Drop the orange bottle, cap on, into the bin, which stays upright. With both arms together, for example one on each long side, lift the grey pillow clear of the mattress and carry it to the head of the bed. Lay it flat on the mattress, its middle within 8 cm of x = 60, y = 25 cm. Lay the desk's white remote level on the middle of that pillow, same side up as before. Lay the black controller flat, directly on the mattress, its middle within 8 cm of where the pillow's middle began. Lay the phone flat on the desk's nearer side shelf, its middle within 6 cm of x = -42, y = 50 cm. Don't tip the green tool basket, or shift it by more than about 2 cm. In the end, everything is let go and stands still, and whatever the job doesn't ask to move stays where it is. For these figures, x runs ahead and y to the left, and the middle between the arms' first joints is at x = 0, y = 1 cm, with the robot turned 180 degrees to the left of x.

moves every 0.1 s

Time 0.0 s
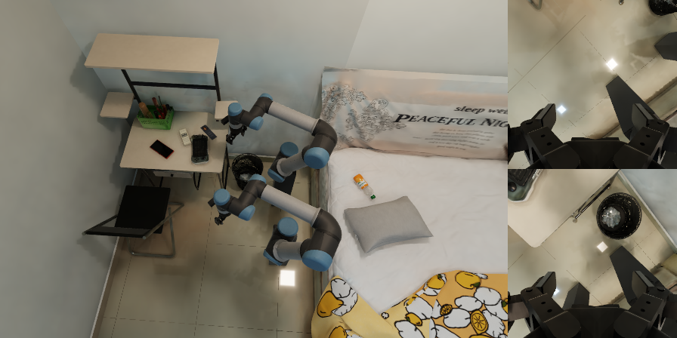C563 R479887502499600499572502569085 L470888379502600499572499570085

R484504502
R468507505500499500500
R447513507501497500500
R438516507501496501500
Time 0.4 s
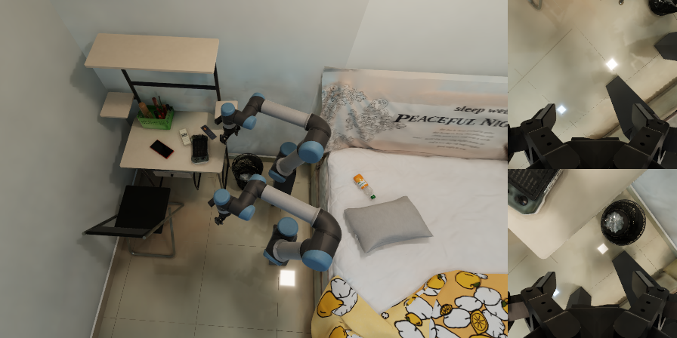C563 R466890504498600499571502570085 L470888379502600499572499570085

R429520507501496501500
R428520508501497501500
R427521508501497500500
R427520508501497500500
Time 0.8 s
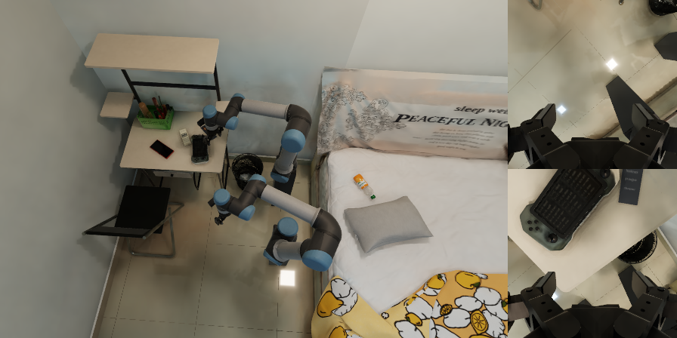C563 R440897507497600500568502573085 L470888379502600499572499570085

R427520508501497500500
R427520508501497501500
R428521508501497501500
R428521508501496500500
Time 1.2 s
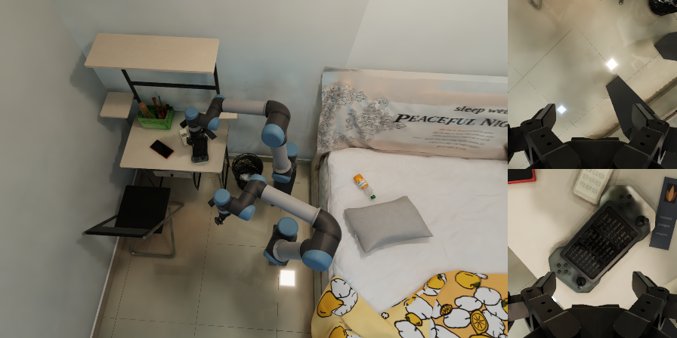C563 R413904510496600502565502576085 L470888379502600499572499570085

R427521508501496500500
R427521507502496500500
R427522507501497500500
R427522507501497500500
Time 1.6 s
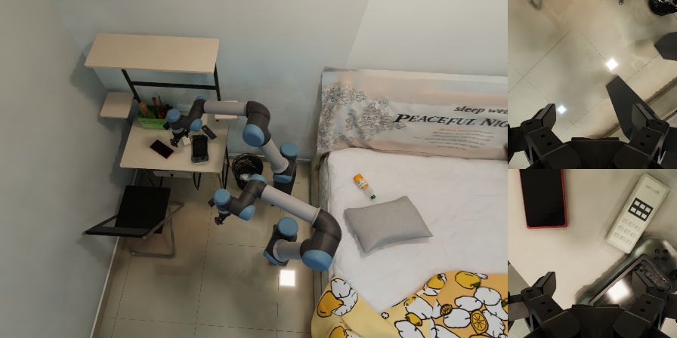C563 R386911513495600503561501579085 L470888379502600499572499570085

R431522508501497500500
R435523507501497500500
R444524506
R451525504
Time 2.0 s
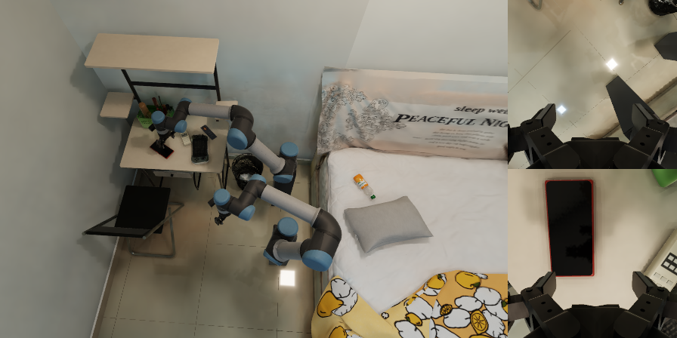C563 R362918516494600504559500581085 L470888379502600499572499570085

R460525503
R464525503
R471523503
R476520502
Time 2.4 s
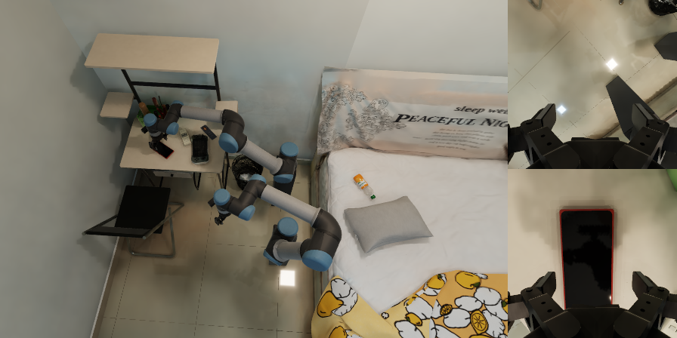C563 R349926517494600504559500581085 L470888379502600499572499570085

R486514500
R492509499
R499505499
R500504499
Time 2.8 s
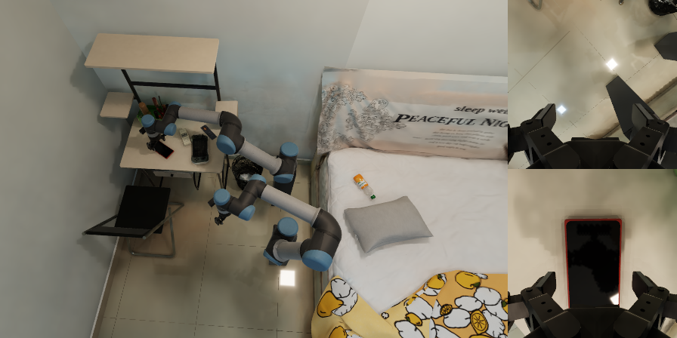C563 R346928517494600504559500581085 L470888379502600499572499570085

R501504499
R501503499
R501502499
R501502499
R501502500
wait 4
R502508498
R505514496
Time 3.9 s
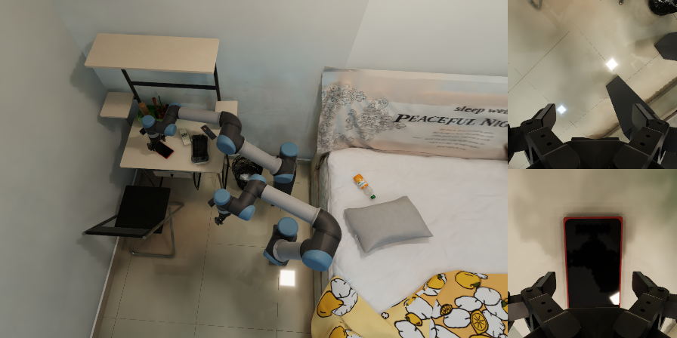C563 R347931517495600504559500581085 L470888379502600499572499570085

R505519495
R504518497
R502513498
R501510499
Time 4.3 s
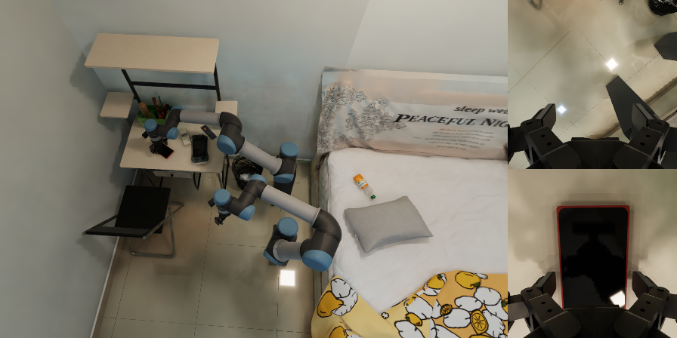C563 R348938516495600504559500581085 L470888379502600499572499570085

R500504500
hold
hold
hold
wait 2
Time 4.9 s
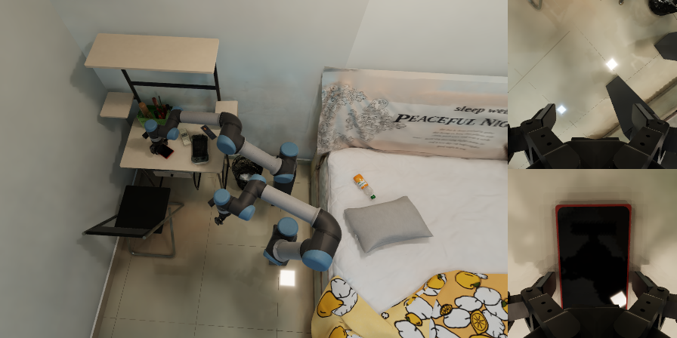C563 R348939516495600504559500581085 L470888379502600499572499570085

R500499500501500501460
R500499500501500501460
R500498500500500500460
R500499500500500500460
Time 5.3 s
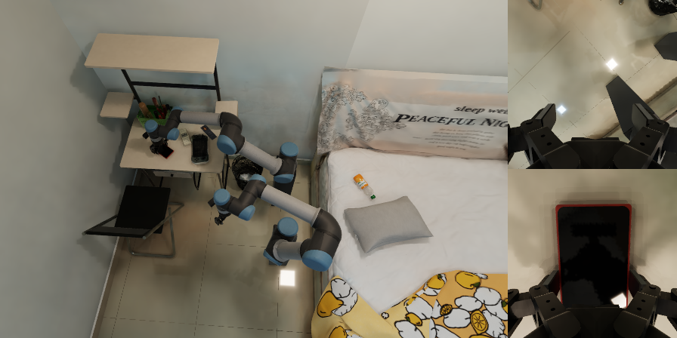C563 R348938516495600504559500581074 L470888379502600499572499570085

R499499500500500500460
R500500500500500500460
hold
hold
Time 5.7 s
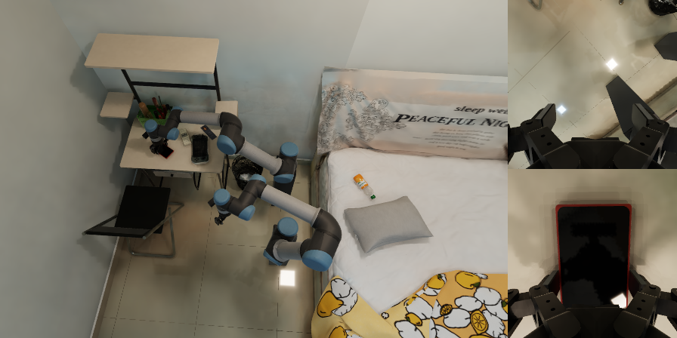C563 R348938516495600504559500581074 L470888379502600499572499570085

hold
hold
R499488500
R499476500
R506461501500498501490
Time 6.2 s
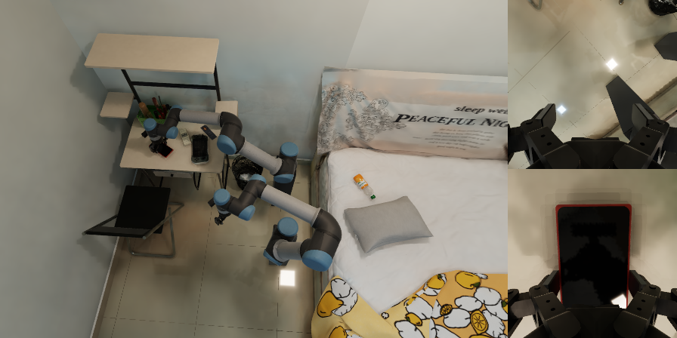C563 R348933516495600504559500581074 L470888379502600499572499570085

R513453502500497501490
R530449504500494501490
R541451506500492500490
R557454508500489500490
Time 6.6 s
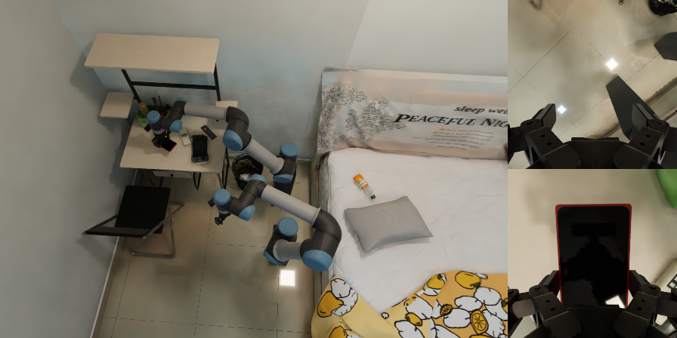C563 R360917517495600504552500585074 L470888379502600499572499570085

R562455508500489500490
R567457508500488500490
R566457508500488501490
R566457508500487501490
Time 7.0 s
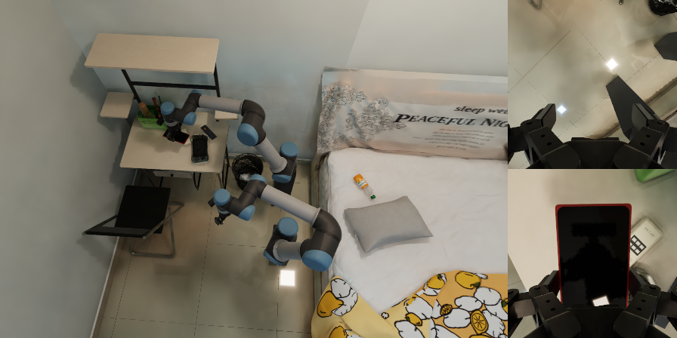C563 R384902520494600503539500592074 L470888379502600499572499570085

R566457508500488501490
R566458509500488500490
R566460510500488500490
R563467515500489500490
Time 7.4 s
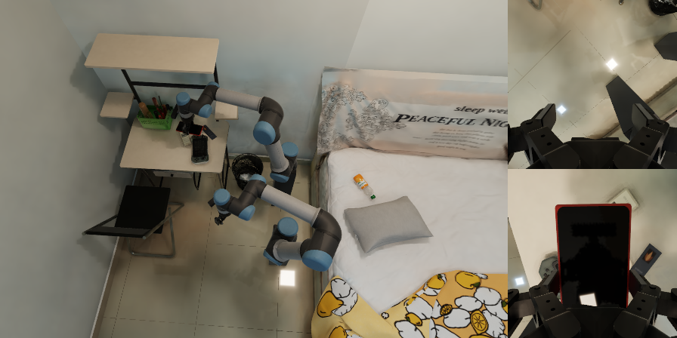C563 R407887524493600502524500597074 L470888379502600499572499570085

R560475520500490500490
R555487530500492500490
R552493536500493500490
R550499541500494500490
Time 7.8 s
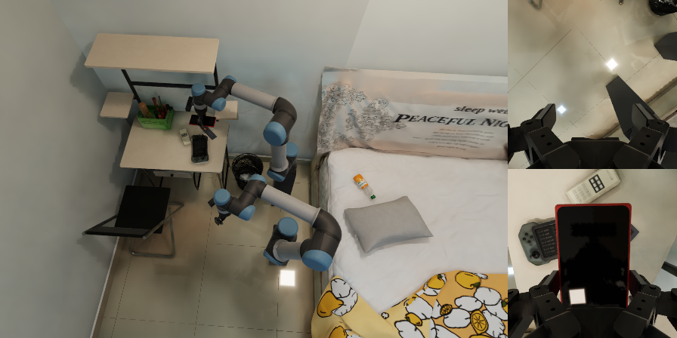C563 R427882535493600501514500599074 L470888379502600499572499570085

R549500541500494500490
R549501541500494500490
R549501542500494500490
R548502541500494500490
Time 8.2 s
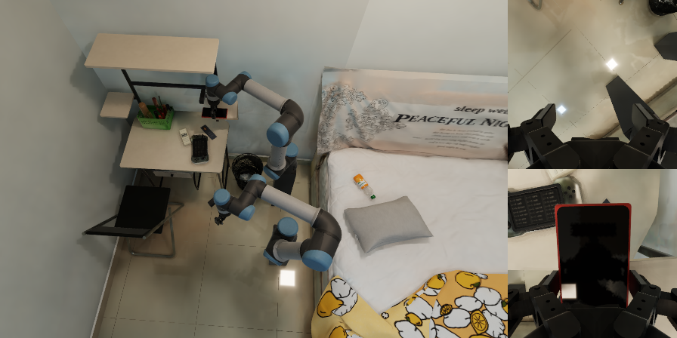C563 R445882551493600501507499600074 L470888379502600499572499570085

R547502540499494500490
R539505532499495500490
R532508525500496500490
R518511514
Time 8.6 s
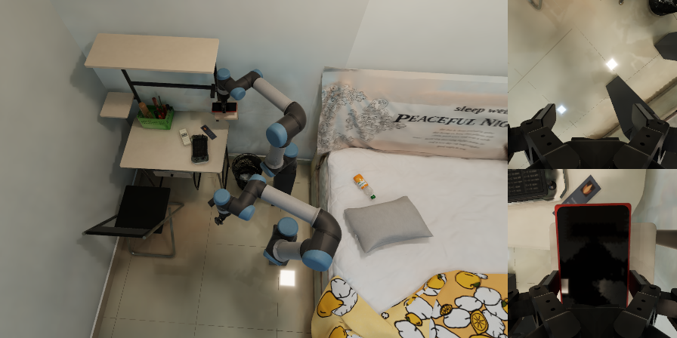C563 R459884562493600500501500600074 L470888379502600499572499570085

R510510507
R502507502
R501503500
hold
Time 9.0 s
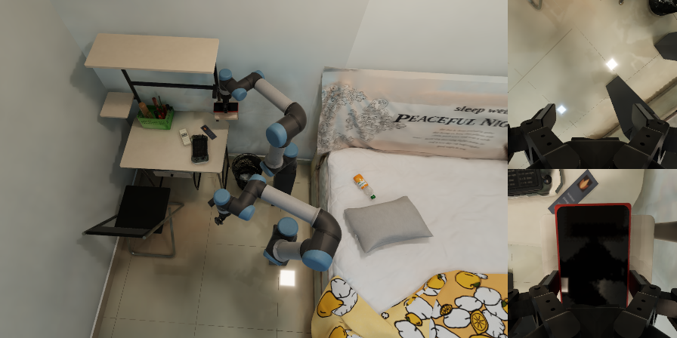C563 R460886563493600500500500600074 L470888379502600499572499570085

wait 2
R500505500
R500509500
R500512500
R500512500
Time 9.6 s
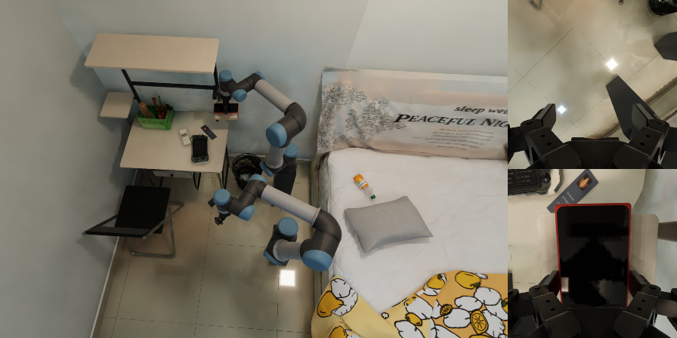C563 R460889563493600501500499600074 L470888379502600499572499570085

R500510500
R500508500
R500504500
R500503500
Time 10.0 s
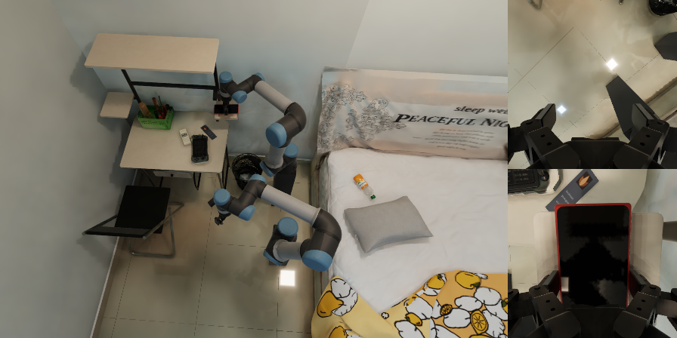C563 R460891563493600501500499600074 L470888379502600499572499570085

R500501500499499500514
R500501500499499500511
R500501500500500500511
R500501501500500500507
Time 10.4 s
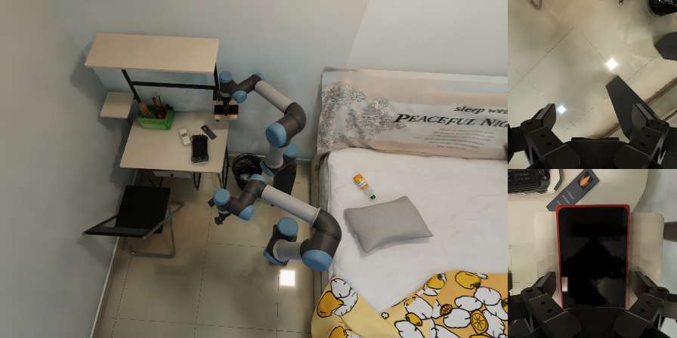C563 R460891563493600500500500600085 L470888379502600499572499570085

hold
hold
hold
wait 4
R500492500
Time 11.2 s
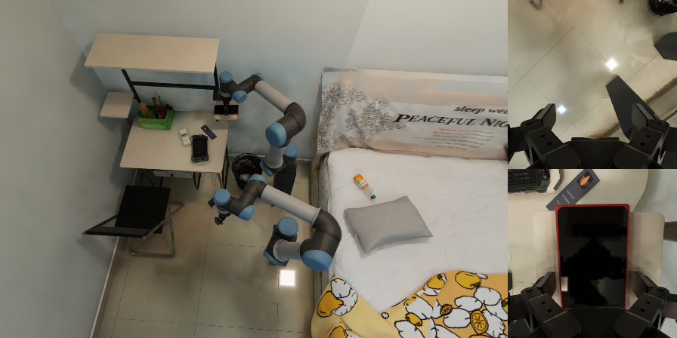C563 R460891563493600500500500600085 L470888379502600499572499570085

R500483500
R500475500
R500473500
R500480500
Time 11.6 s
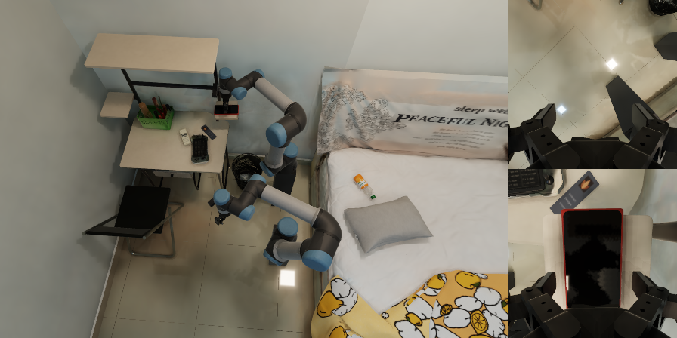C563 R460883563493600500500500600085 L470888379502600499572499570085

R500487500
R500495500
R500497500
hold
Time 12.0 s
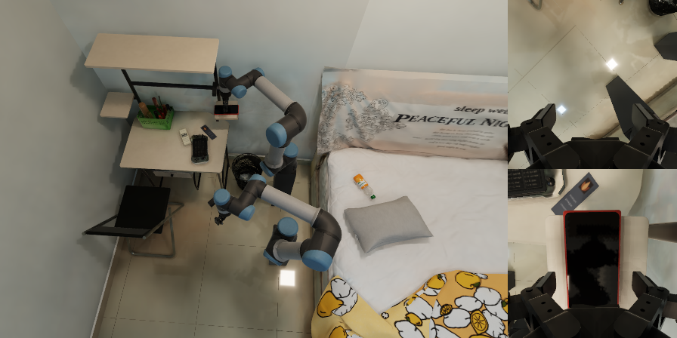C563 R460882563493600500500500600085 L470888379502600499572499570085

hold
R504499482
R508499464
R514499441
R516500431
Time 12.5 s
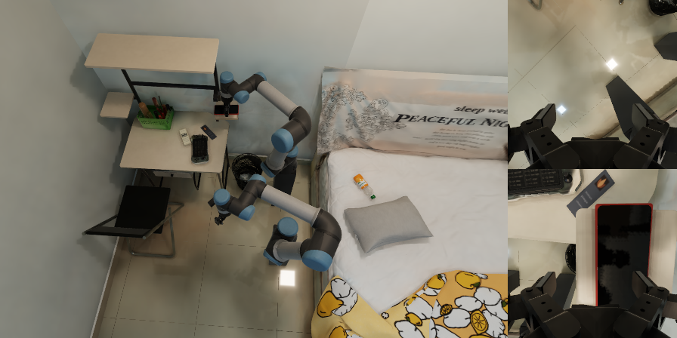C563 R463881549493600500500500600085 L470888379502600499572499570085

R515508423500499499500
R511515424500497499500
R504528425500493498500
R499536427500490498500
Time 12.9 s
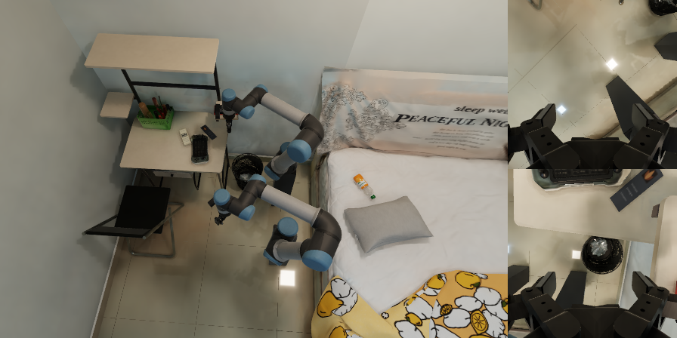C563 R466887522494600500494500600085 L470888379502600499572499570085

R498544426500488497500
R501545425500487498500
R509544423500486498500
R515542423500485498500
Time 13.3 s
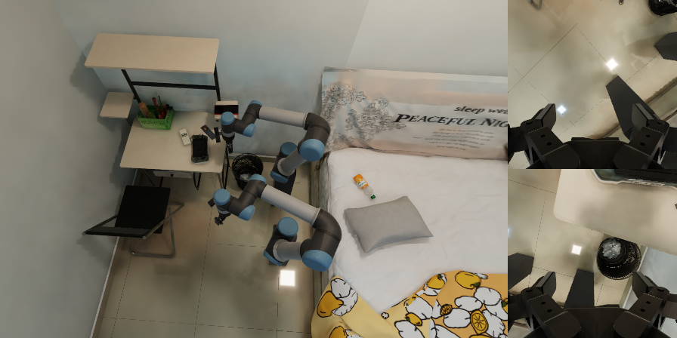C563 R467902494496600499477500597085 L470888379502600499572499570085

R525537423501485497500
R530534423501485498500
R538528424501485498500
R542525426501484499500
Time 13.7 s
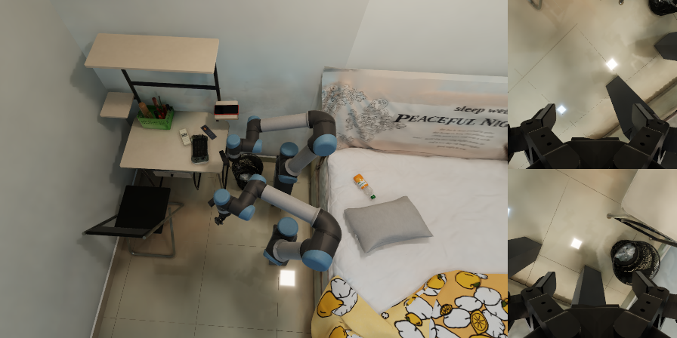C563 R478914466499600499459500591085 L470888379502600499572499570085

R548518429501483499500
R552515430501482499500
R557509434500482499500
R561507436500482499500
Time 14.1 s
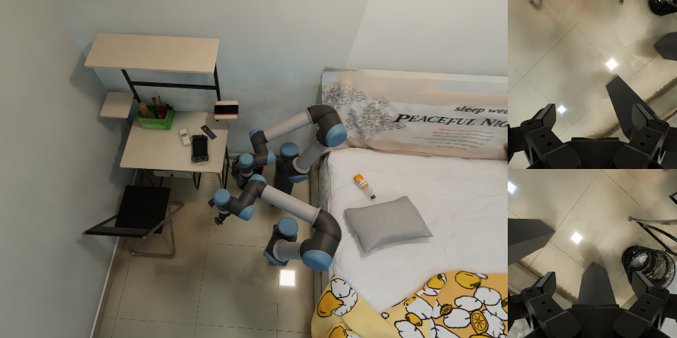C563 R497918441500600500439500579085 L470888379502600499572499570085

R566504442500482500500
R570503445500481500500
R575502453500481500500
R578502459500481500500
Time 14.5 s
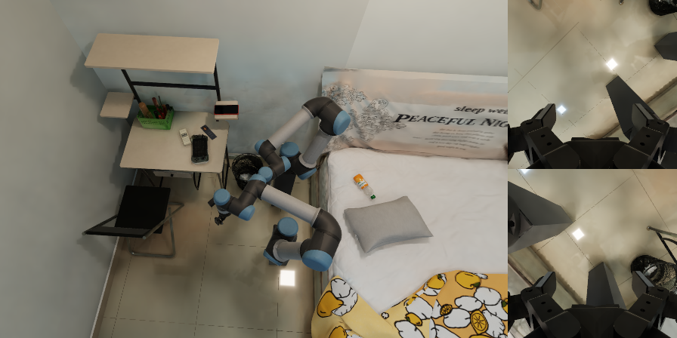C563 R523919421500600500422500563085 L470888379502600499572499570085

R582502468501481500500
R585502475501481500500
R587502485501481500500
R587501491500482500500
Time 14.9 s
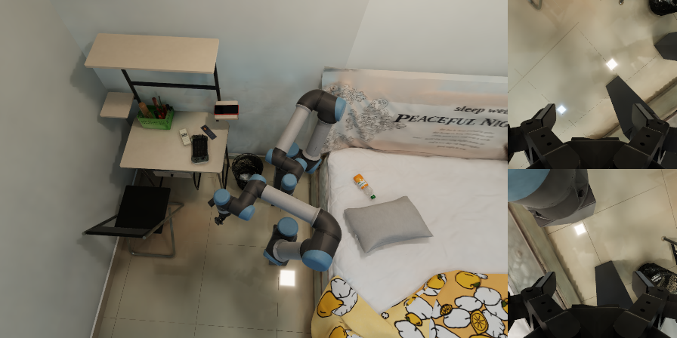C563 R550919413500600500411500545085 L470888379502600499572499570085

R587501501500481500500
R588501507500481500500
R587501516500481500500
R586501521500482500500
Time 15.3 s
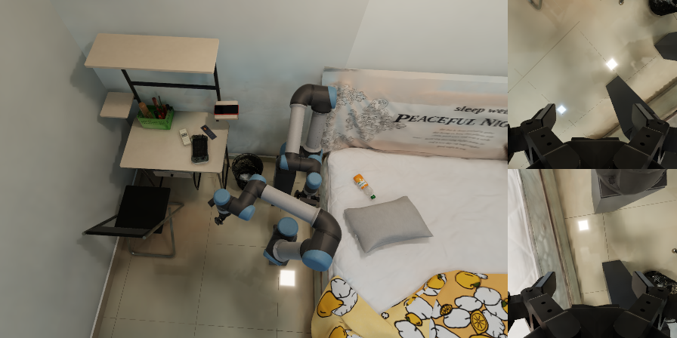C563 R586919416500600500402500519085 L470888379502600499572499570085

R583499527500481500500
R583498529501481500500
R582498530501481500500
R583499529500481500500
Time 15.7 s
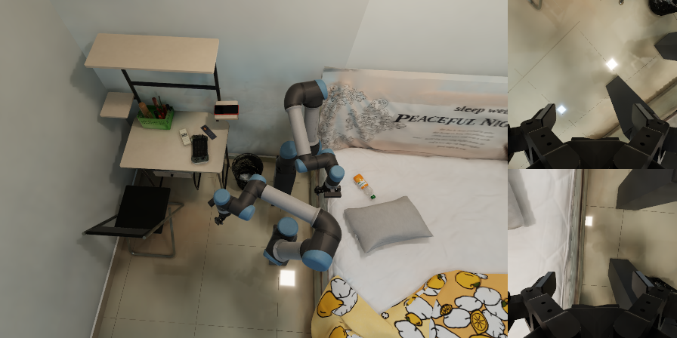C563 R616918426500600500400500495085 L470888379502600499572499570085

R583501529500482499500
R583503530500482499500
R582508531500484500500
R581511533500484500500
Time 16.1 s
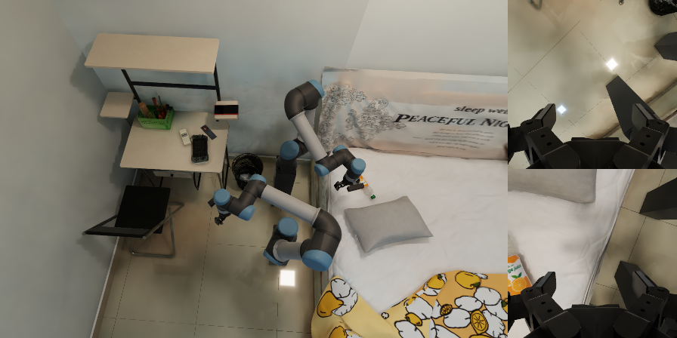C563 R646920437500600500404500473085 L470888379502600499572499570085

R579517536500485500500
R577521539500486500500
R570527540500488501500
R563531539500489501500
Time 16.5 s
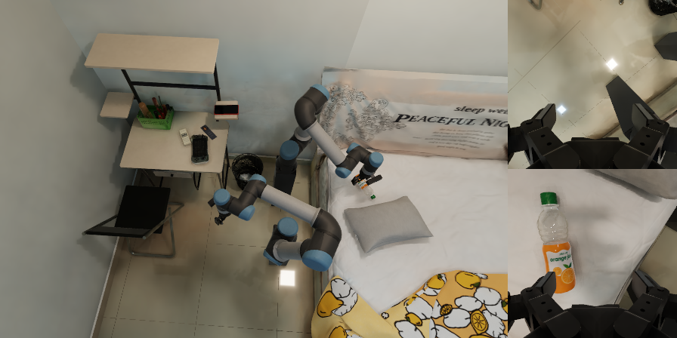C563 R673927451500600500410500457085 L470888379502600499572499570085

R547535531500492501500
R536537523500494500500
R519532510
R511526504
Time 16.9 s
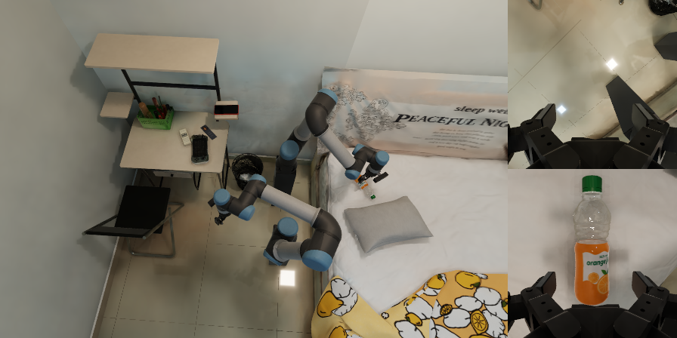C563 R685939458500600500413500451085 L470888379502600499572499570085

R503514500
R501508501
R499502501
R499502501
R499502501
R499502501
R499502501
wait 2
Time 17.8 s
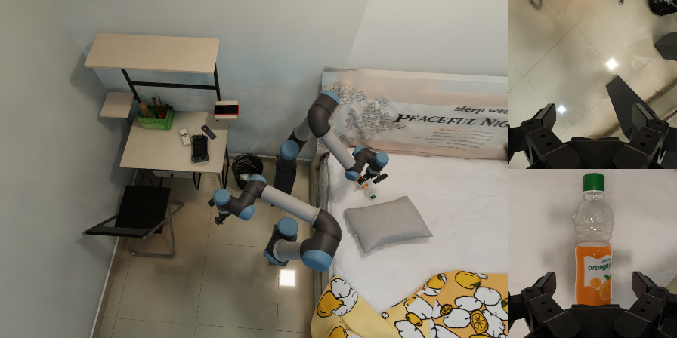C563 R686942459500600500413500451085 L470888379502600499572499570085

hold
R501508499
R502516498
R502525496500501500500
R502529496
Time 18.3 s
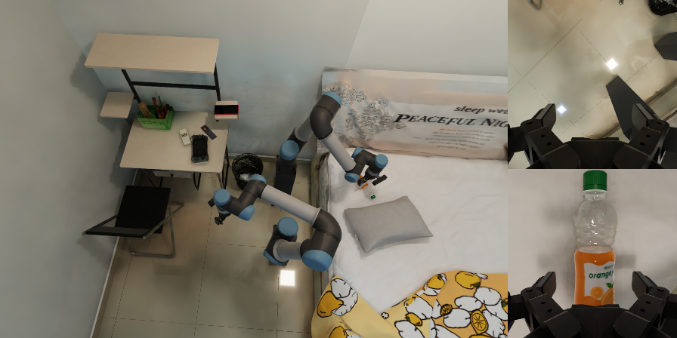C563 R686948458500600500413500451085 L470888379502600499572499570085

R501528496
R501524497
R500516498
R500510499
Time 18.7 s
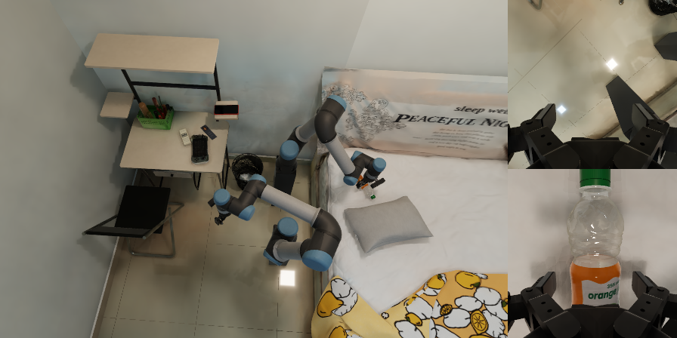C563 R687956457500600500413500452085 L470888379502600499572499570085

R499504500
hold
hold
hold
hold
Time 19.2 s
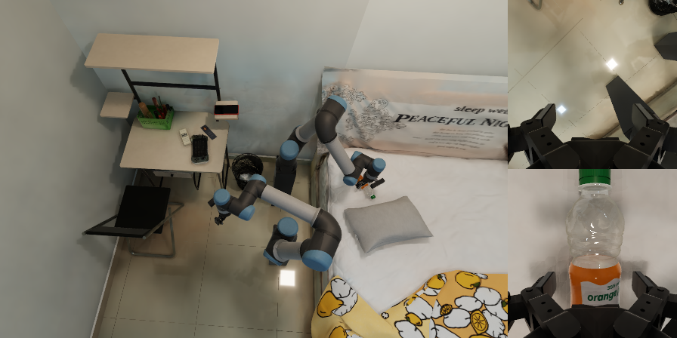C563 R687956457500600500413500452085 L470888379502600499572499570085

R500500499500501500460
R500500499500501500460
R500500499500500500460
R500500500500500500460
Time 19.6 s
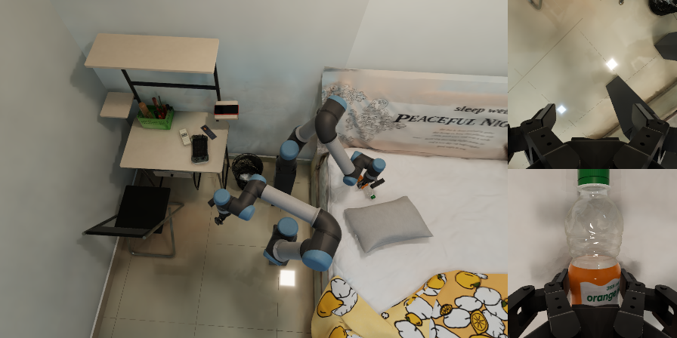C563 R687956457500600500412500452052 L470888379502600499572499570085

R500500500500500500460
R500500500500500500460
R500500500500500500460
R500500500500500500460
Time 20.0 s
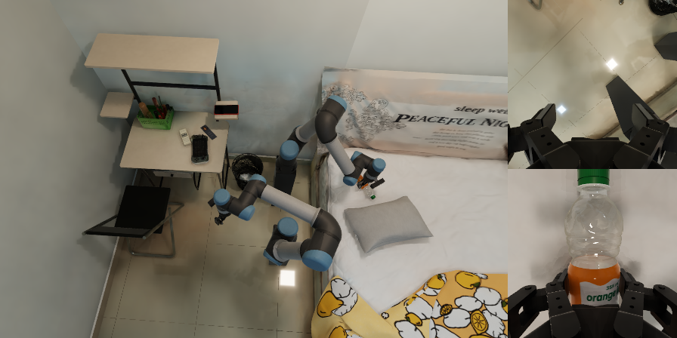C563 R687956457500600500412500452051 L470888379502600499572499570085

hold
hold
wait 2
R498487501
R496475503
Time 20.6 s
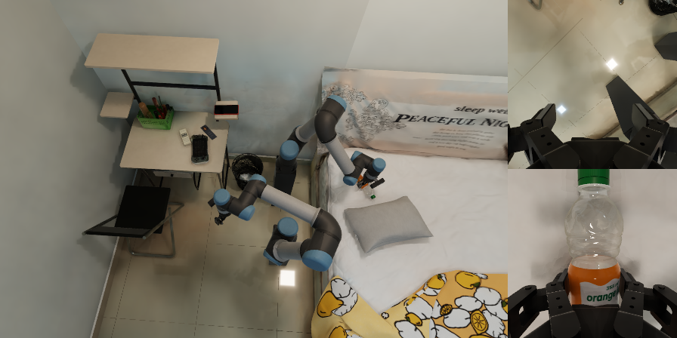C563 R686954457500600500412500452050 L470888379502600499572499570085

R494457505
R493449506
R492441507
R491441507
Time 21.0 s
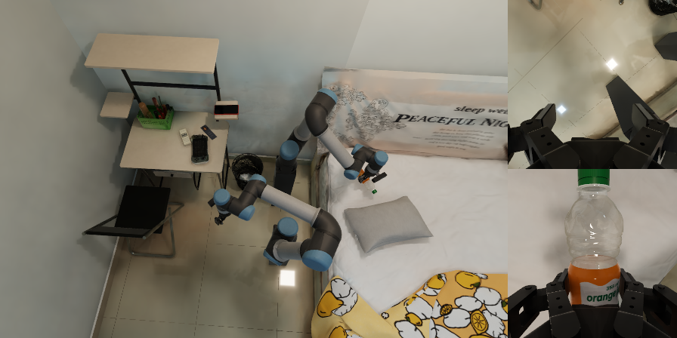C563 R683937460499600500412500452050 L470888379502600499572499570085

R492443507
R492446507
R494457506
R496467505
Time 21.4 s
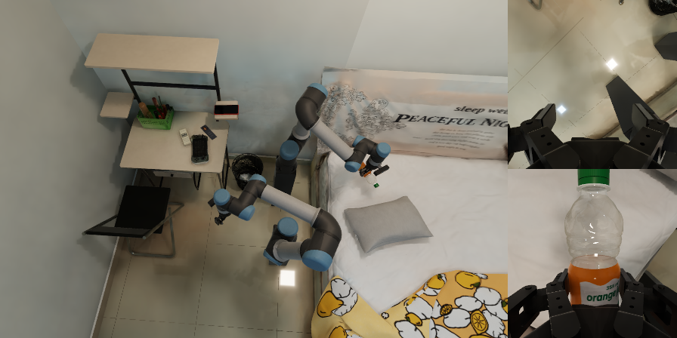C563 R680920462500600500412500452050 L470888379502600499572499570085

R499483502
R500491501
R501497500
R501497500
R501498500
R501498500
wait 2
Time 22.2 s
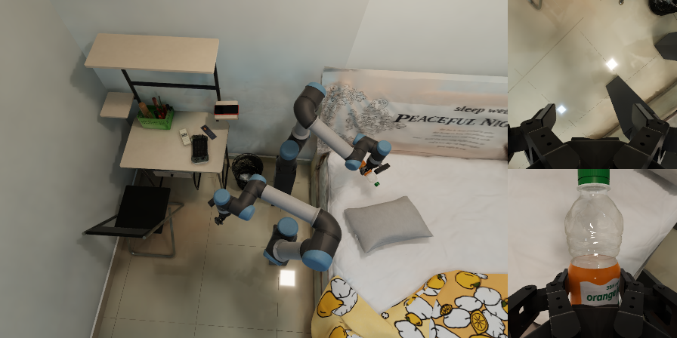C563 R679917462500600500412500452050 L470888379502600499572499570085

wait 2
R485503489500506500490
R470506477500512500490
R448511464500520501490
R437513459500524501490
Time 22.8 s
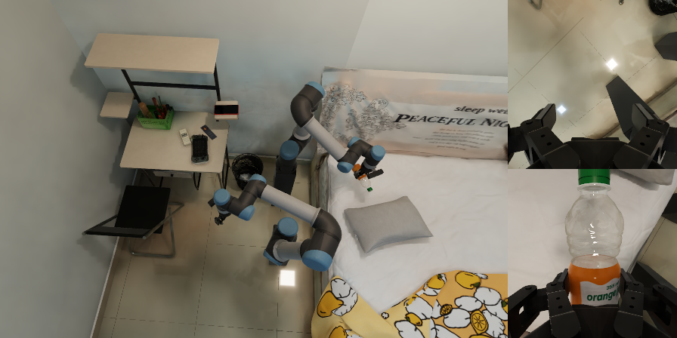C563 R667919454500600500406500467050 L470888379502600499572499570085

R427515458500528501490
R424516460499530500490
R421516464499533500490
R420516467500534500490
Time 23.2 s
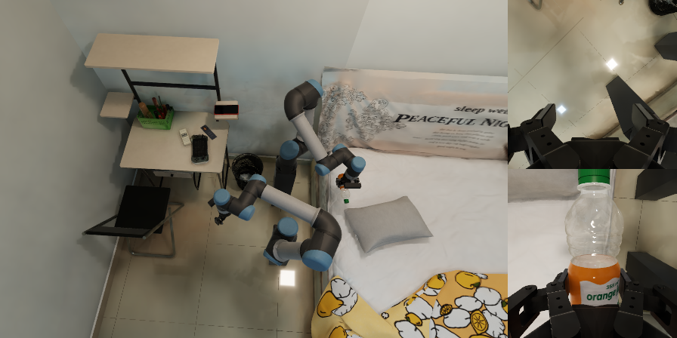C563 R640924439499600499400499506050 L470888379502600499572499570085

R419513468501537500490
R420513469501538500490
R419510470500541500490
R420509470500541500490
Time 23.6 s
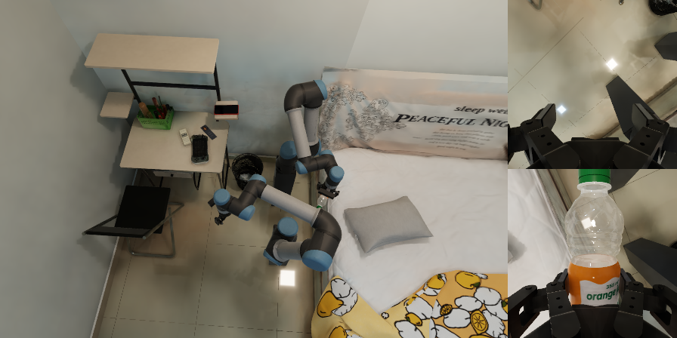C563 R611928427499600500415499552050 L470888379502600499572499570085

R419506471500541499490
R418505471500541499490
R417503477500541500490
R416502481501540500490
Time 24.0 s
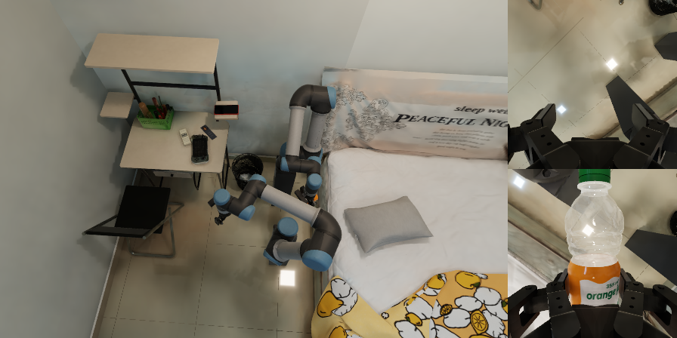C563 R581929417500600500452500588050 L470888379502600499572499570085

R415502490501538500490
R413502495500537500490
R414502505500535500490
R414502512500534500490
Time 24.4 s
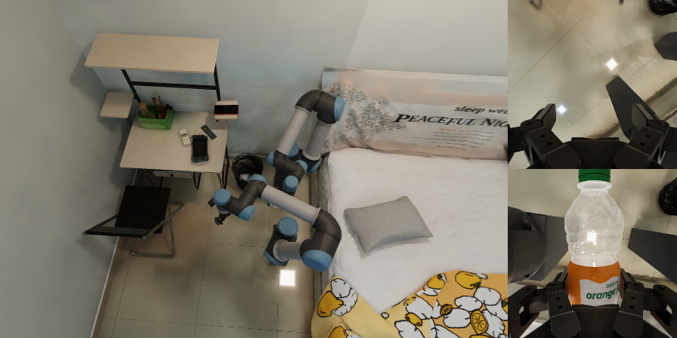C563 R549929415499600500496500600050 L470888379502600499572499570085

R417502522501532499490
R419502528500531499490
R422502537500530499490
R424502543500530500490
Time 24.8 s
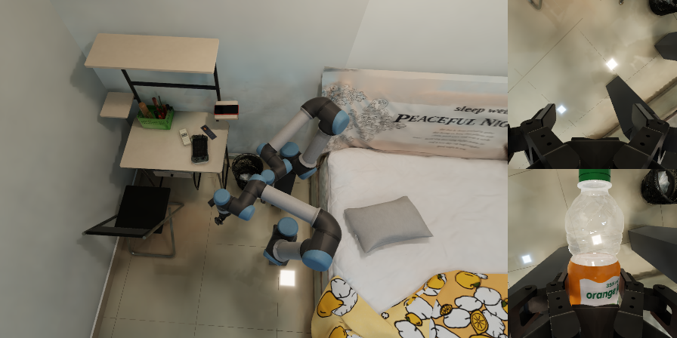C563 R519929426500600500535500594050 L470888379502600499572499570085

R430503551501529500490
R434504556501529500490
R440506562501528500490
R443508565502528500490
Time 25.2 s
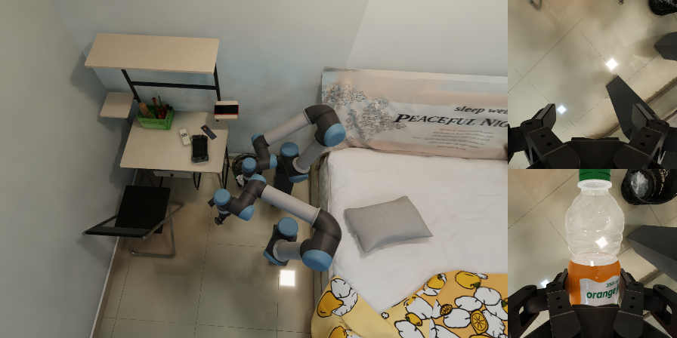C563 R498929443500600501563500577050 L470888379502600499572499570085

R451512571503527499490
R456515574503526499490
R466519578504525499490
R472522579504525499490
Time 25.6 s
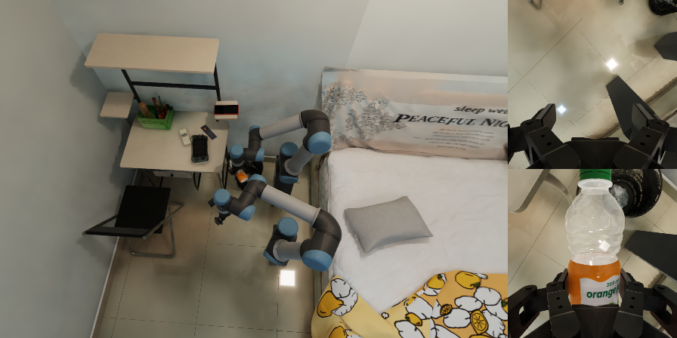C563 R480935473501600505587497549050 L470888379502600499572499570085

R484526582505524498490
R491528583505524497490
R503531582505523496490
R511533581505523496490
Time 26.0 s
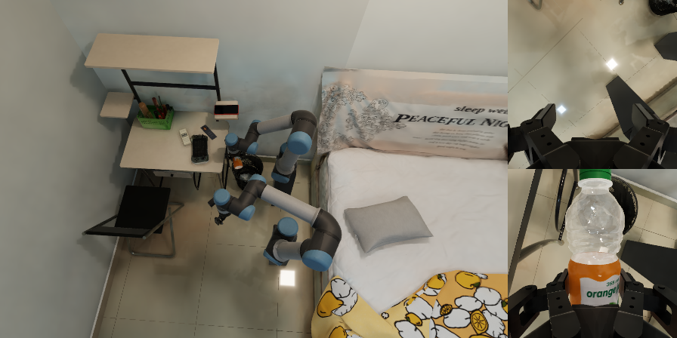C563 R476944503506599510598492520050 L470888379502600499572499570085

R522536574505522496490
R527538569505521495490
R527546553503516495490
R524553542502512496490
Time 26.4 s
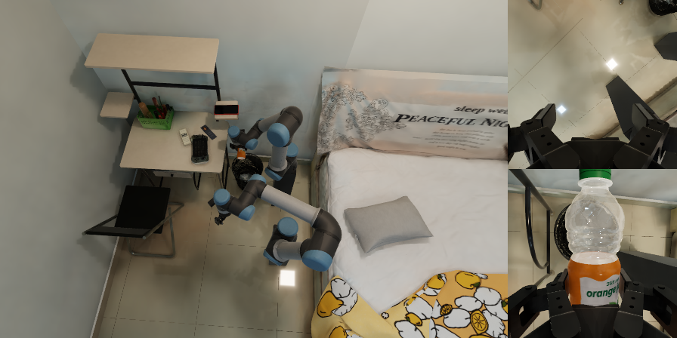C563 R484959527514598514599487496050 L470888379502600499572499570085

R517562524501505498490
R512565516
R508568509
R507568509
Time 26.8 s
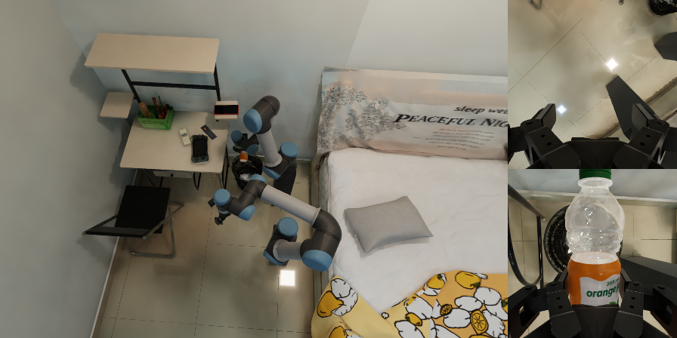C563 R488982533515598514599486493050 L470888379502600499572499570085

R507567508
R508564507
R507551505
R506540503
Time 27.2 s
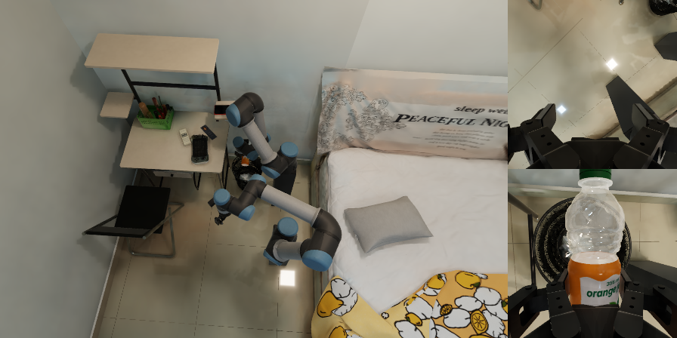C563 R489999536515598514599486493050 L470888379502600499572499570085

R504521502
R503510500
R502500500
hold
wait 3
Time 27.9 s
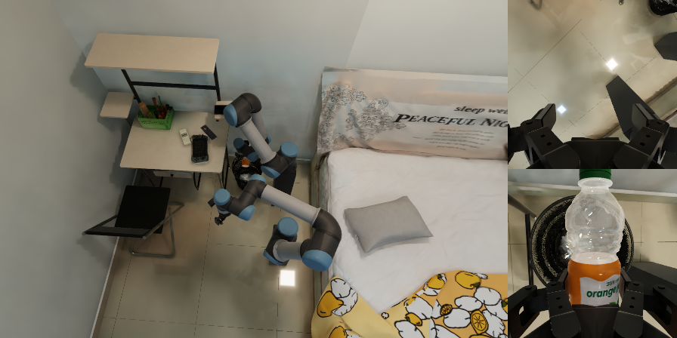C563 R490999536515598514599486493050 L470888379502600499572499570085

R501501499500501500535
R501501499500501500535
R501500500500500500535
R500500500500500500527
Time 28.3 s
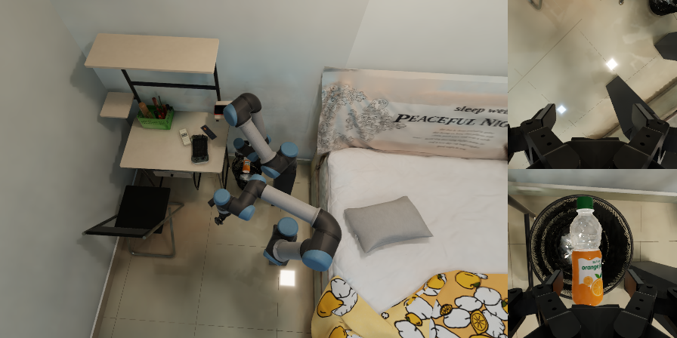C563 R490999536515598514599486492076 L470888379502600499572499570085

R500500500500500500515
hold
hold
hold
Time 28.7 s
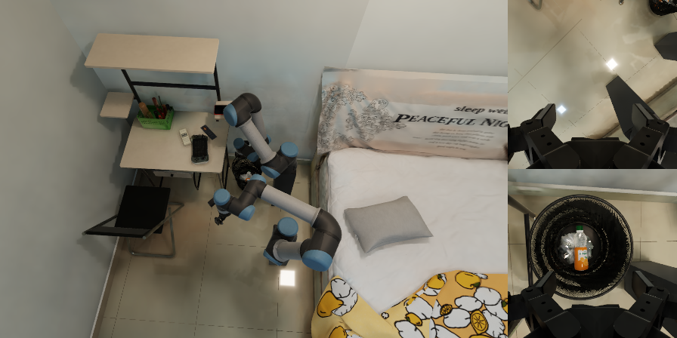C563 R490999536515598514599486492085 L470888379502600499572499570085

hold
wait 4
R498484498
R497469497
R495448494
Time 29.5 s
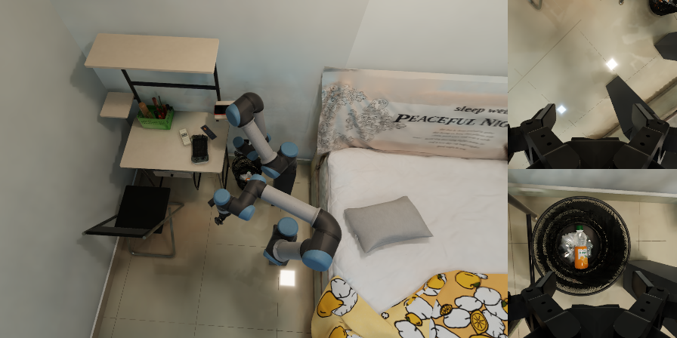C563 R490999535516598514599485492085 L470888379502600499572499570085

R495440492
R495431490
R495431490
R496432489
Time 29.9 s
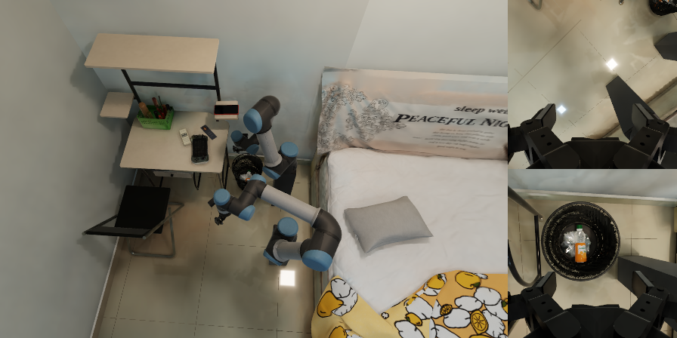C563 R488976532516598514599485492085 L470888379502600499572499570085

R496435489
R497448491
R497459493
R498479497
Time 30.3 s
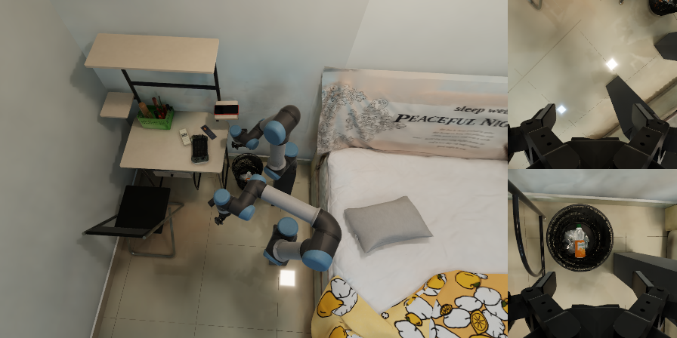C563 R487958529516598514599485492085 L470888379502600499572499570085

R499490499
hold
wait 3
R488487488499495501500 L483502490499489500500
R477473477498491503500 L467504480498479500500
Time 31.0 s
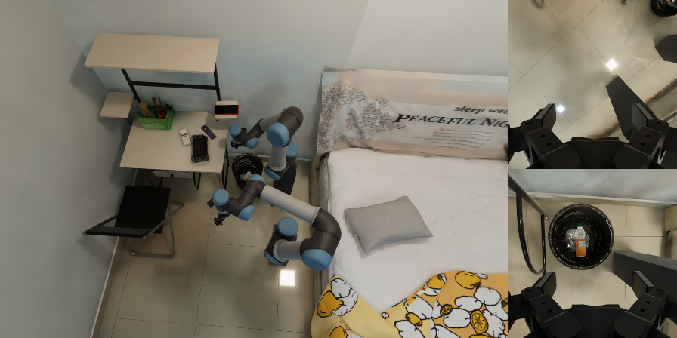C563 R485955527515598514599486495085 L467888378502600499566499575085

R467455458496485505500 L449511459497465500500
R467446447496482505500 L445515447497459500500
R476440433495479505500 L450520431498453500500
R485441427495479504500 L460520424499452501500
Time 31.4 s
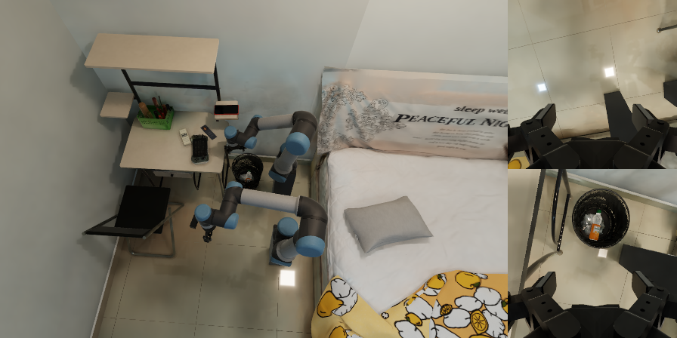C563 R475935507506599510598492518085 L449894358504600497520502598085

R500445422494478504500 L478520416500452502500
R508448420494478503500 L490518413500452503500
R523454419495476502500 L510514412501452503500
R530459419495475501500 L521511412501452503500
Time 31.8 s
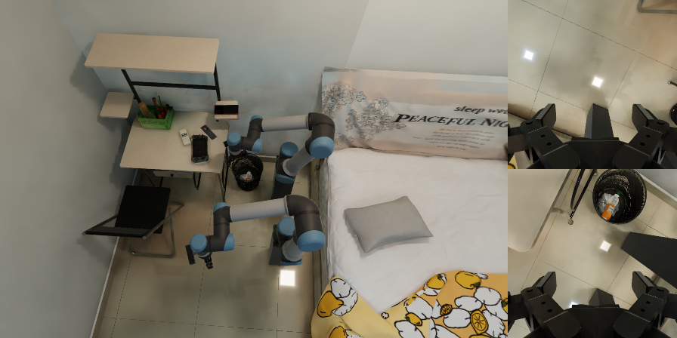C563 R480917477501600504589497546085 L447900326501600499460501592085

R541469419496472501500 L536507414501452502500
R546476420496471500500 L544505417500453501500
R555486423498468500500 L555503422500453500500
R559491425499466500500 L560502426500453500500
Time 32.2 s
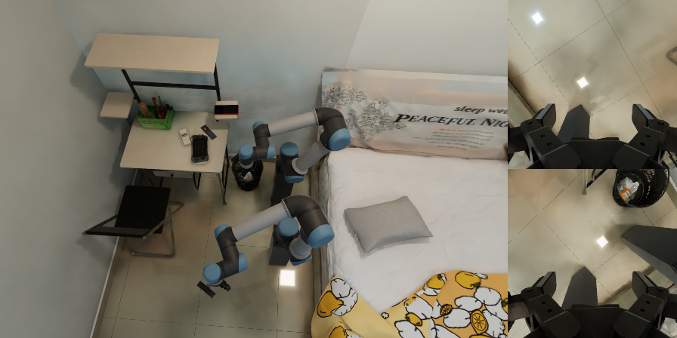C563 R498910449500600500565500576085 L463901296500600500415500553085

R566497432500464500500 L568502432500453500500
R571499436500464500500 L572501436500454500500
R579500447500464500500 L577501443500454500500
R583500453500464500500 L580500447500454500500
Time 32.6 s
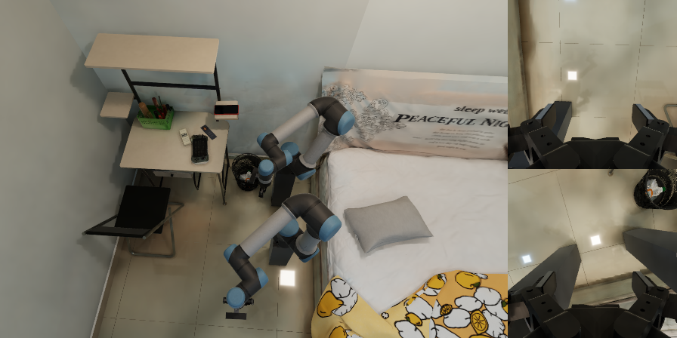C563 R524909426500600500525500597085 L490901273500600500400500497085

R588500465500464500500 L585501455500454500500
R591500472500463500500 L588500460500454500500
R594500485500463500500 L591500468500454500500
R596500493500463500500 L592500473500453500500
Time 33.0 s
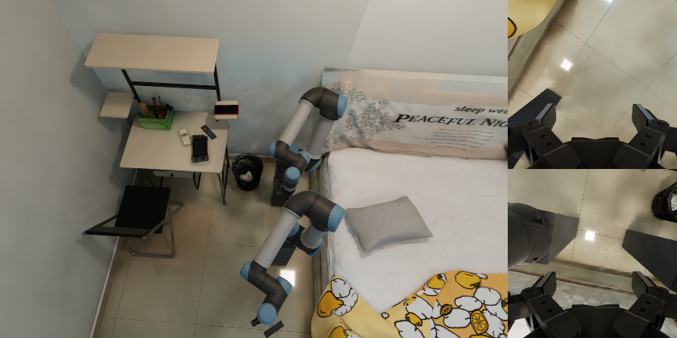C563 R558909417500600500479500598085 L522901259500600500419500442085

R596501504500463500500 L594500482500453500500
R595501510500463500500 L595500488500454500500
R593502514499462502500 L596500497500454500500
R593502515499461503500 L597500502500454500500
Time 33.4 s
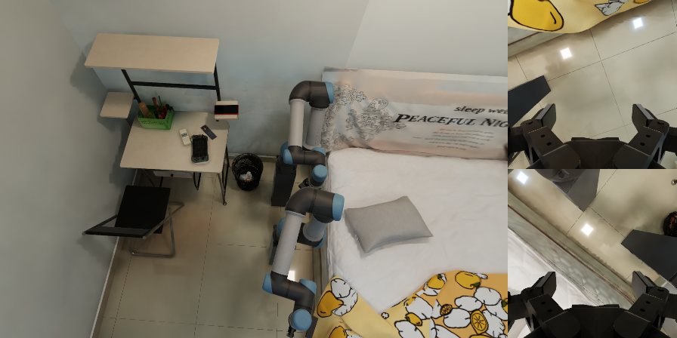C563 R592909421499600499436500577085 L557901255500600500465500406085

R593503512496461504500 L596500510500454500500
R593504508495461504500 L595500515501454500500
R594505503492464505500 L594500521502455499500
R596506501492466505500 L593500524503455498500
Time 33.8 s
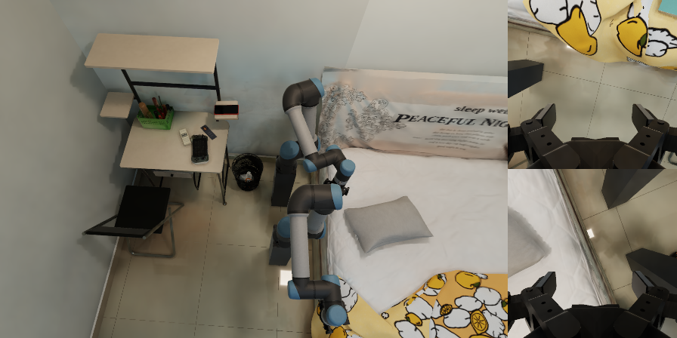C563 R626911424496599491408500539085 L592901260501600501522501403085

R597507501490470504500 L593501527505457496500
R596508503490472503500 L593502528507458495500
R596509508489475501500 L593503530509461494500
R595510512490477501500 L591503531511463494500
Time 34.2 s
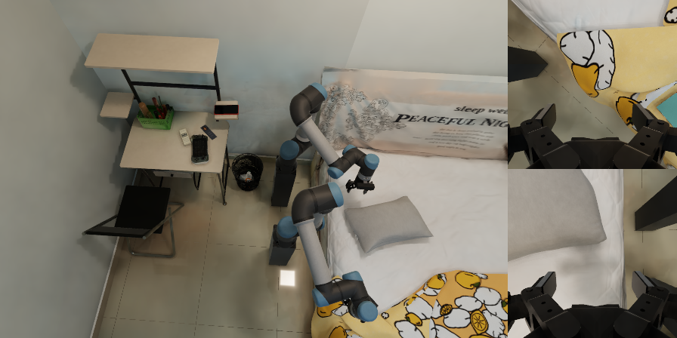C563 R662914426498597477400499505085 L626902271504599512568506427085

R593512518490480500500 L590506534513465494500
R591513522490481499500 L590507536514467494500
R576512524492484498500 L589511539516470493500
R562510523493487499500 L588512541517472493500
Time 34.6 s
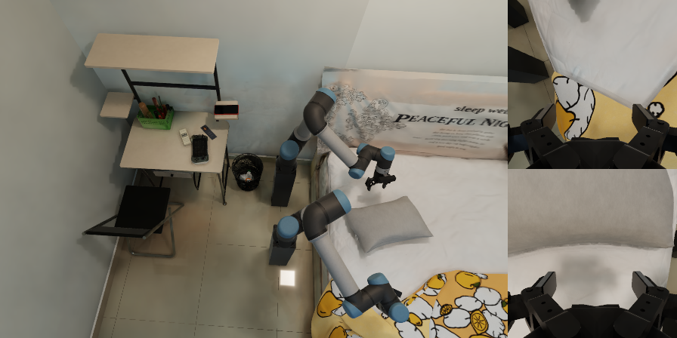C563 R692918434506594466402500482085 L658905284503595531592509462085

R536506515496493500500 L585517544518474494500
R521504508498496500500 L583519547518475495500
R506502502 L579523550519478495500
R503501501 L577525552519480495500
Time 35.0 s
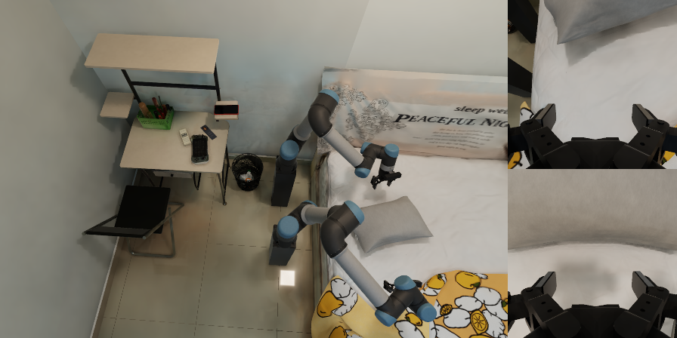C563 R700920437508593464403500477085 L688911302497585553599508493085

L573530556520483496500
L571533559519483497500
L563536560519486498500
L558535559517487498500
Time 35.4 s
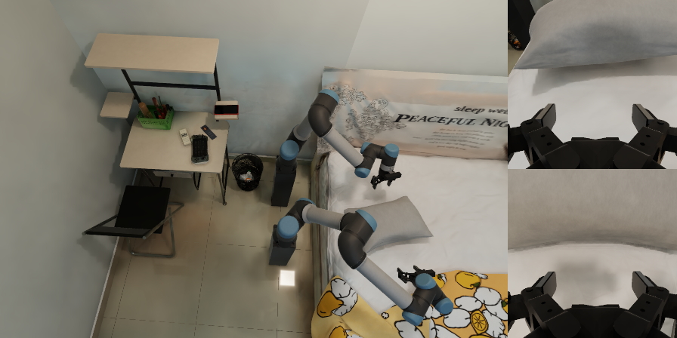C563 R700920437508593464403500477085 L711921320489572568599503513085

L543530549514491499500
L532525540511493500500
L515514521506497500500
L507506509
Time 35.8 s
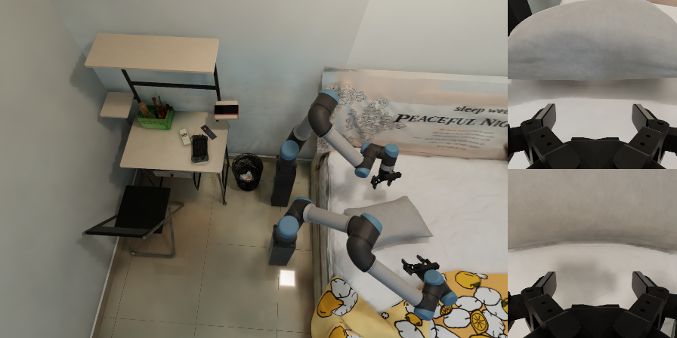C563 R700920437508593464403500477085 L724931335482562577597500522085

hold
hold
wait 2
R500511497 L497507507
R499522494 L494513513
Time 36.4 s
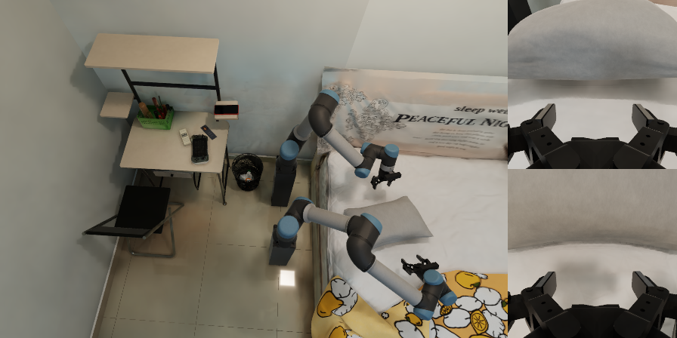C563 R700922436508593464403500477085 L723932336482561577597500522085

R498537491 L490521522
R496544490 L488523526
R495550489 L486526530
R494551489 L486525531
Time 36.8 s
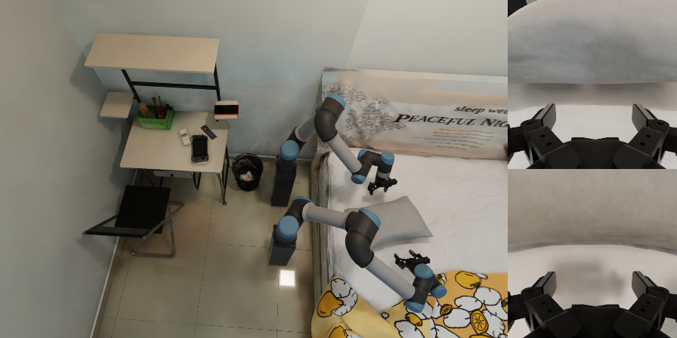C563 R699935433509593464403500477085 L719940344482561577597500522085

R495550489500501500500 L487525530
R495548489 L488525529500501500500
R495541491 L490522522
R495535493 L492520518
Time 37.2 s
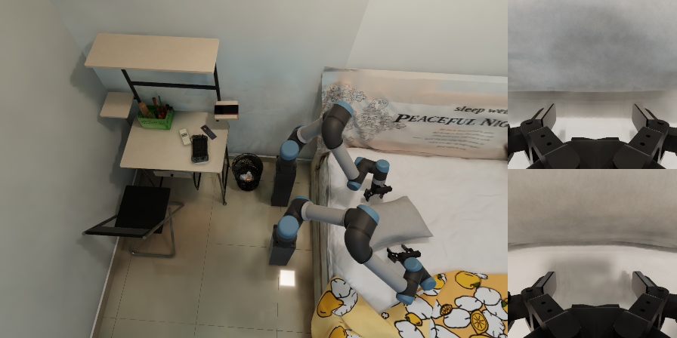C563 R698953429509593463402500478085 L714951355483561577598500522085

R497525496 L496516510
R498519497 L498514507
R498512499 L500509503
R498509499 L499507502
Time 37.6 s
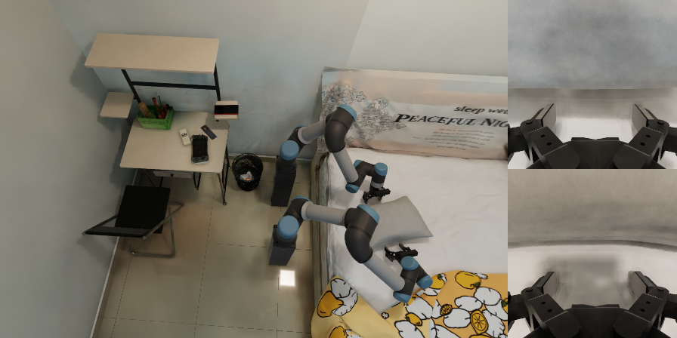C563 R698959427508593463402500478085 L714955357483561577598499522085

R498505500 L500504501
R498503500 L500502501
R498502501
R498502501
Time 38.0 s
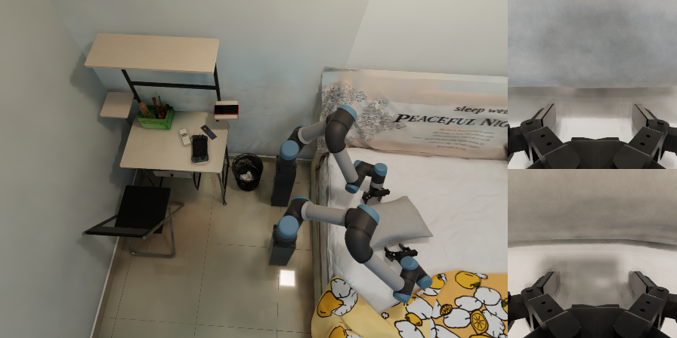C563 R698960428508593463402500478085 L714956357483561577598500522085

hold
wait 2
R500500497 L499501504
R501500494 L498501507
R502500490 L497500511
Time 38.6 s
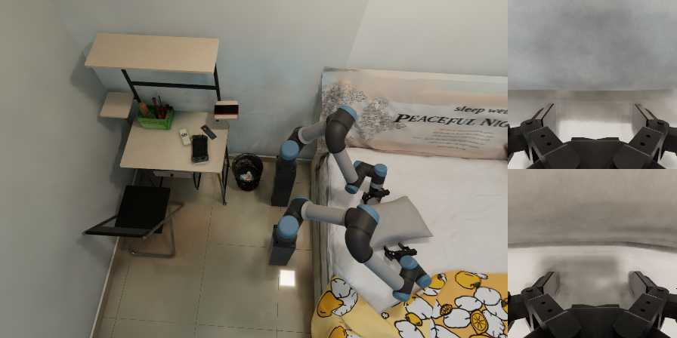C563 R698960426508593464402500478085 L713956359483561577598500522085

R503500488 L497499512
R504500486 L497498513
R504499486 L498498513
R504499489 L498497510
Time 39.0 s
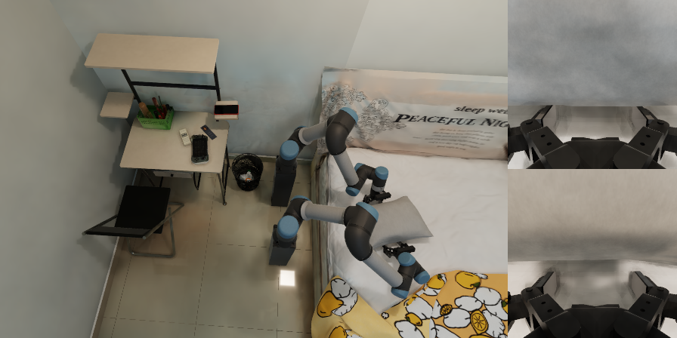C563 R698960422508593464402500478085 L712957363483561577598500522085

R503499491 L499497508
R502500495 L499497504
R501499496 L500498503
R501492497 L500492502
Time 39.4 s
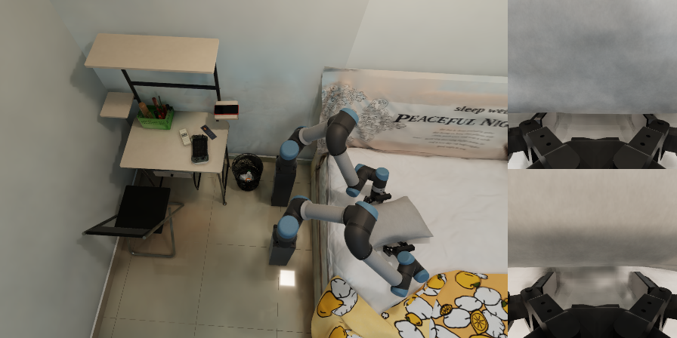C563 R699960421508593464402500478085 L712956364483561577598500521085

R501486497 L500485502
R501476497 L500477502
R502471497 L500472502
R502467497 L500469501
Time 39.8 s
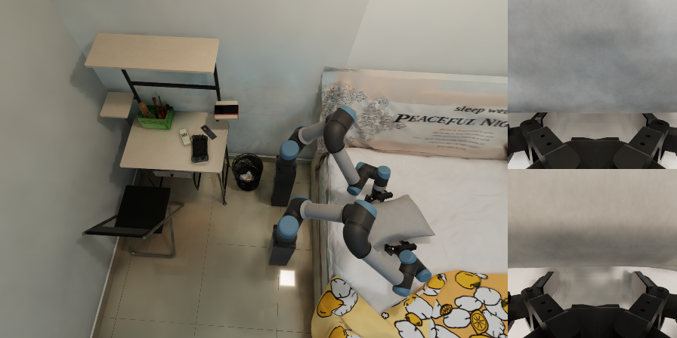C563 R699954421507593464402499478085 L712949364483561577598500521085

R502466497 L501468501
R502469497 L501472501
R502474497 L500475501
R502482497 L500483501
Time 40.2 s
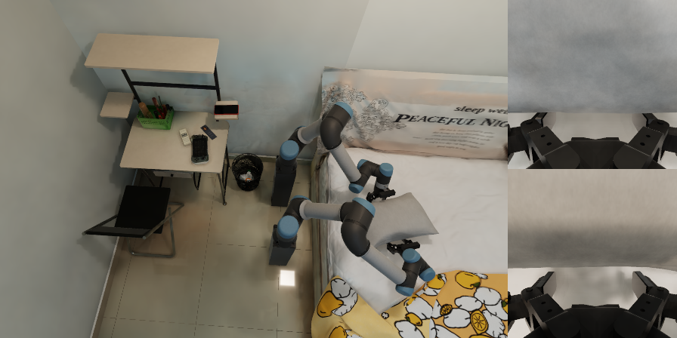C563 R698945421507593464402499478085 L712941364483561577598500521085

R502486497 L500488501
R503491497 L501494501
R502493497 L500495501
R502494497 L500496501
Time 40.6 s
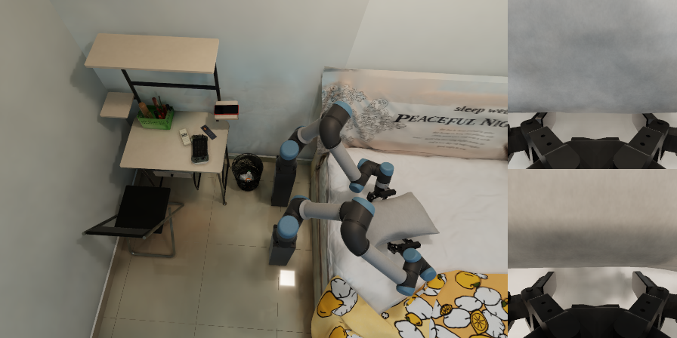C563 R699944421508593464402499478085 L712939364483561577598500521085

R502494497 L500496501
R502494497 L500496501
R502495497 L500496501
R502495497 L500497501
R502495497 L500497501
R502495497 L500497501
R502495497 L500497501
R502495497 L500497501
R502495497 L500497501
R502495497 L500497501
R504495508499501499500 L500497512500501500500
R506496519499502499500 L500498523499502500500
R508496534499504499500 L500499537499503500500
R509497540499505500500 L499499543500504500500
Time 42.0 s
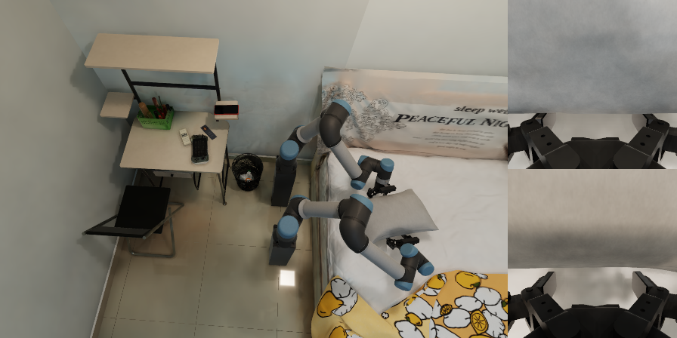C563 R700944429507593464402500481085 L712940373485562577598500519085

R509497548499506500500 L499499551500505500500
R509498551499506500500 L498499554500505500500
R510497553499506499500 L498500556500505500500
R510498552499505499500 L498500555501505499500
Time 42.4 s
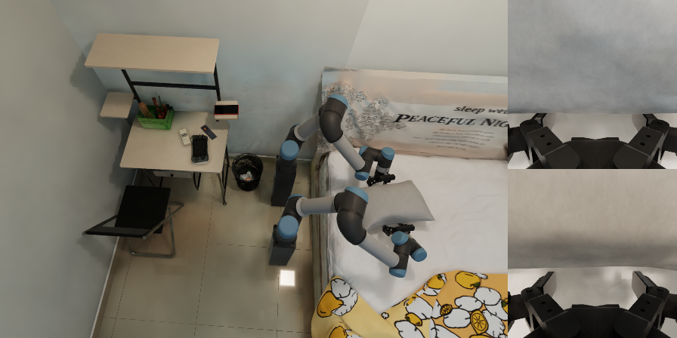C563 R703945449504593464401499487085 L711941391490562578599501512085

R510497552499505499500 L498499555500506499500
R510497552499506499500 L499499556500505499500
R511497552499506499500 L498499556500505500500
R511498552499506499500 L498500556500505500500
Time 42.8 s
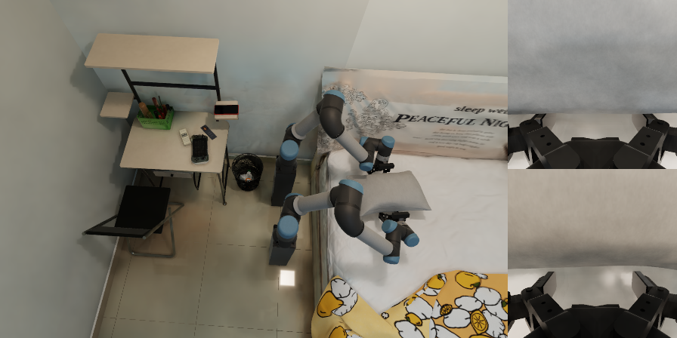C563 R707945469502593464400499494085 L711942411496562578600500505085

R511499551499506499500 L498499556500506500500
R511499551499506500500 L498499556500505500500
R511499551499506500500 L498499556501505500500
R511500551499505500500 L498499556501505500500
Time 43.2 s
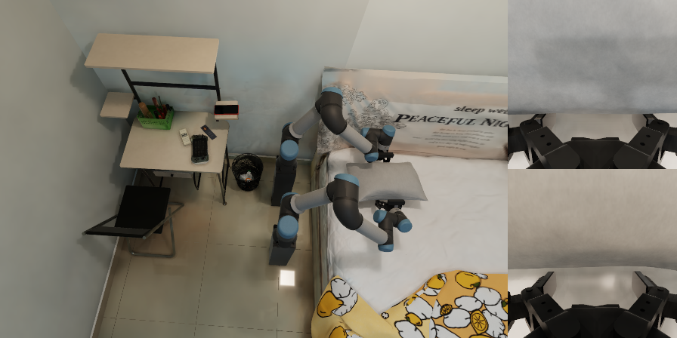C563 R710946488499593463400499501085 L710942430501562578600500498085

R509503545499505499500 L498503550501505499500
R508506539499504499500 L497506545500504499500
R506512527499504500500 L497513533
R505517520 L498517525500502501500
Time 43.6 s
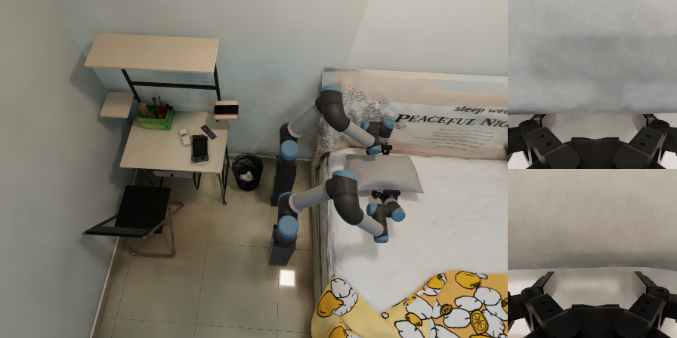C563 R712949503497593463400499506085 L710946445505562578600500493085

R503520508 L498521512
R502520502 L498521507
R501517498 L498518502
R501515498 L499515502
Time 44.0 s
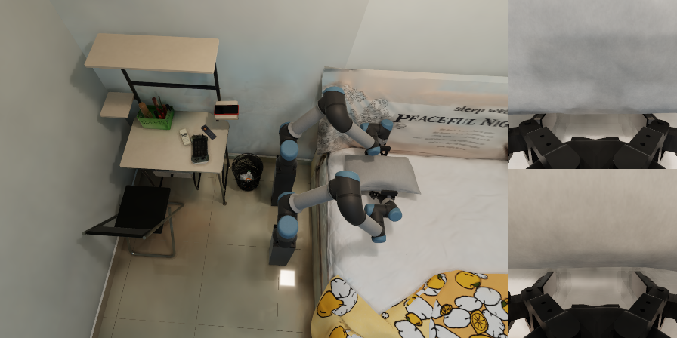C563 R713957504497593463400499506085 L710953447506562578600500492085

R500510498 L499510502
R500507497 L499508502
R500503497 L499504502
R500502498 L499502502
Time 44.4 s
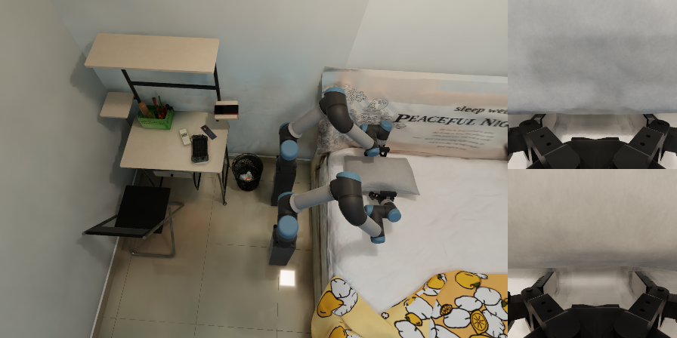C563 R713959504497593463400499506085 L710955447506562578600500492085

R500500498 L499500502
R500500497 L500500502
R501499497 L500500502
R501499497 L500500502
R500499497 L499499502
R500499497 L499499502
R500499497 L499499502
R501498497 L500498502
R501498497 L500498502
R501498497 L500498502
R501498497 L500498502
R501498497 L500498502
R501498497 L500498502
R501498503502501499500 L500497494
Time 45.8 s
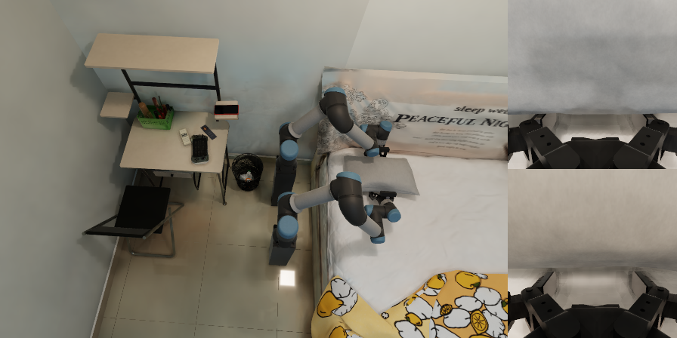C563 R713960505497593464400499506085 L709956447505562578600501492085

R502498508504501499500 L499496486
R502492514506501499500 L498492473
R503487515507500499500 L497489465499500499500
R503473514508500499500 L495479453496500499500
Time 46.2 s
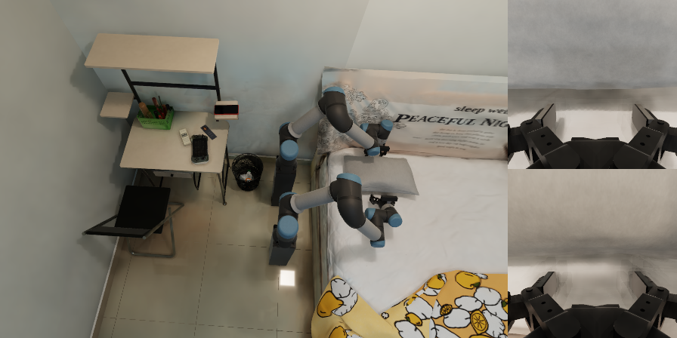C563 R713958509497596471400499507085 L708954437505563578600501493085

R503464511508500499500 L493471447494500499500
R503451506506500499500 L490460439491500500500
R502447503505500498500 L487456436490500500500
R502443502505500498500 L485452432489500501500
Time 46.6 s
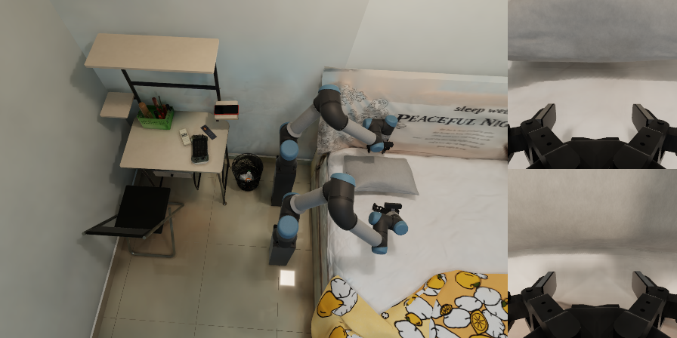C563 R713942512498598479400499507085 L704940415505571571600500493085

R502443502506500499500 L485451432489500500500
R497446495506501499500 L486453431488500500500
R491451487505502499500 L485455431488501500500
R476462469504504499500 L484463426487503501500
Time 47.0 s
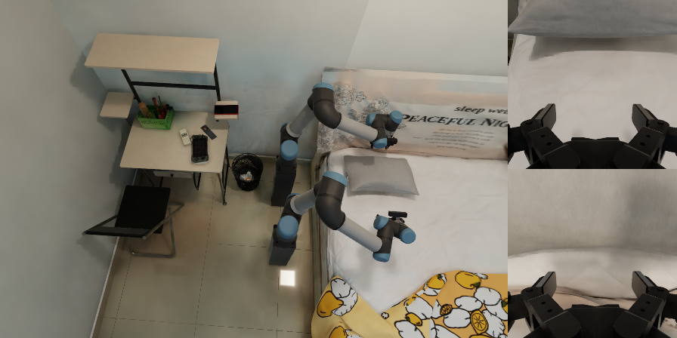C563 R711924509498599486400499508085 L699924391504580560600500492085

R465470457504505500500 L482469422486505501500
R450481445504508500500 L479480416485508501500
R444486442503509499500 L476485414484510501500
R437493441503510499500 L472489414485512502500
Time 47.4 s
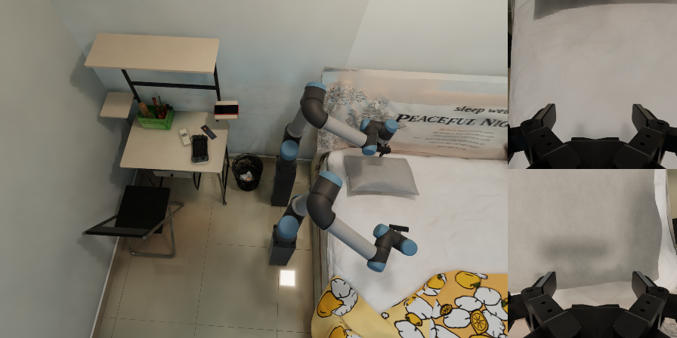C563 R693918489497600491402498518085 L691918361508590543598500482085

R435495443503510499500 L469489415485512503500
R432500447503511499500 L463489417486513504500
R431502449503511499500 L460489418486514504500
R431505451503512498500 L455489420488515504500
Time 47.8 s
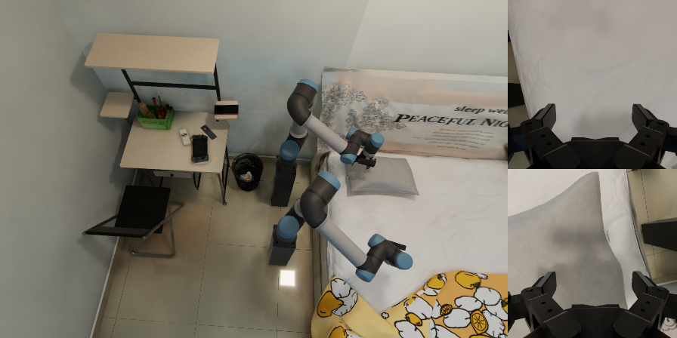C563 R668919470497600495405498531085 L678914331509596526594500466085

R430507452503512498500 L453489422488515505500
R429510453502514498500 L448489425489516505500
R429511453502515499500 L446489428490516505500
R431511452501516499500 L441490431492517505500
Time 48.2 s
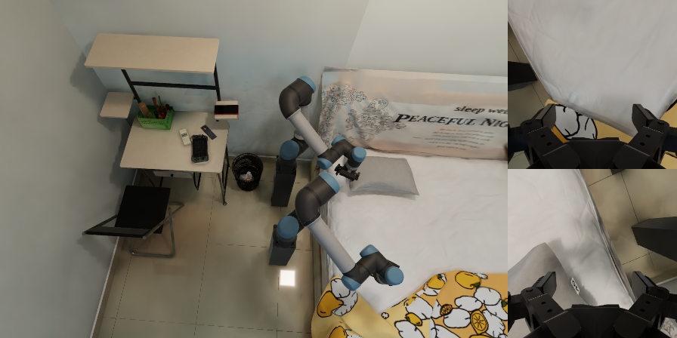C563 R642922452498600499412499548085 L660911304507599511585500448085

R431511452501516498500 L439490433492518505500
R431509451500516498500 L434491437494519505500
R430508452500516499500 L432491440494520504500
R429505453500517500500 L428493444496520503500
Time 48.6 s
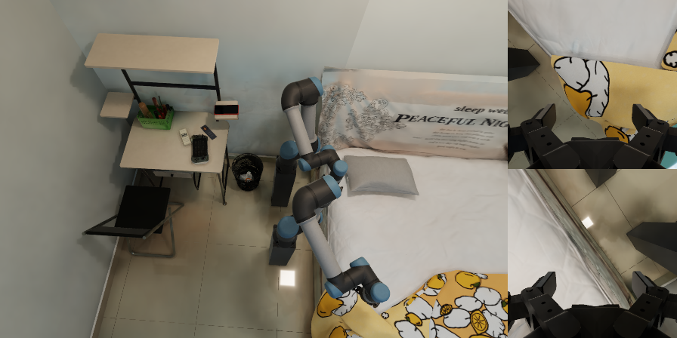C563 R617926434499600500424500565085 L636908281503600503570500429085

R427503455500517499500 L427494447497521503500
R424501459500517499500 L423496451498521502500
R422500464500516500500 L422497455499522502500
R419500472500516500500 L419498460499522501500
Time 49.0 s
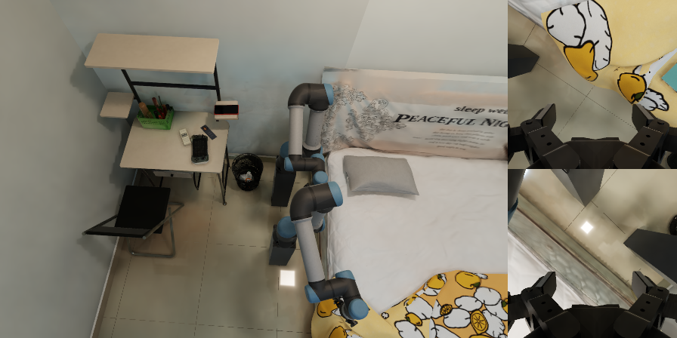C563 R589927420500600500439500580085 L609907263501600500549500413085

R417499477500515500500 L418498464500523501500
R416499485500515500500 L414498470499523500500
R417498491500515501500 L413498475500523500500
R430498499500513501500 L411499482500523500500
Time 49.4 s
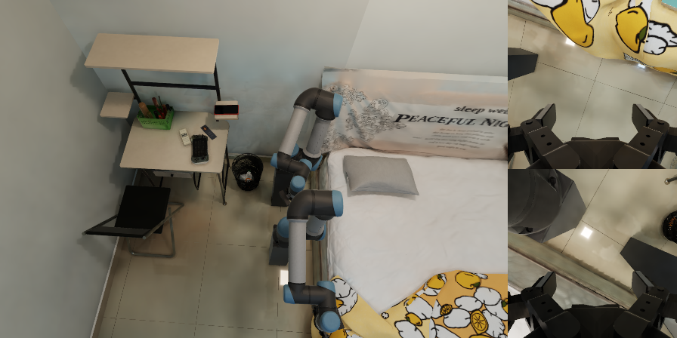C563 R559927414500600501456500590085 L578907252501600500522500402085

R442499503500511500500 L411499486500523501500
R466499505500507500500 L410499493499523501500
R480499504500504500500 L410499498499522500500
R495499502 L410499506500522500500
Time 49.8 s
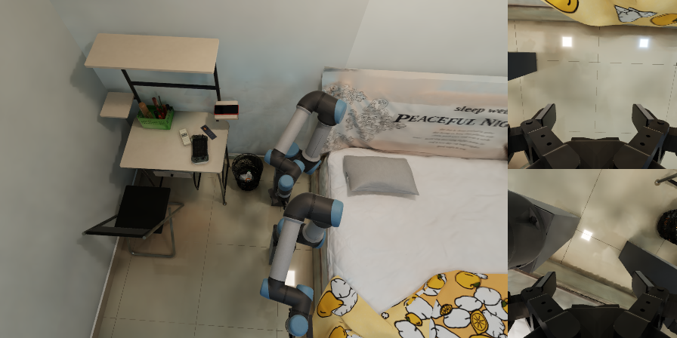C563 R547927416500600501463500593085 L545907250500600500493500400085

R498500501 L410499510500523500500
L412499517500523500500
L412499521500523500500
L418499527500522500500
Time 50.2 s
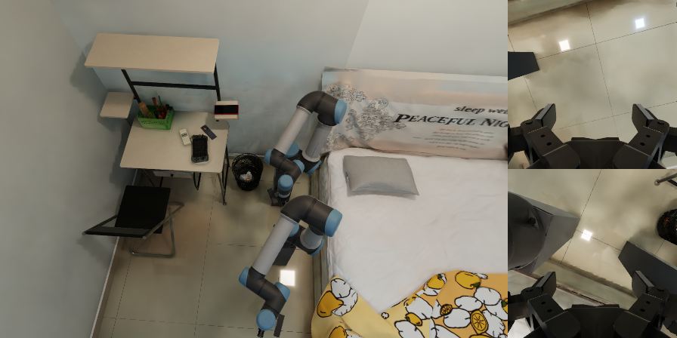C563 R547927416500600501463500593085 L514907256501600500465500406085

L422499530500521500500
L440498528500517500500
L454498523500513501500
L477498513500507501500
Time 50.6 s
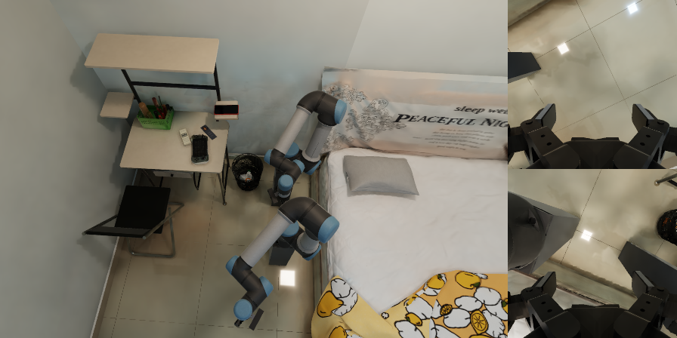C563 R547927416500600501463500593085 L493907265501600500447500415085

L489498506
L499498501
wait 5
R485499502500495500500 L491500515500504501500
R471499505500490500500 L484501530500509501500
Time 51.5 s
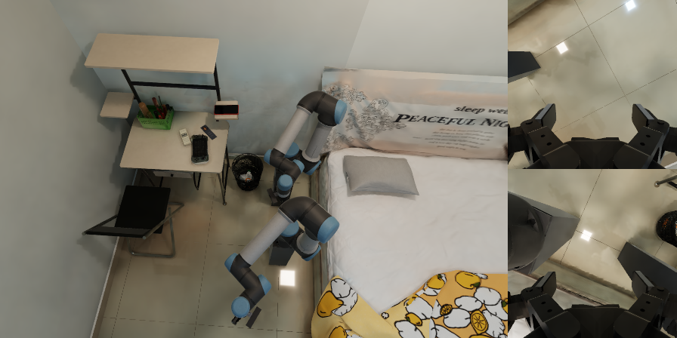C563 R544927416500600501460499592085 L490907268500600500444500417085

R453499512500483500493 L472501548500516501500
R447500517500479500493 L466500555500520500500
R441500524499477500489 L456500560500523499500
R442500528499476500495 L451500559500524499500
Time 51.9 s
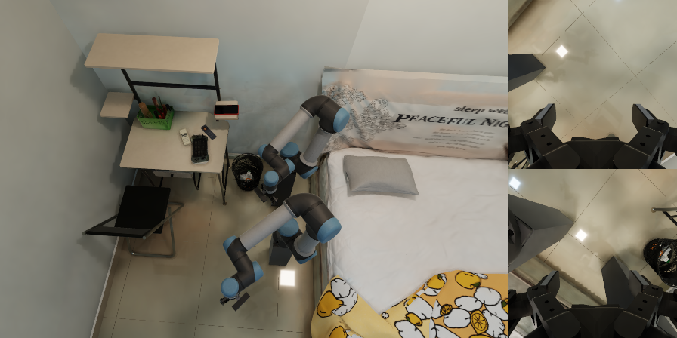C563 R525927423500600500438500579075 L476906288500600500425500434085

R443500533500476500492 L448501560500525499495
R445500536500476500500 L449501562500525500495
R447499540500476500492 L452502565500525500494
R448498543500476500500 L454502566500524500500
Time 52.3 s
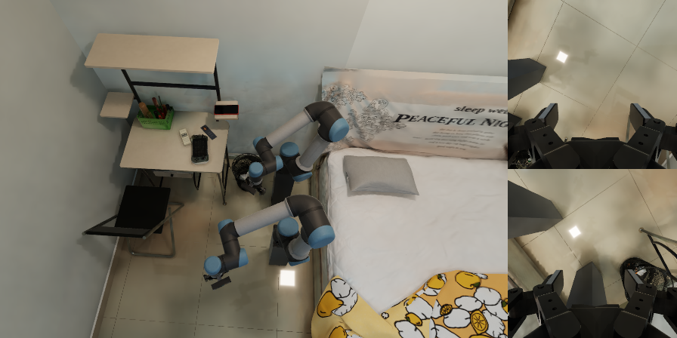C563 R505927437500600500417500556067 L458906311500600500408500461079

R447494546501477500493 L454504566500522502500
R445491547501478499500 L452505565501521504500
R441486549502479499493 L448508561503518508500
R439484549502480498495 L444511559504516509500
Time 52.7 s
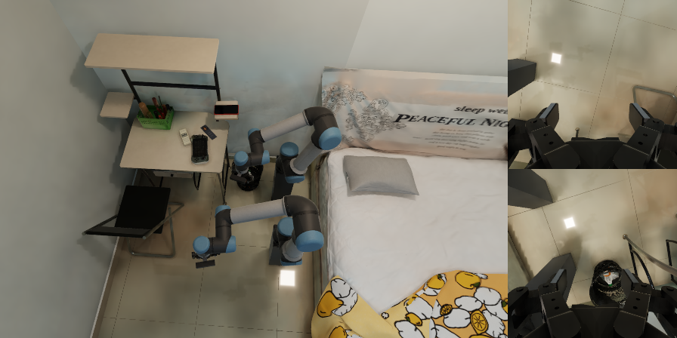C563 R485924454501600502405500531060 L439908334493600503401494486079

R437481549503483497492 L441513556506513511500
R436480549503485497500 L440514556507512512500
R436480550503487496493 L440514557508511514494
R437480552503488496500 L441514558508511515494
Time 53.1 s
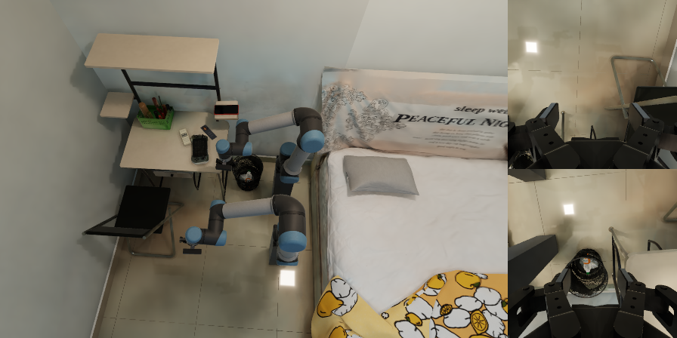C563 R463917472505600507401504513052 L418912355478597514402478500076

R438482553503489495492 L443513560509511516493
R439484555503489495495 L445513561511511516500
R441488557503490494492 L448513564512512517500
R442490558503491494500 L450513566512513518500
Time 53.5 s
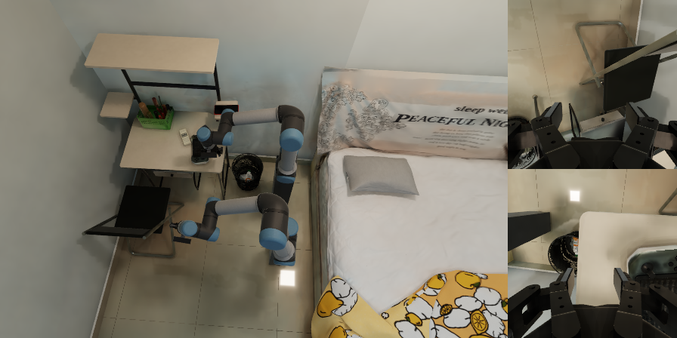C563 R441911492511599512401511500044 L398916378462587531410457509071

R444493560503491494493 L457512570513514520500
R445495562502491494500 L461512573514514521500
R451499564501492494495 L473512575515516522500
R456503565501493495500 L481512575515517523500
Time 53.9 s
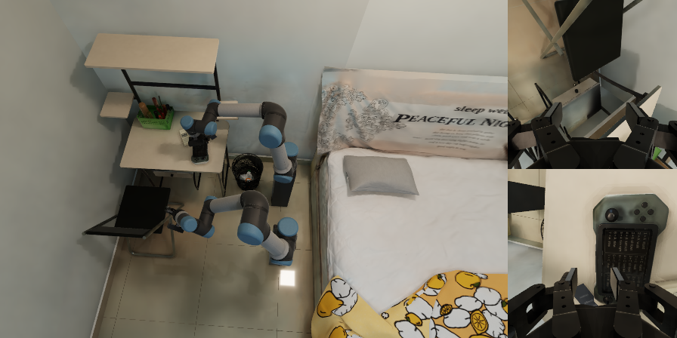C563 R422910514517597515402518489038 L385920405448567554428432514071

R465507565501496497500 L497512572515518523495
R470509565501497498500 L506513568515518524495
R477513562 L523514561515519524494
R479515559 L532516555515520524500
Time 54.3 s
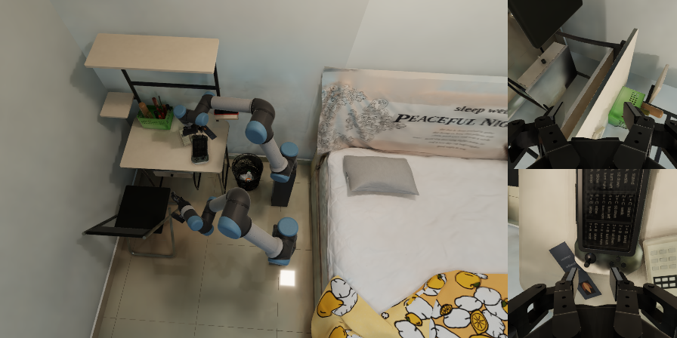C563 R412913537519597517403521486037 L388923429447537576456411513066

R485521548 L547518546514520524500
R488525540 L553520540512519523500
R493526526 L552519528509515519500
R496523519 L544517519507512515500
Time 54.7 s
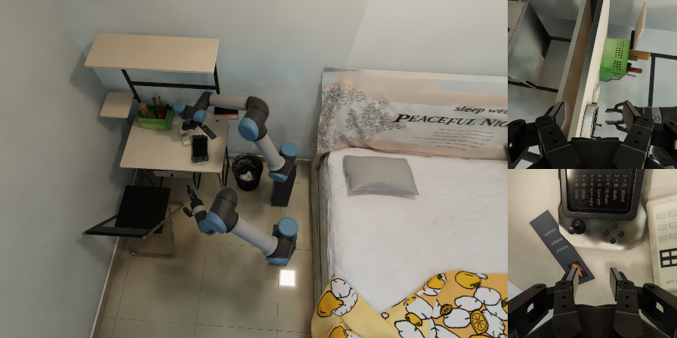C563 R408922549519597517403521486037 L406929442459512591485401506065

R498515509 L527511509504507509500
R499509506 L514507504502504504500
R499504502 L504503501
R500503502 L502503500
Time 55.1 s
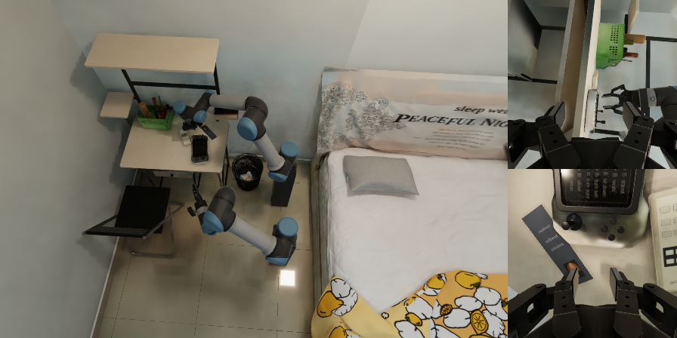C563 R408924551518597517403521486037 L411931444463507593491400504065

R500502502 L501502500
R500502502 L500503500
L500502499
hold
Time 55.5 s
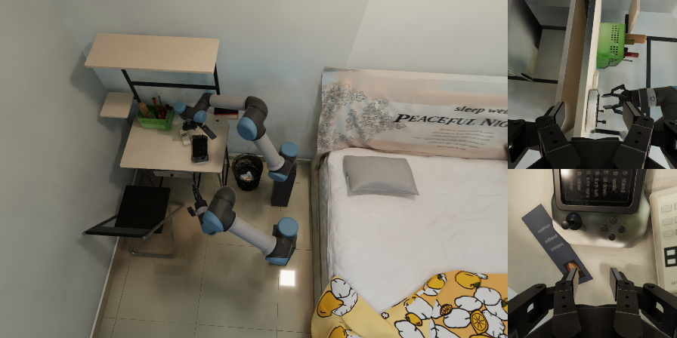C563 R408925551519597517403521486037 L411931444464507593491401504065

hold
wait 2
R501506499 L502501501500500501500
R502513498 L504501501501501501500
R504520496500501500500 L506502502501501502500
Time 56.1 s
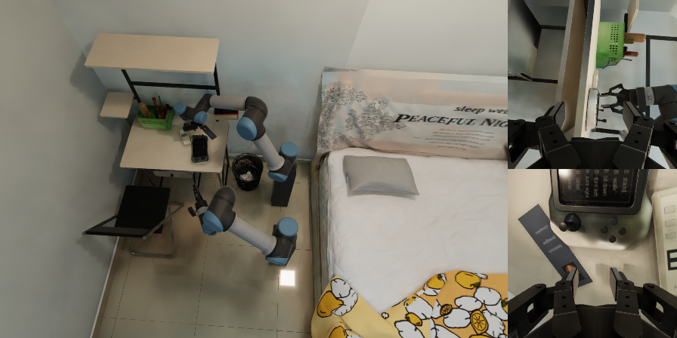C563 R408928551518597517403521486037 L412932444464506593492400503065

R504523494 L507503502501502502500
R505519489500502500500 L508504502501502503500
R506513486499503500500 L508504502501502502500
R508505483499504500500 L508503502501502502500
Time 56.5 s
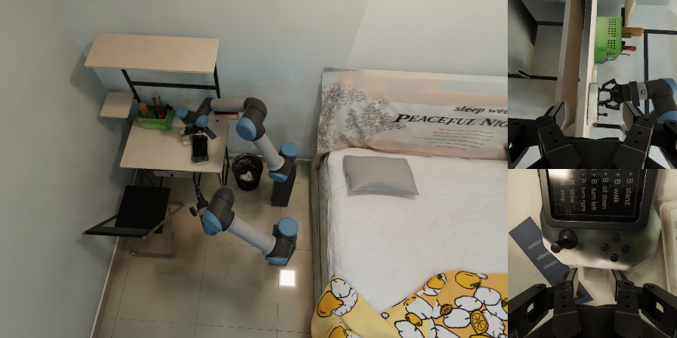C563 R410934548519597516403521489037 L415933445466504594495400502065

R509501482500505500500 L508503503501502502500
R508499480500504500500 L509503503501502502500
R506499479500503500500 L509504503501502502500
R503499479 L509503503501502502500
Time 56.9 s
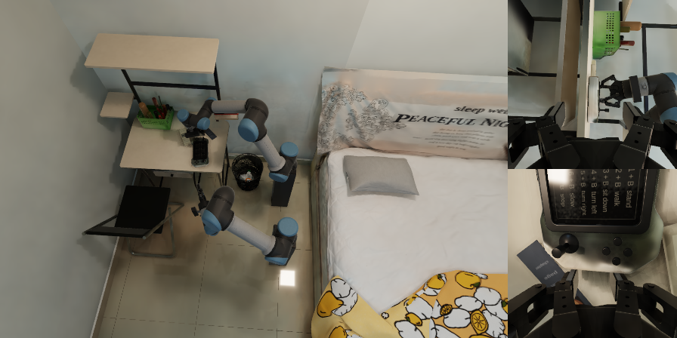C563 R413934542520597515402521493037 L418933446468501595497400501065

R502499478 L509504502501502503500
R502498478 L508503502
R502498477 L506503502
R501498478 L503502502
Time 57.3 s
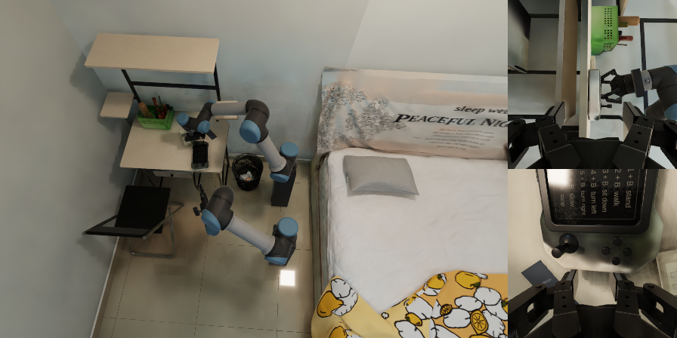C563 R413934535520597516402521494037 L420934446469500595500400500065

R500499478500499500500 L501501501
R499499478500497500500
R498499478500496500500
R499498479
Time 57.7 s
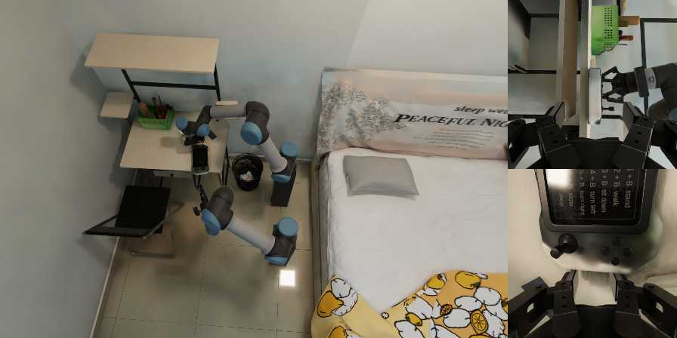C563 R412934528520597516403521490037 L421934446469500595500400500065

R500498479
R502498482
R502498485
R502498491
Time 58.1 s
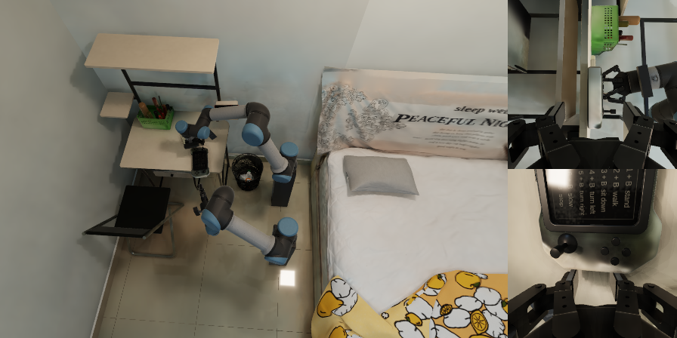C563 R412934522519597517403521490037 L421934446469500595500400500065

R501499495
R501499498
R501499498
R501499497
R501499497
R501499498
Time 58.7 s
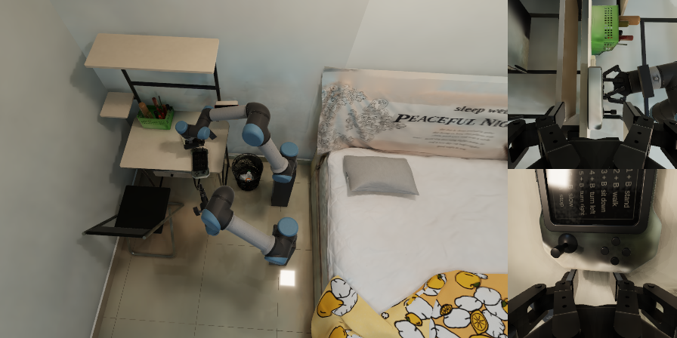C563 R413934522519597516403521490037 L421934446469500595500400500065

hold
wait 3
R499492503 L500500507500502500500
R498485505 L499500513500503500500
R490480512498497502511 L498500521500505501500
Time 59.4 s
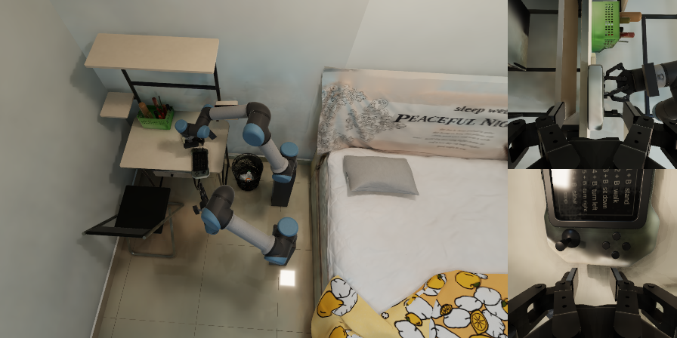C563 R412931522519597516403521490037 L420934449472500596500400500065

R482481516496495503511 L497500524500505501500
R467487523493491506525 L497500525500505500500
R459494526492489507515 L497500524500504500500
R452501529491487509528 L496499522500504500500
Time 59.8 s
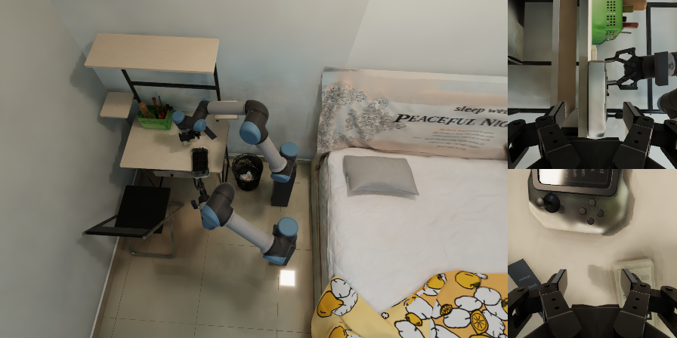C563 R401927530511599509403513477062 L419935458477500597500400500065

R451503529491486509516 L496499522500504500500
R458504525492488507515 L496499520500504500500
R466503521494490506500 L497500518500503500500
R481503513497495503500 L498499513
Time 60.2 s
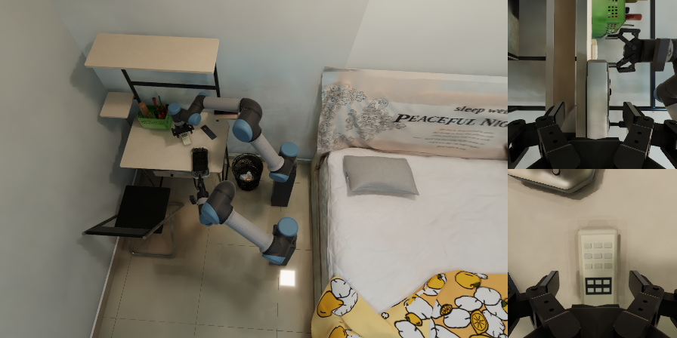C563 R387927538501600501407501463078 L418935465482501598500400501065

R489503508499497502500 L499499508501501500500
R496502504 L499499504
R497501503 L498499502
R499501503 L499499500
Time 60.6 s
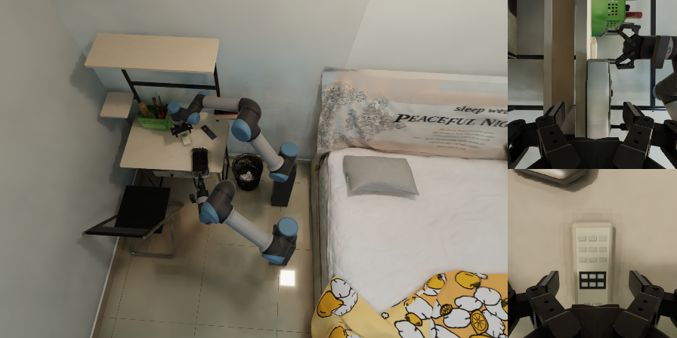C563 R385928539500600500408500461078 L418935466482500598500400500065

R499502502
R499502502
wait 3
R500506501 L499498502
R500512501 L499497504
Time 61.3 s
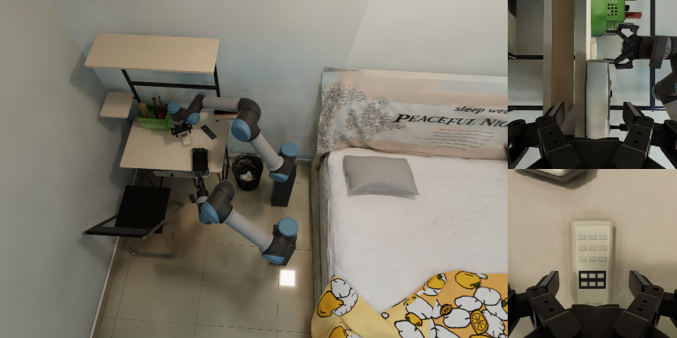C563 R385929539500600500408500461078 L418935467482500598500400500065

R500518501 L499496505500500500460
R501521501 L499496504500500500460
R502518500 L499496503500500501460
R502514500 L499497502500500501460
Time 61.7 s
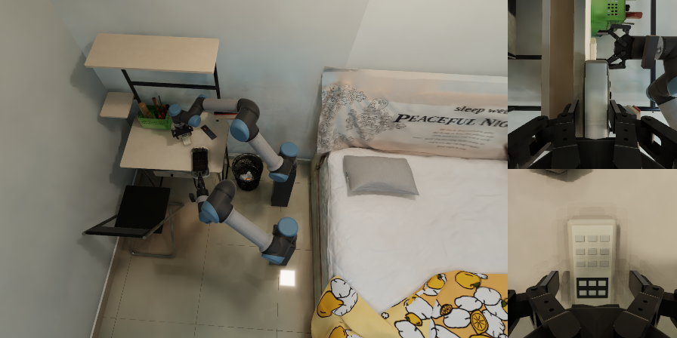C563 R385935539500600501408500461078 L418934468482500598500400500029

R501507499 L500497501500500501467
R501505500 L500498501500500500475
R502503499 L500498501500500500475
R502502499 L500498501500500500475
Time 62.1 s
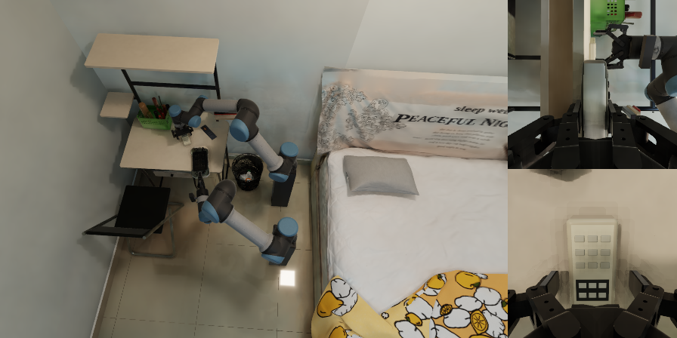C563 R385936539500600501408500461078 L418934468482500598500400500025

R501502499 L500498501
hold
hold
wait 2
R501500500500500500460
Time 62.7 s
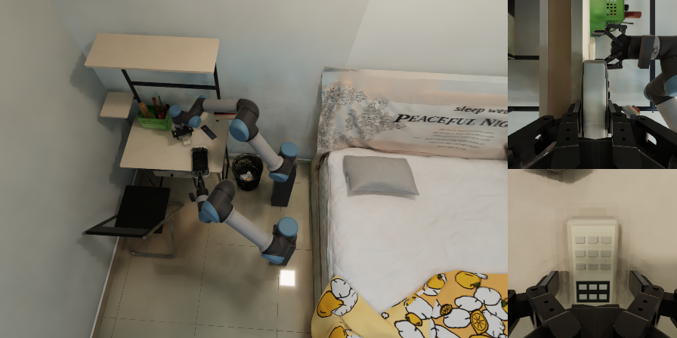C563 R385936539500600500408500461078 L418933468482500598500400500025

R501500500500500500460
R500500500500500500460
R500499500500500500460
R500499500500500500460
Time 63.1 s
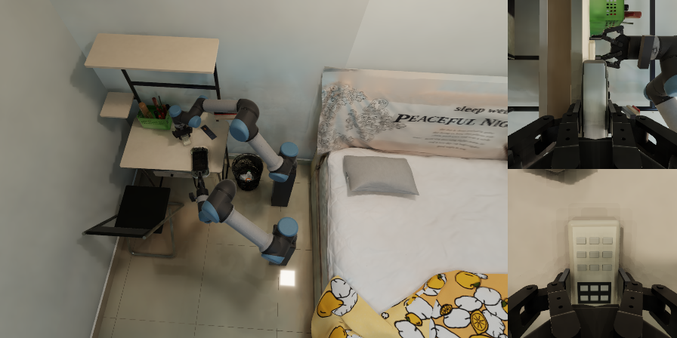C563 R385937539500600500408500461049 L418933468482500598500400500025

R500499500500500500460
R500499500500500500460
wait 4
R499488498 L499489499
R499476496 L498477498
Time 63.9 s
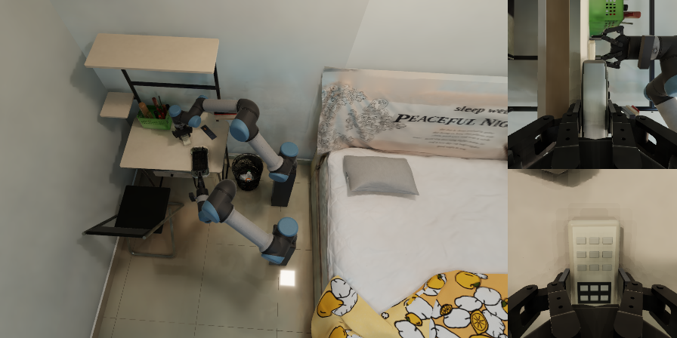C563 R385935539501600500408501461049 L418931468482500598500400500025

R499462493 L498465490499498499490
R500455491 L498461484499496499490
R507455484 L500463466497489498490
R514459479 L501468453496484497490
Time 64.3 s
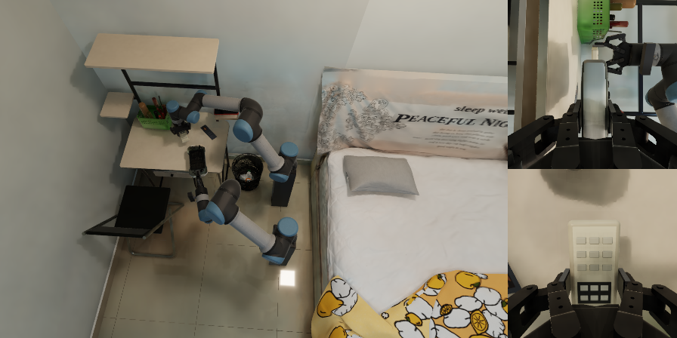C563 R387920535501600500408501461049 L417918461474502597498400502025

R525469470 L505476434494478495490
R532475465 L506480427494475495490
R539481461 L508483422493473494490
R540482461 L508482422493473495490
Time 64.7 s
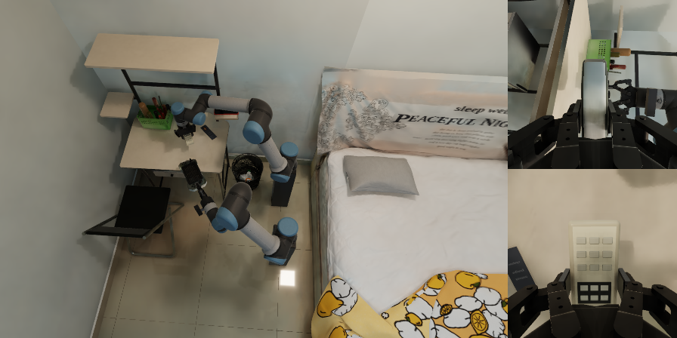C563 R398910522500600500408501461049 L420910434446513583490401508025

R541483460 L508482422493474494490
R540483460 L508482422493474495490
R540483460 L508482422493473494490
R541484460 L509482422493473495490
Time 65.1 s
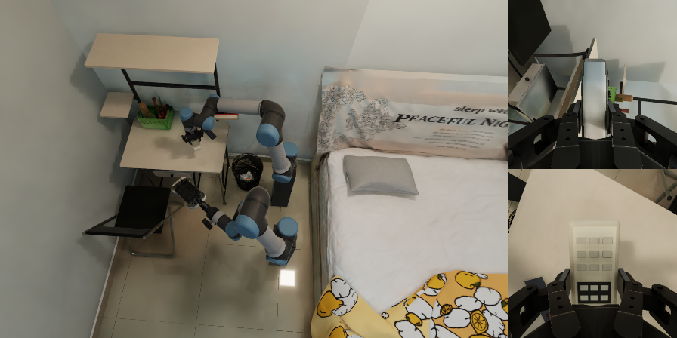C563 R413904508500600500408500461049 L423904406423524559479403512025

R541484460 L508485432494477495490
R541484460 L508489442495481496490
R535487466 L505494464497488497490
R530490471 L504497478498493498490
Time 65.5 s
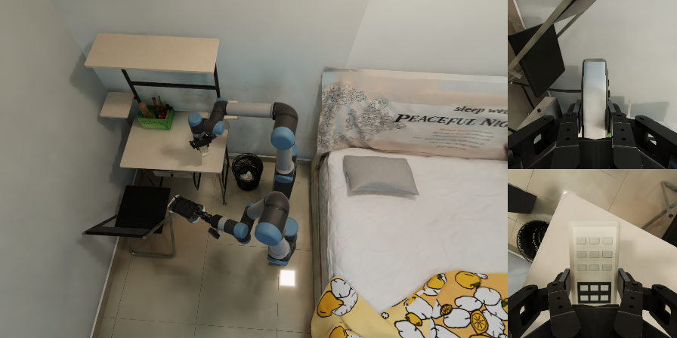C563 R426898496500600500408500461049 L426900388414530541473405513025

R519494482 L501499492
R512497489 L501500496
R505500496
R503502498
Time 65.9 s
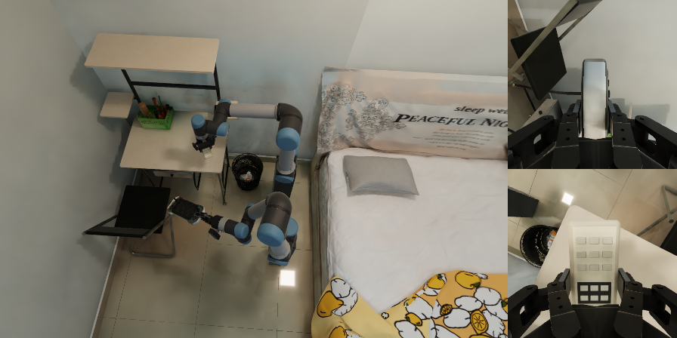C563 R431896491500600500408500461049 L426899386413531539472405513025

R501502499
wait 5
R512508487 L499499479499493497490
R525515473500498500490 L498497457498486493490
R544524457500497500490 L503493428497476488490
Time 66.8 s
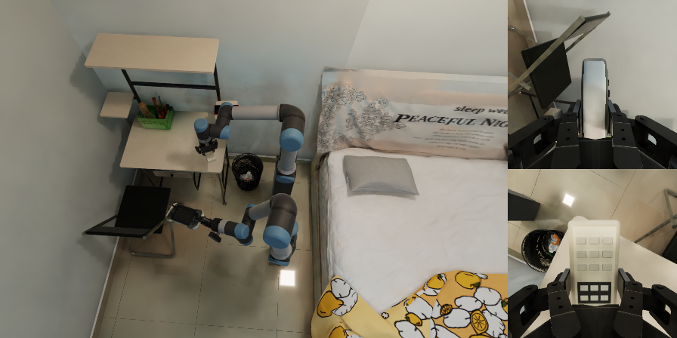C563 R437900484501600500408501460049 L426899377412537528465407511025

R552528451500496500490 L508491416497472486490
R562533449500496500490 L517488407498469485490
R564534450500495501490 L522487406499469485490
R569534453500495501490 L532486407501468485490
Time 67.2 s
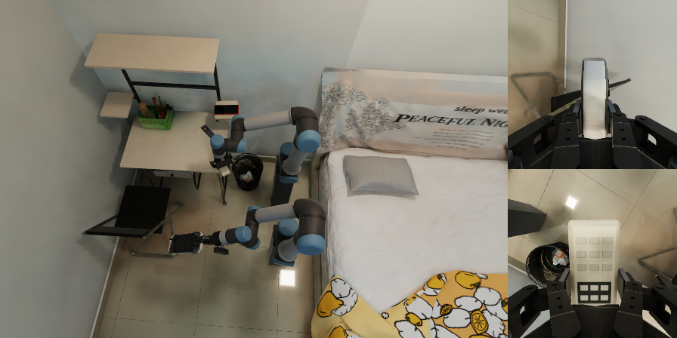C563 R459912466500600500411500455049 L432896343416555494446416495025

R570534455500495500490 L537485409502468486490
R571533458500495500490 L545485413503467488490
R571532458500494500490 L549484416504467489490
R571526455500493501490 L556485420505467491490
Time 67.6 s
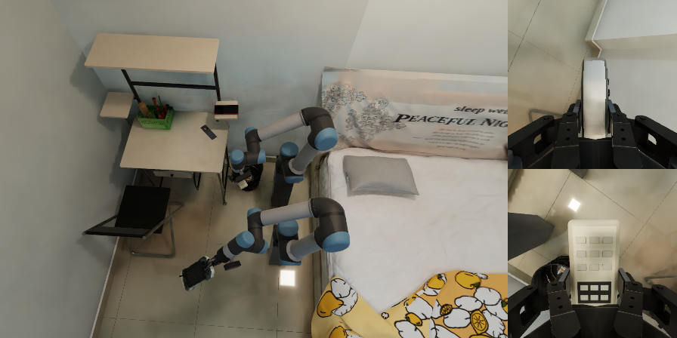C563 R485924450500600500414501449049 L449891312435568465440427468025

R570521452500491500490 L560485424505467492490
R570513449500490500490 L567488429505466494490
R570508447500489500490 L570488432504466495490
R572503449499489500490 L575491437504466497490
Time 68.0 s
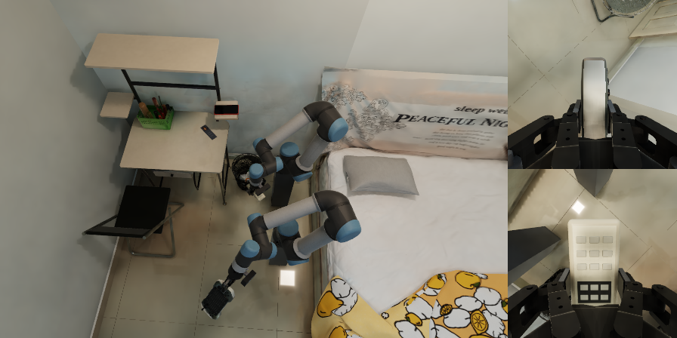C563 R511929432500600501421501438049 L473887286460575447455434440025

R575501452499488500490 L578492440503466498490
R580500460500488500490 L583495447501465499490
R584500466500488500490 L585496451500465500490
R586499477500489500490 L588497459500465500490
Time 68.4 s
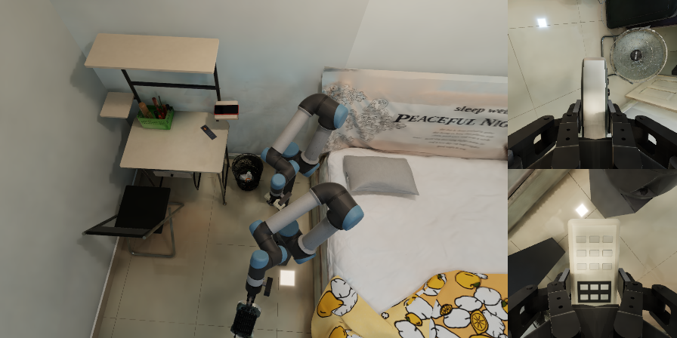C563 R540929418500600500431500427049 L503886267487577437484436425025

R587499483500489500490 L591497463500465500490
R589499494500488500490 L594498472500466500490
R589500500500488500490 L595498478499466500490
R589497509499488500490 L597498487500466500490
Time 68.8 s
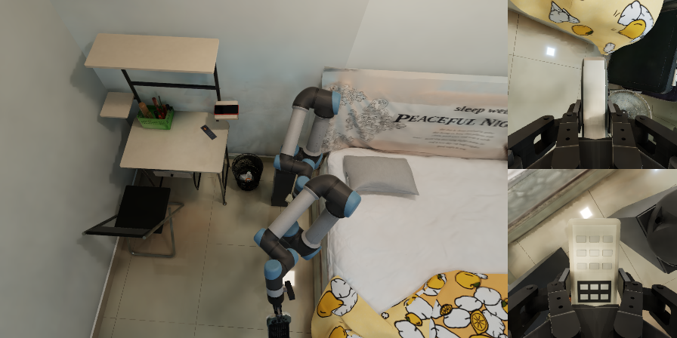C563 R573929416500600500443500418049 L538886257515577438518436425025

R588496513500489500490 L597498493500465500490
R587492517500488500490 L598499502500465500490
R587489517500488500490 L597499508499465499490
R586485518500488500490 L596498517500465499490
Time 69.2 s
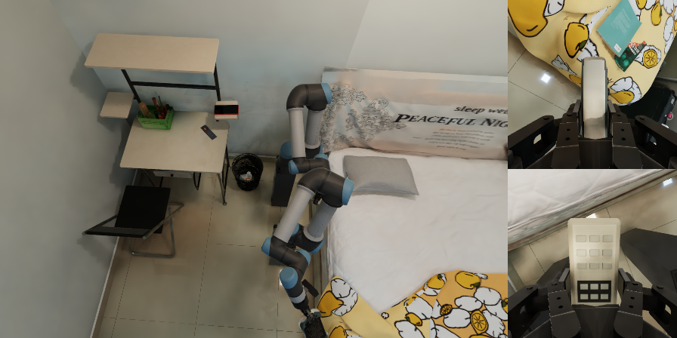C563 R605927422500600501456500410049 L573886258540577450548436440025

R586482517500489500490 L595498522500466500490
R586481518500489500490 L593498531500466500490
R586481519500490500490 L590499536500466499490
R586482523500490500490 L586500545500465499490
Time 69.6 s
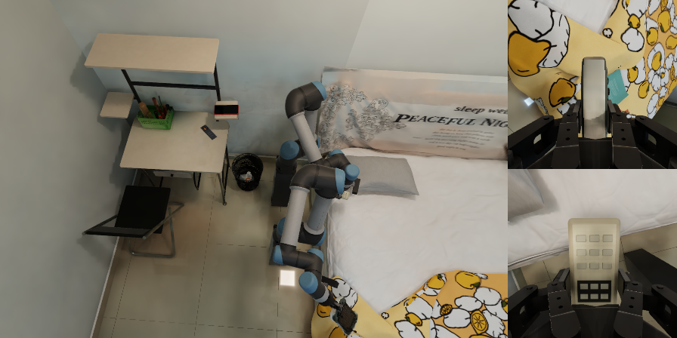C563 R636920429500600501469500405049 L607886270558577472569436466025

R585483525500491500490 L584501549500465499490
R584486529500491499490 L580504555499466498490
R583488531500492499490 L579507557500466496490
R582492537500492500490 L575513560500467494490
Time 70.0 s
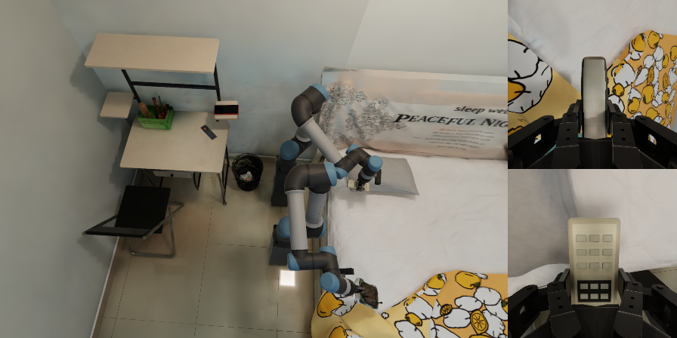C563 R667915440500600500480500402049 L636888290566575499575434499025

R581494541500493500490 L573518562501467492490
R578497547500493500490 L568523564502468490490
R575499550500493500490 L566527566503469490490
R567502552500493500490 L562532567505471489490
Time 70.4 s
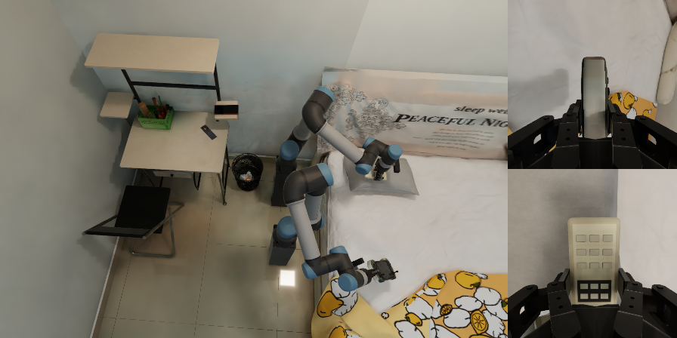C563 R695914457500600500489500401049 L661897313569566528561425525025

R560503551500494500490 L560535569506472489490
R542503540500496500490 L555538571508473489490
R530503529 L552539572508473489490
R514502513 L548540573509474490490
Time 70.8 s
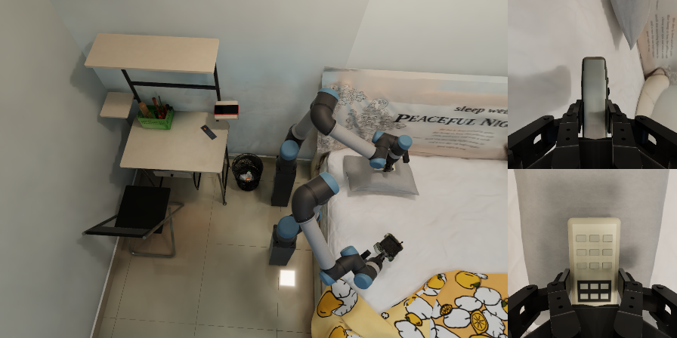C563 R709916471500600500493500400049 L681911339562553557540415536025

R507501505 L545541574510475490490
L539541573510477492490
L535540571511478492490
L526532557509483494490
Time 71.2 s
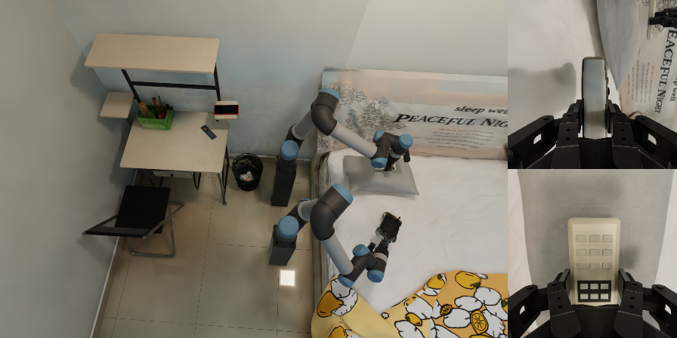C563 R710916472500600500493500400049 L695926365547539579520408534025

L519525545507487496490
L509512523503494498490
L505505510
hold
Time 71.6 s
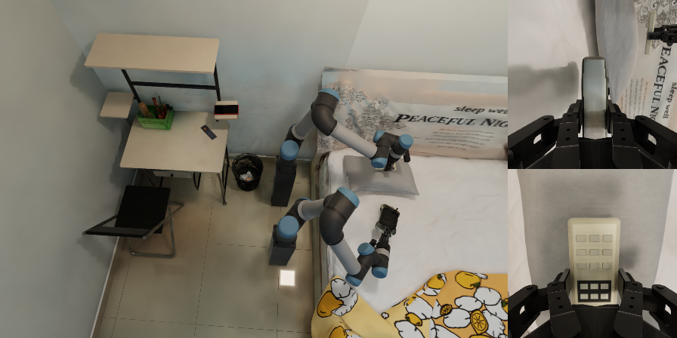C563 R710916472500600500493500400049 L698931374541535585515406531025

hold
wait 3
R500505500 L500505498502501500490
R500510500 L499511498504500499490
R500518500 L498520497506500498490
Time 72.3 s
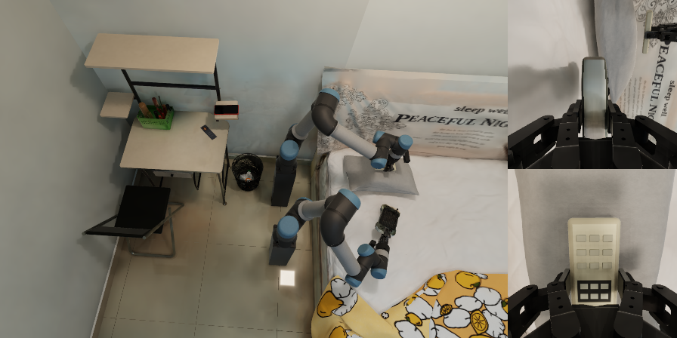C563 R710918472500600500493500400049 L698933374541531585514405528025

R500522500 L498524496506500497490
R499522501 L498525495506501497490
R499520501 L499522496505501498490
R499515501 L499517498503500499490
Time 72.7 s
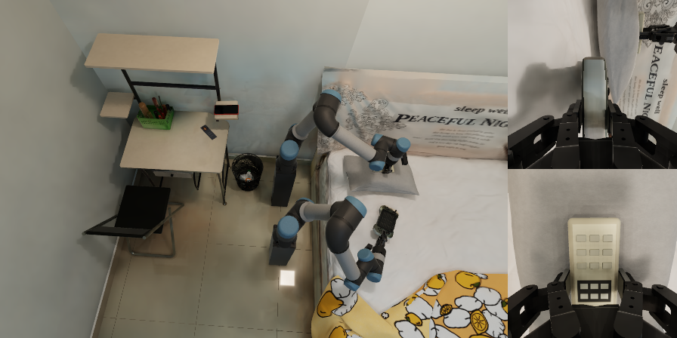C563 R710925471500600500493500400049 L697941372543524587511403521025

R499511501 L500513499
R499506501 L500507499
R498504501 L500504499
R499502501
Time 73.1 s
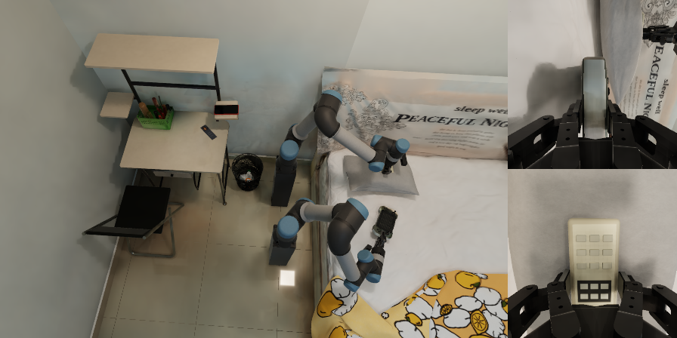C563 R710926471500600500493500400049 L697944372542524587511403521025

R499502501
R499501501500499500525 L499501499499500500528
R499501501500499500525 L499502499498500501528
R499500501500500500525 L499505499494500503528
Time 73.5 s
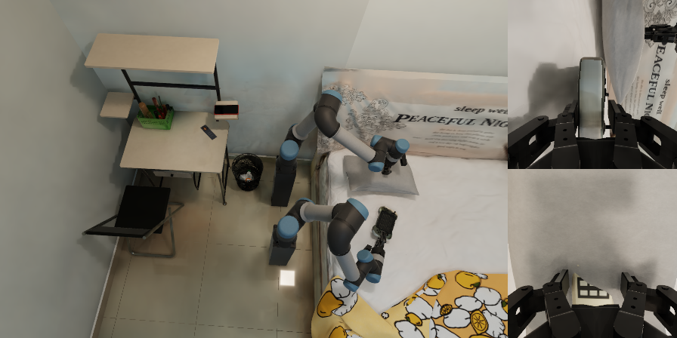C563 R710927472500600500494500400061 L697944372542525587512403523039

R500500500500500500519 L498506499490500505520
R500499500500500500507 L498508499487500506507
L497508498487500507500
R500493500 L497508497488500507500
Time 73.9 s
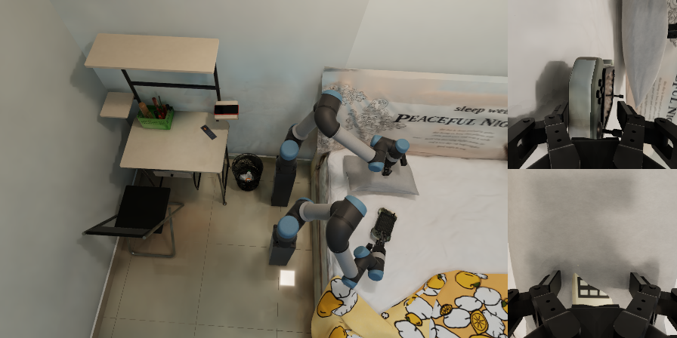C563 R710927472500600500494500400074 L697947371540541582519409537052

R500488500 L497507496488500506500
R500479500 L495504493492500504500
R500474500 L493502490495500502500
R499465500 L491500486
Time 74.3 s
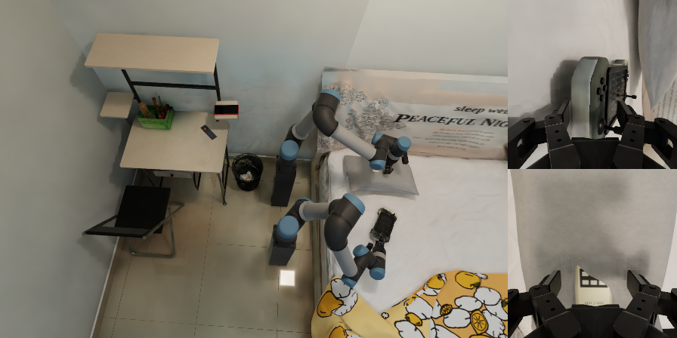C563 R710920472499600500494500400074 L695949368538551577523414545052

R496460500 L491500485
R493453500500500499509 L491498484
R491449500500500499509 L492496484
R491452500500500500510 L492484483500500500513
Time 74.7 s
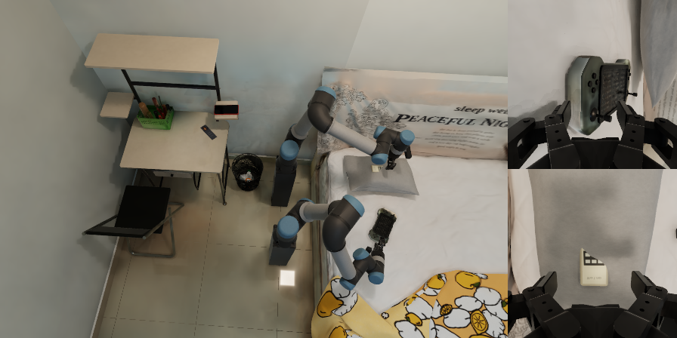C563 R707904472500600501494501400083 L692948362538551577523414545052

R492458499 L492472483500500500513
R495473499 L492456482499500500523
R497484499 L492448482499500500512
R499495499 L491445483499500500519
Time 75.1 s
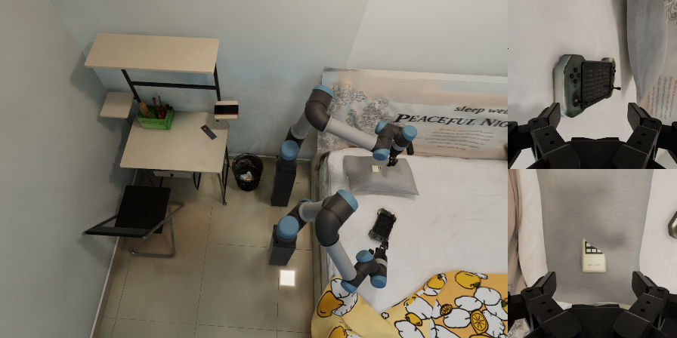C563 R705895472499600501494501400085 L689933355538551577523414545076

R500497499 L491447484500499500510
R500498499 L493461489500499500509
R500498499 L496473492
R500498499 L498488497
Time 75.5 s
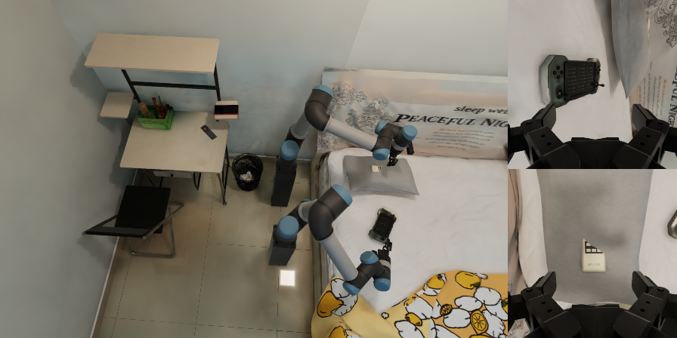C563 R705894472499600501494501400085 L687920352538551578523414545085

L499494498
hold
hold
hold
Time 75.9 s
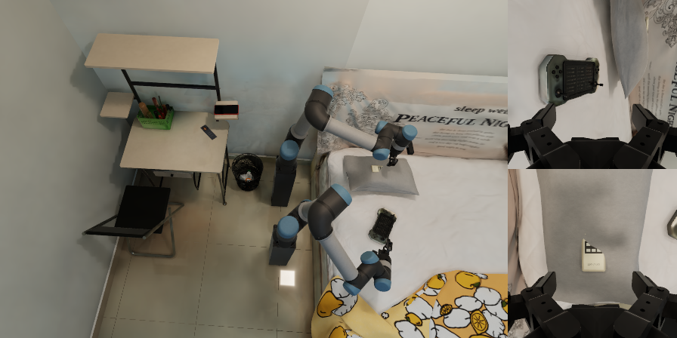C563 R705894472499600500494500400085 L687919351537551578523414545085

hold
hold
hold
hold
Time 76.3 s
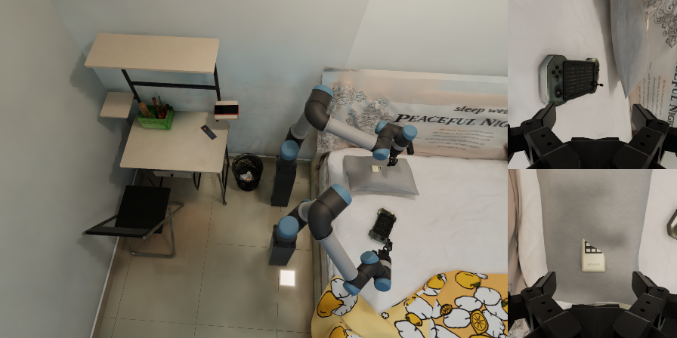C563 R705894472499600500494500400085 L687919351537551578523414545085

hold
hold
hold
hold
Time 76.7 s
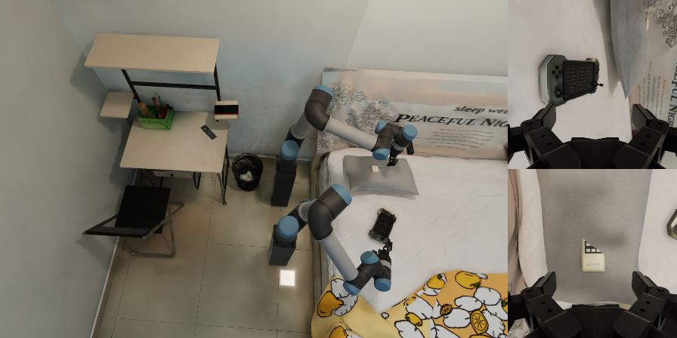C563 R705894472499600500494500400085 L687919351537551578523414545085

done
